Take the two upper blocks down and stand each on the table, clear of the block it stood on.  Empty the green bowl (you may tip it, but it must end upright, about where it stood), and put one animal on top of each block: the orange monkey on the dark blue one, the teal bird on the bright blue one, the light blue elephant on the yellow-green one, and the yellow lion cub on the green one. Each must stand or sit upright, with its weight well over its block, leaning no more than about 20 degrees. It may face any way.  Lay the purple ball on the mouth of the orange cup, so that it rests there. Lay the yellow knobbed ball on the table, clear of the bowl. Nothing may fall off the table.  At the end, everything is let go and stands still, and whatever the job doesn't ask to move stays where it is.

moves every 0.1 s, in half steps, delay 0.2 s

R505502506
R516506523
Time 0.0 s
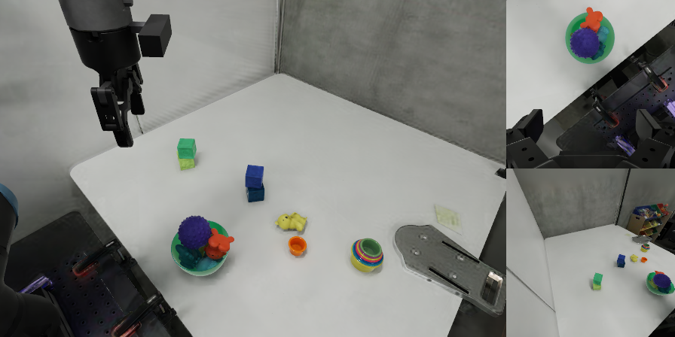C544 R452566343496600499510499400085

R532514549
R548524578499502499500
R559540607499504499500
R561556635
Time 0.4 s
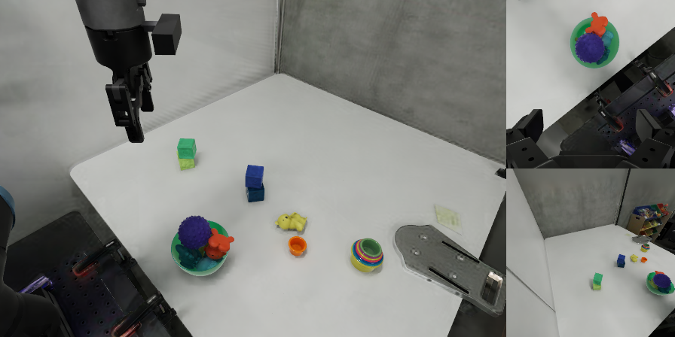C544 R456567349497600499509499400085

R553578659500504500500
R539598680501504499500
R520622695500506497500
R498642702
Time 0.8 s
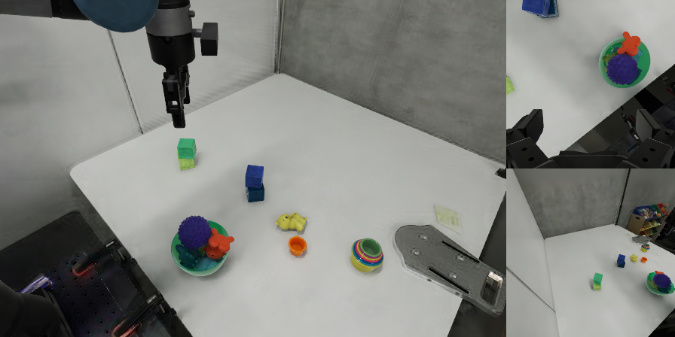C544 R467579374498600499507499400085

R472660701499506499500
R447672689
R428676672500506500500
R416672647
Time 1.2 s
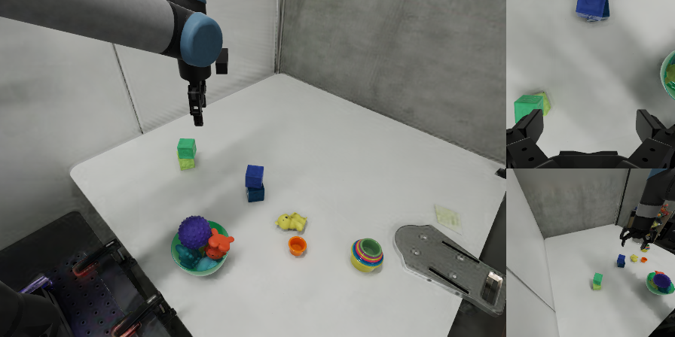C544 R466605411499600499504499400085

R411660622501504499500
R416638592
R431608564
R456568535499502501500
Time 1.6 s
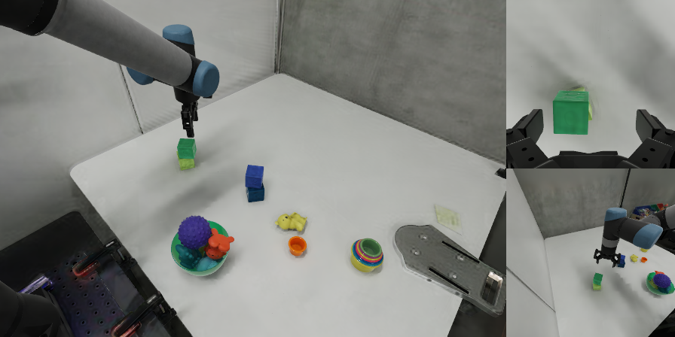C544 R453632435500600500502500400085

R480532513
R493510501
R497504500
R499504499
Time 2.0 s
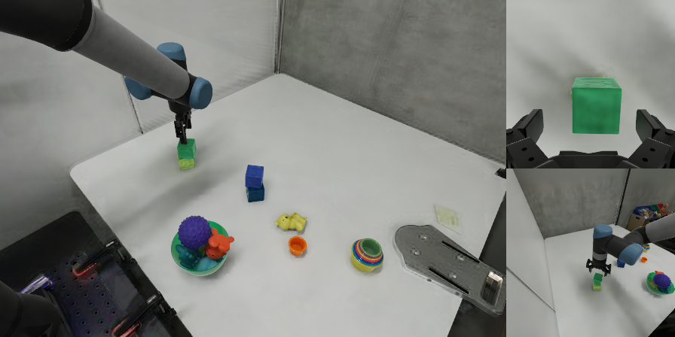C544 R444646444500600500500500400085

R497504497
R497504497
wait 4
R497512497500500500493
R496524493500500500493
R495532491500500500494
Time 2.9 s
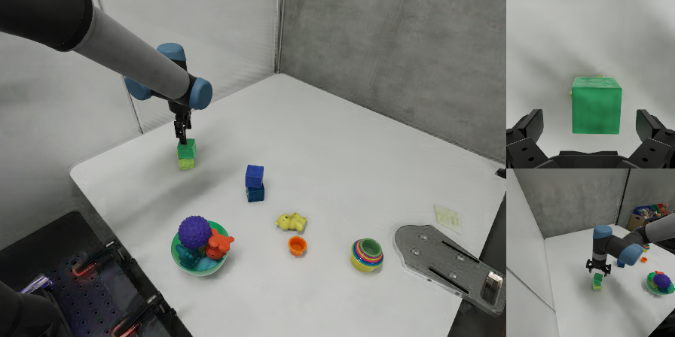C544 R444646444500600500500500400085

R497532491
R496532493
R497522494
R499522496
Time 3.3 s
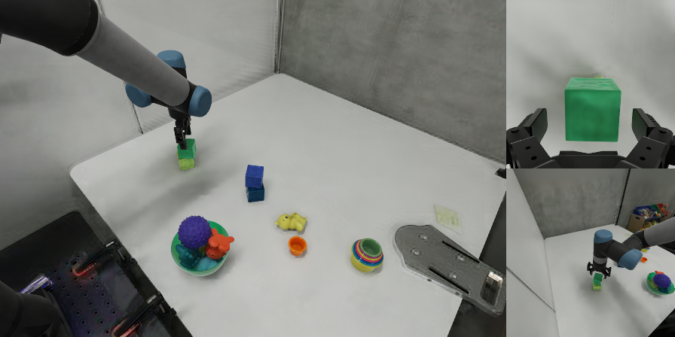C544 R443652443500600500500500400078

R501524499
R501530499
R501522499
R501516499
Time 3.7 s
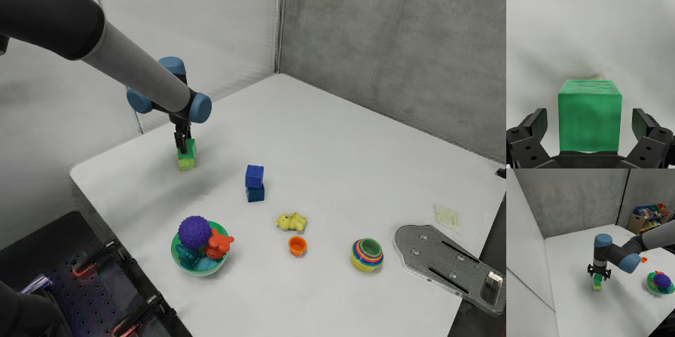C544 R443655442500600500500500400078

R501510499
R501506499500500500460
R501502499500500500460
R501502499500500500460
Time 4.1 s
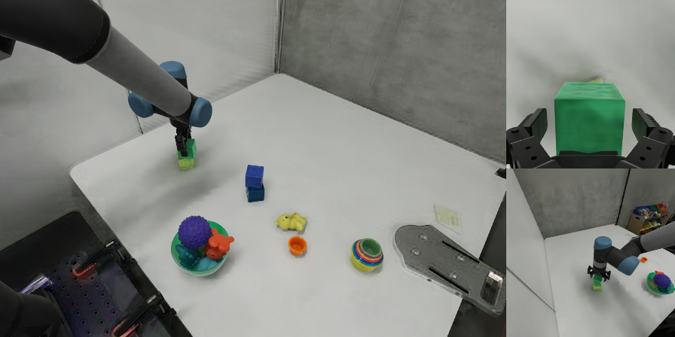C544 R443659442500600500500500400077

R501502499500500500460
R500500500500500500460
R500500500500500500460
R501500499500500500460
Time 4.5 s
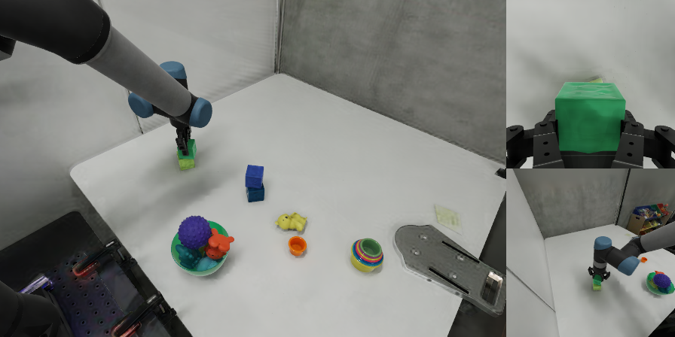C544 R443659442500600500500500400044

R501500499500500500460
R500488500
R500476500
R500466500
R501462501
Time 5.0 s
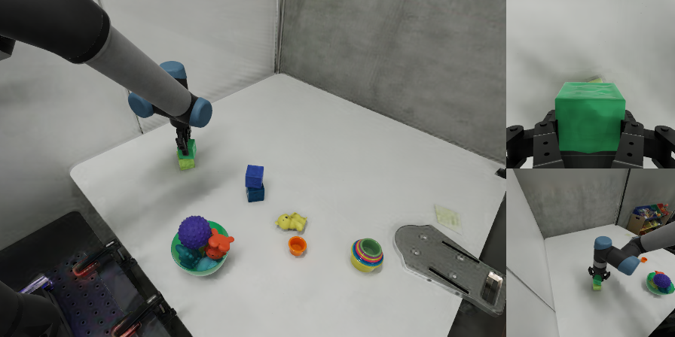C544 R443658442500600500500500400044

R503462503
R503464503
R501474504
R501484504
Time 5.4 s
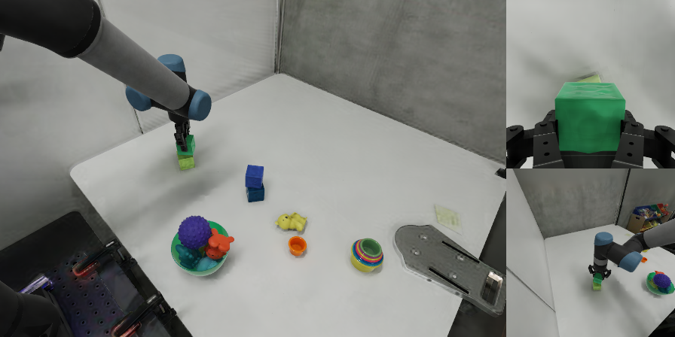C544 R442653442499600499500499400044

R503492503
R504492504
R501492504
R501494504
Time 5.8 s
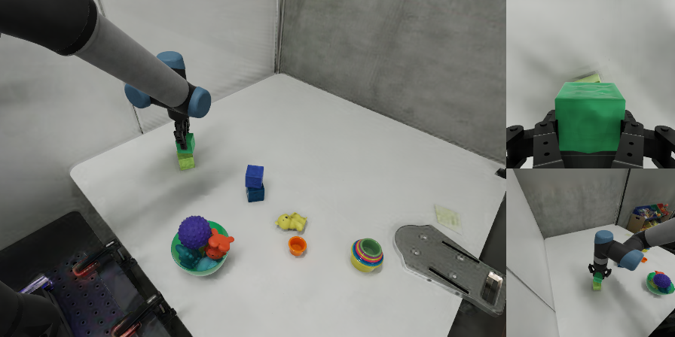C544 R443651442499600499500499400044

R501496501
hold
hold
hold
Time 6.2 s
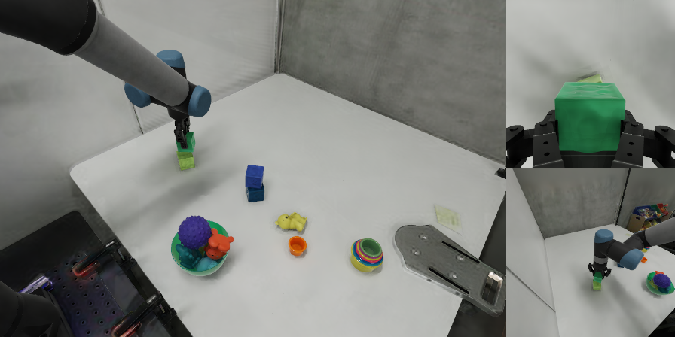C544 R443650442500600500500500400044

hold
R488502490
R455508463500494500490
R415516426500490500490
R387520397500486500490
R382518383500486500490
R398514390500488500490
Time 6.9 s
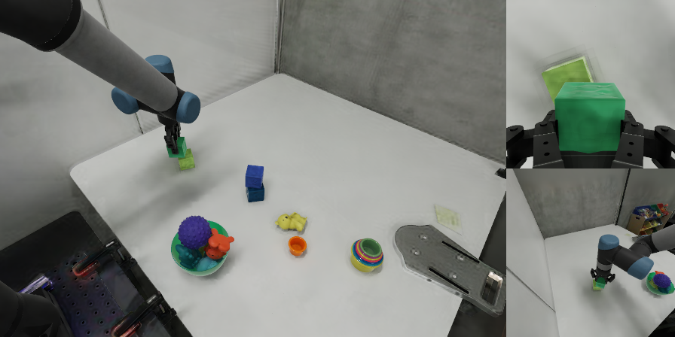C544 R436652436500600500503500400044

R430508423500492500490
R469504464
R492502491
hold
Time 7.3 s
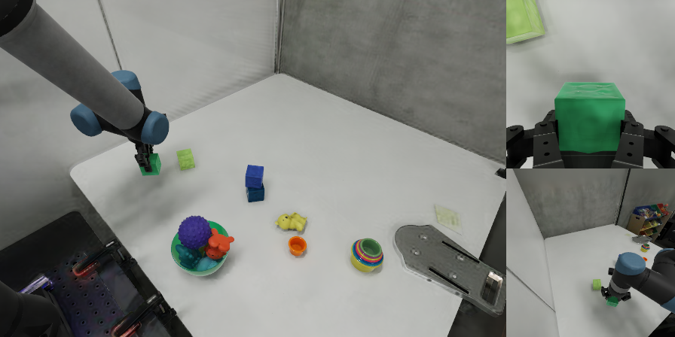C544 R417655416500600500510500401044

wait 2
R497514500
R497526500
R499534499
R499534499
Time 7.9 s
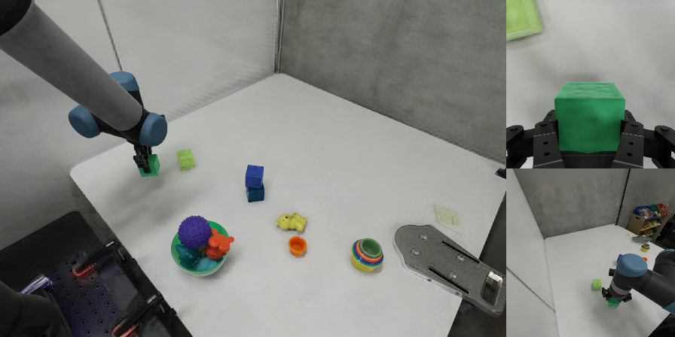C544 R416656416500600500511500401044

R499536499
R499526499
R499526499
R499528499
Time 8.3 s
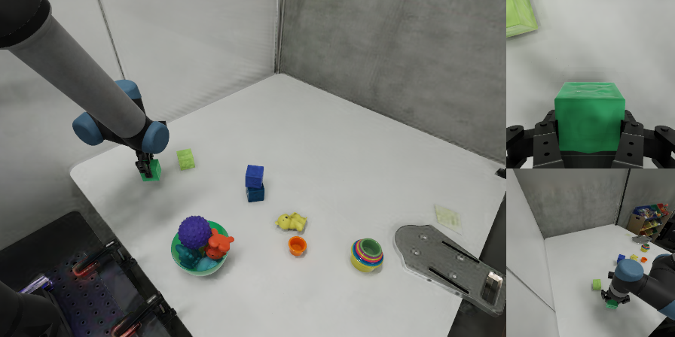C544 R416661416500600500511500401044

R499536499
R500536500
R500536500
R500526500
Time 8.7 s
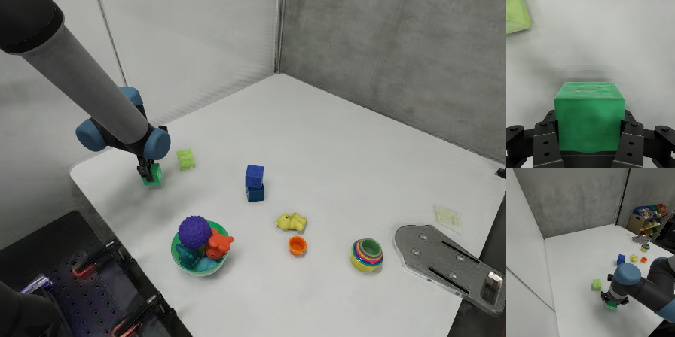C544 R416666416500600500511500401044

R500518500
R500512500
R500512500
R500508500
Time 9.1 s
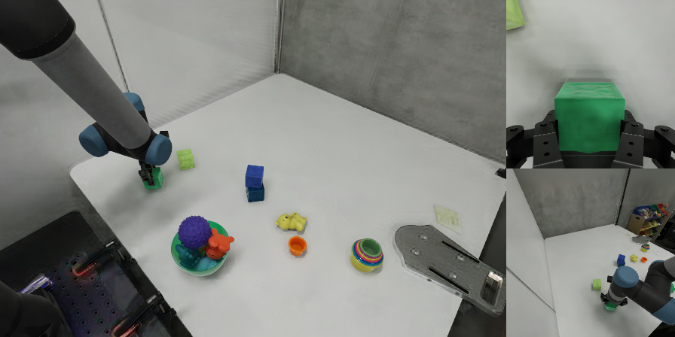C544 R416670416500600500511500401044

R500506500500500500526
R500502500500500500526
R500502500500500500526
R500502500500500500519
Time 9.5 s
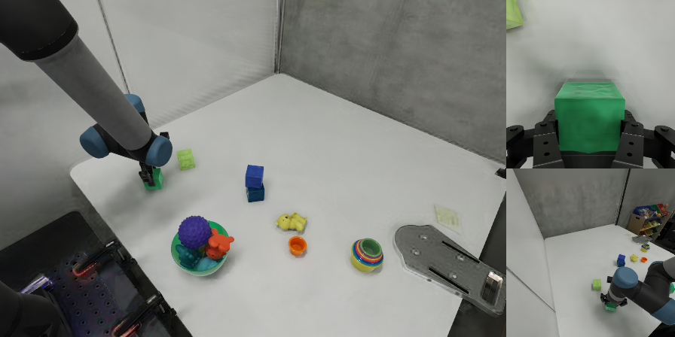C544 R416671416500600500511500401048

R500502500500500500508
hold
R500488500500500500515
R500474500500500500515
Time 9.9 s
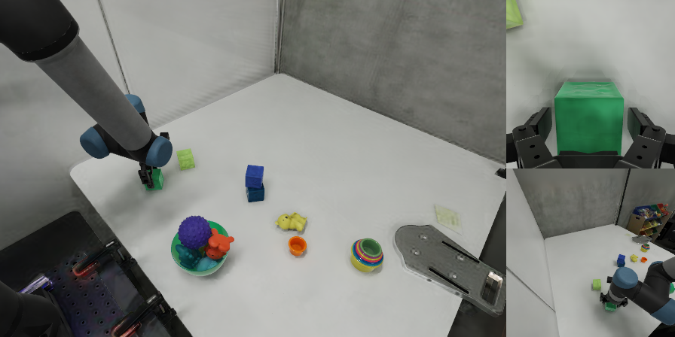C544 R416671416500600500511500401070

R500466500500500500513
R500466500
R500466500
R499464499
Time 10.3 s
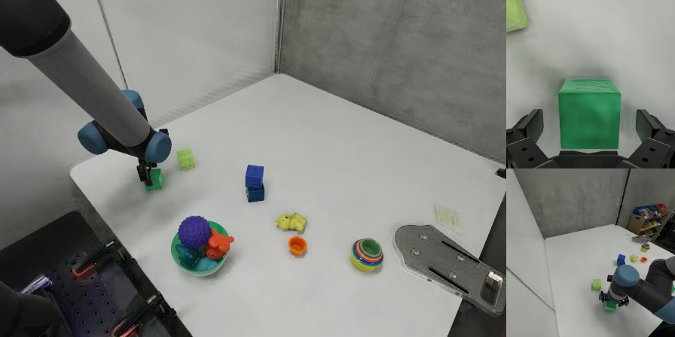C544 R416667416500600500511500401085

R499464499
R499464499
R500474500
R500486500
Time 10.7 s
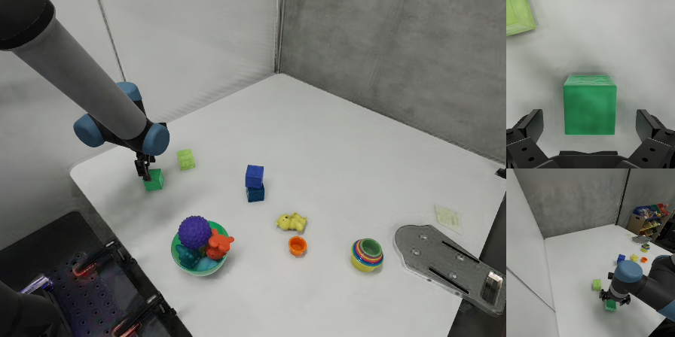C544 R416661416500600500511500401085

hold
hold
hold
hold
hold
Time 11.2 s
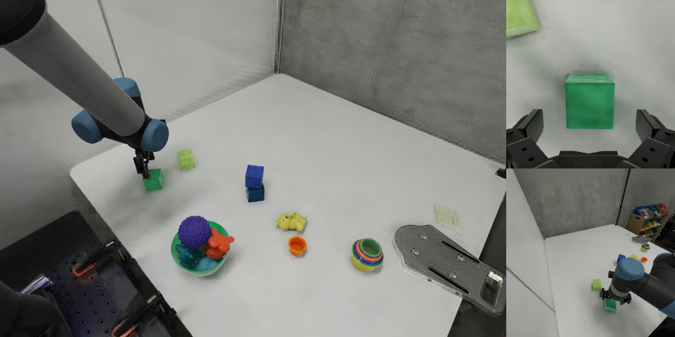C544 R416659416500600500511500401085

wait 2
R523494501500500497500
R589476504502506493500
R677452502503512486500
R755426486505518482500
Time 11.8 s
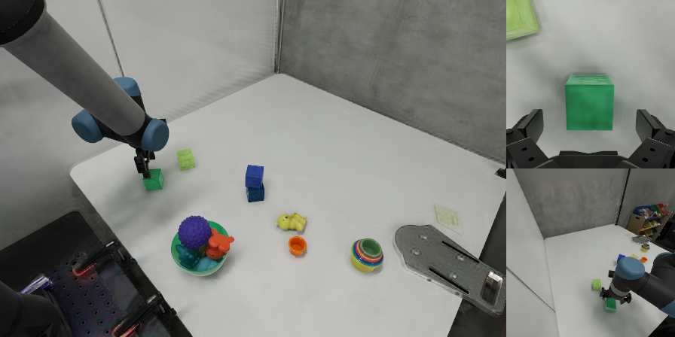C544 R417659416500600500511500401085

R799410456502520476500
R699438461502512484500
R693436440501512483500
R697430420498514483500
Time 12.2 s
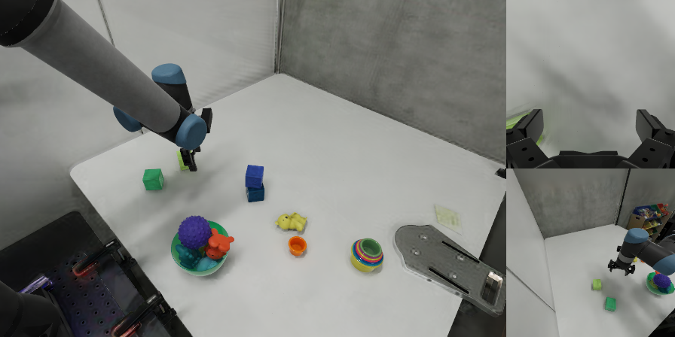C544 R462646412512599501500501400085

R728416396495518480500
R647444423496512487500
R565474464499506496500
R517492492
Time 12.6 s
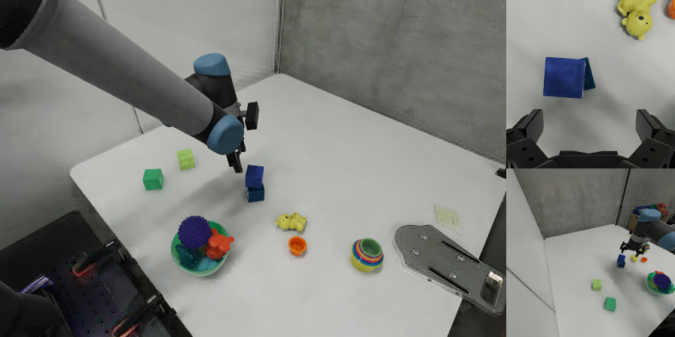C544 R494635399522598498492500400085

hold
hold
hold
R520518492500500497500
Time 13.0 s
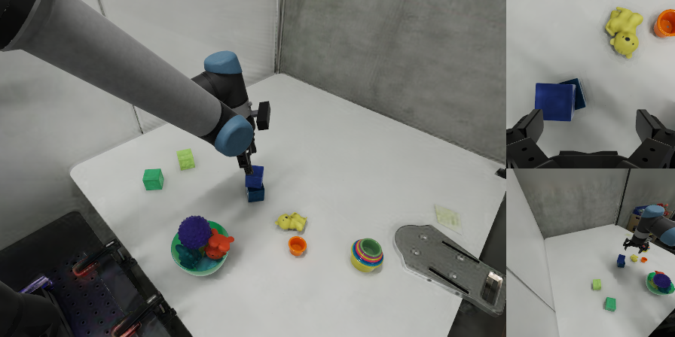C544 R502631394523597497490499401085

R562568470497504494500
R607630436495508491500
R626670407493512490500
R612666398493512490500
R572620422495508494500
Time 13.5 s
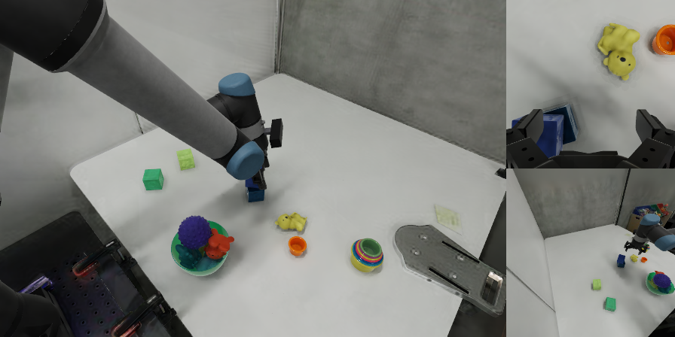C544 R515646387528596495487498401085

R531560460
R506518489
R499504499
R499504499
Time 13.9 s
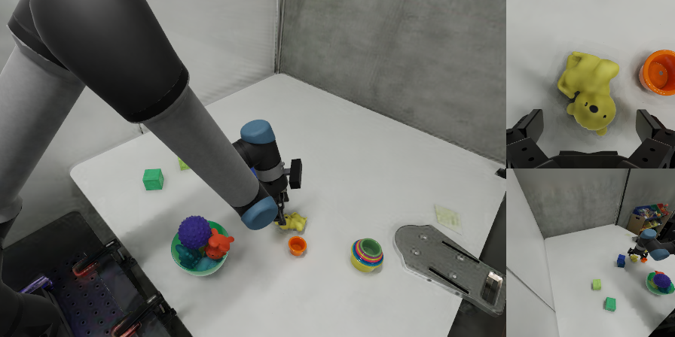C544 R527664375531595491482496402085

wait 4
R501512499500500500493
R503524497501498501493
R504532496500496503494
R504532496
R506528497500496503500
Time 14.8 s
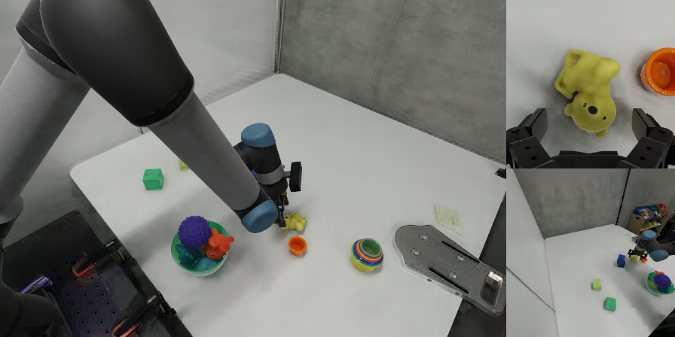C544 R527668375530595491483496402078

R506528497
R509528497
R507522499
R506514500
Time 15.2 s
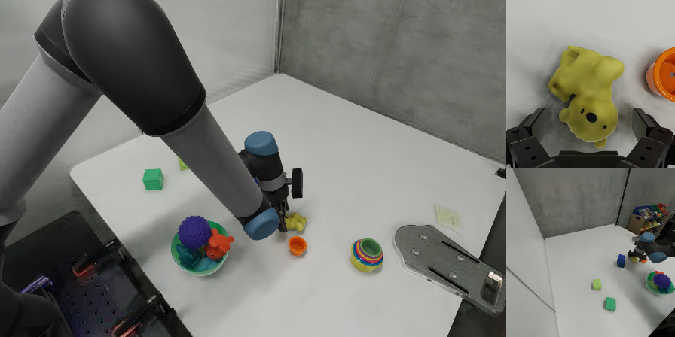C544 R528673374529595492485496401078

R503508500
R503504500500500500460
R501500501500500500460
R501498501500500500460
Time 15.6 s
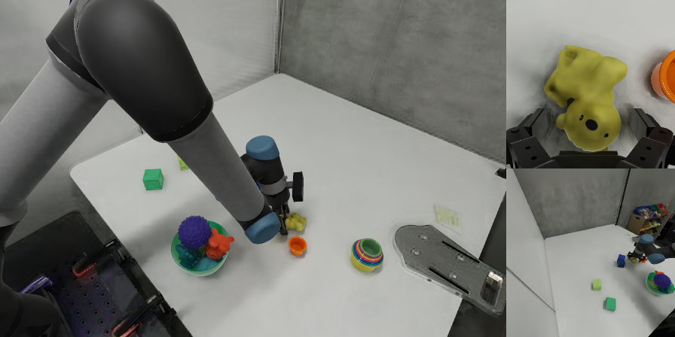C544 R529676374529595492485496401077

R500498500501500499460
R496494504500500500460
R499496501500500500460
R497494506500500500460
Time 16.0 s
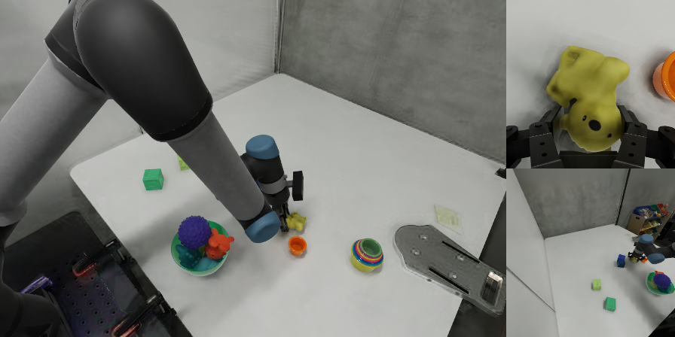C544 R529675374529595492485496401049

R500496503
R500484503
R499472501
R499462501
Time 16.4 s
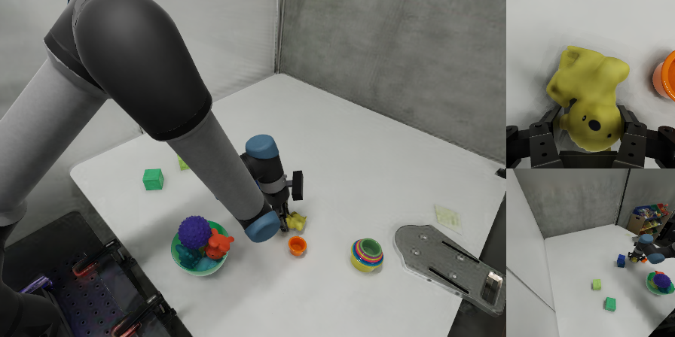C544 R529675375529595492485496401048

R499464501
R501464501
R500464500
R499462501
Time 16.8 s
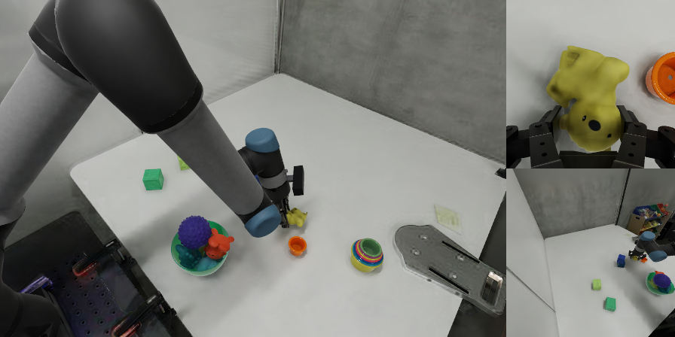C544 R529669375529595492485496401048

R499466501
R499478501
R499488501
R499496501
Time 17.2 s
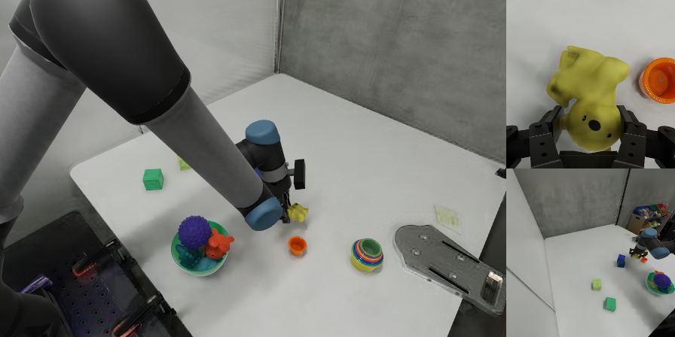C544 R529664375529595492485496401048

R500494500
R500496500
R499496501
hold
hold
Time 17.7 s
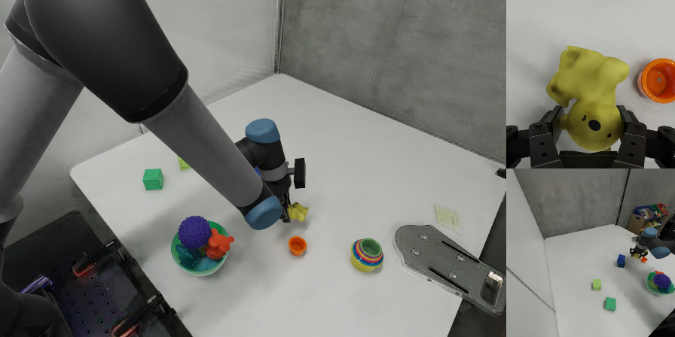C544 R529663375529595492485496401048

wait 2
R498494504500500503490
R488478514501496507490
R475456526504492513490
R458432537506490519490
R443414542508488526490
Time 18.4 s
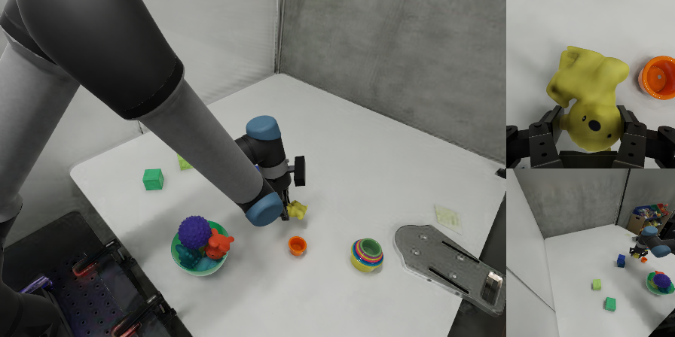C544 R527661376526596492486496401048

R429398544508486529490
R419390543509486530490
R412386538509488527490
R411392531508488526490
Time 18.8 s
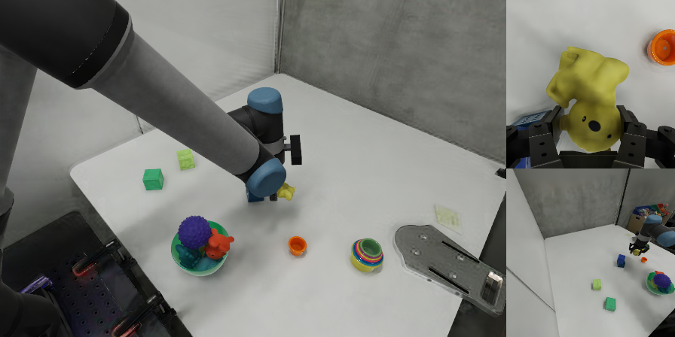C544 R516645383511599498494499400048

R419402524508490523490
R436422516506492519490
R460450510505496511490
R483476505
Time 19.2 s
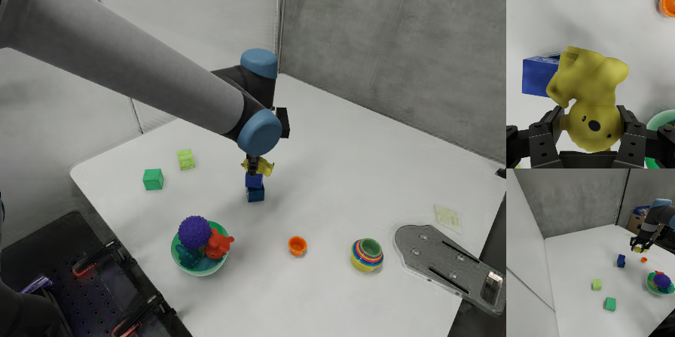C544 R500626388494600503501503400048

R497494503
hold
hold
hold
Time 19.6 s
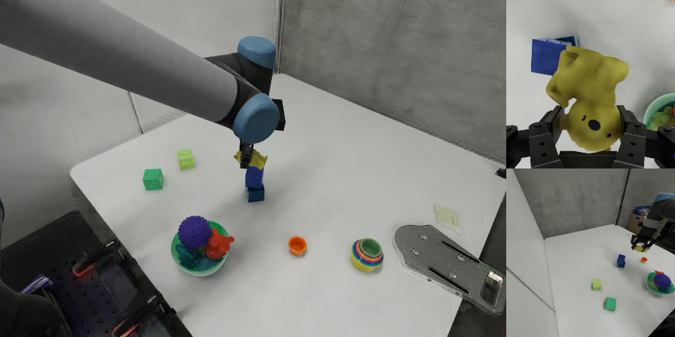C544 R496622389491599505502505400048

R488508508501498504490
R453530522505494517490
R400558542510490534490
R348580557515486551490
R308586564518486566490
R286580564520490574490
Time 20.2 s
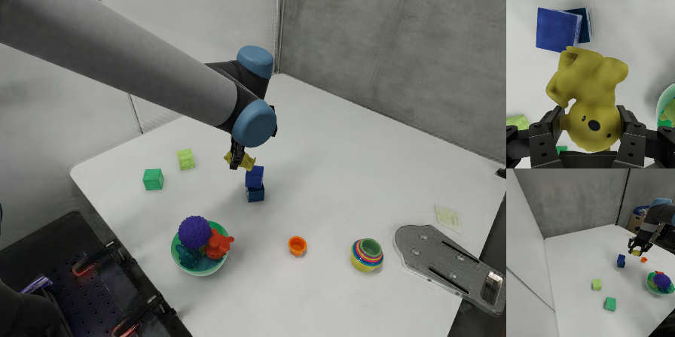C544 R485628394477597508505510401047

R276566559520496580490
R283548555520502580490
R302530549517508574490
R333518541512514565490
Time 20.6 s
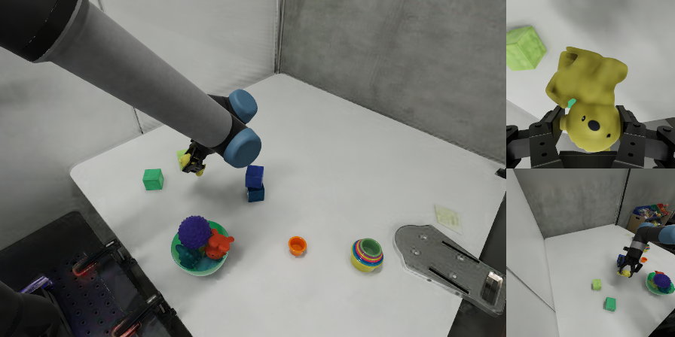C544 R447641406435574518502525403047

R366512532507516554490
R406508525503514541490
R442506514502510526490
R474504505500504511490
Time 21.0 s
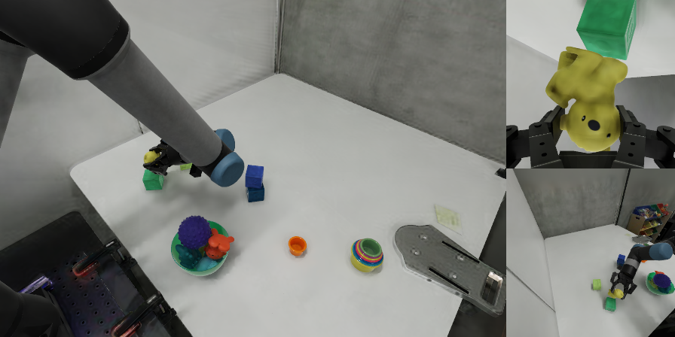C544 R418644413414542529483530406047

R492504500
R497504497
R499504499
R499504499
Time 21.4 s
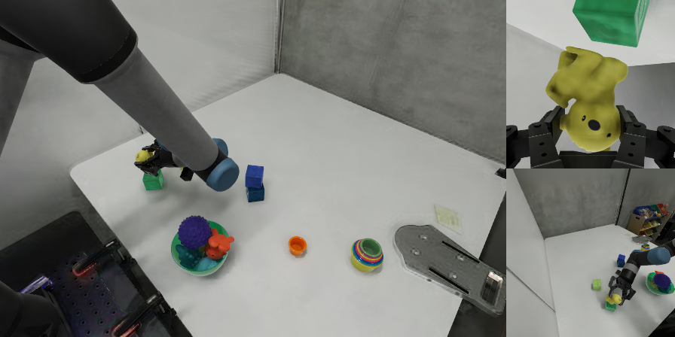C544 R413644415412535532478529407047

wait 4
R500512500501500501490
R501524499501500504490
R501532499
R503524500
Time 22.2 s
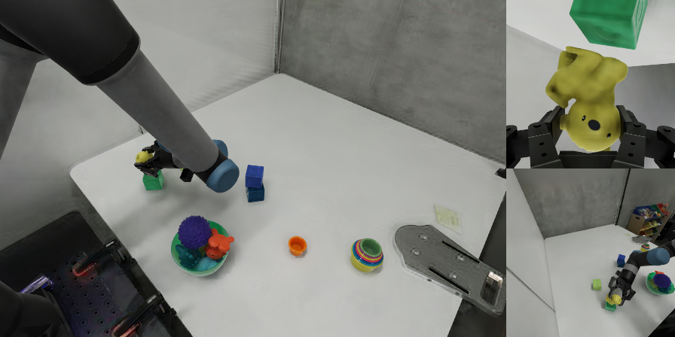C544 R412646415411534531478529407047

R501516501
R503506503
R503504503
R504500502500500500538
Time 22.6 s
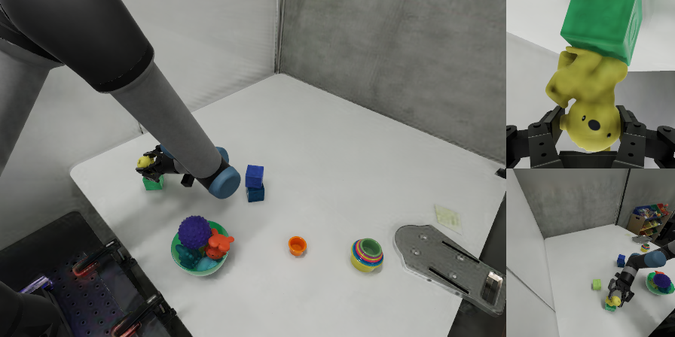C544 R412650414411533531478528407047

R503500500500500500538
R503500500500500500538
R501500501500500500530
R503500500500500500519
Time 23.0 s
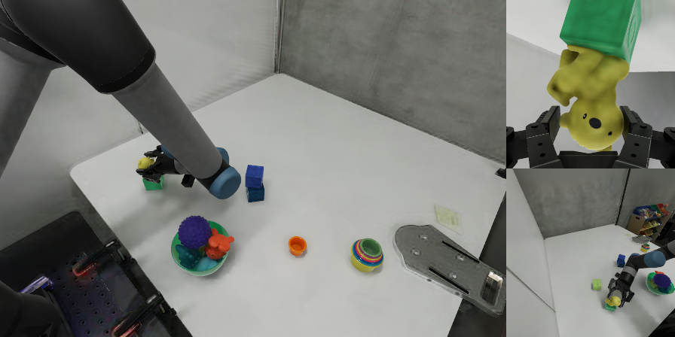C544 R412650414411533531478528407061

R503498500500500500507
hold
hold
R511496498
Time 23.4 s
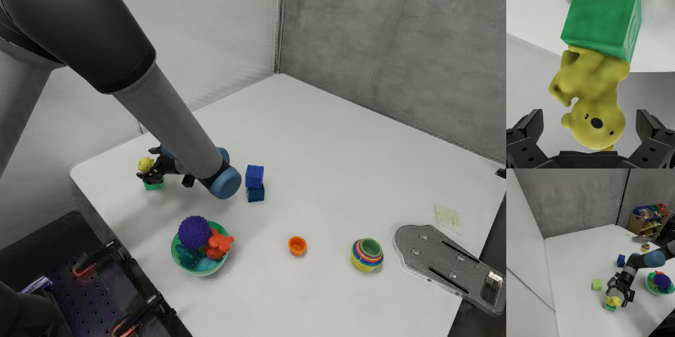C544 R413650414411533531478528407085

R521492494
R529488490
R527488491
R526488492
R524490494
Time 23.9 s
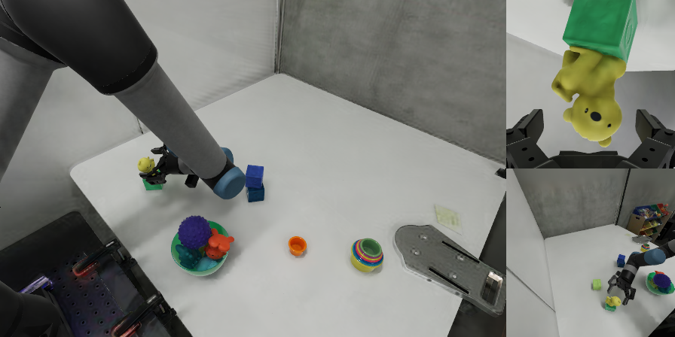C544 R416649413411533531478528407085

R521490494
R517482495
R514472495
R513466496
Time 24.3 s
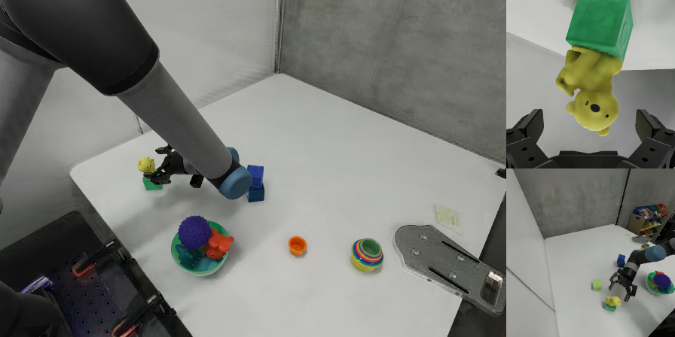C544 R420648412411533531478528407085

R514466498
R514468498
R511474498
R507484499
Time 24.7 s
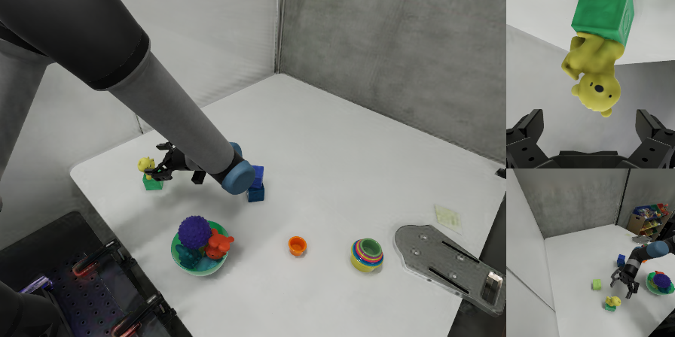C544 R422642411411533531478528407085

R503492500
hold
hold
hold
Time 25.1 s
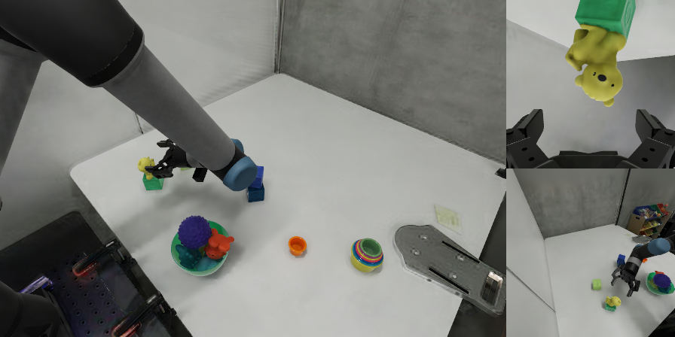C544 R423640411411533531478528407085

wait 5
R504504499500498497500
R516514493496494490500
R536526488491490478500
R561538484486486467500
R588546483480484455500
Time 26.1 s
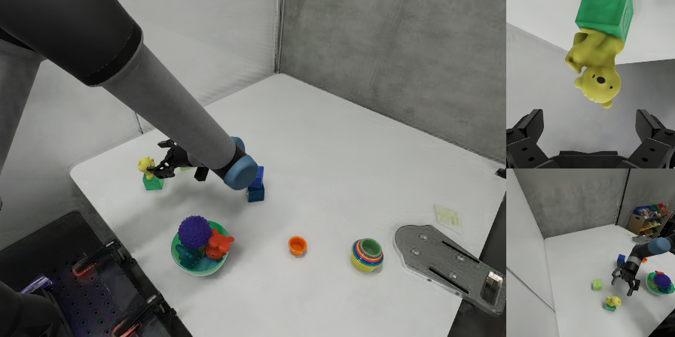C544 R425641410412537529481528406085

R617552484476486445500
R645550488474492434500
R669540493474500428500
R687522498474508426500
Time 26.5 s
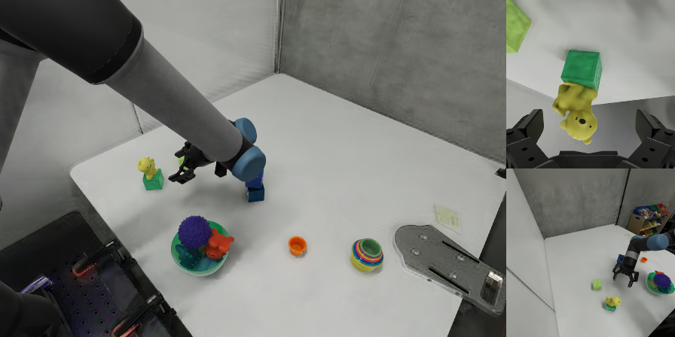C544 R442650407425564514497519402085

R694504502477514426500
R691484505480520429500
R678470506484522433500
R650460505491522443500
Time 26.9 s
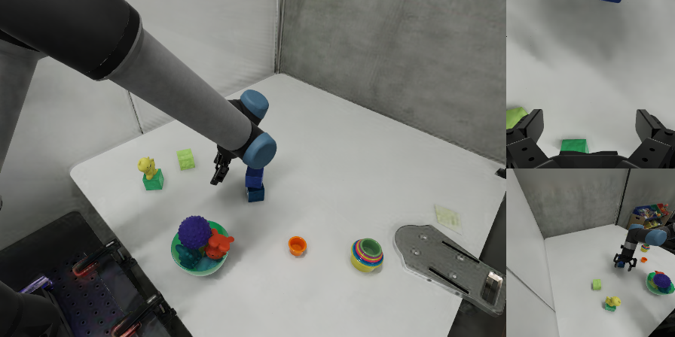C544 R476653406463593504498503400085

R615462502494518456500
R571472502497514473500
R532486502499506487500
R508496503
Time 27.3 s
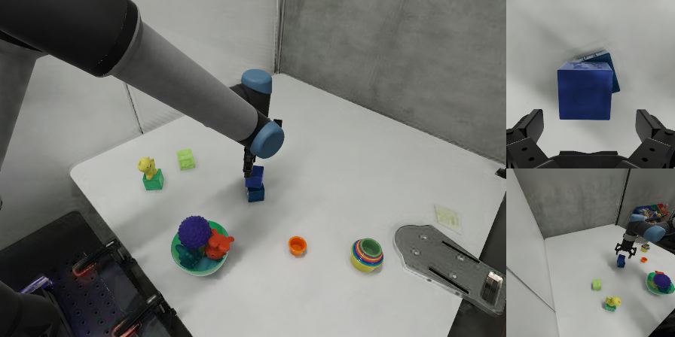C544 R502647407497600500485500401085

hold
hold
hold
R499514501500500500493
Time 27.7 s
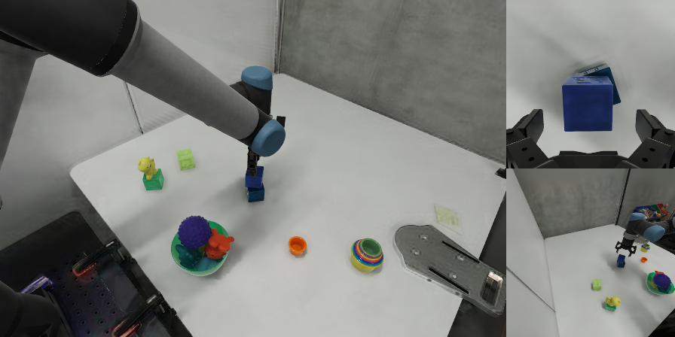C544 R504646407500600500484500401085

R499526501500500500493
R499534501499498501495
R497536500
R497536500
R497538500
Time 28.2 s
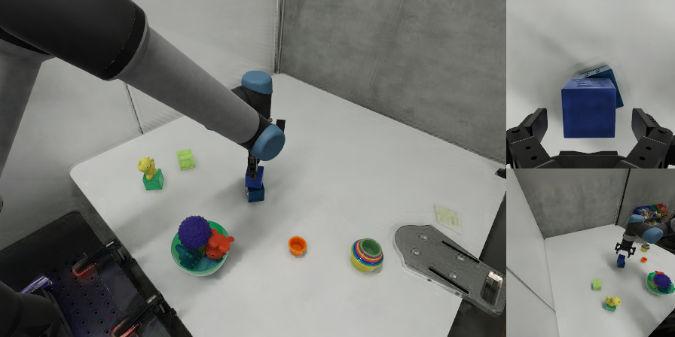C544 R505650407500600500484500401078

R497538500
R497538500
R496526498
R496518498
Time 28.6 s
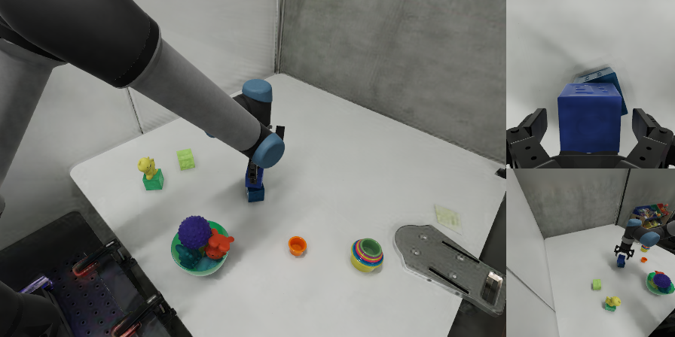C544 R505655407500600500484500401078

R496512498
R497510500500500500460
R497508500500500500460
R496506498500498500460
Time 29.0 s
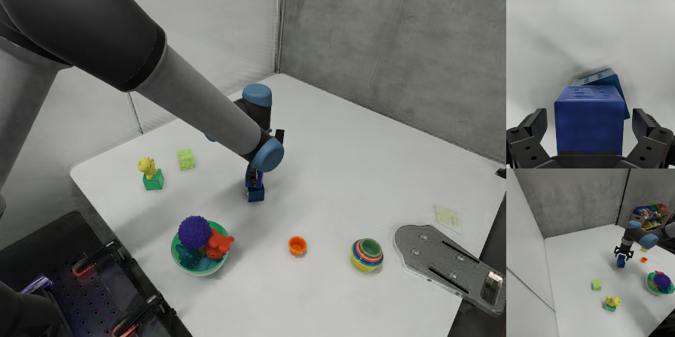C544 R505658407500600500484500401077

R496506498500498503460
R496506498500500503460
R496504498499500501460
R496504498500500500460
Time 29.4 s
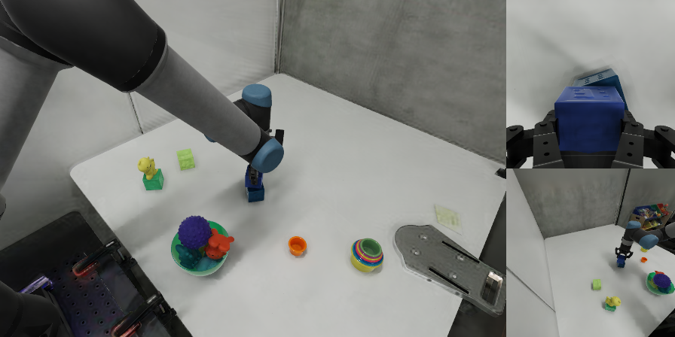C544 R505658407500600500485500401044

R496504498500500500460
R496490498
R496478498
R497468500
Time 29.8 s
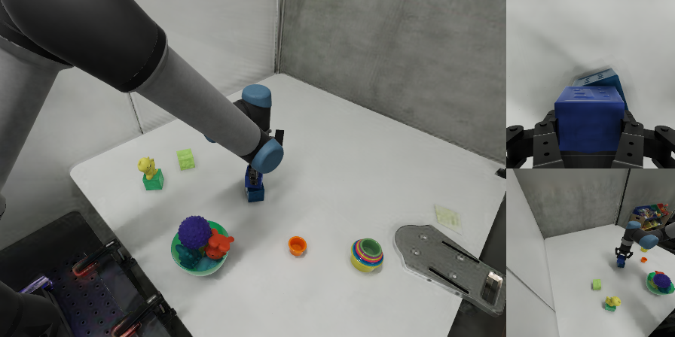C544 R505658407501600500485500401044

R500466500
R501464501
R501462501
R503460503
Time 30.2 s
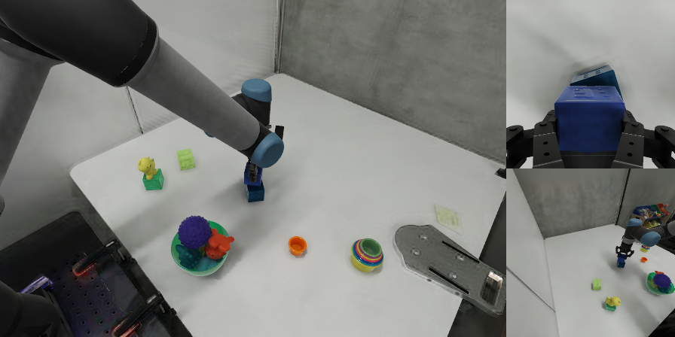C544 R504654407500600500485500401045

R503464503
R503476503
R503486503
R503492503
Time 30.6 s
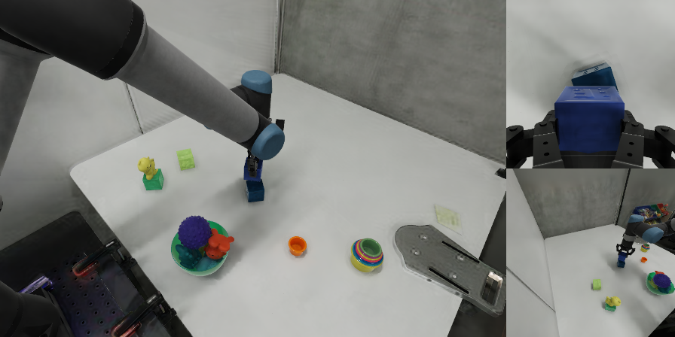C544 R504648407500600499485499401045

R503492503
R503494503
R501496501
hold
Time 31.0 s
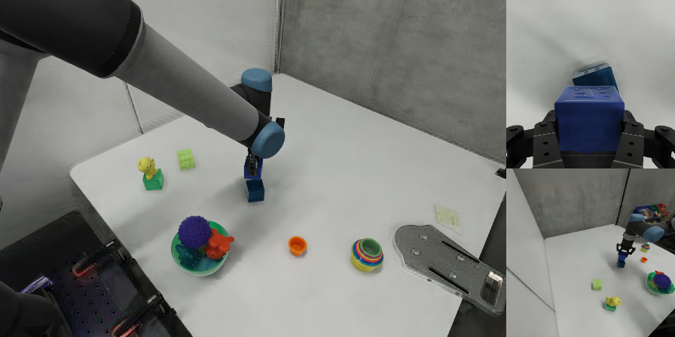C544 R504647407500600500485500401045

hold
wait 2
R512506478500504500490
R538522415500518500490
R565542327500534500490
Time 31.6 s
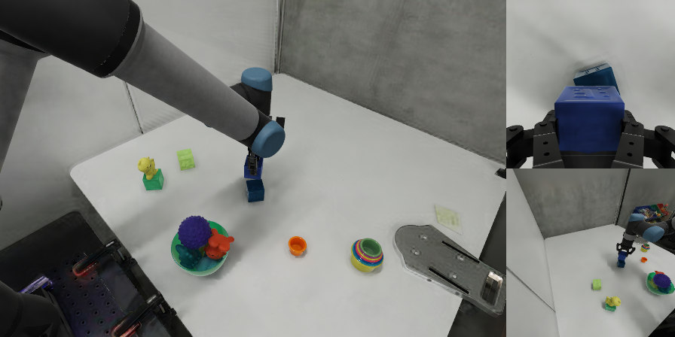C544 R504647407500600500484500401045

R571554250500550500490
R551558212500558500490
R517552208500562500490
R486542236500558500490
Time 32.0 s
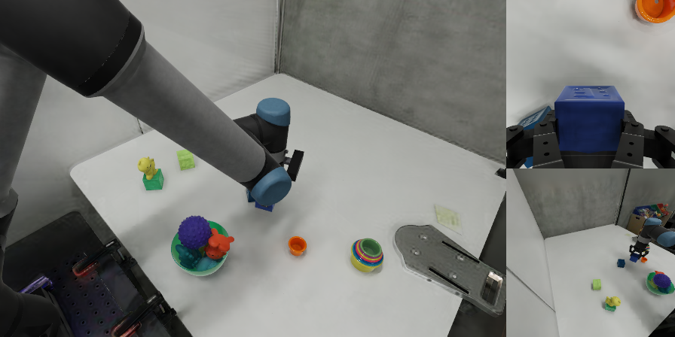C544 R514655374500600500462500407045

R467530292500546500490
R469518370500530500490
R482508443500514500490
R495502486
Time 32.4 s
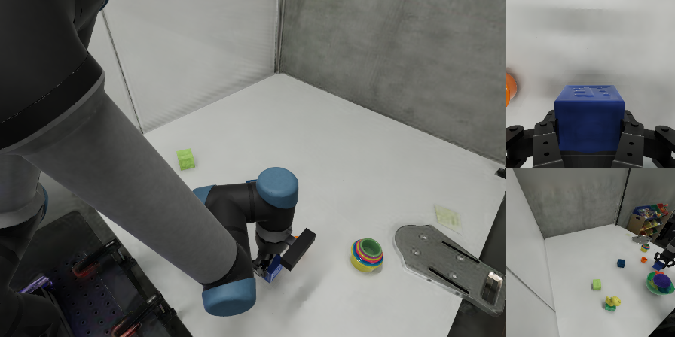C544 R512662330500600500434500425045

hold
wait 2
R499512499
R500524500
R500534500
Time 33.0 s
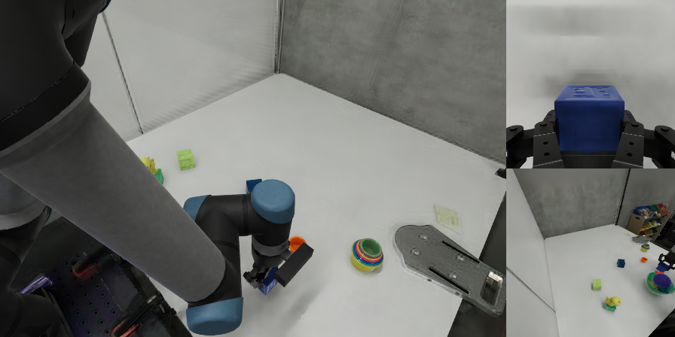C544 R511662325500600500431500428044

R500536500
R499534499
R499526499
R500518500
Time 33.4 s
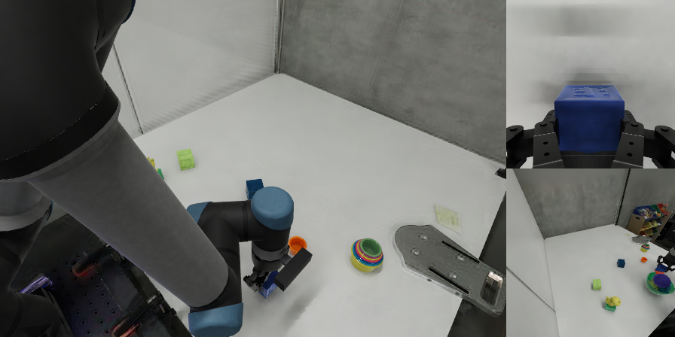C544 R511668325500600500431500428044

R500510500
R500508500
R500504500499500501525
R500504500499500501525
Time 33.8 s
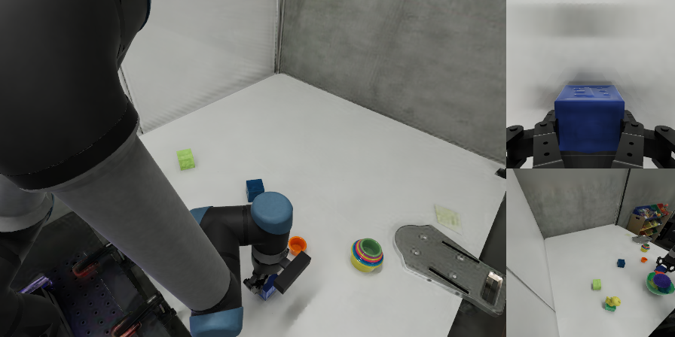C544 R511670325500600500431500428044

R500502500500500500525
R499502501500498500519
R499502501501498501508
hold
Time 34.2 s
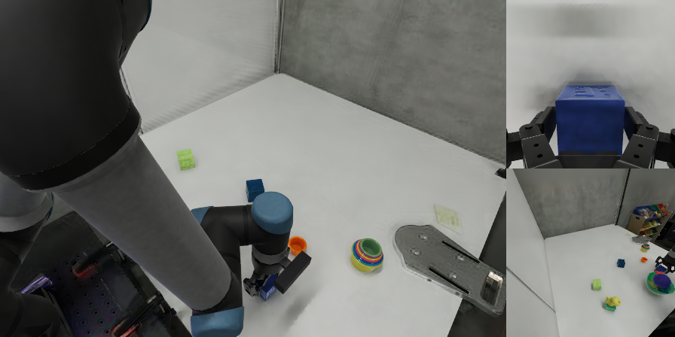C544 R511671325500600500431500428066

R500488500500500500515
R500476500500500500515
R500466500500500500513
R500466500
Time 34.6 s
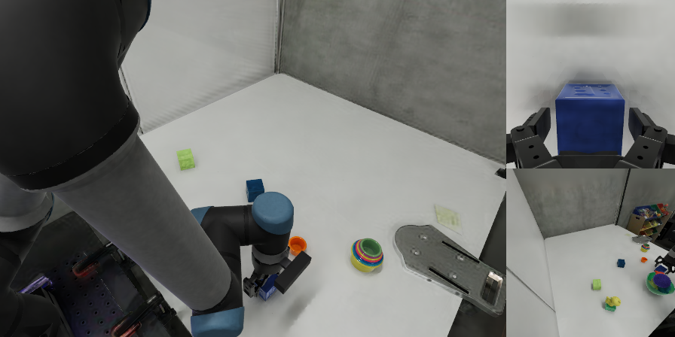C544 R511670325500600500431500427078

R500466500
R500466500
R499466499
R499464499
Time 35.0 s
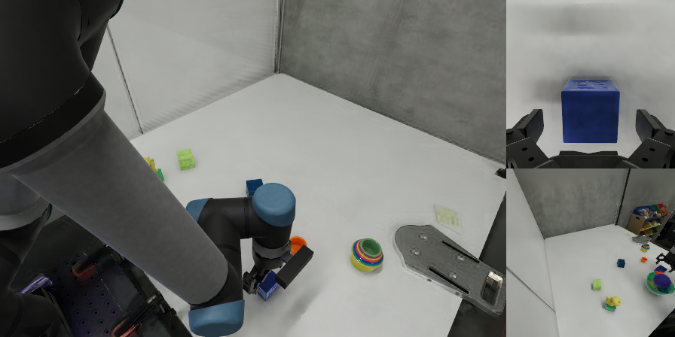C544 R511664325500600500431500428085

R497474500
R499486501
hold
hold
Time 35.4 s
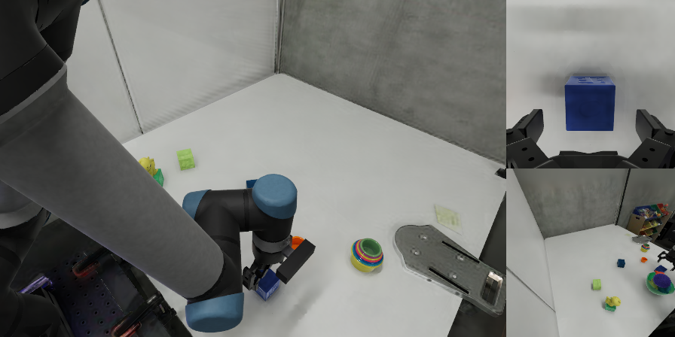C544 R511659325500600500431500428085

hold
R484484515500496500500
R437452550500484500500
R375416589500470500500
R324396607500458500500
R300400597500456500500
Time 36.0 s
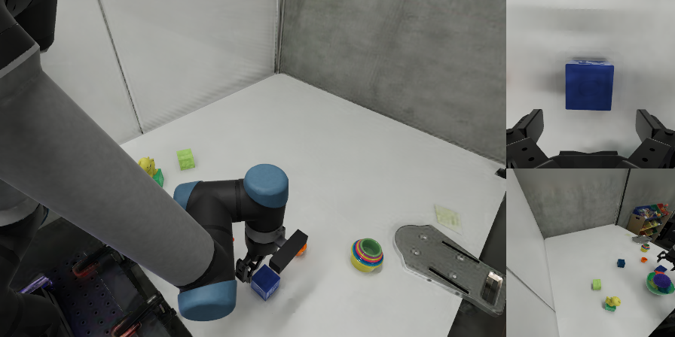C544 R504654331500600500435500424085

R315422569500460500500
R371454538501474499500
R440482515500488500500
R486496502
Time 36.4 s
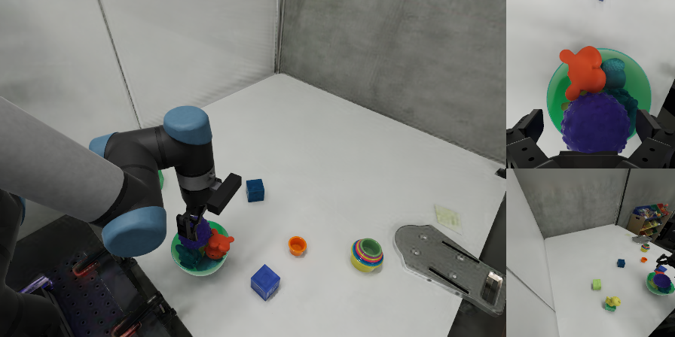C544 R471637346500600500457500410085

hold
hold
hold
R500512500
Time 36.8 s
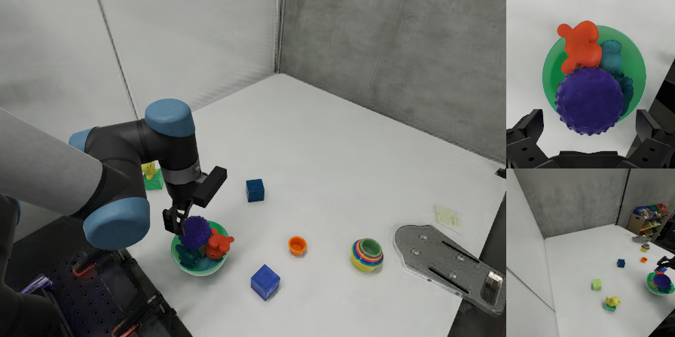C544 R466636347499600500460500409085

R500524500
R499534501
R497534500
R497534500
R499524499
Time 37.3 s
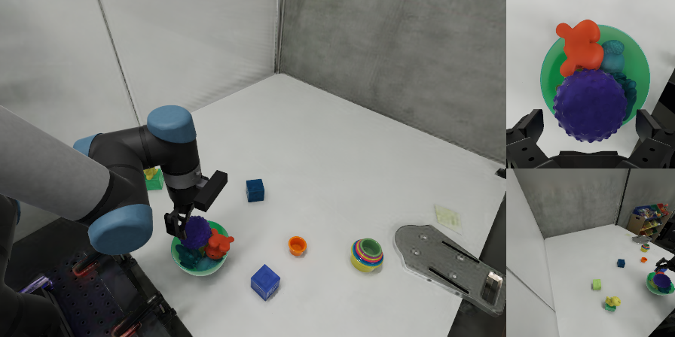C544 R466640348500600500460500409085

R499524499
R499526499
R497524500
R497524500
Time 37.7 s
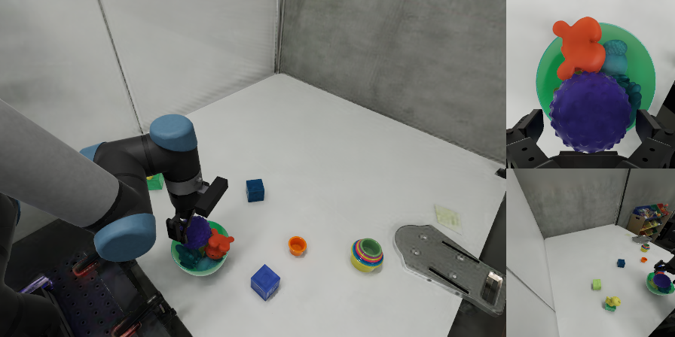C544 R466644348500600500460500408085

R499528499
R499524499
R499514499
R497508500
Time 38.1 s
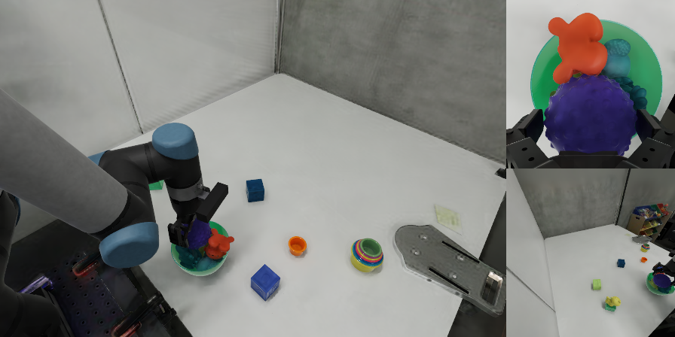C544 R466649348500600500460500408085

R497506500500500500460
R499504499500500500460
R499502499500500500460
R499502499500500500460
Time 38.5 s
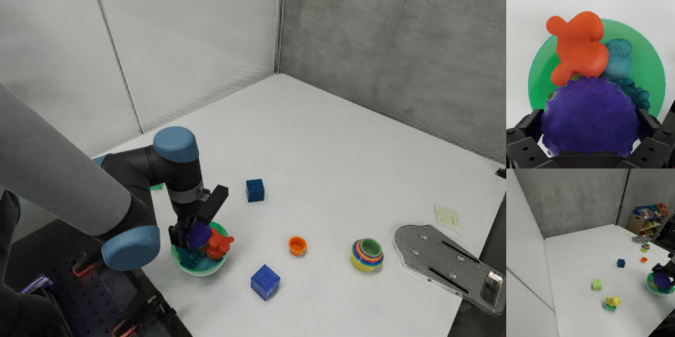C544 R466650348500600500460500408076

R497500500500500500460
R497500500500500500460
R499488499
R499476499
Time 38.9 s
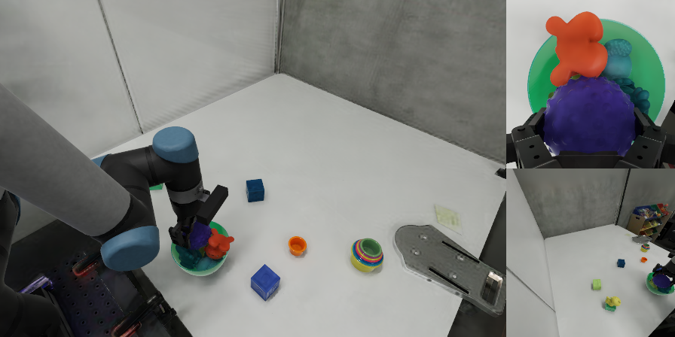C544 R466650348500600500460500408071

R500466500
R501466501
R504466502
R504466502
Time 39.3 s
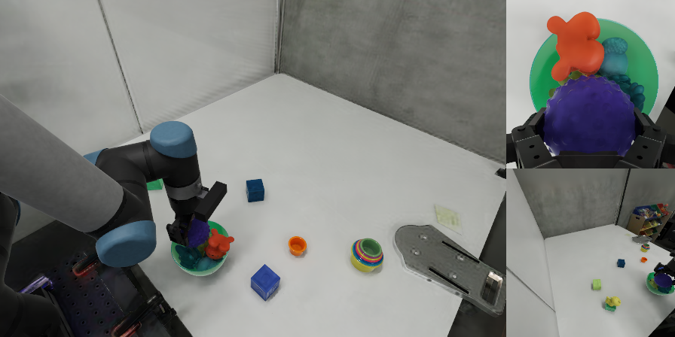C544 R466646347499600500460500408071

R504466502
R504464502
R504464502
R504464502
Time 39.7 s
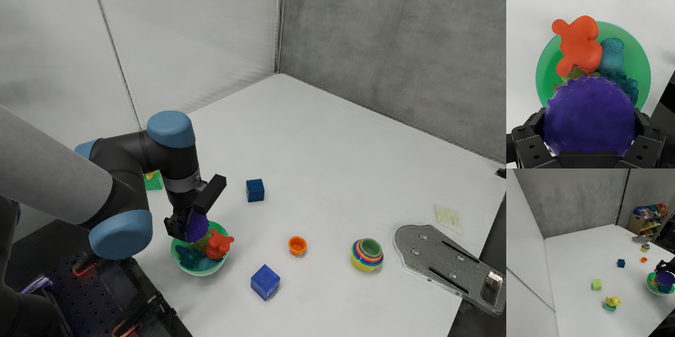C544 R465641347499600500460499408071

R504464502
R504466502
R504476502
R504488502
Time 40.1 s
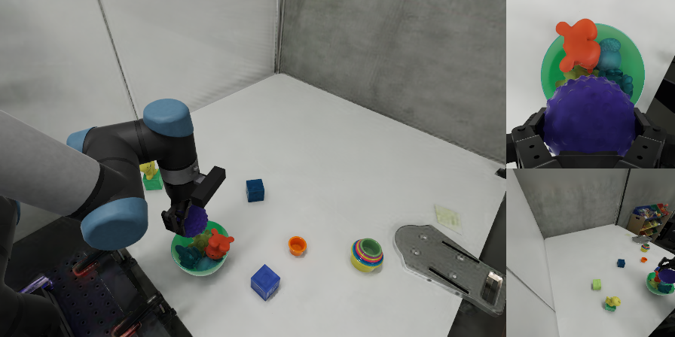C544 R465635347499600500460499408071

R504496502
R504496502
R504496502
R504498502
hold
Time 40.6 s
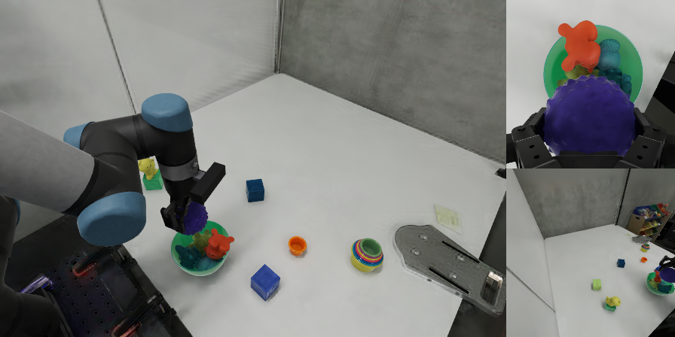C544 R466633347500600500460500408071

hold
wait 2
R515500505
R559504513500504500490
R620512522500508500490
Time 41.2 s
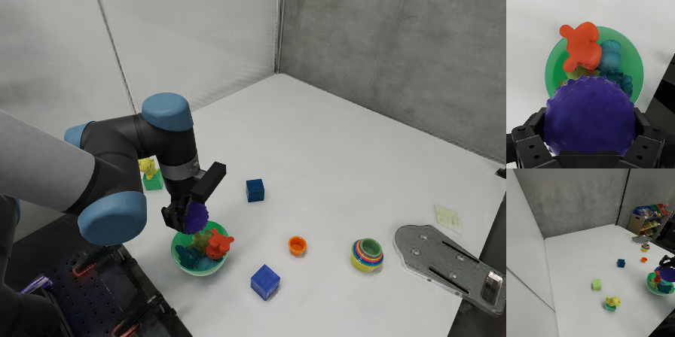C544 R466633348500600500460500408071

R675528526500512500490
R706548524500514500490
R720572516499516501490
R711588506499516501490
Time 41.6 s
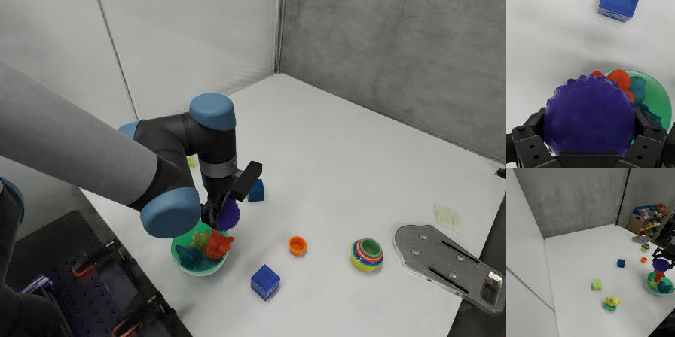C544 R490636352500600500455500411071

R685594496499514501490
R643584489500512500490
R589560490501508501490
R537530493
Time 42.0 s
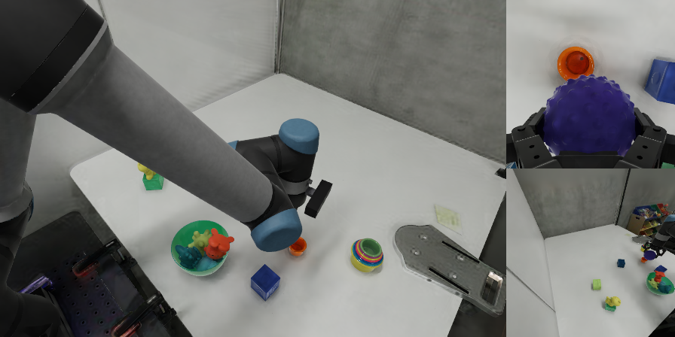C544 R527651353500600500447500415071

R507510499
hold
hold
hold
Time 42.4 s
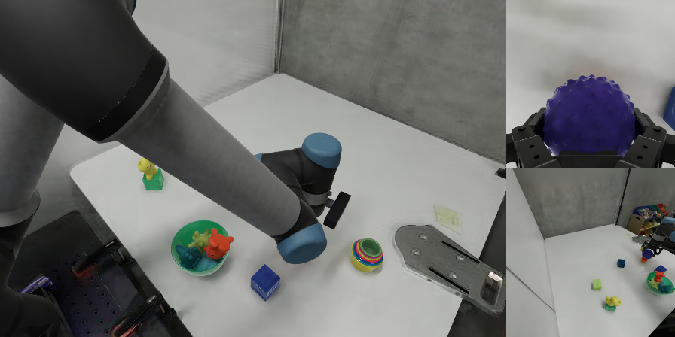C544 R535656352500600500445500417071

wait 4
R500512500
R501524501
R501526501
R501518501
R501512501
R501508501
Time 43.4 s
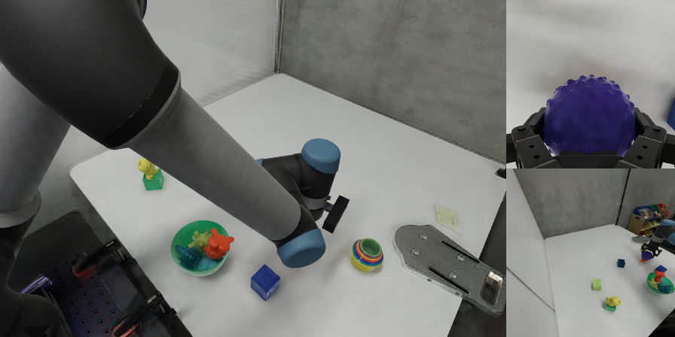C544 R535659352499600500445500417071

R501504501
R501500501499500499514
R501500501499500499514
R500500500500500500514
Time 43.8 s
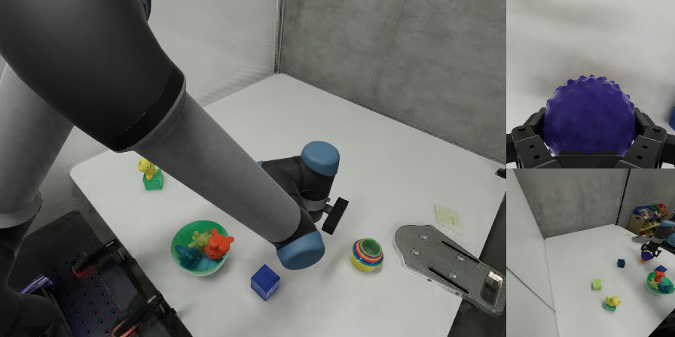C544 R535661352499600500445500417071

R500500500500500500509
hold
hold
R500486500
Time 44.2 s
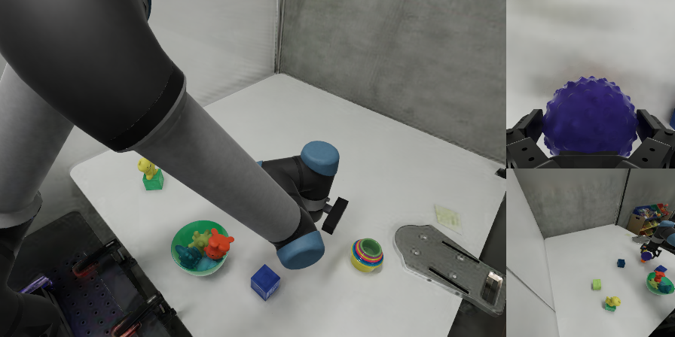C544 R535661352500600500445500417085

R500474500
R500464500
R501464501
R503464500
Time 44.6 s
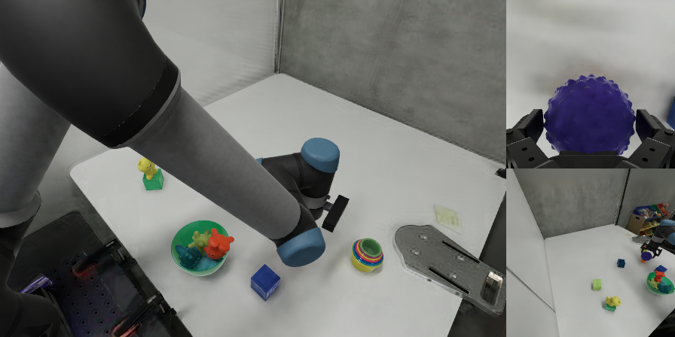C544 R535659352500600500445499417085

R503466500
R503464500
R501464501
R503462500
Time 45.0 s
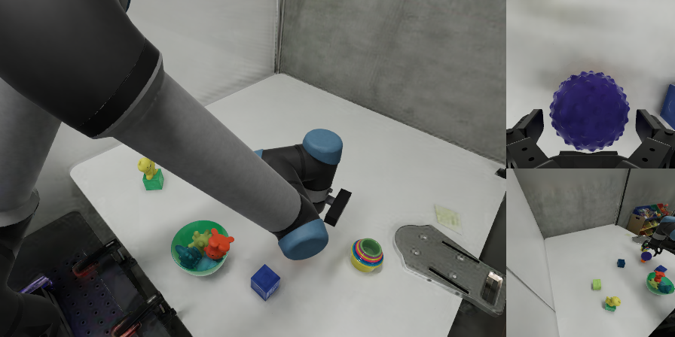C544 R535654352499600500445499417085

R500462500
R503460500
R503464500
R503476500
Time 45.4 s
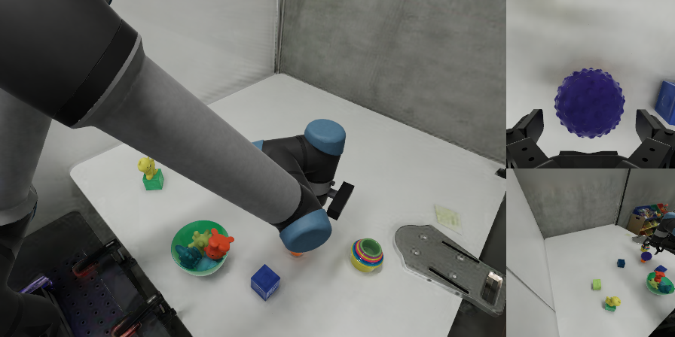C544 R535648352499600500445499417085

R500488500
R500494500
R500494500
R500494500
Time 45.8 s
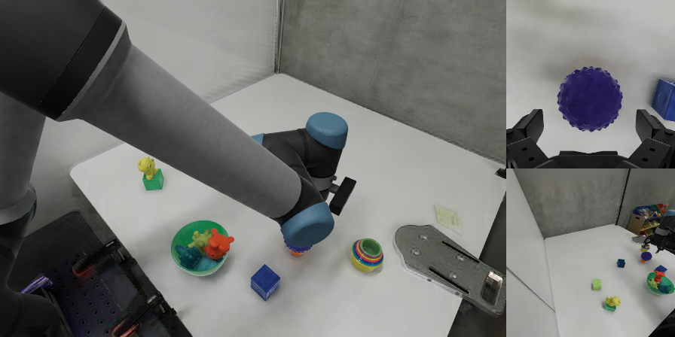C544 R535644352499600500445499417085

R500494500
hold
hold
hold
hold
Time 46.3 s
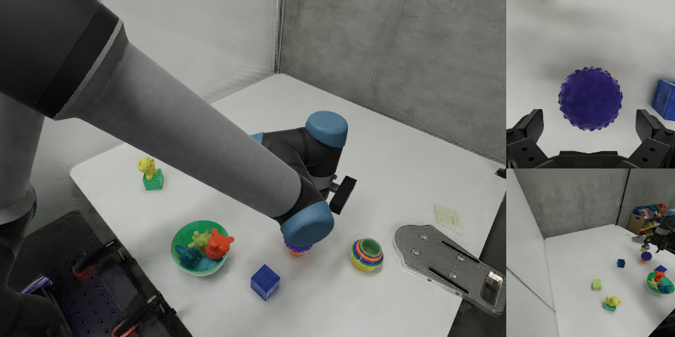C544 R535644352500600500445500417085

R495502494503504500500
R475508479508518503500
R449516460515536508500
R423520444524556511500
R400520437529568514500
R383516440535578517500
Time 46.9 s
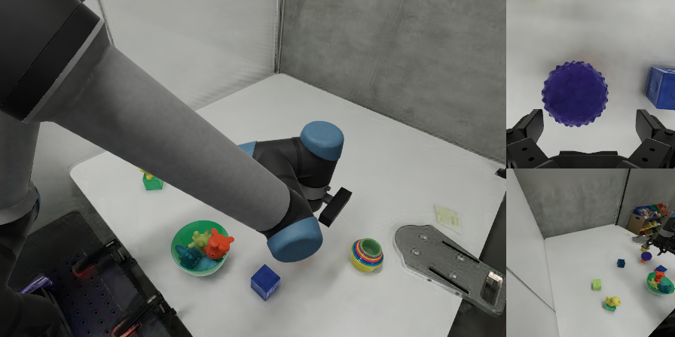C544 R529646347497600506433503426085

R371508450536582521500
R367500463537586522500
R371490479536582524500
R381484490535574522500
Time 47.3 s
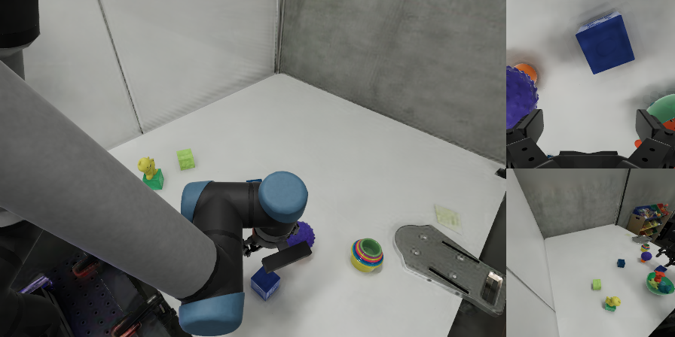C544 R506648337495595530405505468085

R401480502531562518500
R426482506524548514500
R455488504514530509500
R482494501507514504500
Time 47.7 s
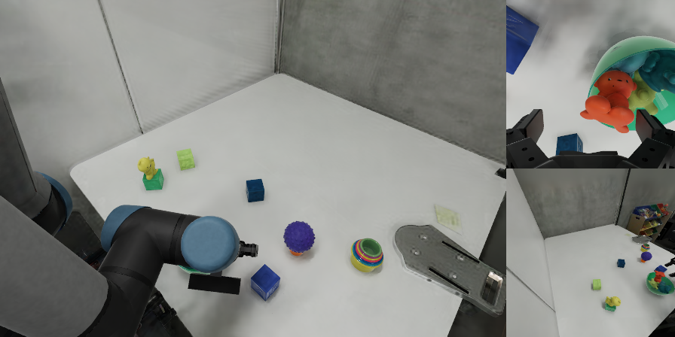C544 R485646336501586550401493512085

hold
hold
hold
hold
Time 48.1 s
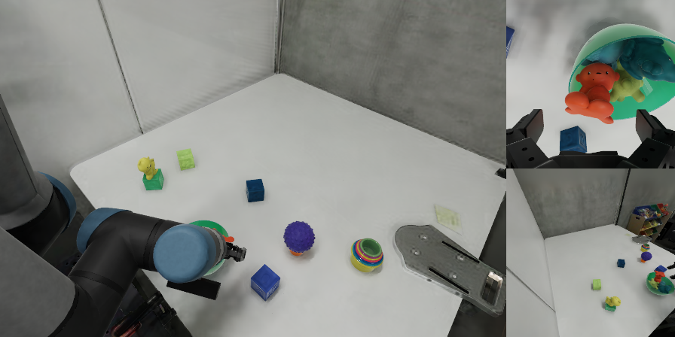C544 R481644336503584554403490521085

R501510507494500503495
R501520513490498504495
R501528518487496507500
R502528517487496507500
R502522514489498505500
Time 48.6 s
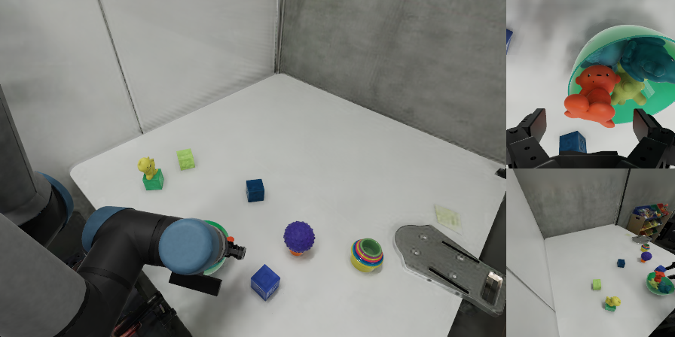C544 R481647338501586551403489521080

R501522513494498503500
R500526514
R500524511
R500516508
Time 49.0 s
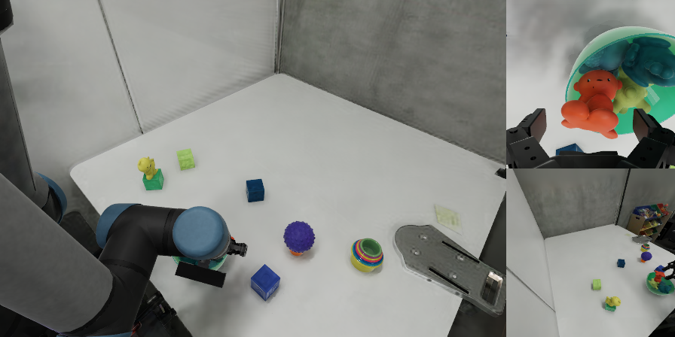C544 R481651340498589546403488520080

R500510506
R501506504500500500460
R501502501500500500460
R501498501500500500460
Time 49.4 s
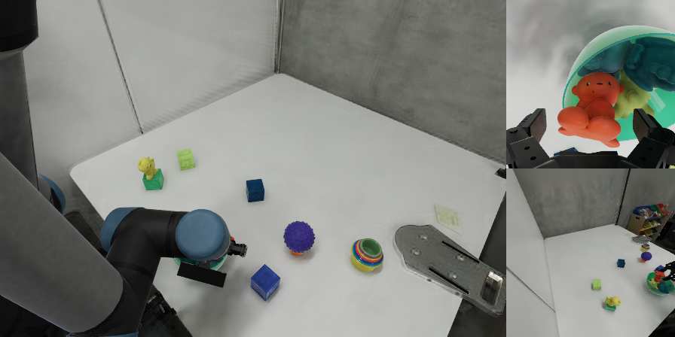C544 R481654342498589546403487520078

R500498500500500500460
R500500500500500500460
R501498499500500500460
R500498500500500500460
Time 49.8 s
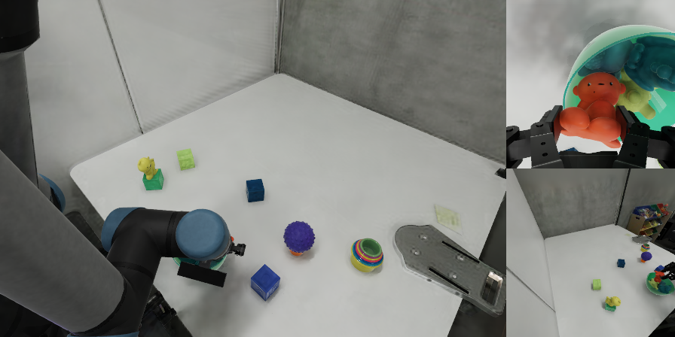C544 R481654342498589546403487520049

R500498500500500500460
R500488500
R500476500
R500466500
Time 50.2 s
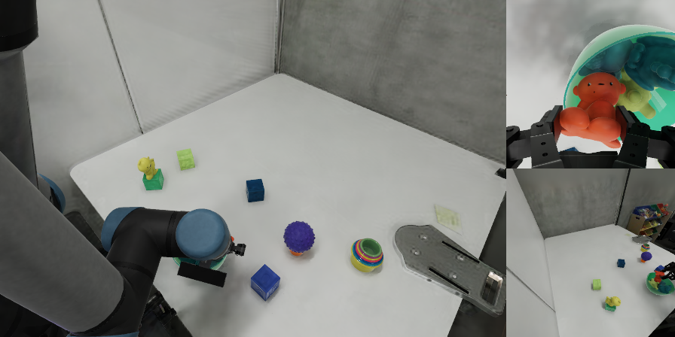C544 R481653342498589546403487520049

R501466499
R501466499
R503466500
R501466501
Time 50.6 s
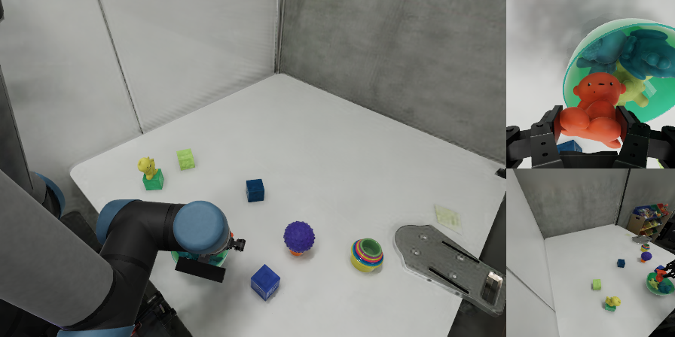C544 R481648342498589546403487520049

R503468500
R500468500
R501468499
R500466500
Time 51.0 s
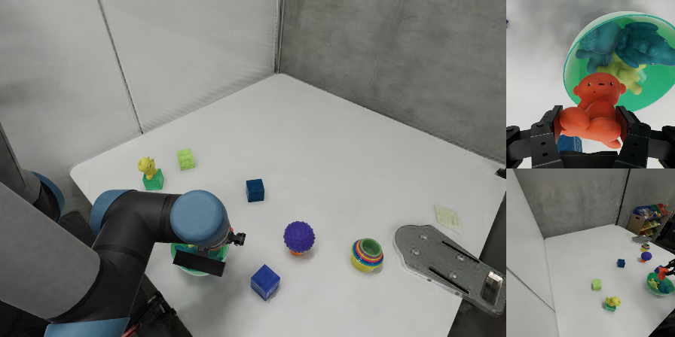C544 R481642342498589546403487520049

R503466500
R503466500
R501466499
R500466500
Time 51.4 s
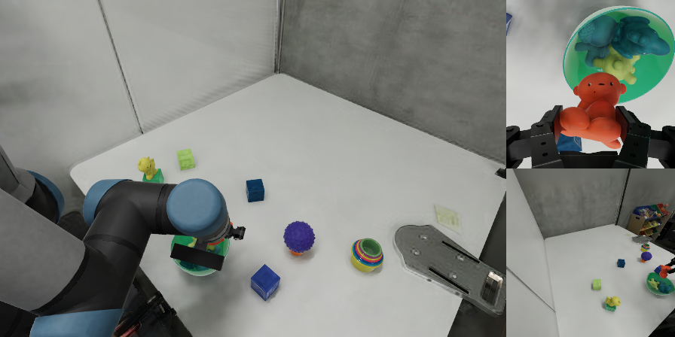C544 R481637342498589546403487520049

R500466500
R503466500
R501466499
R503466500
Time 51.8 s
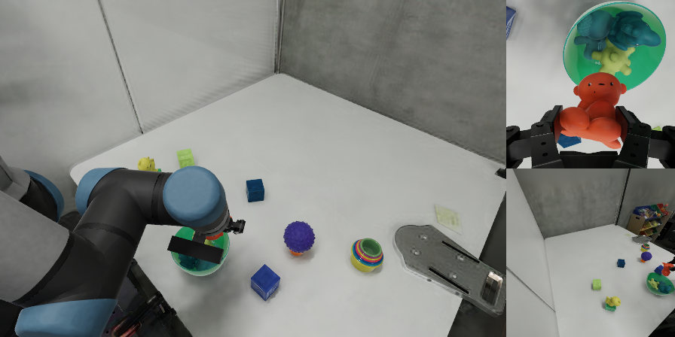C544 R481631342498589546403487520049

R500466500
R503466500
R501466499
R501466499
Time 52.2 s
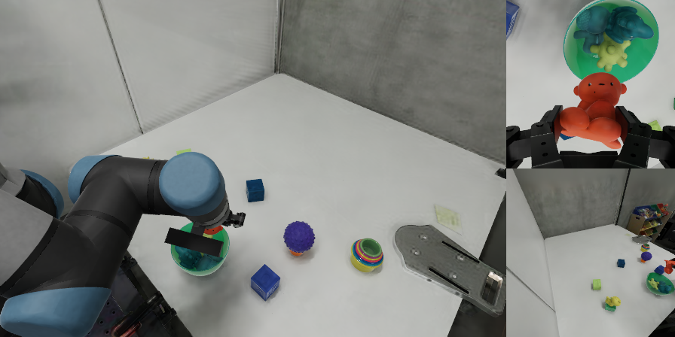C544 R481624342498589546403487520049

R500468500
R501480501
R503490500
hold
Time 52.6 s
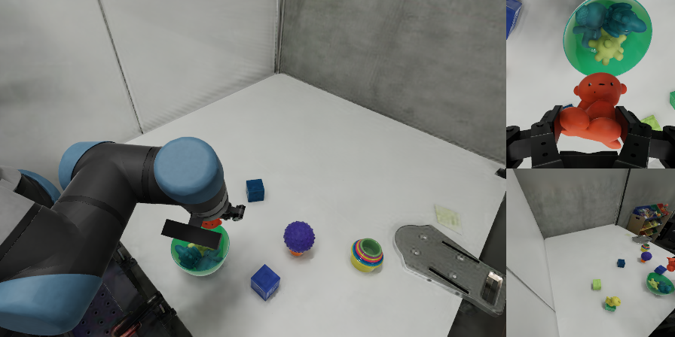C544 R481619342498589546403487520049

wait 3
R500502503499496499490
R497512508492486494490
R497526520483470488490
R496538531477454481490
R496546542471438475490
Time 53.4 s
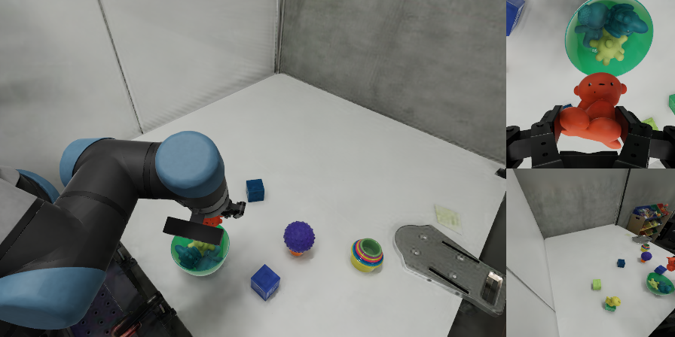C544 R481619343498590543402490515049

R495552554466428469490
R496556566462420465490
R496558581459414462490
R490554594458410458490
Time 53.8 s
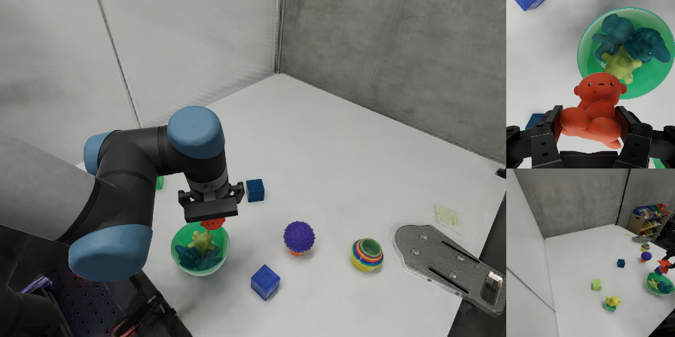C544 R481628351500597524403506476049

R481550605459410456490
R469542611460414455490
R459536615463418455490
R448528611467424456490
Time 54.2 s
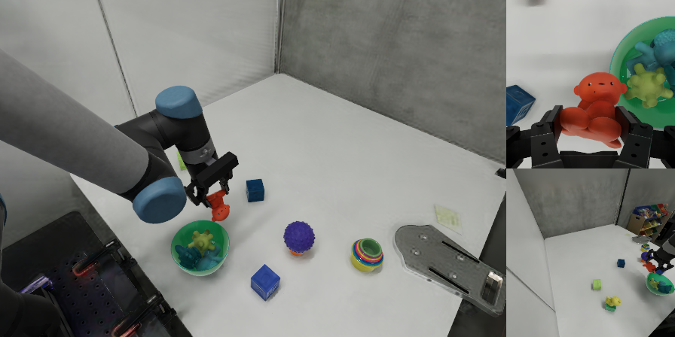C544 R478637368520598503435516426049

R441524604470432459490
R438518588474442464490
R440514573480454470490
R450508552487466477490
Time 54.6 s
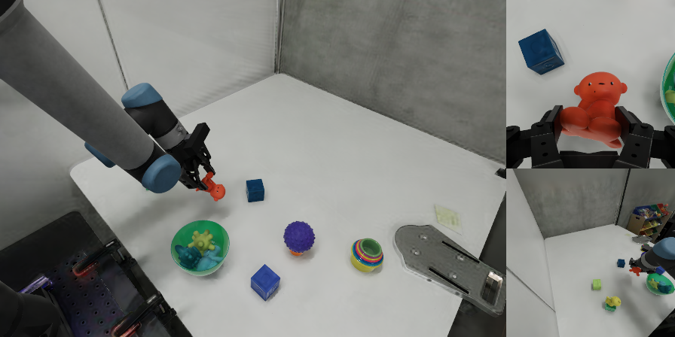C544 R469642388546589499480510402049

R468506533492480486490
R487504512496492493490
R497504503
hold
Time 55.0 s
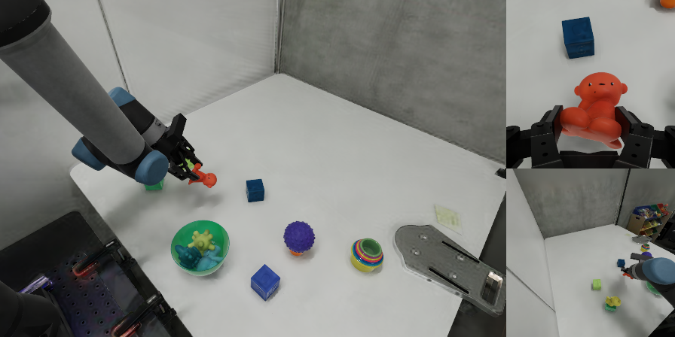C544 R461643397557582503501503400049

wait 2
R499514499
R499524499
R499532499
R500532500
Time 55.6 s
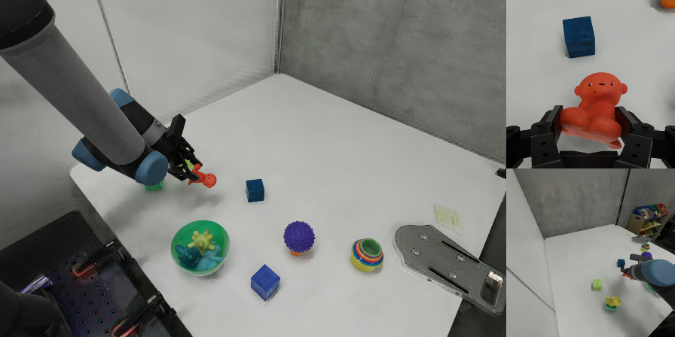C544 R461645398558582503501502400049

R500534500
R500534500
R500534500
R500530500
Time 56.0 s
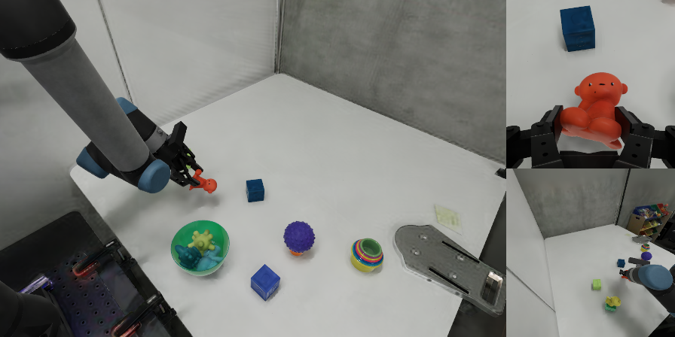C544 R461650398558582503501502400049

R500530500
R499532499
R500534500
R500534500
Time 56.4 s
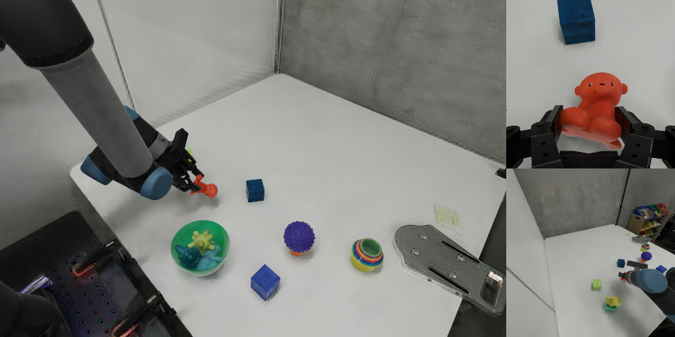C544 R461656398558582503501502400048

R500532500
R499532499
R500532500
R500532500
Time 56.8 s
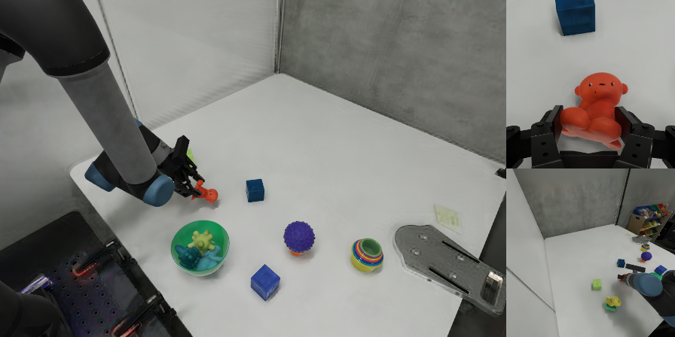C544 R461662398558582503501502400048

R500524500
R499516499
R500508500
R500504500
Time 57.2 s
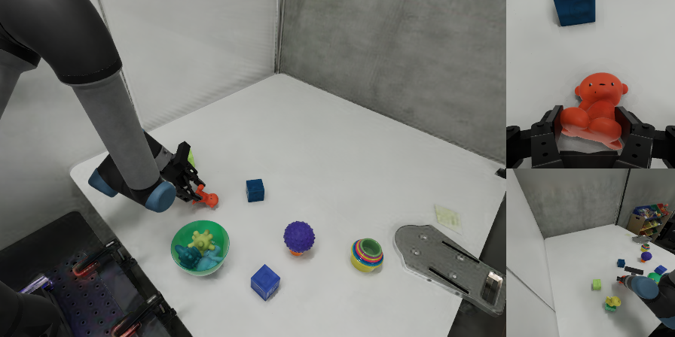C544 R461667398558582503501502400048

R500502500501500499537
R499500499501500499537
R499500499500500500537
R499500499499500501528
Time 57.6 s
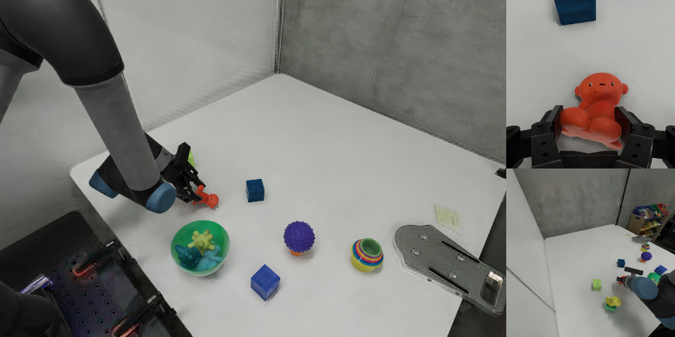C544 R461668398558581503501503400052

R500500500500500500518
R500498500501500499506
hold
hold
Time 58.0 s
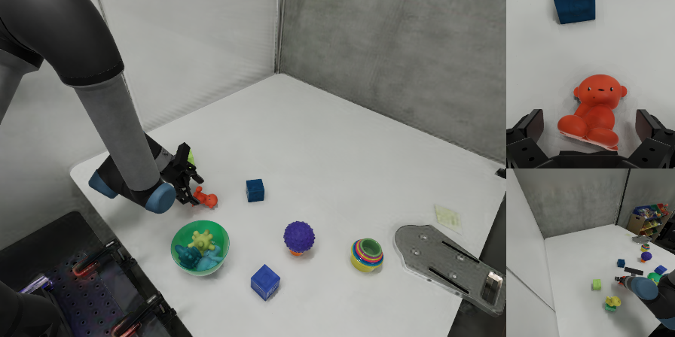C544 R461668398558581503501503400085

R494490500
R489478500
R484470501
R484468501
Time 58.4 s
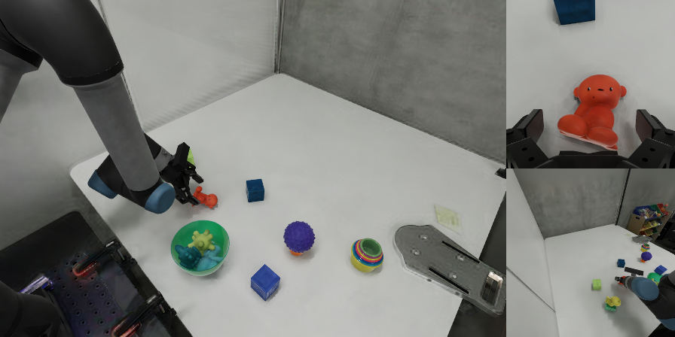C544 R460667397558581503501503400085

R486468500
R484468498
R484470498
R486472500
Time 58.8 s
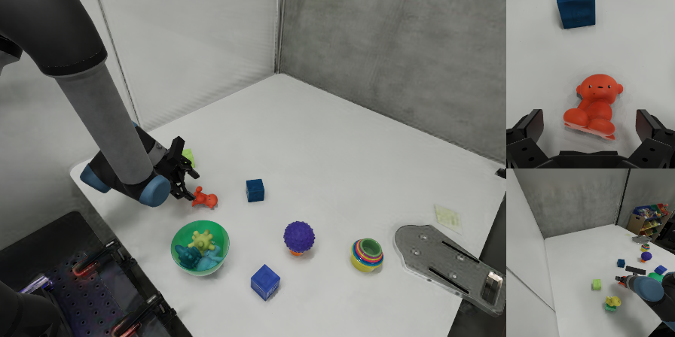C544 R458662397558581503501503400085

R492482500
R497492500
hold
hold
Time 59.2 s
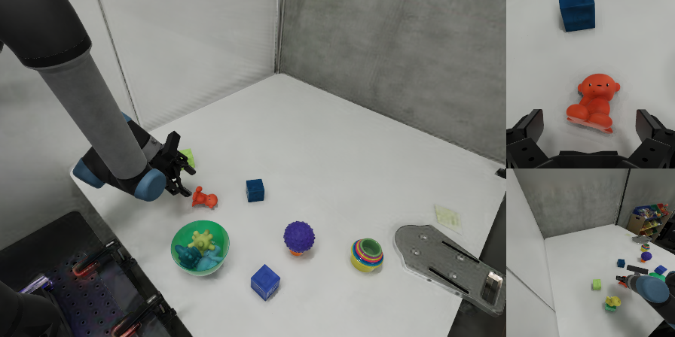C544 R456658397558581503501503400085

R503502500498500504500
R507514502494498514500
R514528503489496529500
R518536502484496542500
R520534498486498552500
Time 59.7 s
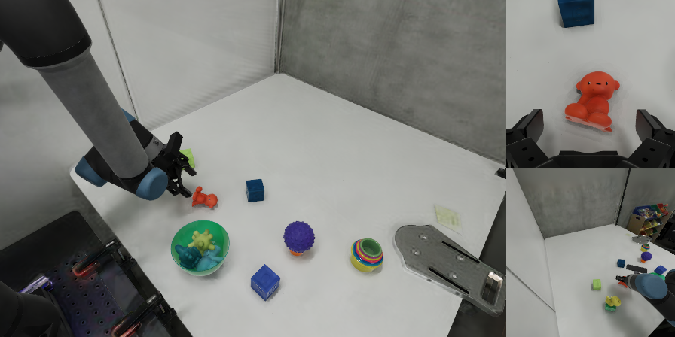C544 R456659397553584501502500400085

R517524495488500555500
R513512493494500555500
R509500495497502549500
R506492495500502541500
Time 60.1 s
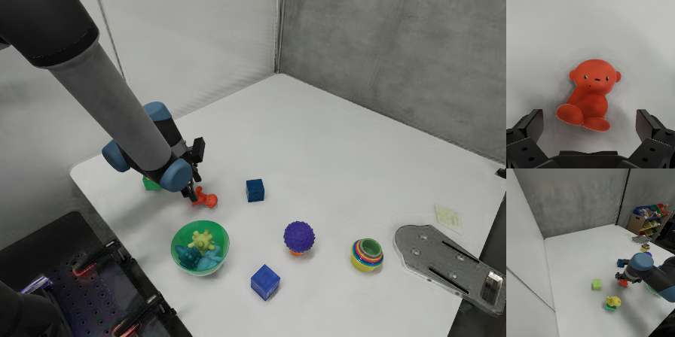C544 R459665396524597494504492400085

R504490496499502525500
R504494499500502511500
R503498503
R503498503
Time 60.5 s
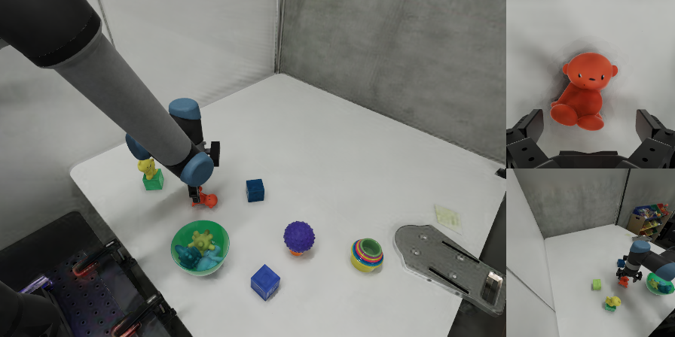C544 R459665395501600492505492400085

hold
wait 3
R501504499500500506500
R501510499502502520500
R502516496504506537500
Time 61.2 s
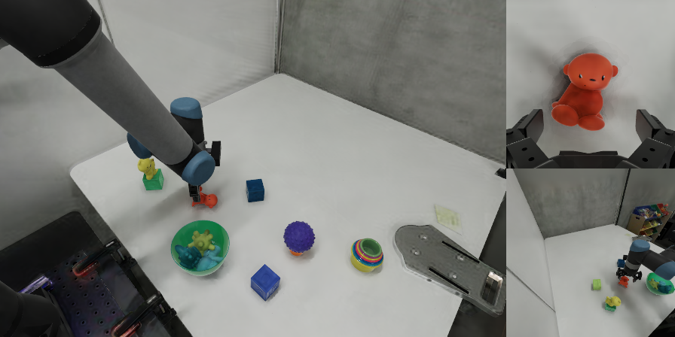C544 R460664395500600492505492400085

R503516497510510551500
R507510499512514560500
R513498505516518561500
R518486508518520554500
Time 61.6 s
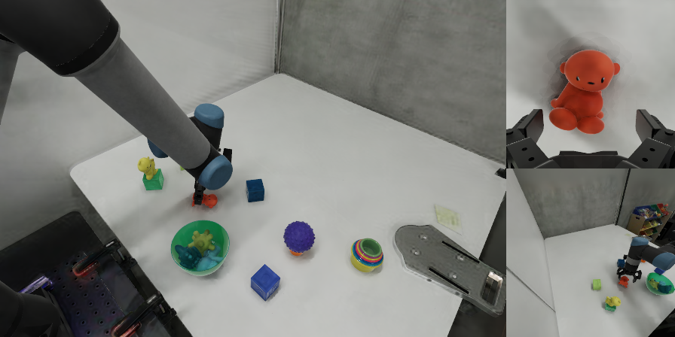C544 R460666395475597497502497400085

R521482508518520543500
R515486505512514527500
R507494502504506513500
hold
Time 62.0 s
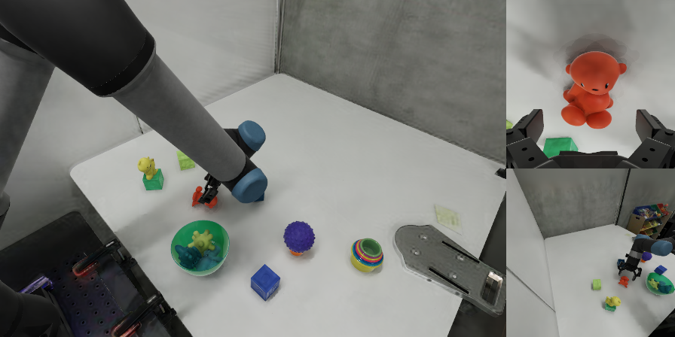C544 R463664396446584512489507401085

hold
R499504499
R499504499
hold
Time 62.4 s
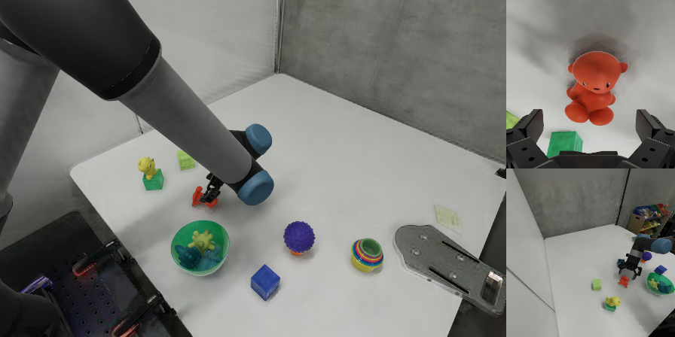C544 R464663397444582513487507401085

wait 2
R491508503500498503495
R481516504500498506495
R474520505498496507500
R473520506498496507500
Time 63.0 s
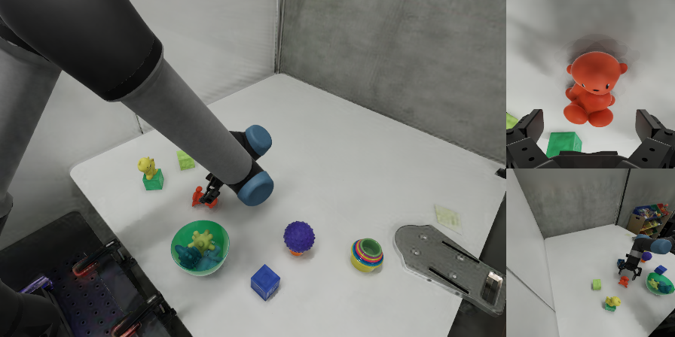C544 R463664397443581513488507401082

R479516506498496504500
R480518505
R483520505
R486516502
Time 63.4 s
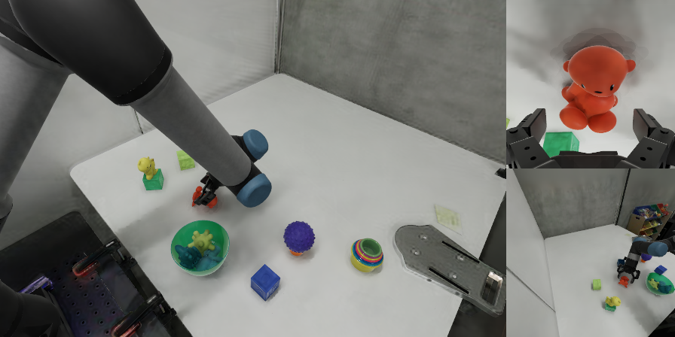C544 R459667397440579511490505401080

R490510501
R493506501
R494504500500500500460
R497500500500500500460
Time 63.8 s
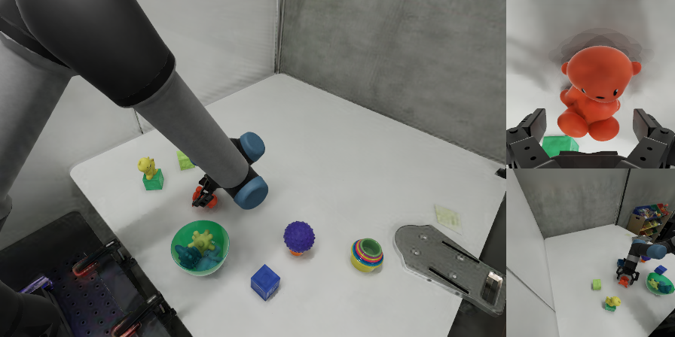C544 R457670398440579510490506401080

R497498500500500500460
R499498501500500500460
R500498500500500500460
R500496500500500500460
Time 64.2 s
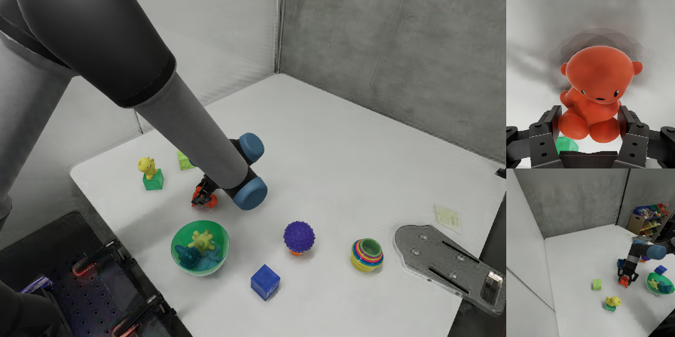C544 R456670398440579510490505401051

R501496501500500500460
hold
R500486500
R500476500
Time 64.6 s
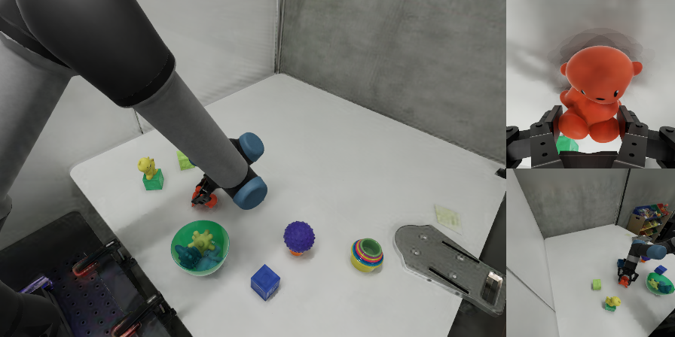C544 R456670398440579510490505401050

R500466500
R500466500
R500466500
R500466500
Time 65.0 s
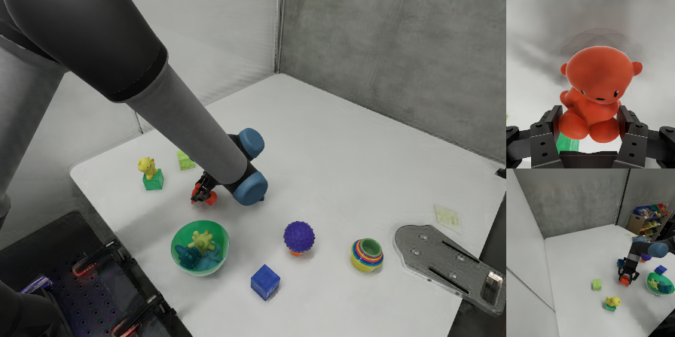C544 R456667398440579510490505401050

R500466500
R500474500
R500486500
hold
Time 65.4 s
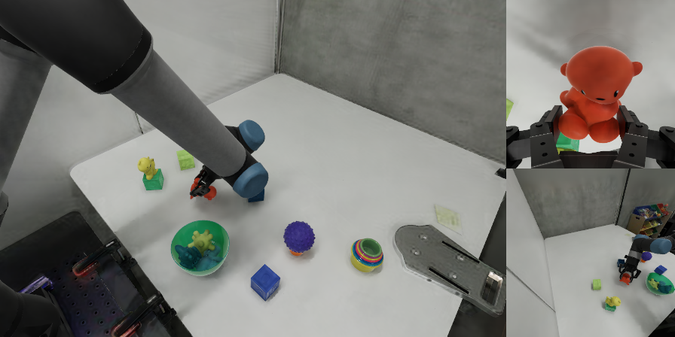C544 R457660398440579510490505401050

hold
hold
R504500496497498497490
R516500491489494485490
R534496484478488471490
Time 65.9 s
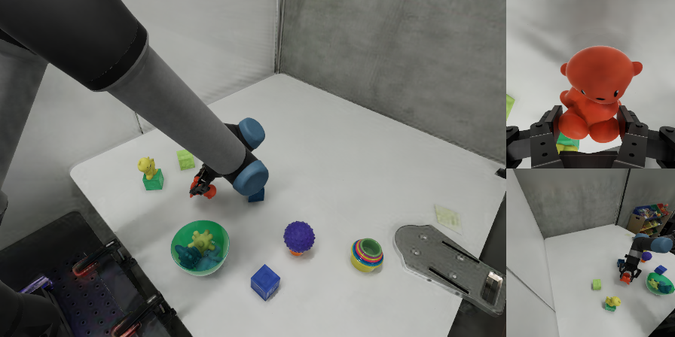C544 R457659398440579510490505401050

R556486481469484455490
R576472481465484442490
R590454487467486435490
R595438496471490434490
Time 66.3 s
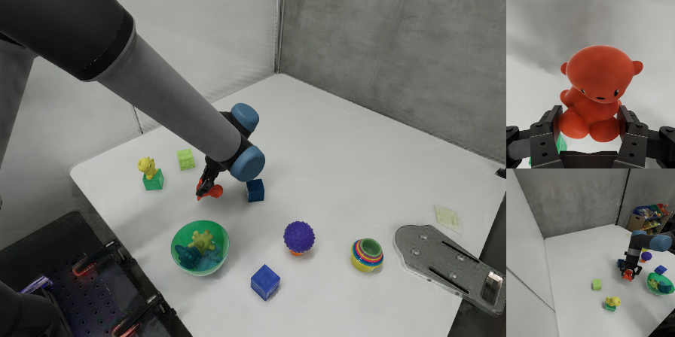C544 R462658395452588497496495400050

R589430504475492438490
R570434508482496448490
R546452509490498466490
R521476505496500484490
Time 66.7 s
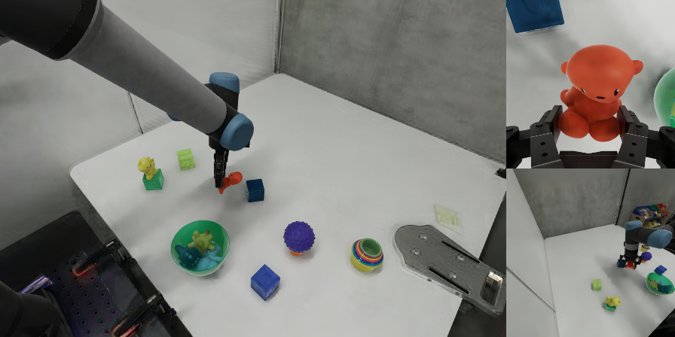C544 R478649393492597476498476403050

R507492504
hold
R503498503
hold
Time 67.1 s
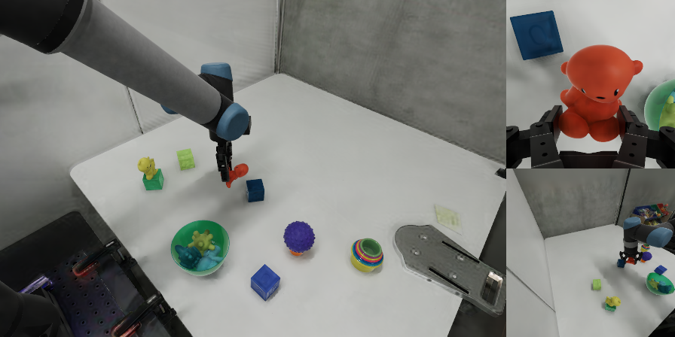C544 R483643394506596471495472404050

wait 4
R508506503499500496490
R528524509496500481490
R555544520491500462490
R573558528488500443490
R577558535488502432490
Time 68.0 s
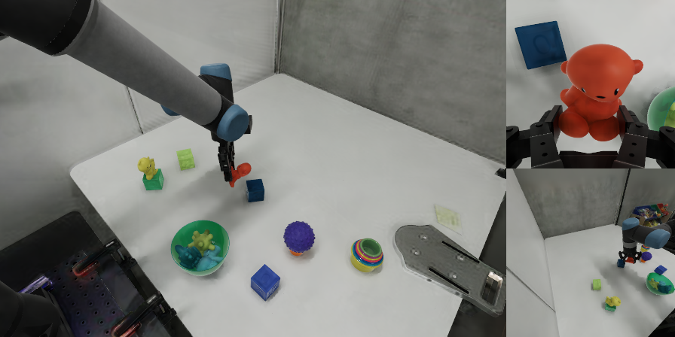C544 R487645396514594470492471405050

R568552535493504425490
R550540533498506425490
R530528524502506432490
R512518516502506446490
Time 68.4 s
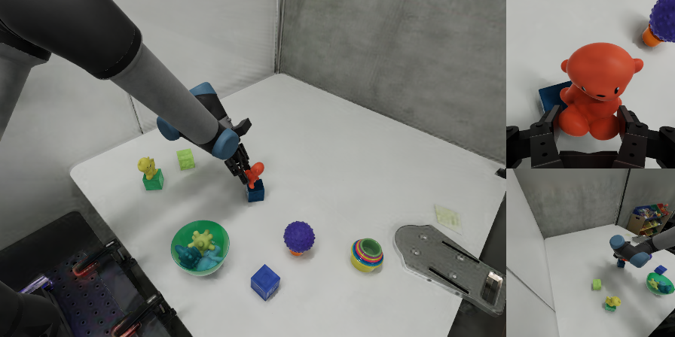C544 R500654402552578465478472407050

R504512507501504466490
R499508501500502486490
R499506499
R499506499
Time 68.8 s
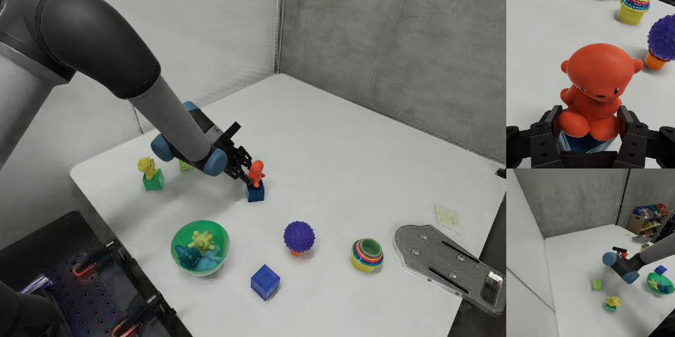C544 R503656405572559463468482407050

R499504499
R499504499
R499504499
R499504499
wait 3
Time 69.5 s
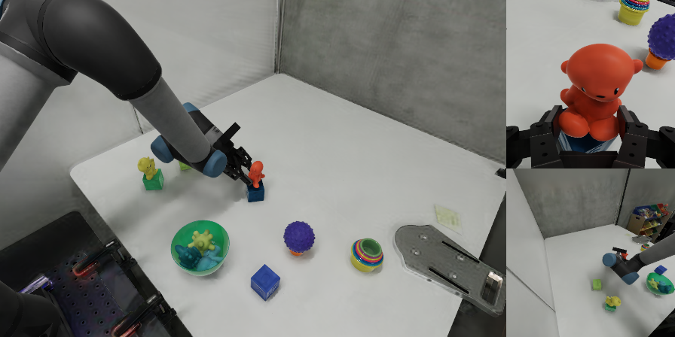C544 R503657405572558464467482407050

R499512499
R500524500499500499490
R500532500
R501520501
R500512500
R501508501
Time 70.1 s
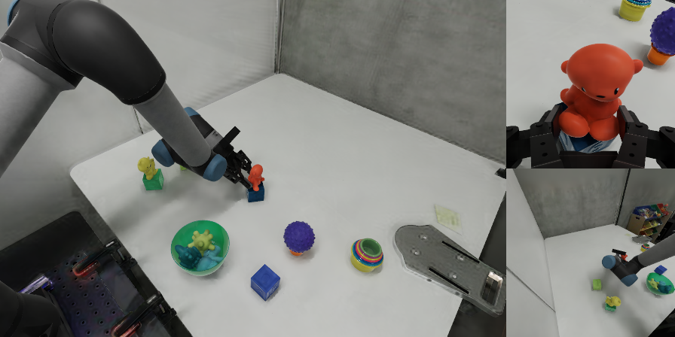C544 R503661405573558463467482407050

R501508501
R501504501
R501500501499500499535
R501498501499500499535
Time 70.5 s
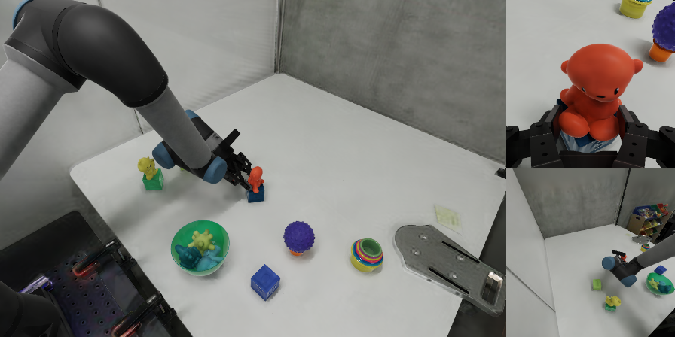C544 R503663405573558463467482407050

R500498503499500499535
R499500501500500500527
R499500501500500500516
hold
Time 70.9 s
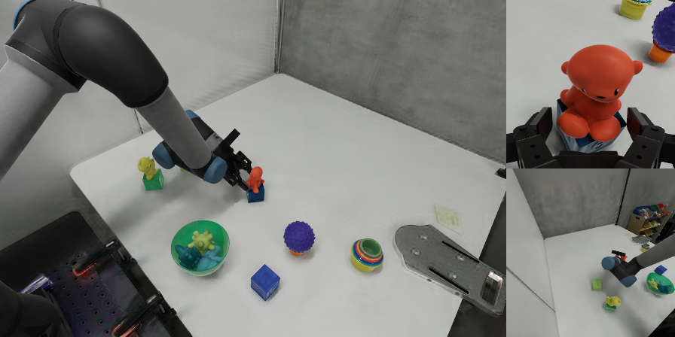C544 R503663405573557463467482407075

hold
hold
R493490504
R486480508
R481472509
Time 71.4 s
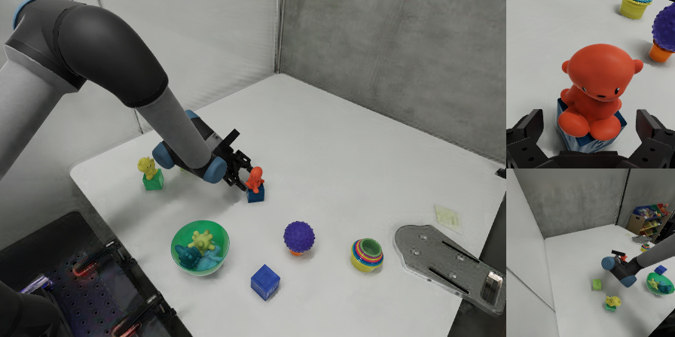C544 R503663405573557463467482407085

R481472509
R481472509
R480472511
R484474509
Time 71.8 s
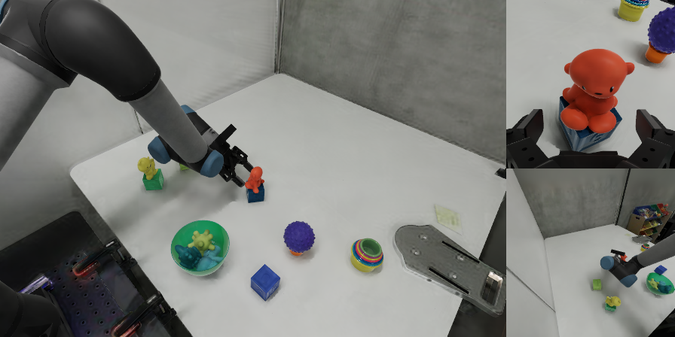C544 R500659407573557463467481407085

R491482505
R497490503
R499496499
R500496500
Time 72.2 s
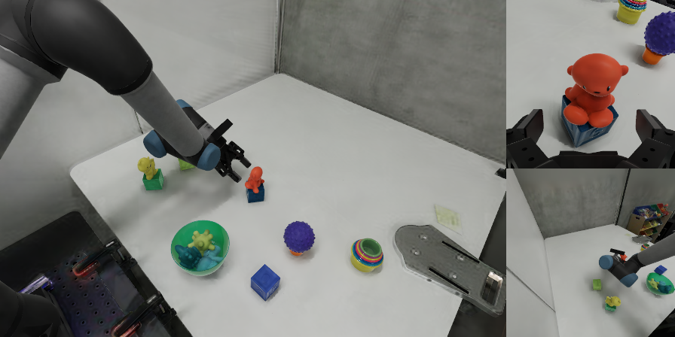C544 R497656408573557463467481407085

R500496500
R501494501
hold
hold
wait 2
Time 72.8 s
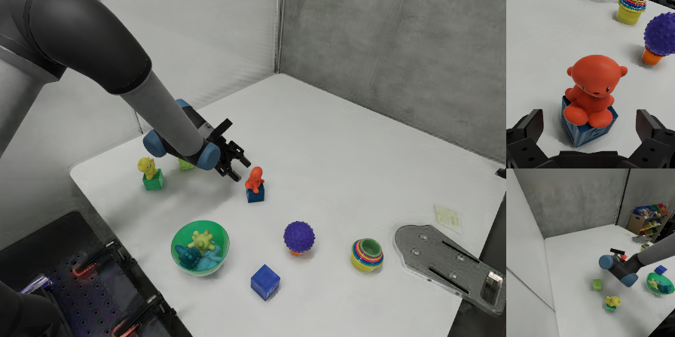C544 R497655408573557463467482407085

R502490496
R512466486501502507500
R521430470502506514500
R527396450505510520500
R525370430506510524500
R519358411506512527500
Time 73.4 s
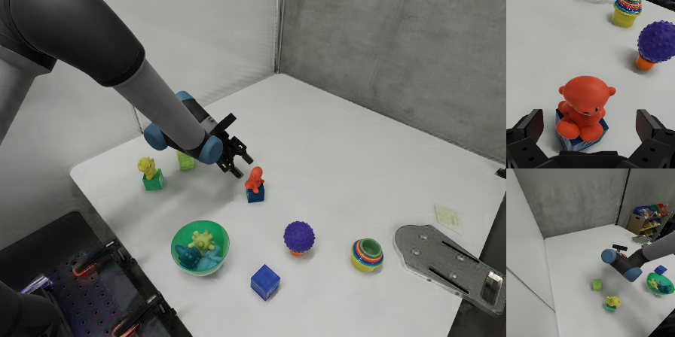C544 R499647405569562462466481408085

R503352395509512530500
R485358385509514530500
R468370384510512529500
R458388391510512526500
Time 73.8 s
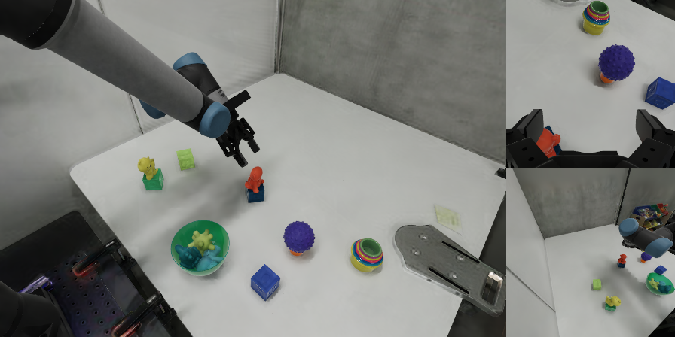C544 R502621388554574460463479410085

R455410405512510522500
R460436425509508516500
R472464452507504510500
R487486480
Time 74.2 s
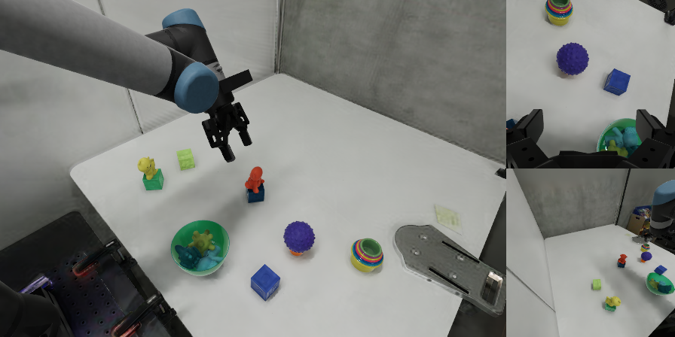C544 R495602371540583462460478411085

R496500496
hold
hold
hold
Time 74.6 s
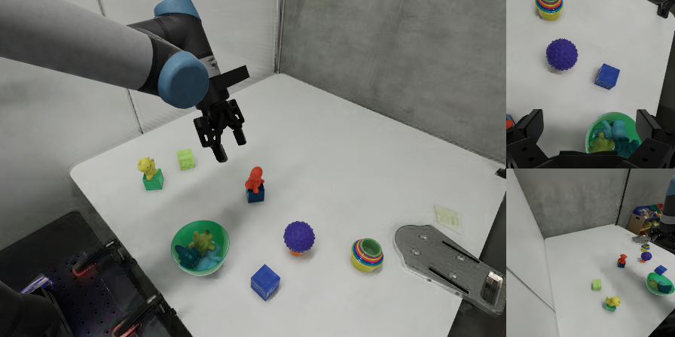C544 R492597365536586464459479411085

R496520490501502504500
R483564467505506511500
R461620435512510522500
R434662411520514530500
R408672402526518533500
R387662406530518532500
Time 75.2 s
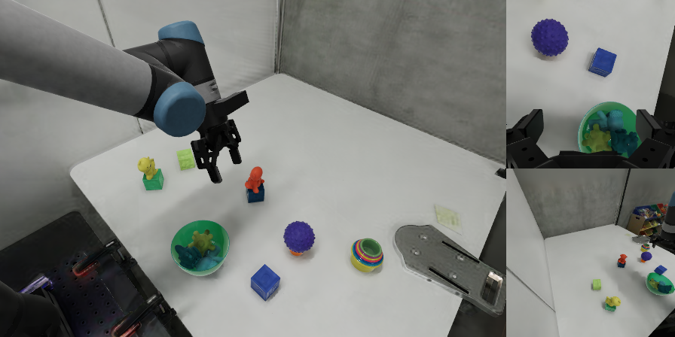C544 R487612357527591467457480412085

R381636420529518528500
R394598443526514522500
R428558466516510515500
R468524486508504506500
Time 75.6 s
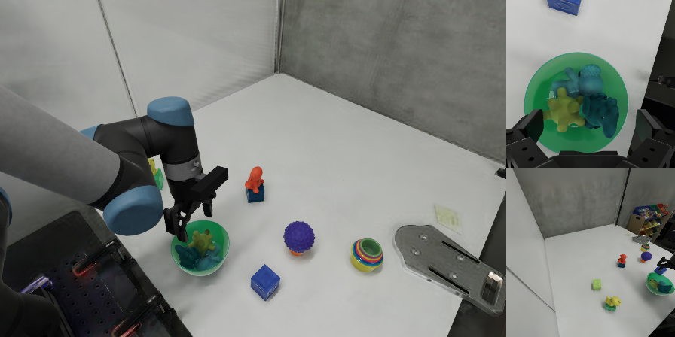C544 R467639341505598482451487414085

R493506496
hold
hold
hold
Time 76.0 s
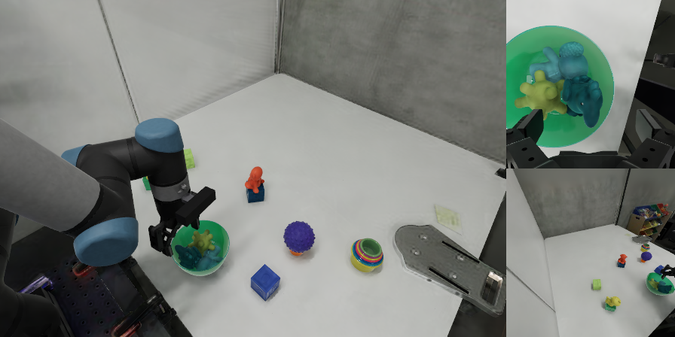C544 R461644338501599488449490415085

hold
R500512500500500500470
R500524497501500501470
R499524496501500501473
R499524496501500501487
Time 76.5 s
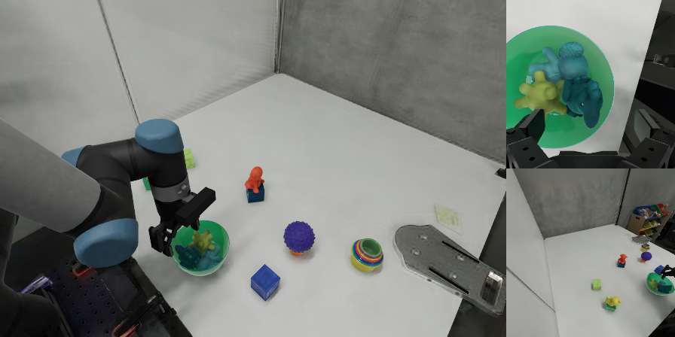C544 R461645338501599488449490415075

R499526496
R500524497
R499524496
R500528497
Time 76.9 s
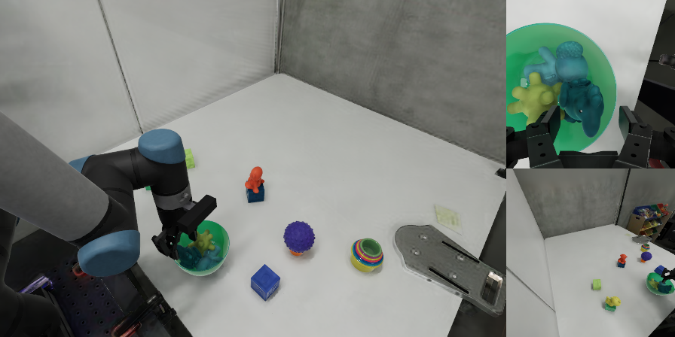C544 R461650337500599489449490415055

R499528496
R500520497
R499512499
R500506500500500500460
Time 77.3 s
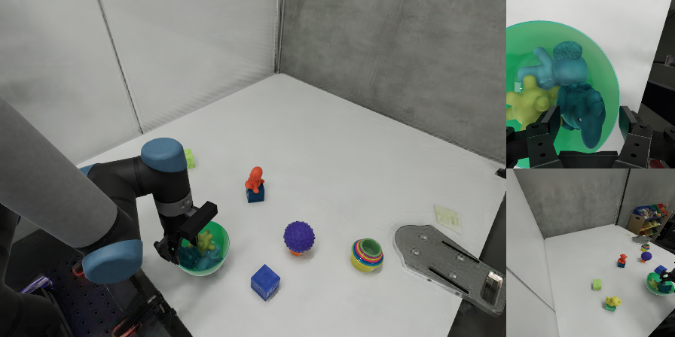C544 R461654337500599489449490415055

R499502499500500500460
R499500499500500500460
R499500501500500500462
R499498501500500500473
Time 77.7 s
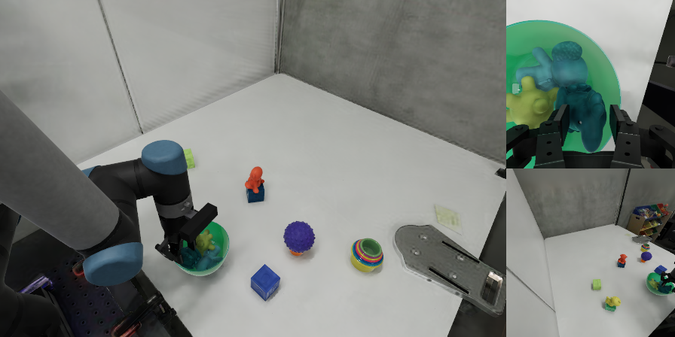C544 R461655337500599489449490415032

R500498500500500500473
R500498500500500500473
hold
R500486500
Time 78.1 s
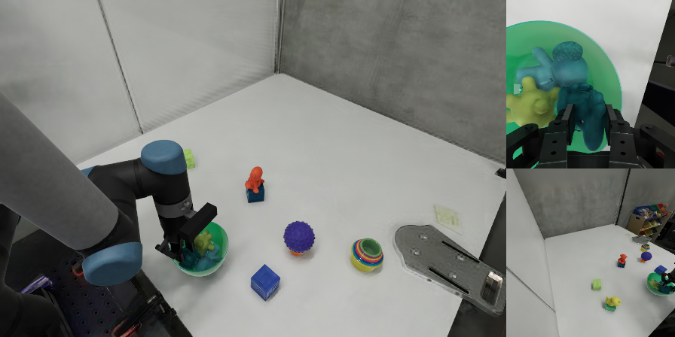C544 R461655337500599489449490415027

R501474501
R501466501
R501466501
R503466500
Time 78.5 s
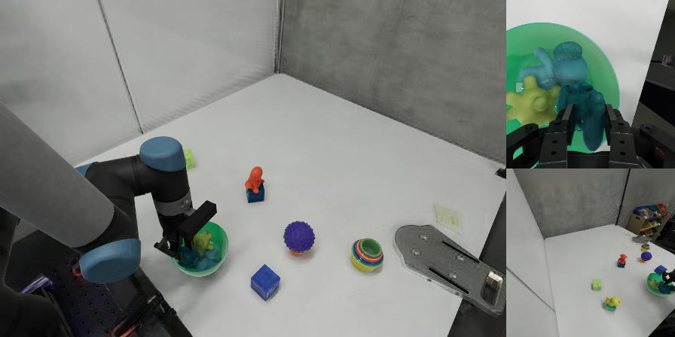C544 R460653337500599488449490415027

R503466500
R503468500
R501468501
R503466500
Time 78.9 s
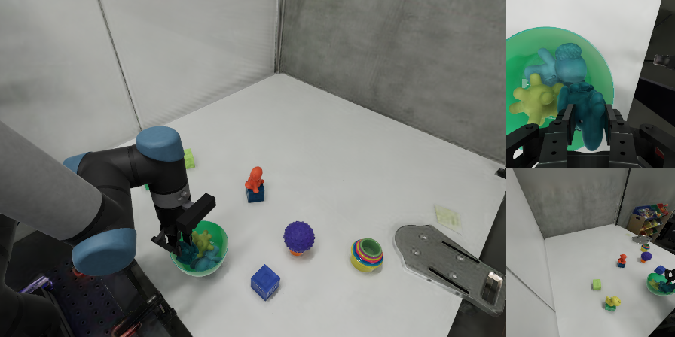C544 R460647337500599488449490415026

R503466500
R504466502
R503466503
R501464501
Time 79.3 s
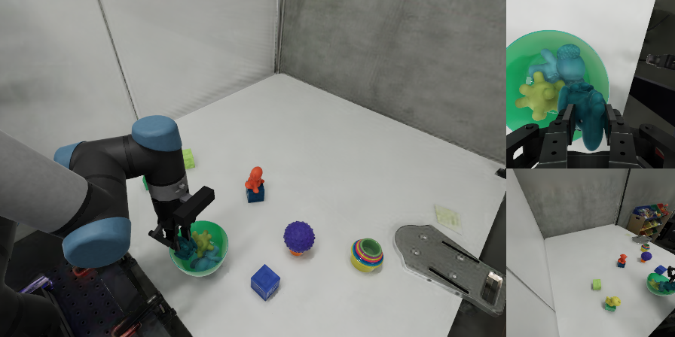C544 R460641336500599488449490415026

R501468501
R503480500
R504492502500500500475
R501498501500500500475
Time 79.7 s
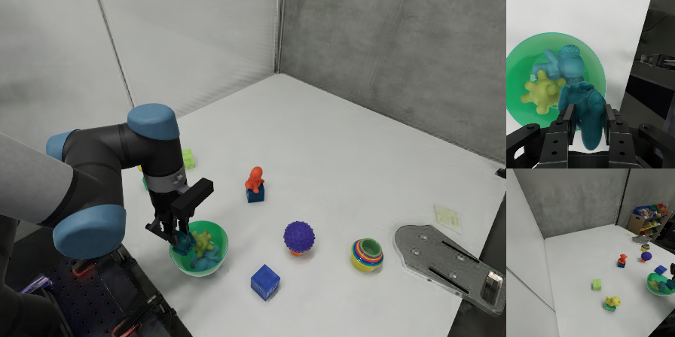C544 R460636336500599488449490415025

R501498501500500500475
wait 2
R524500497497496497490
R582504489488486493490
R657512474475476488490
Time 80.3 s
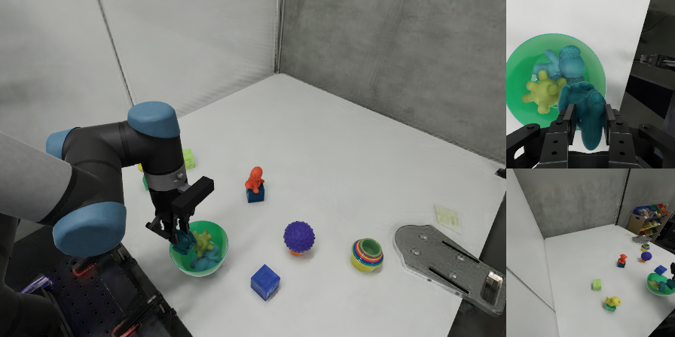C544 R461635337500599488449490415025

R708524462464468485490
R717534453462466486490
R687540454464470490490
R626532465475482493490
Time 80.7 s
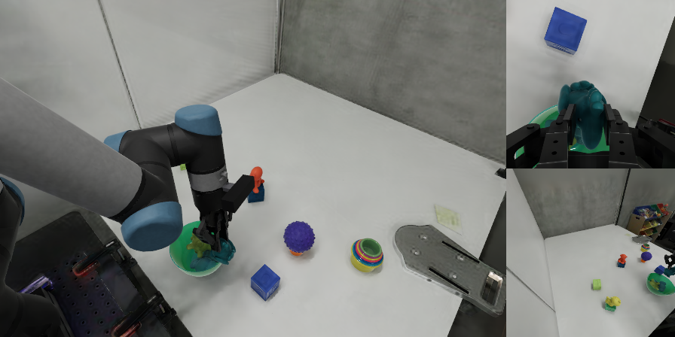C544 R489637332511596473462479410025

R557518482487492498490
R514504495
hold
hold
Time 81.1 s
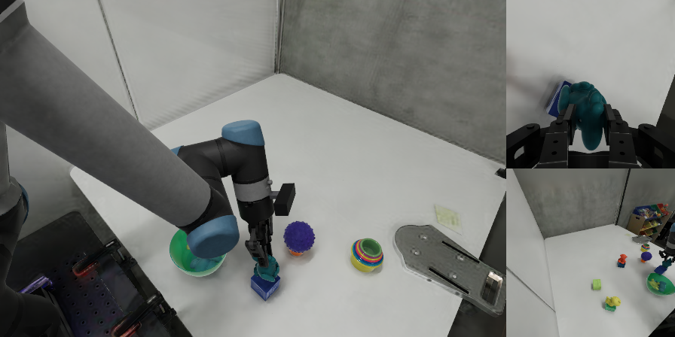C544 R510642327518591462471468410025

hold
R501512499
R500524500499500501490
R500534500
R500534500498500504490
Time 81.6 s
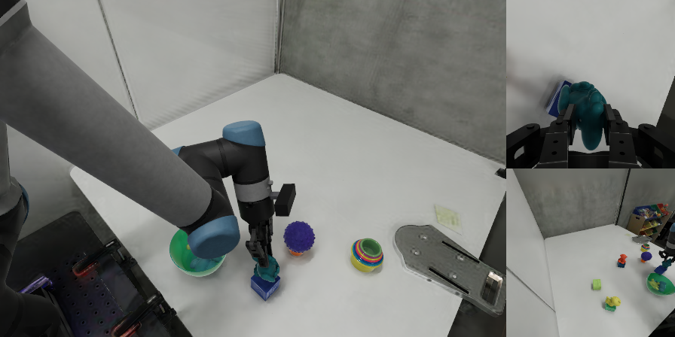C544 R510643327517591462471468410025

R500532500
R500524500
R499516499
R499510499
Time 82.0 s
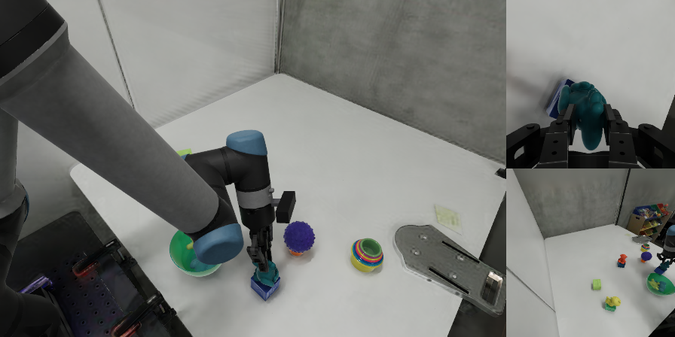C544 R510649327516591461471466410025

R499508499
R497504500500500503534
R497502500500500503534
R500502500500500500534
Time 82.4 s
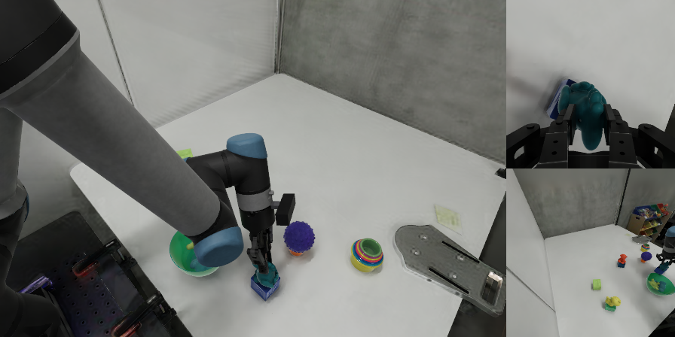C544 R510650327516591461471466410025

R500500500500500500525
R500500500500500500514
hold
hold
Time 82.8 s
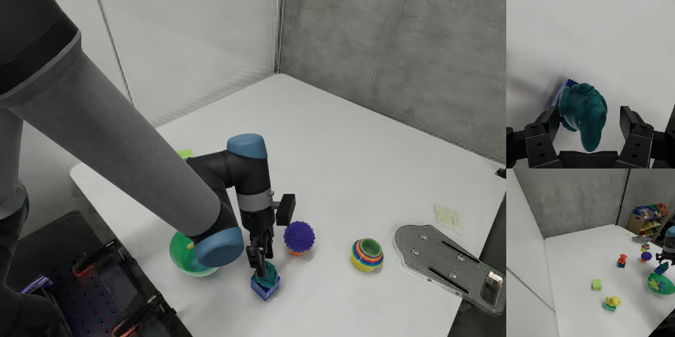C544 R510650327515591461472466410058

hold
R497488503500500500527
R496476507500500500527
R495468510500500500524
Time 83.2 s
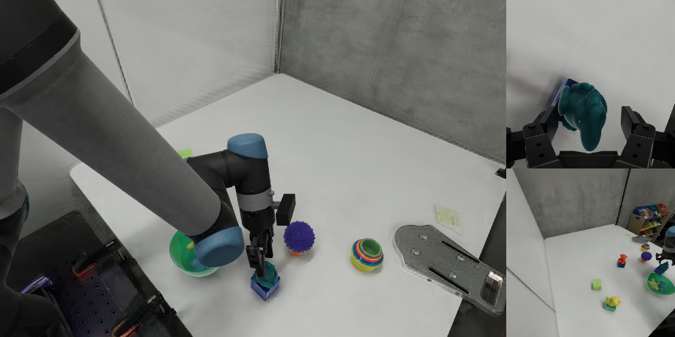C544 R510650327515591461472466410059

R497468511500500500513
R497468511
R497466511
R497466511
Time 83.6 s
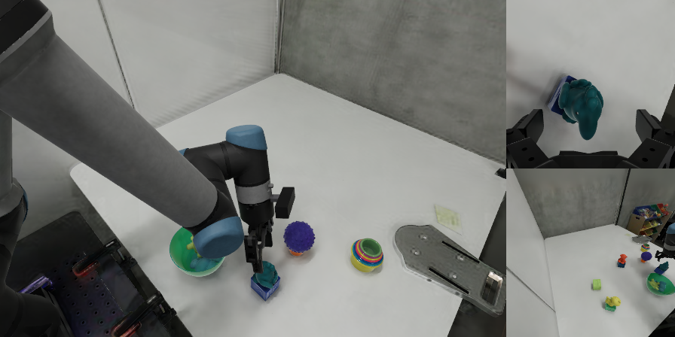C544 R509645328515591461472466410085

R500474508
R503486506
R503496503
R503498503
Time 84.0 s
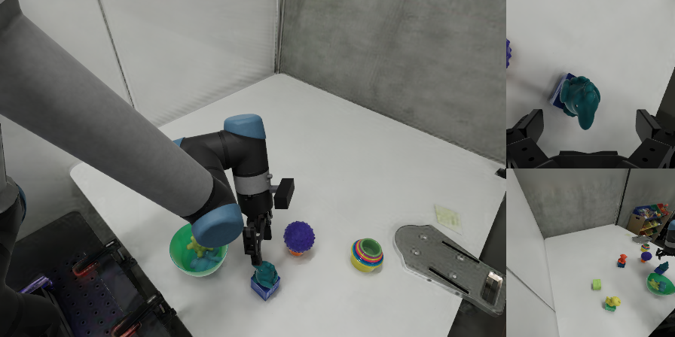C544 R508641329515591461472466410085

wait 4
R496500504501502499500
R484504515503506494500
R466510531506512489500
R448516546510518485500
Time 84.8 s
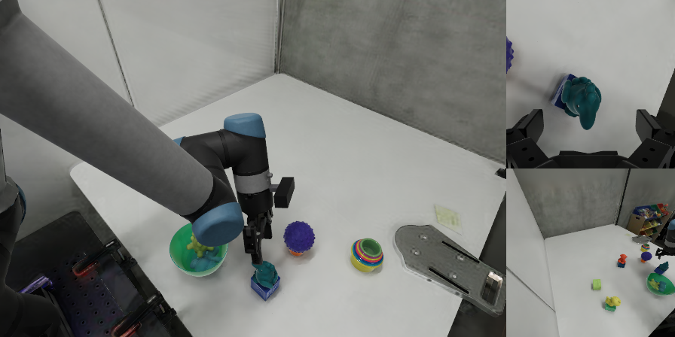C544 R508640330515591461471467410085

R429520556513522482500
R414522561518526481500
R405522562519530479500
R399520559522532480500
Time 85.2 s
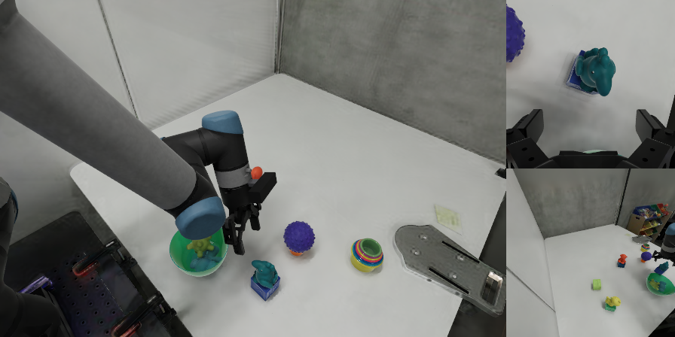C544 R498643338520592465458476413085

R396520553522532480500
R395518546523530481500
R401516538522530485500
R410512530522526488500
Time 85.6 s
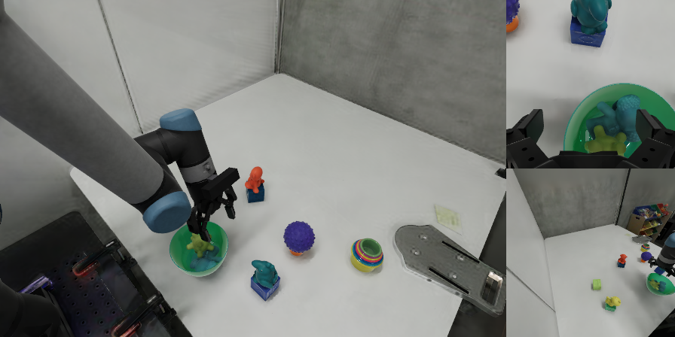C544 R480647349526593473439494421085

R424508522519522491500
R440506515514516492500
R462504509509510497500
R483502502503504500500
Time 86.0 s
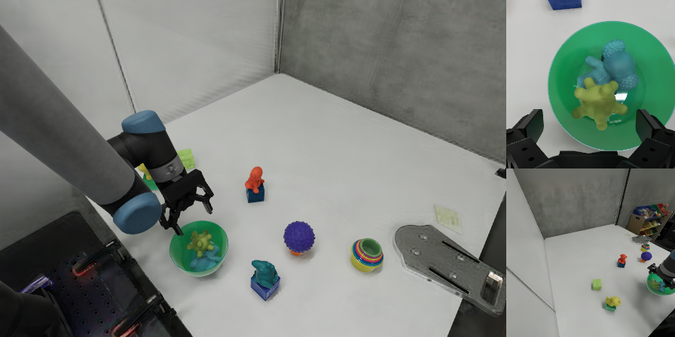C544 R465649354530593481427509432085

R494500500
hold
hold
hold
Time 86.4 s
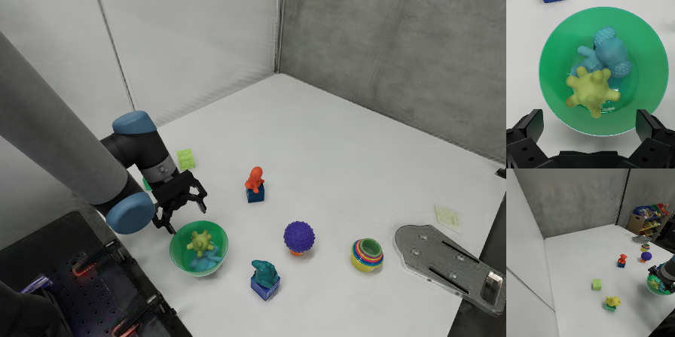C544 R461650355530594482425511435085

hold
R501508499500500500460
R503514497499500501460
R504520496499500501460
R506520495497500503469
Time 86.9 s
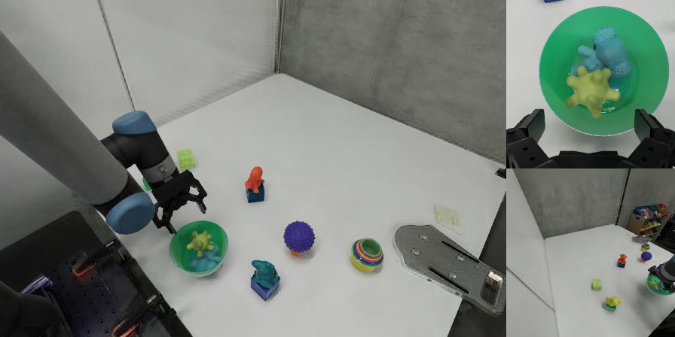C544 R461650355530594482425511435075

R507526493497500503483
R507530493497500503495
R510532493
R510532493
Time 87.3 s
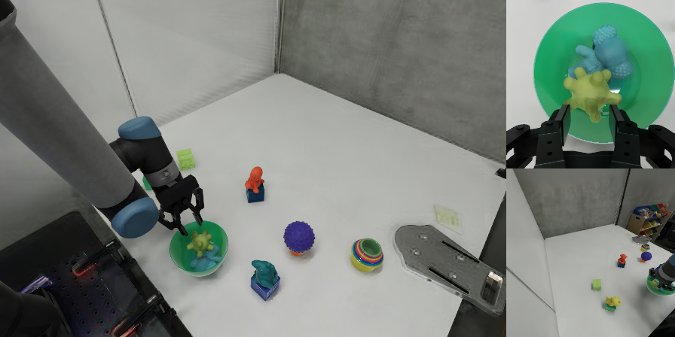C544 R462654354529594480425509435037

R510526493
R506518495
R504512496
R501508499500500500463
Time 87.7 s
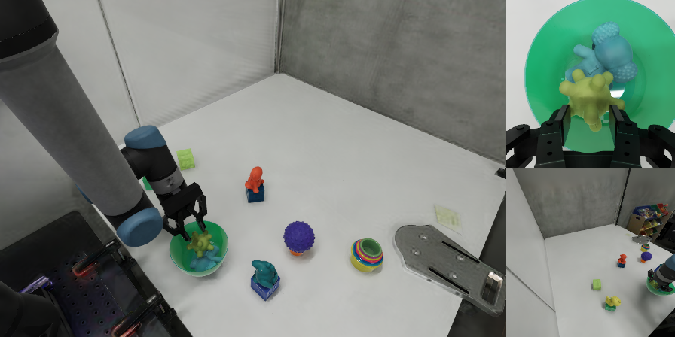C544 R464659353528594480425509435037

R501504499500500500463
R500500500500500500466
R500500500500500500480
R500500500500500500491
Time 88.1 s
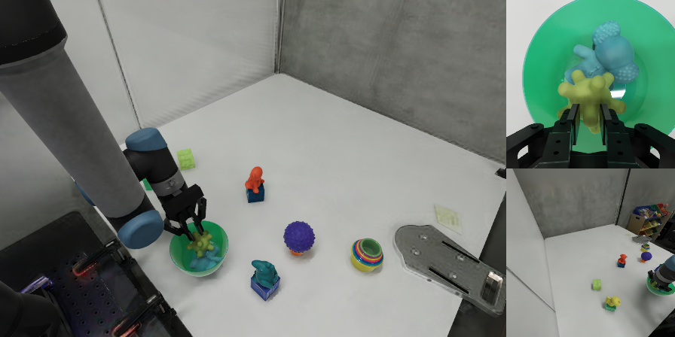C544 R464660353529594480425509435014

R500500500500500500494
R500500500500500500494
R500500500500500500494
R500488500
R500476500
R500466500
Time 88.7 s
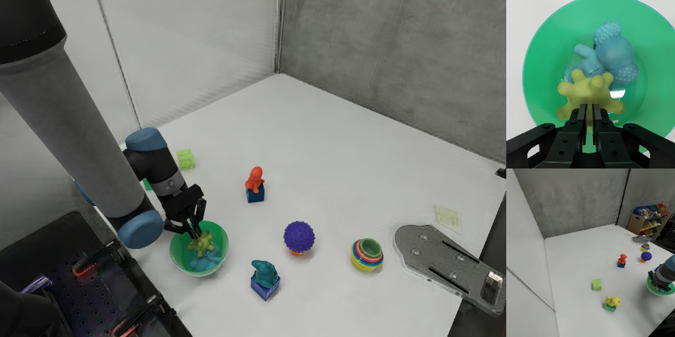C544 R464660353529594480425509434006

R500466500
R499466499
R499466499
R500466500
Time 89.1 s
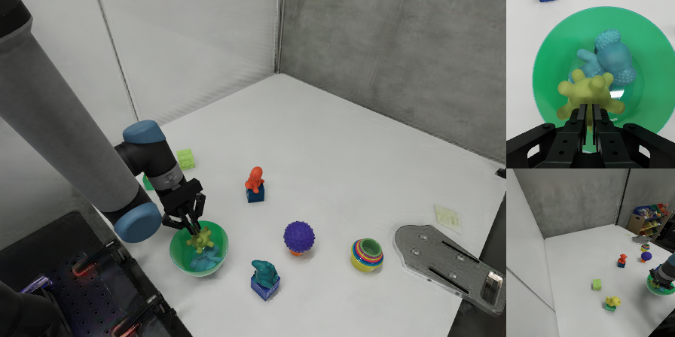C544 R464654353529594480425509434006

R500466500
R500466500
R500466500
R501466501
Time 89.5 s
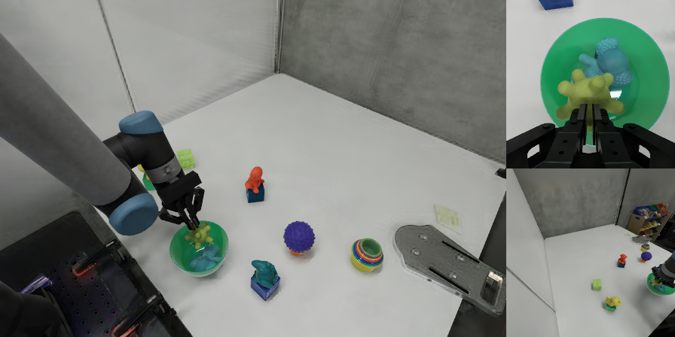C544 R464648353528594480425509434005

R501466501
R501464501
R501464501
R501464501
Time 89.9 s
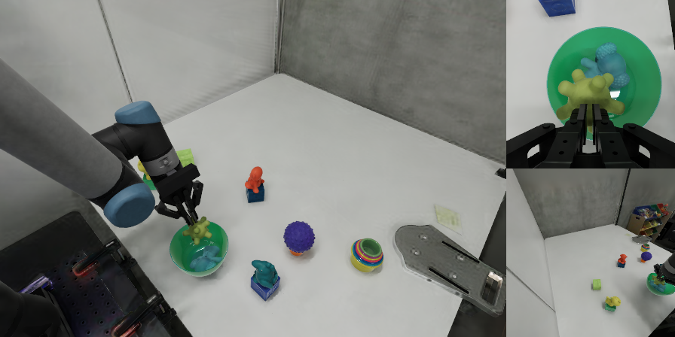C544 R464643353528594480425509434005

R501466501
R501466501
R501466501
R501466501
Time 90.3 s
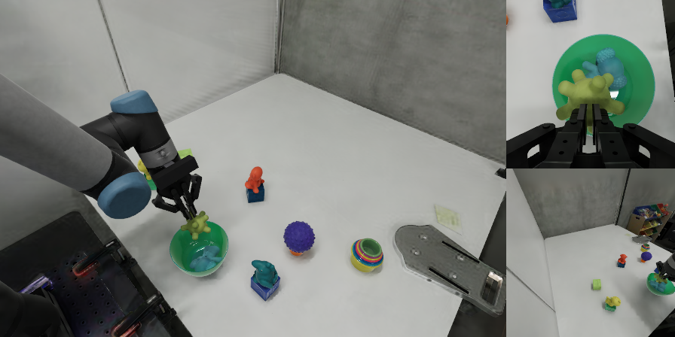C544 R464637353528594480425509434005

R501464501
R503464503
R503464503
R501466501
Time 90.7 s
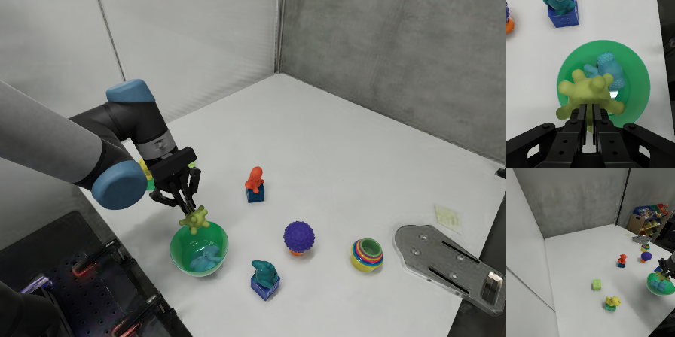C544 R464631353528594480425509434006

R501466501
R501478501
R501488501
hold
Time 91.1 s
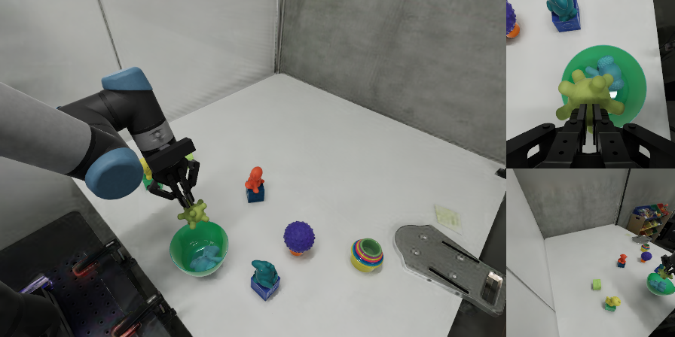C544 R464625353528594480425509434006

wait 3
R515508510506508503494
R557534537521530511494
R611566563539558521494
R660592575551580529494
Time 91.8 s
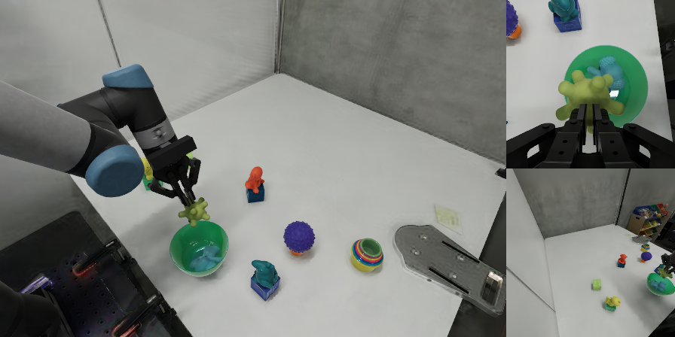C544 R466625354527595482423510437006

R679604563554588532494
R667598541549578529494
R617570519535554520494
R555532506517524509494
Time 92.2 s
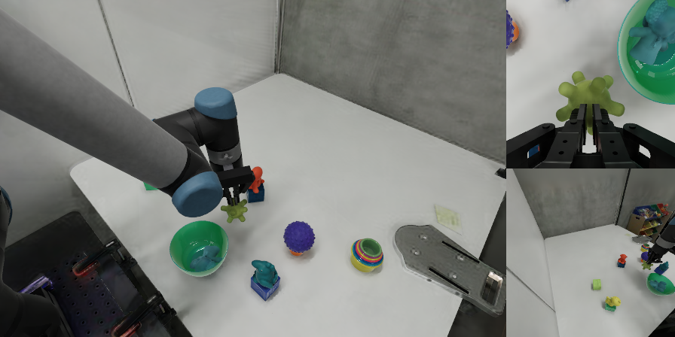C544 R490639366508600501403508477006

R513508502503506503494
hold
hold
hold
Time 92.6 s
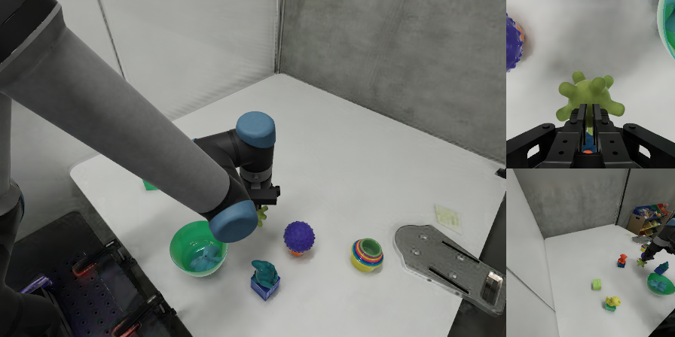C544 R504647368501599514400501501006

hold
R500514500
R500526500
R500534500
R499534499
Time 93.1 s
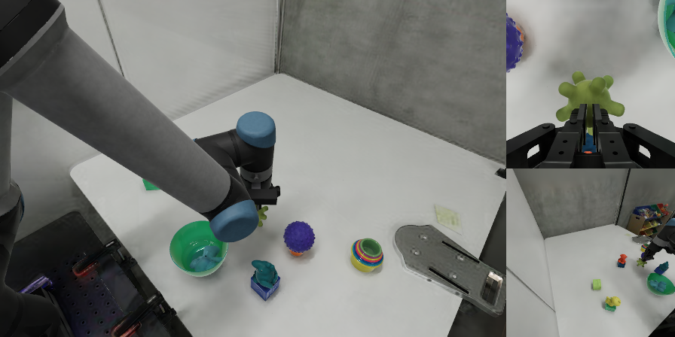C544 R504649368501599514400501501006

R499530499
R497530497
R497532497
R499534499
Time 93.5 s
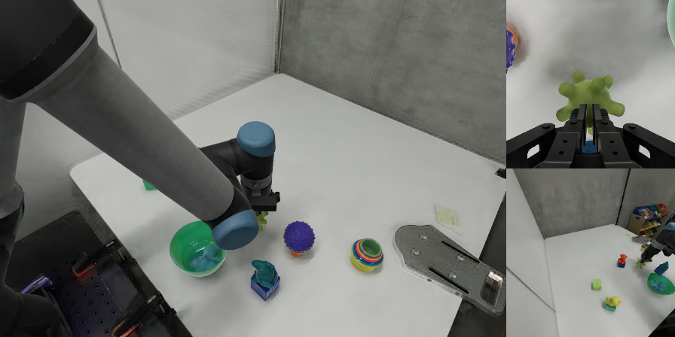C544 R505654368501599514400501501006

R499534499497500500494
R499528499
R499522499
R500514500
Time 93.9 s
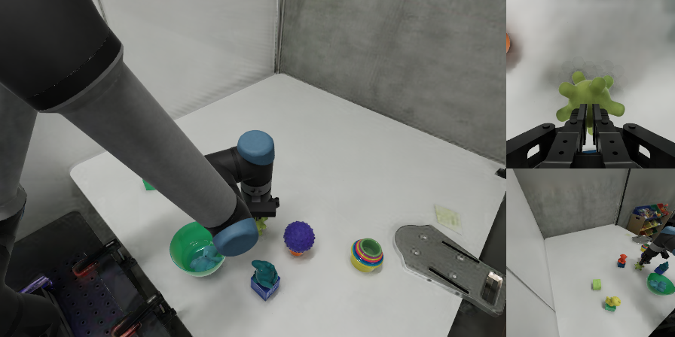C544 R505660368501599514400501501006

R500510500
R500506500
R500504500500500500540
R500502500500500500540
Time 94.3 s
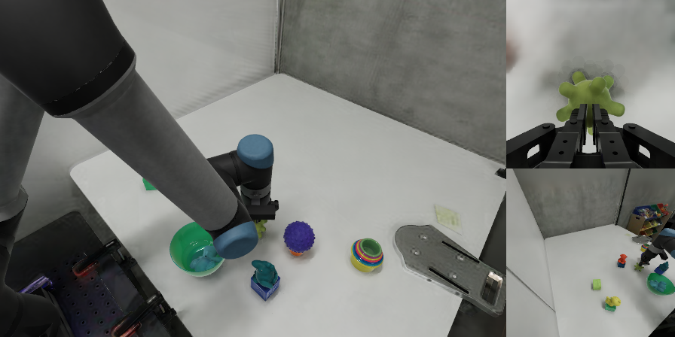C544 R505662368501599513400501501006

R500500500500500500540
R500500500500500500534
R500500500500500500522
R500498500500500500511
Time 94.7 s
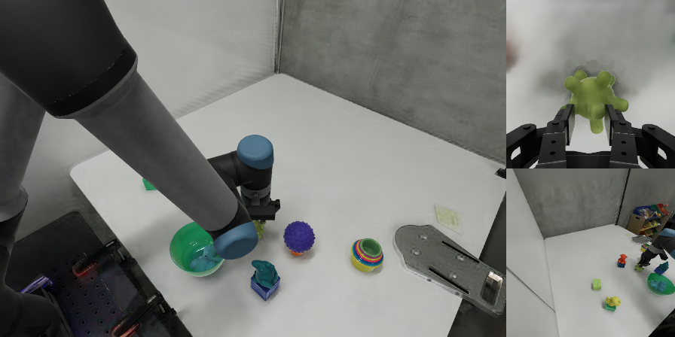C544 R505662368502599513400501501035

hold
hold
R499486499500500500533
R500474497500500500533
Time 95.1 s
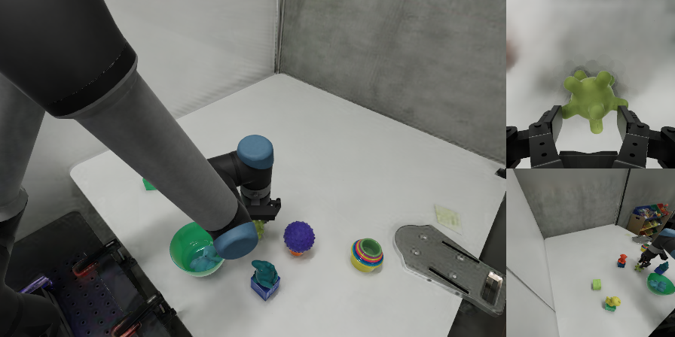C544 R504662368501599513400501501052

R500466497500500500531
R500466497500500500520
R499466496500500500508
R499466496
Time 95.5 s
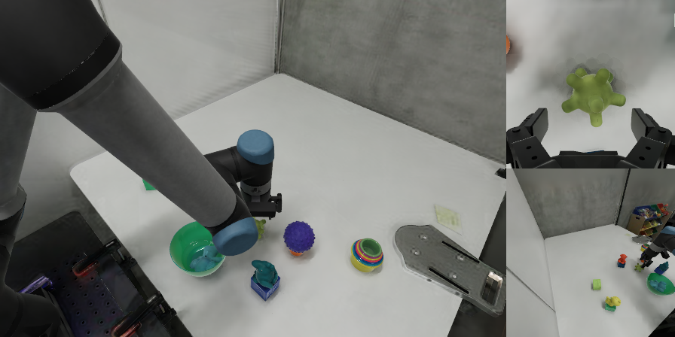C544 R504658368501599513400501501081

R499466496
R499476496
R500486497
R500496497
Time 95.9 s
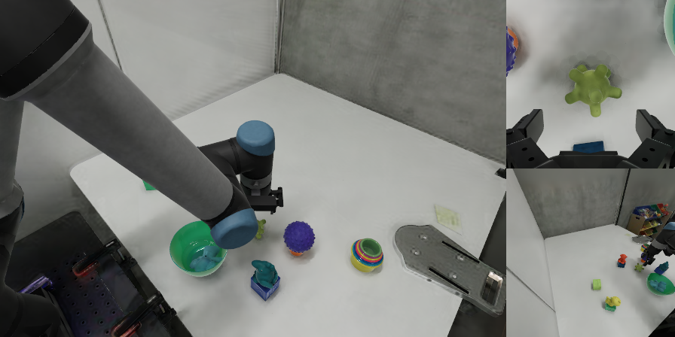C544 R504652367501599513400501501085

hold
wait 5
R492494488503502500500
R473476459510504499500
R446458427517506495500
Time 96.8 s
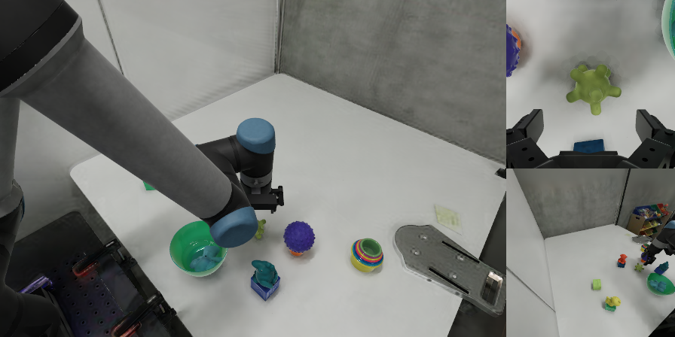C544 R504651367501599513400501501085

R428446414523508492500
R426452424522506491500
R445466450514504492500
R474486478506502495500
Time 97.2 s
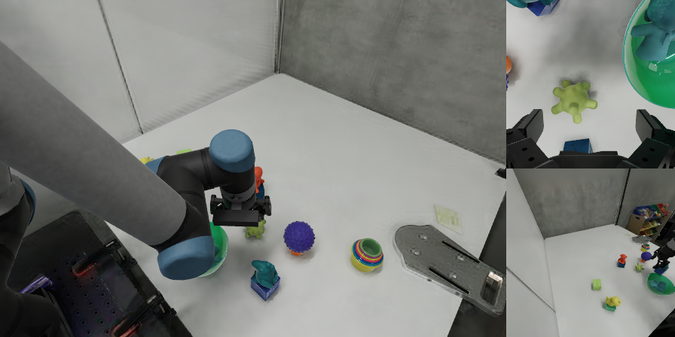C544 R494644354505597524400504505085

R495496494
hold
hold
hold
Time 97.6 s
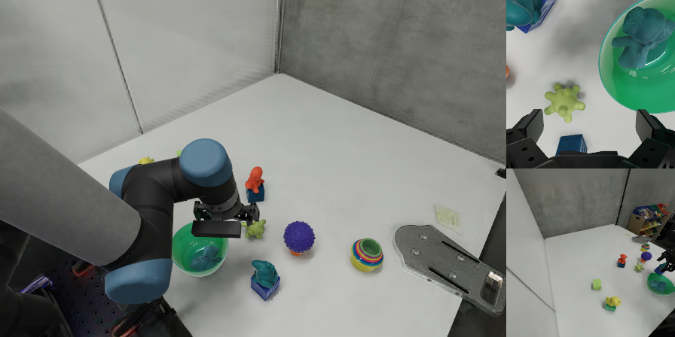C544 R489641350508596528400507507085

hold
R499506499
R492520494503500500500
R482536487504502499500
R472550479507502496500
R463554475509504495500
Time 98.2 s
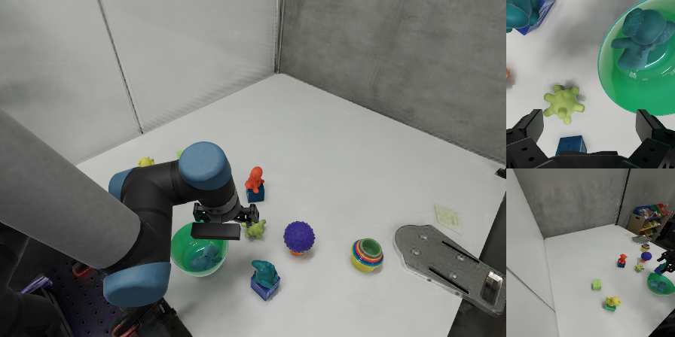C544 R488643349508595529400507507085

R453552473510504493500
R446542474510504493500
R444530478510504493500
R445518483510502493500
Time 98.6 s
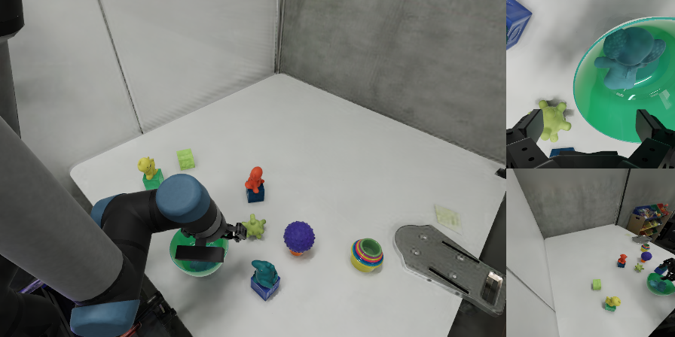C544 R481652345513593534401510510085

R452510487509502495500
R464504490506502495500
R476500495
R490500498
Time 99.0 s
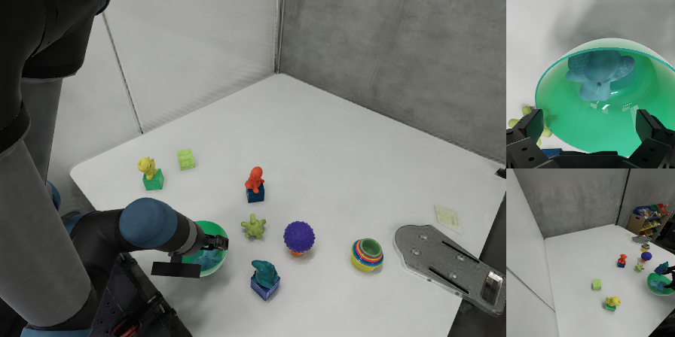C544 R472655342517590539402514512085

hold
hold
hold
hold
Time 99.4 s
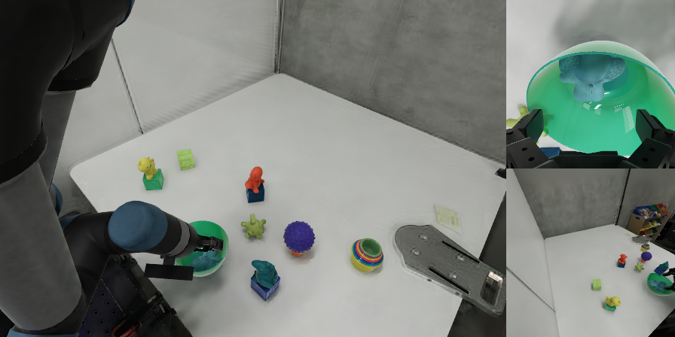C544 R470655341519590540402515513085

R500506503500500500468
R501512504500500500468
R503520509500500500471
R505522509501500499485
R505526511
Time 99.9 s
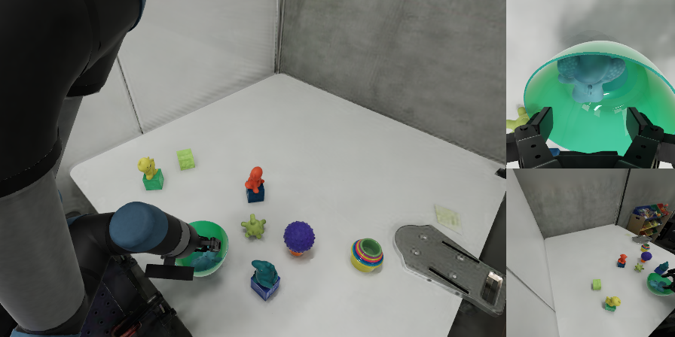C544 R470656342519590540402515513061

R507528513
R505524511
R504522510
R504524510
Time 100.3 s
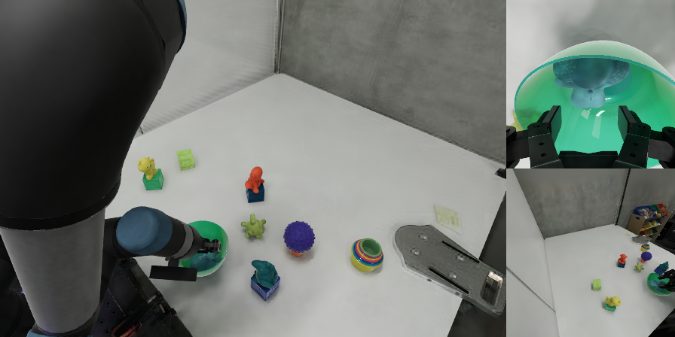C544 R471661344519589540402515513053

R504522510
R507524510
R507524510
R505524511
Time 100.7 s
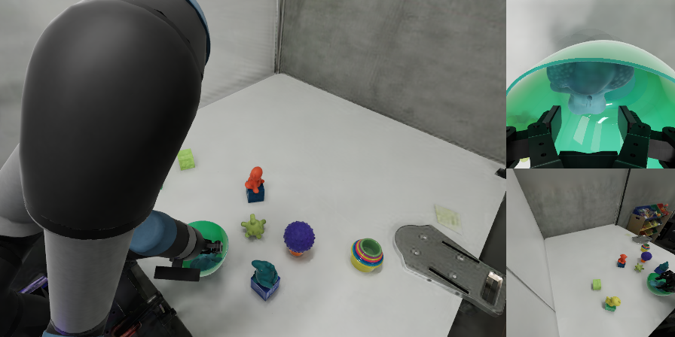C544 R471665345519589540402515513053

R504522510
R505524511
R505522509
R504516507
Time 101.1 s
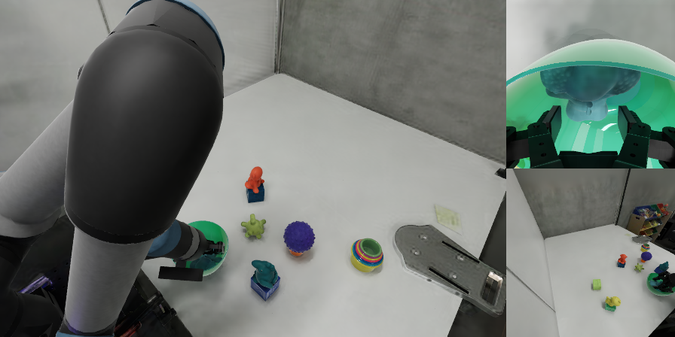C544 R472669347519589540402515513053

R503510506
R501504504500500500460
R501500501500500500460
R501498499500500500460
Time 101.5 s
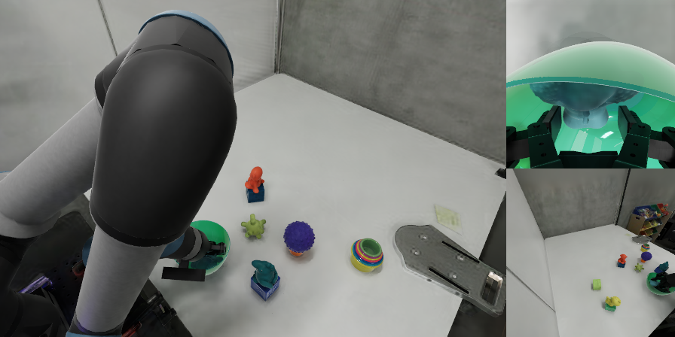C544 R473672349519589540402515513052

R500500500500500500463
R500500500500500500464
R500498500500500500464
R500486500500500500464
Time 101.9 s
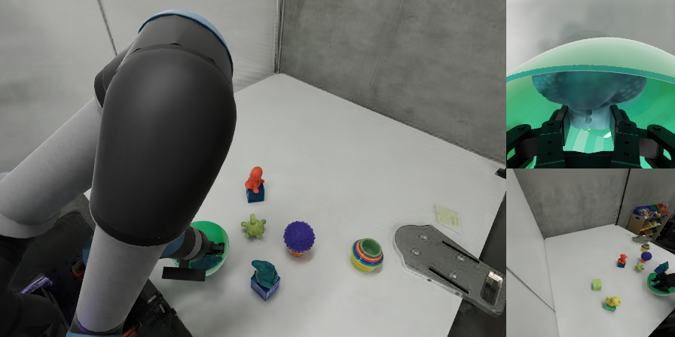C544 R473672349519589540402515513036

R500474500
R500466500
R500468500
R500468500
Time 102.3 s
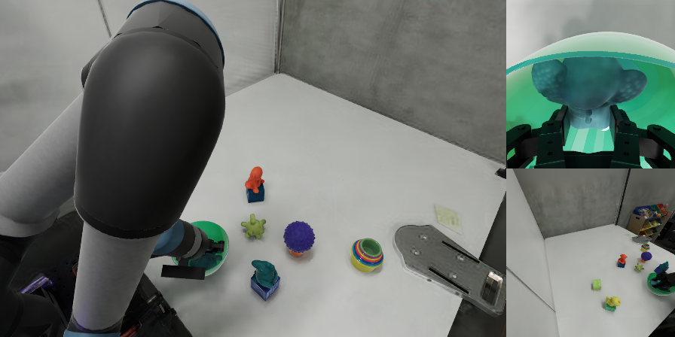C544 R473670349519589540402515513036

R500466500
R500466500
R500468500
R500468500
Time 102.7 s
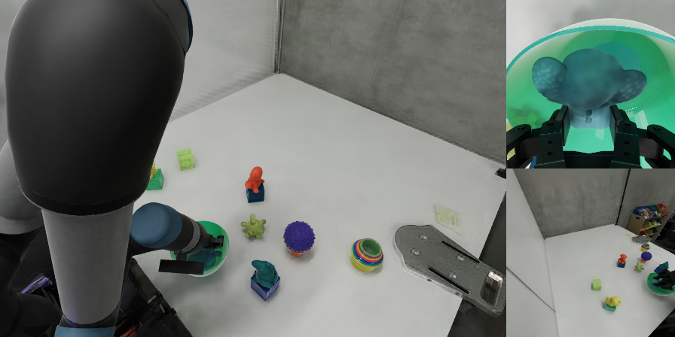C544 R473663349519589540402515513036

R500466500
R500466500
R500466500
R500466500
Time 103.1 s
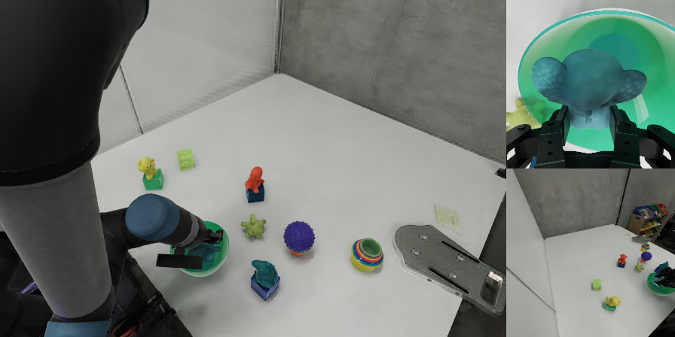C544 R473657349519589540402515513036

R500466500
R500466500
R500468500
R501468499
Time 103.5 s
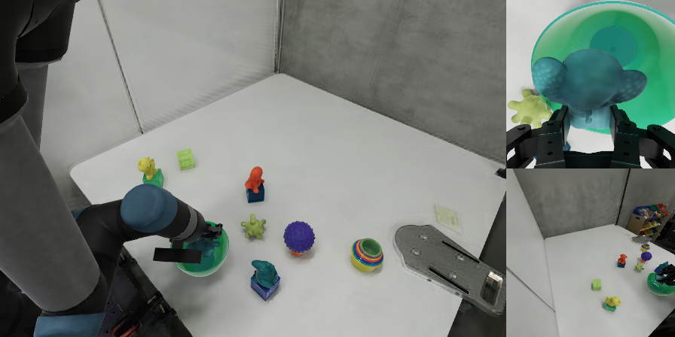C544 R473652349519589540402515513035

R500468500
R500466500
R500466500
R500466500
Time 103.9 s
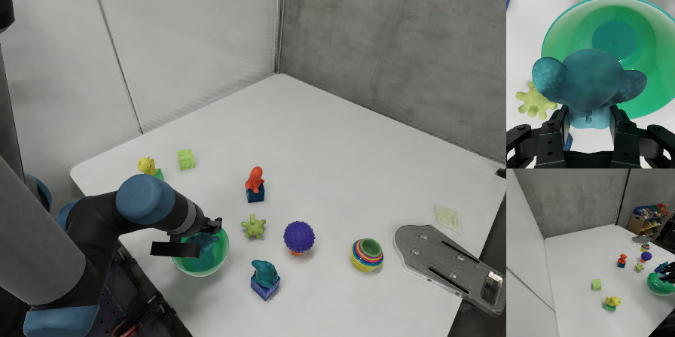C544 R473645349519590540402515513035

R500466500
R503466500
R503468500
R503478500
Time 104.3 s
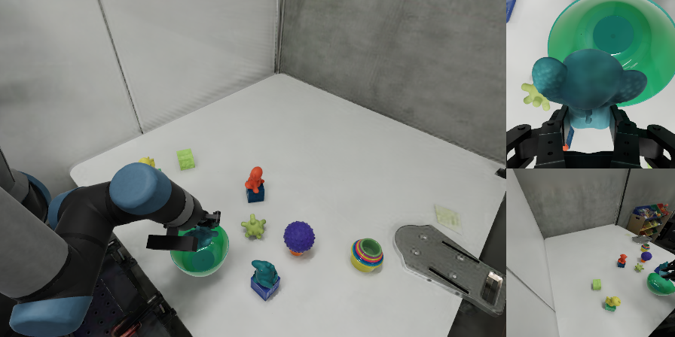C544 R473640348519590540402515513035

R503490500
hold
hold
hold
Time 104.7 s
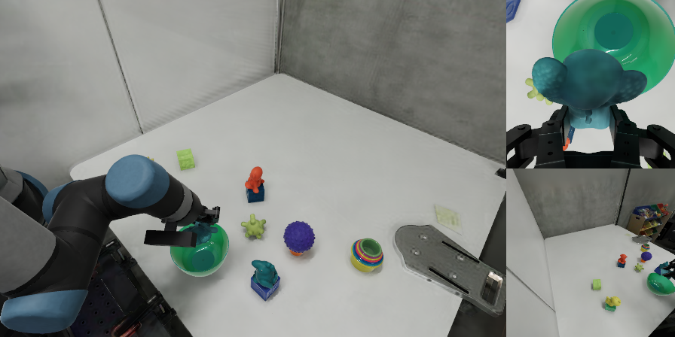C544 R473636348519590540402515513035

hold
R503500503500500503490
R507504510501502507490
R515508522501506513490
R521514535502510520490
R528518548502512528490
R529524560502516534490
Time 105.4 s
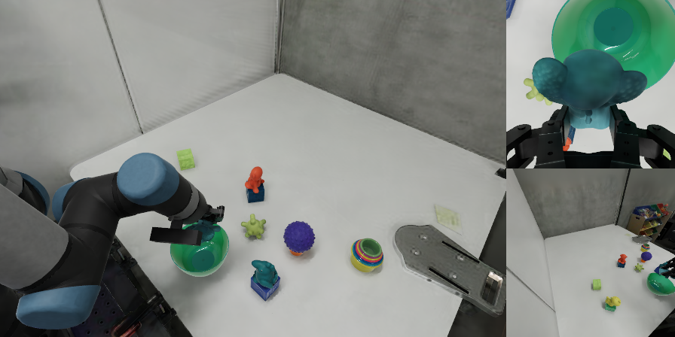C544 R475637351515590541402509515035

R529526572499518540490
R524530584496520545490
R521530595491522549490
R515532607487524551490
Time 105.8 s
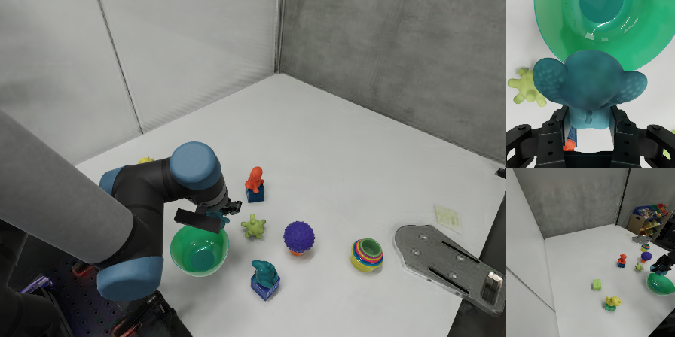C544 R480641362499592540404488525035

R505532616480526552490
R493532621474526551490
R480530628469528551490
R467530629464528550490
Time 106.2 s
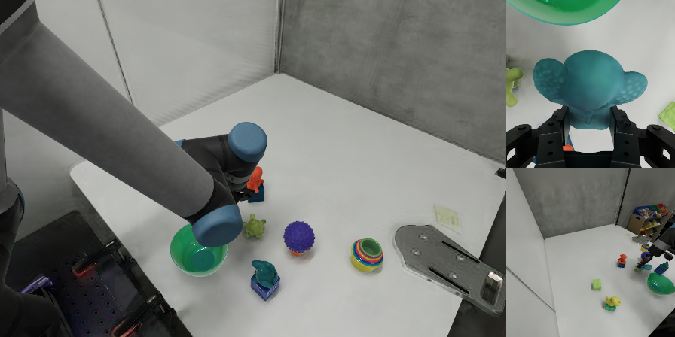C544 R483646382475591533418462542035

R455528630459526547490
R443526627455524542490
R431522619451524538490
R421520612449522534490
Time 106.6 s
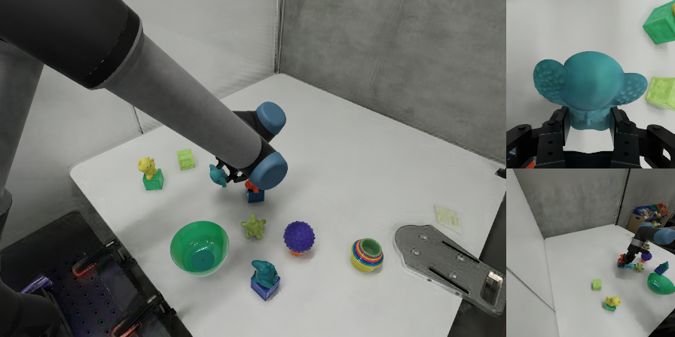C544 R479651403454586521438452562035

R415518602448520529490
R411516592448516524490
R408514580448516518490
R411512569451512515490
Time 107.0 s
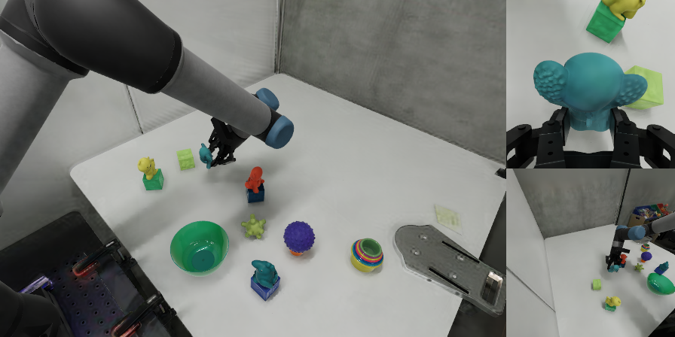C544 R464654426436577500460467585035

R416510557456510511490
R425508546462508509490
R437506535469508505490
R453506522477506505490
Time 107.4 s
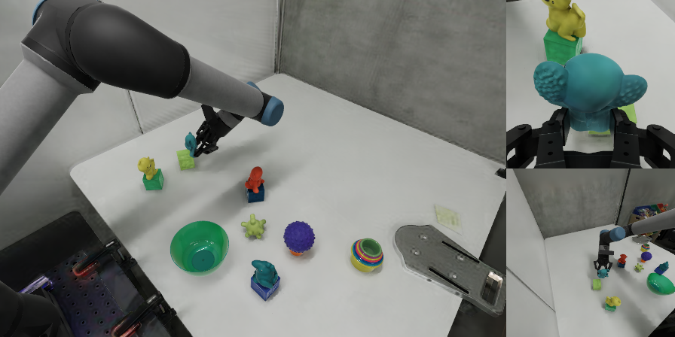C544 R448656438429568483469490595035

R470504512486502502490
R486504505493500501490
R493504501
R496504498
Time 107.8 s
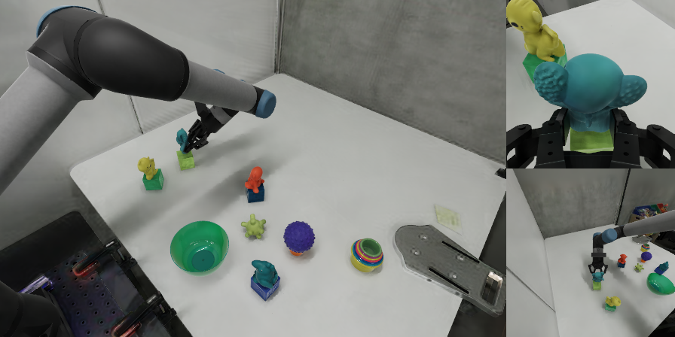C544 R441656442427564477472502596035

R496504498
R496504498
R497504500
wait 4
R499504499
R499506499
R499508499501500499490
R499510499
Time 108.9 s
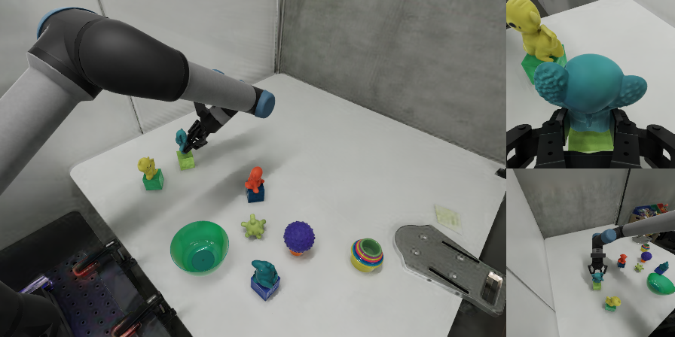C544 R440656443427564476472503596035

R499508499
R499504501
R499504501
R500506500501500499490
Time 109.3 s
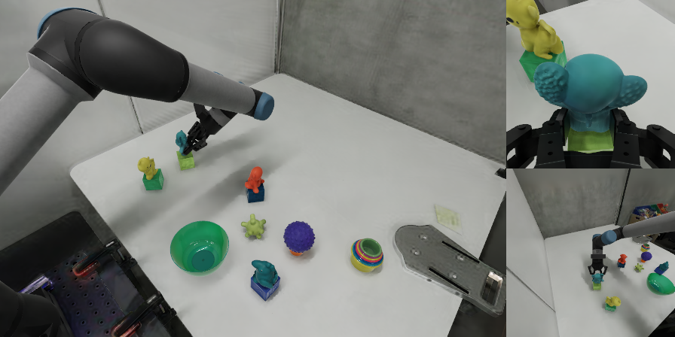C544 R440658442427565477472503596035

R500506500
R500504500
R501502501
R501504501
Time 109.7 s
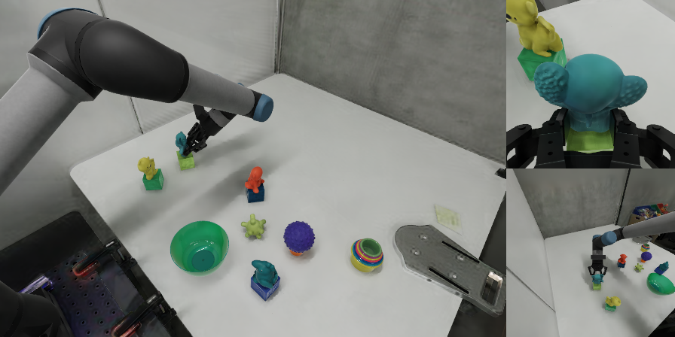C544 R440659442428565477472502596035

R500504500
R500504500
R500504500
R501504501
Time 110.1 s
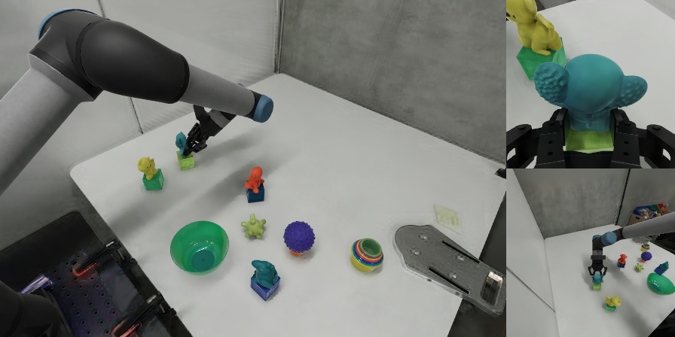C544 R440660442428565477472502596035

R501504501501500499520
R501502501501500499520
R501500501500500500520
R501498501500500500513
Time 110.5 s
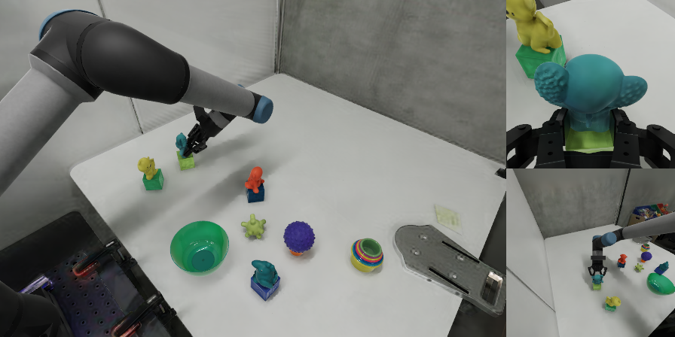C544 R440661442428565477472502596038

hold
hold
hold
hold
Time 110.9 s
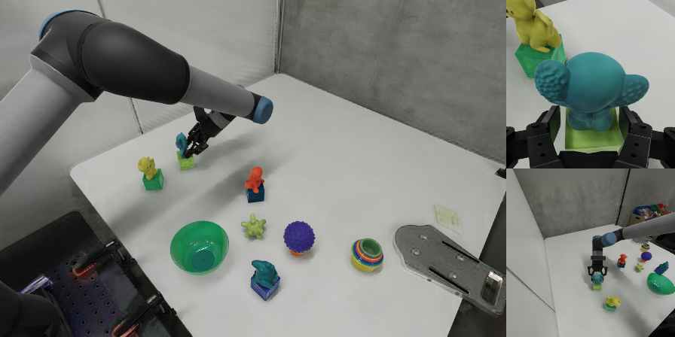C544 R440661442428565477472502596055

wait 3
R500498500500500500530
R501498499500500500530
R503498500500500500528
R501498501500500500517
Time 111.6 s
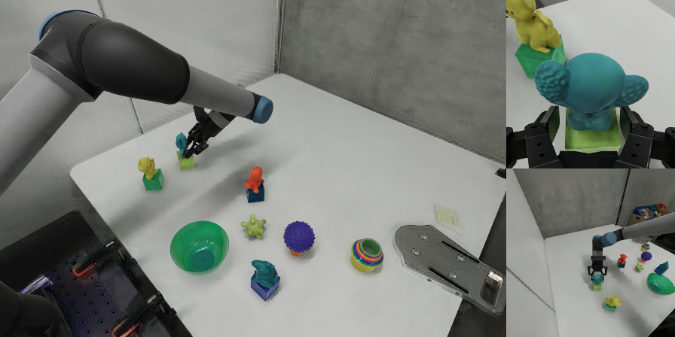C544 R440661442428565477472502596056

R500498500500500500505
hold
R501500499
hold
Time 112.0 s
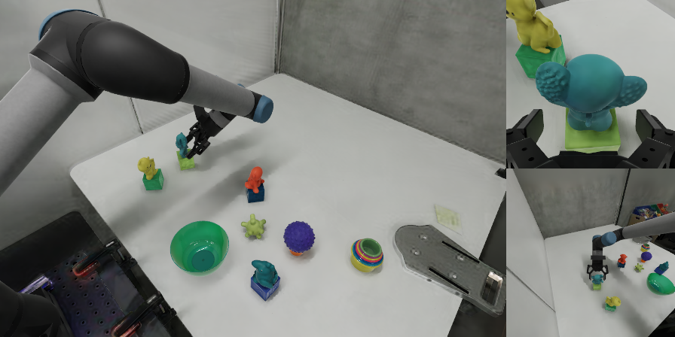C544 R440660443428565477472502596085

R508492503
R515482505
R522476506
R521478505
R522476506
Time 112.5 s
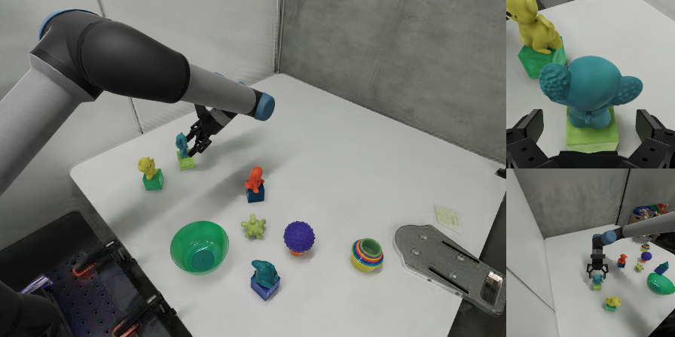C544 R442658443428565477472502596085

R522476506
R518482505
R514482503
R513478502
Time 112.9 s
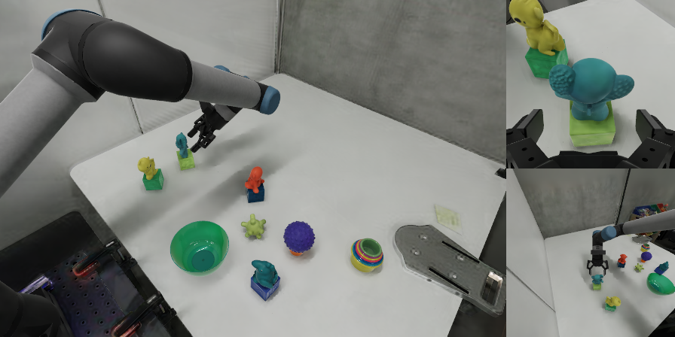C544 R446654444428566477472502596085

R514472503
R514470503
R514468503
R514468503
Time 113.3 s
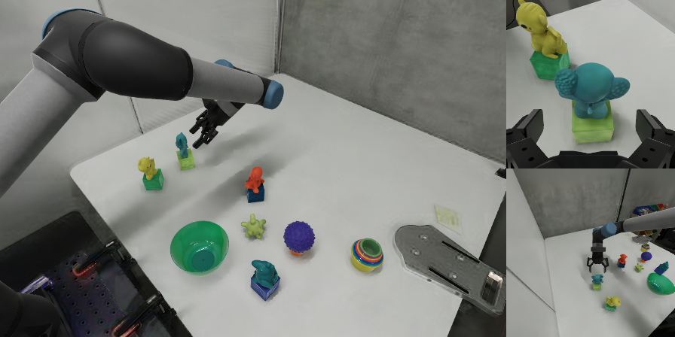C544 R448650445428565477472502596085

R511474503
R508484503
R504492502
R503496500
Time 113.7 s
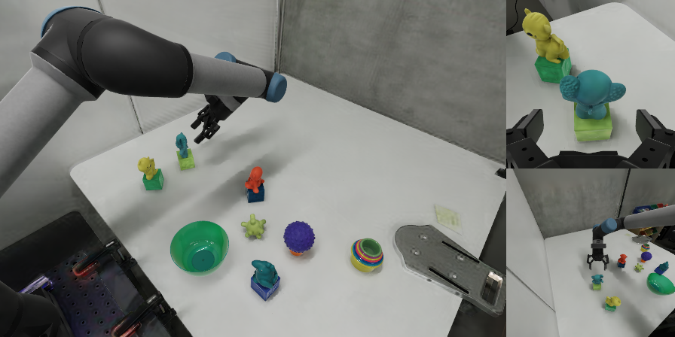C544 R449645445428565477472502596085

hold
hold
hold
hold
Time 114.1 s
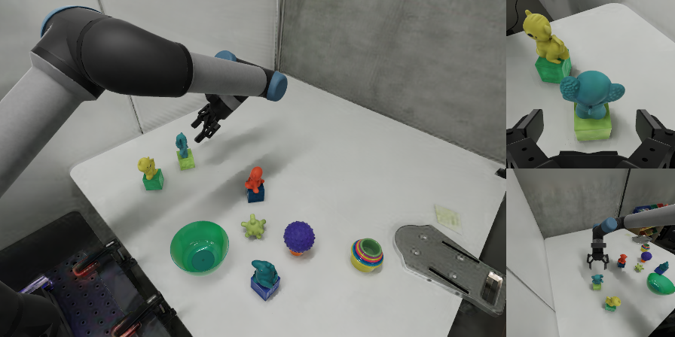C544 R450644446428565477472502596085

hold
hold
hold
hold
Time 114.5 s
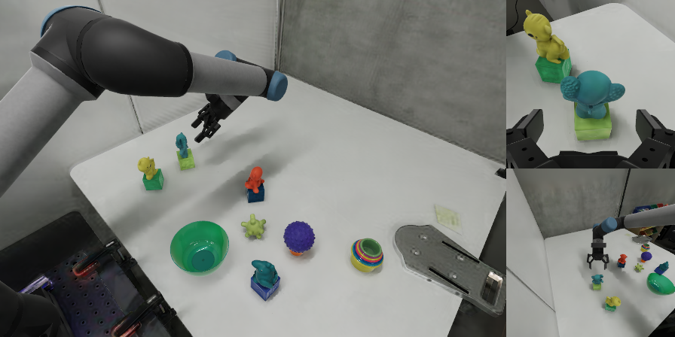C544 R450644446428565477472502596085

hold
hold
hold
hold
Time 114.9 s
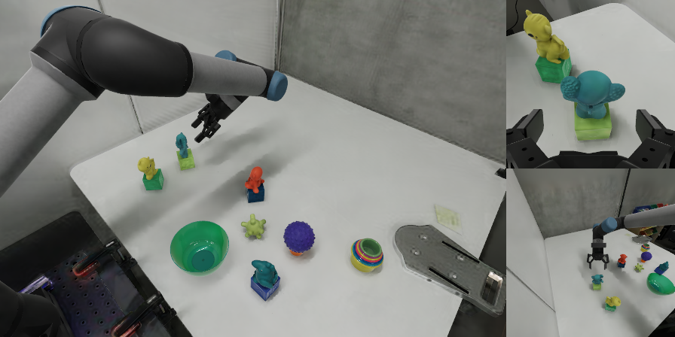C544 R450644446428565477472502596085

hold
hold
hold
hold
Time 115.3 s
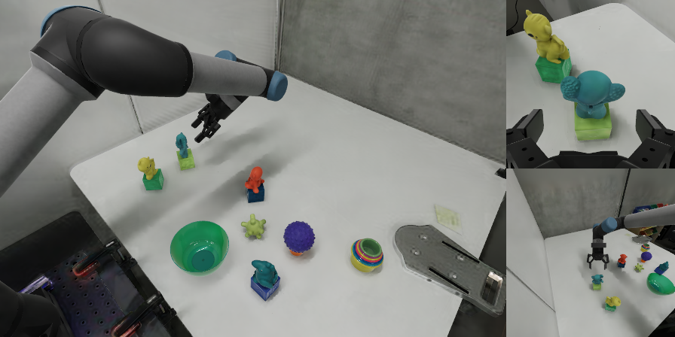C544 R450644445428565477472502596085

done
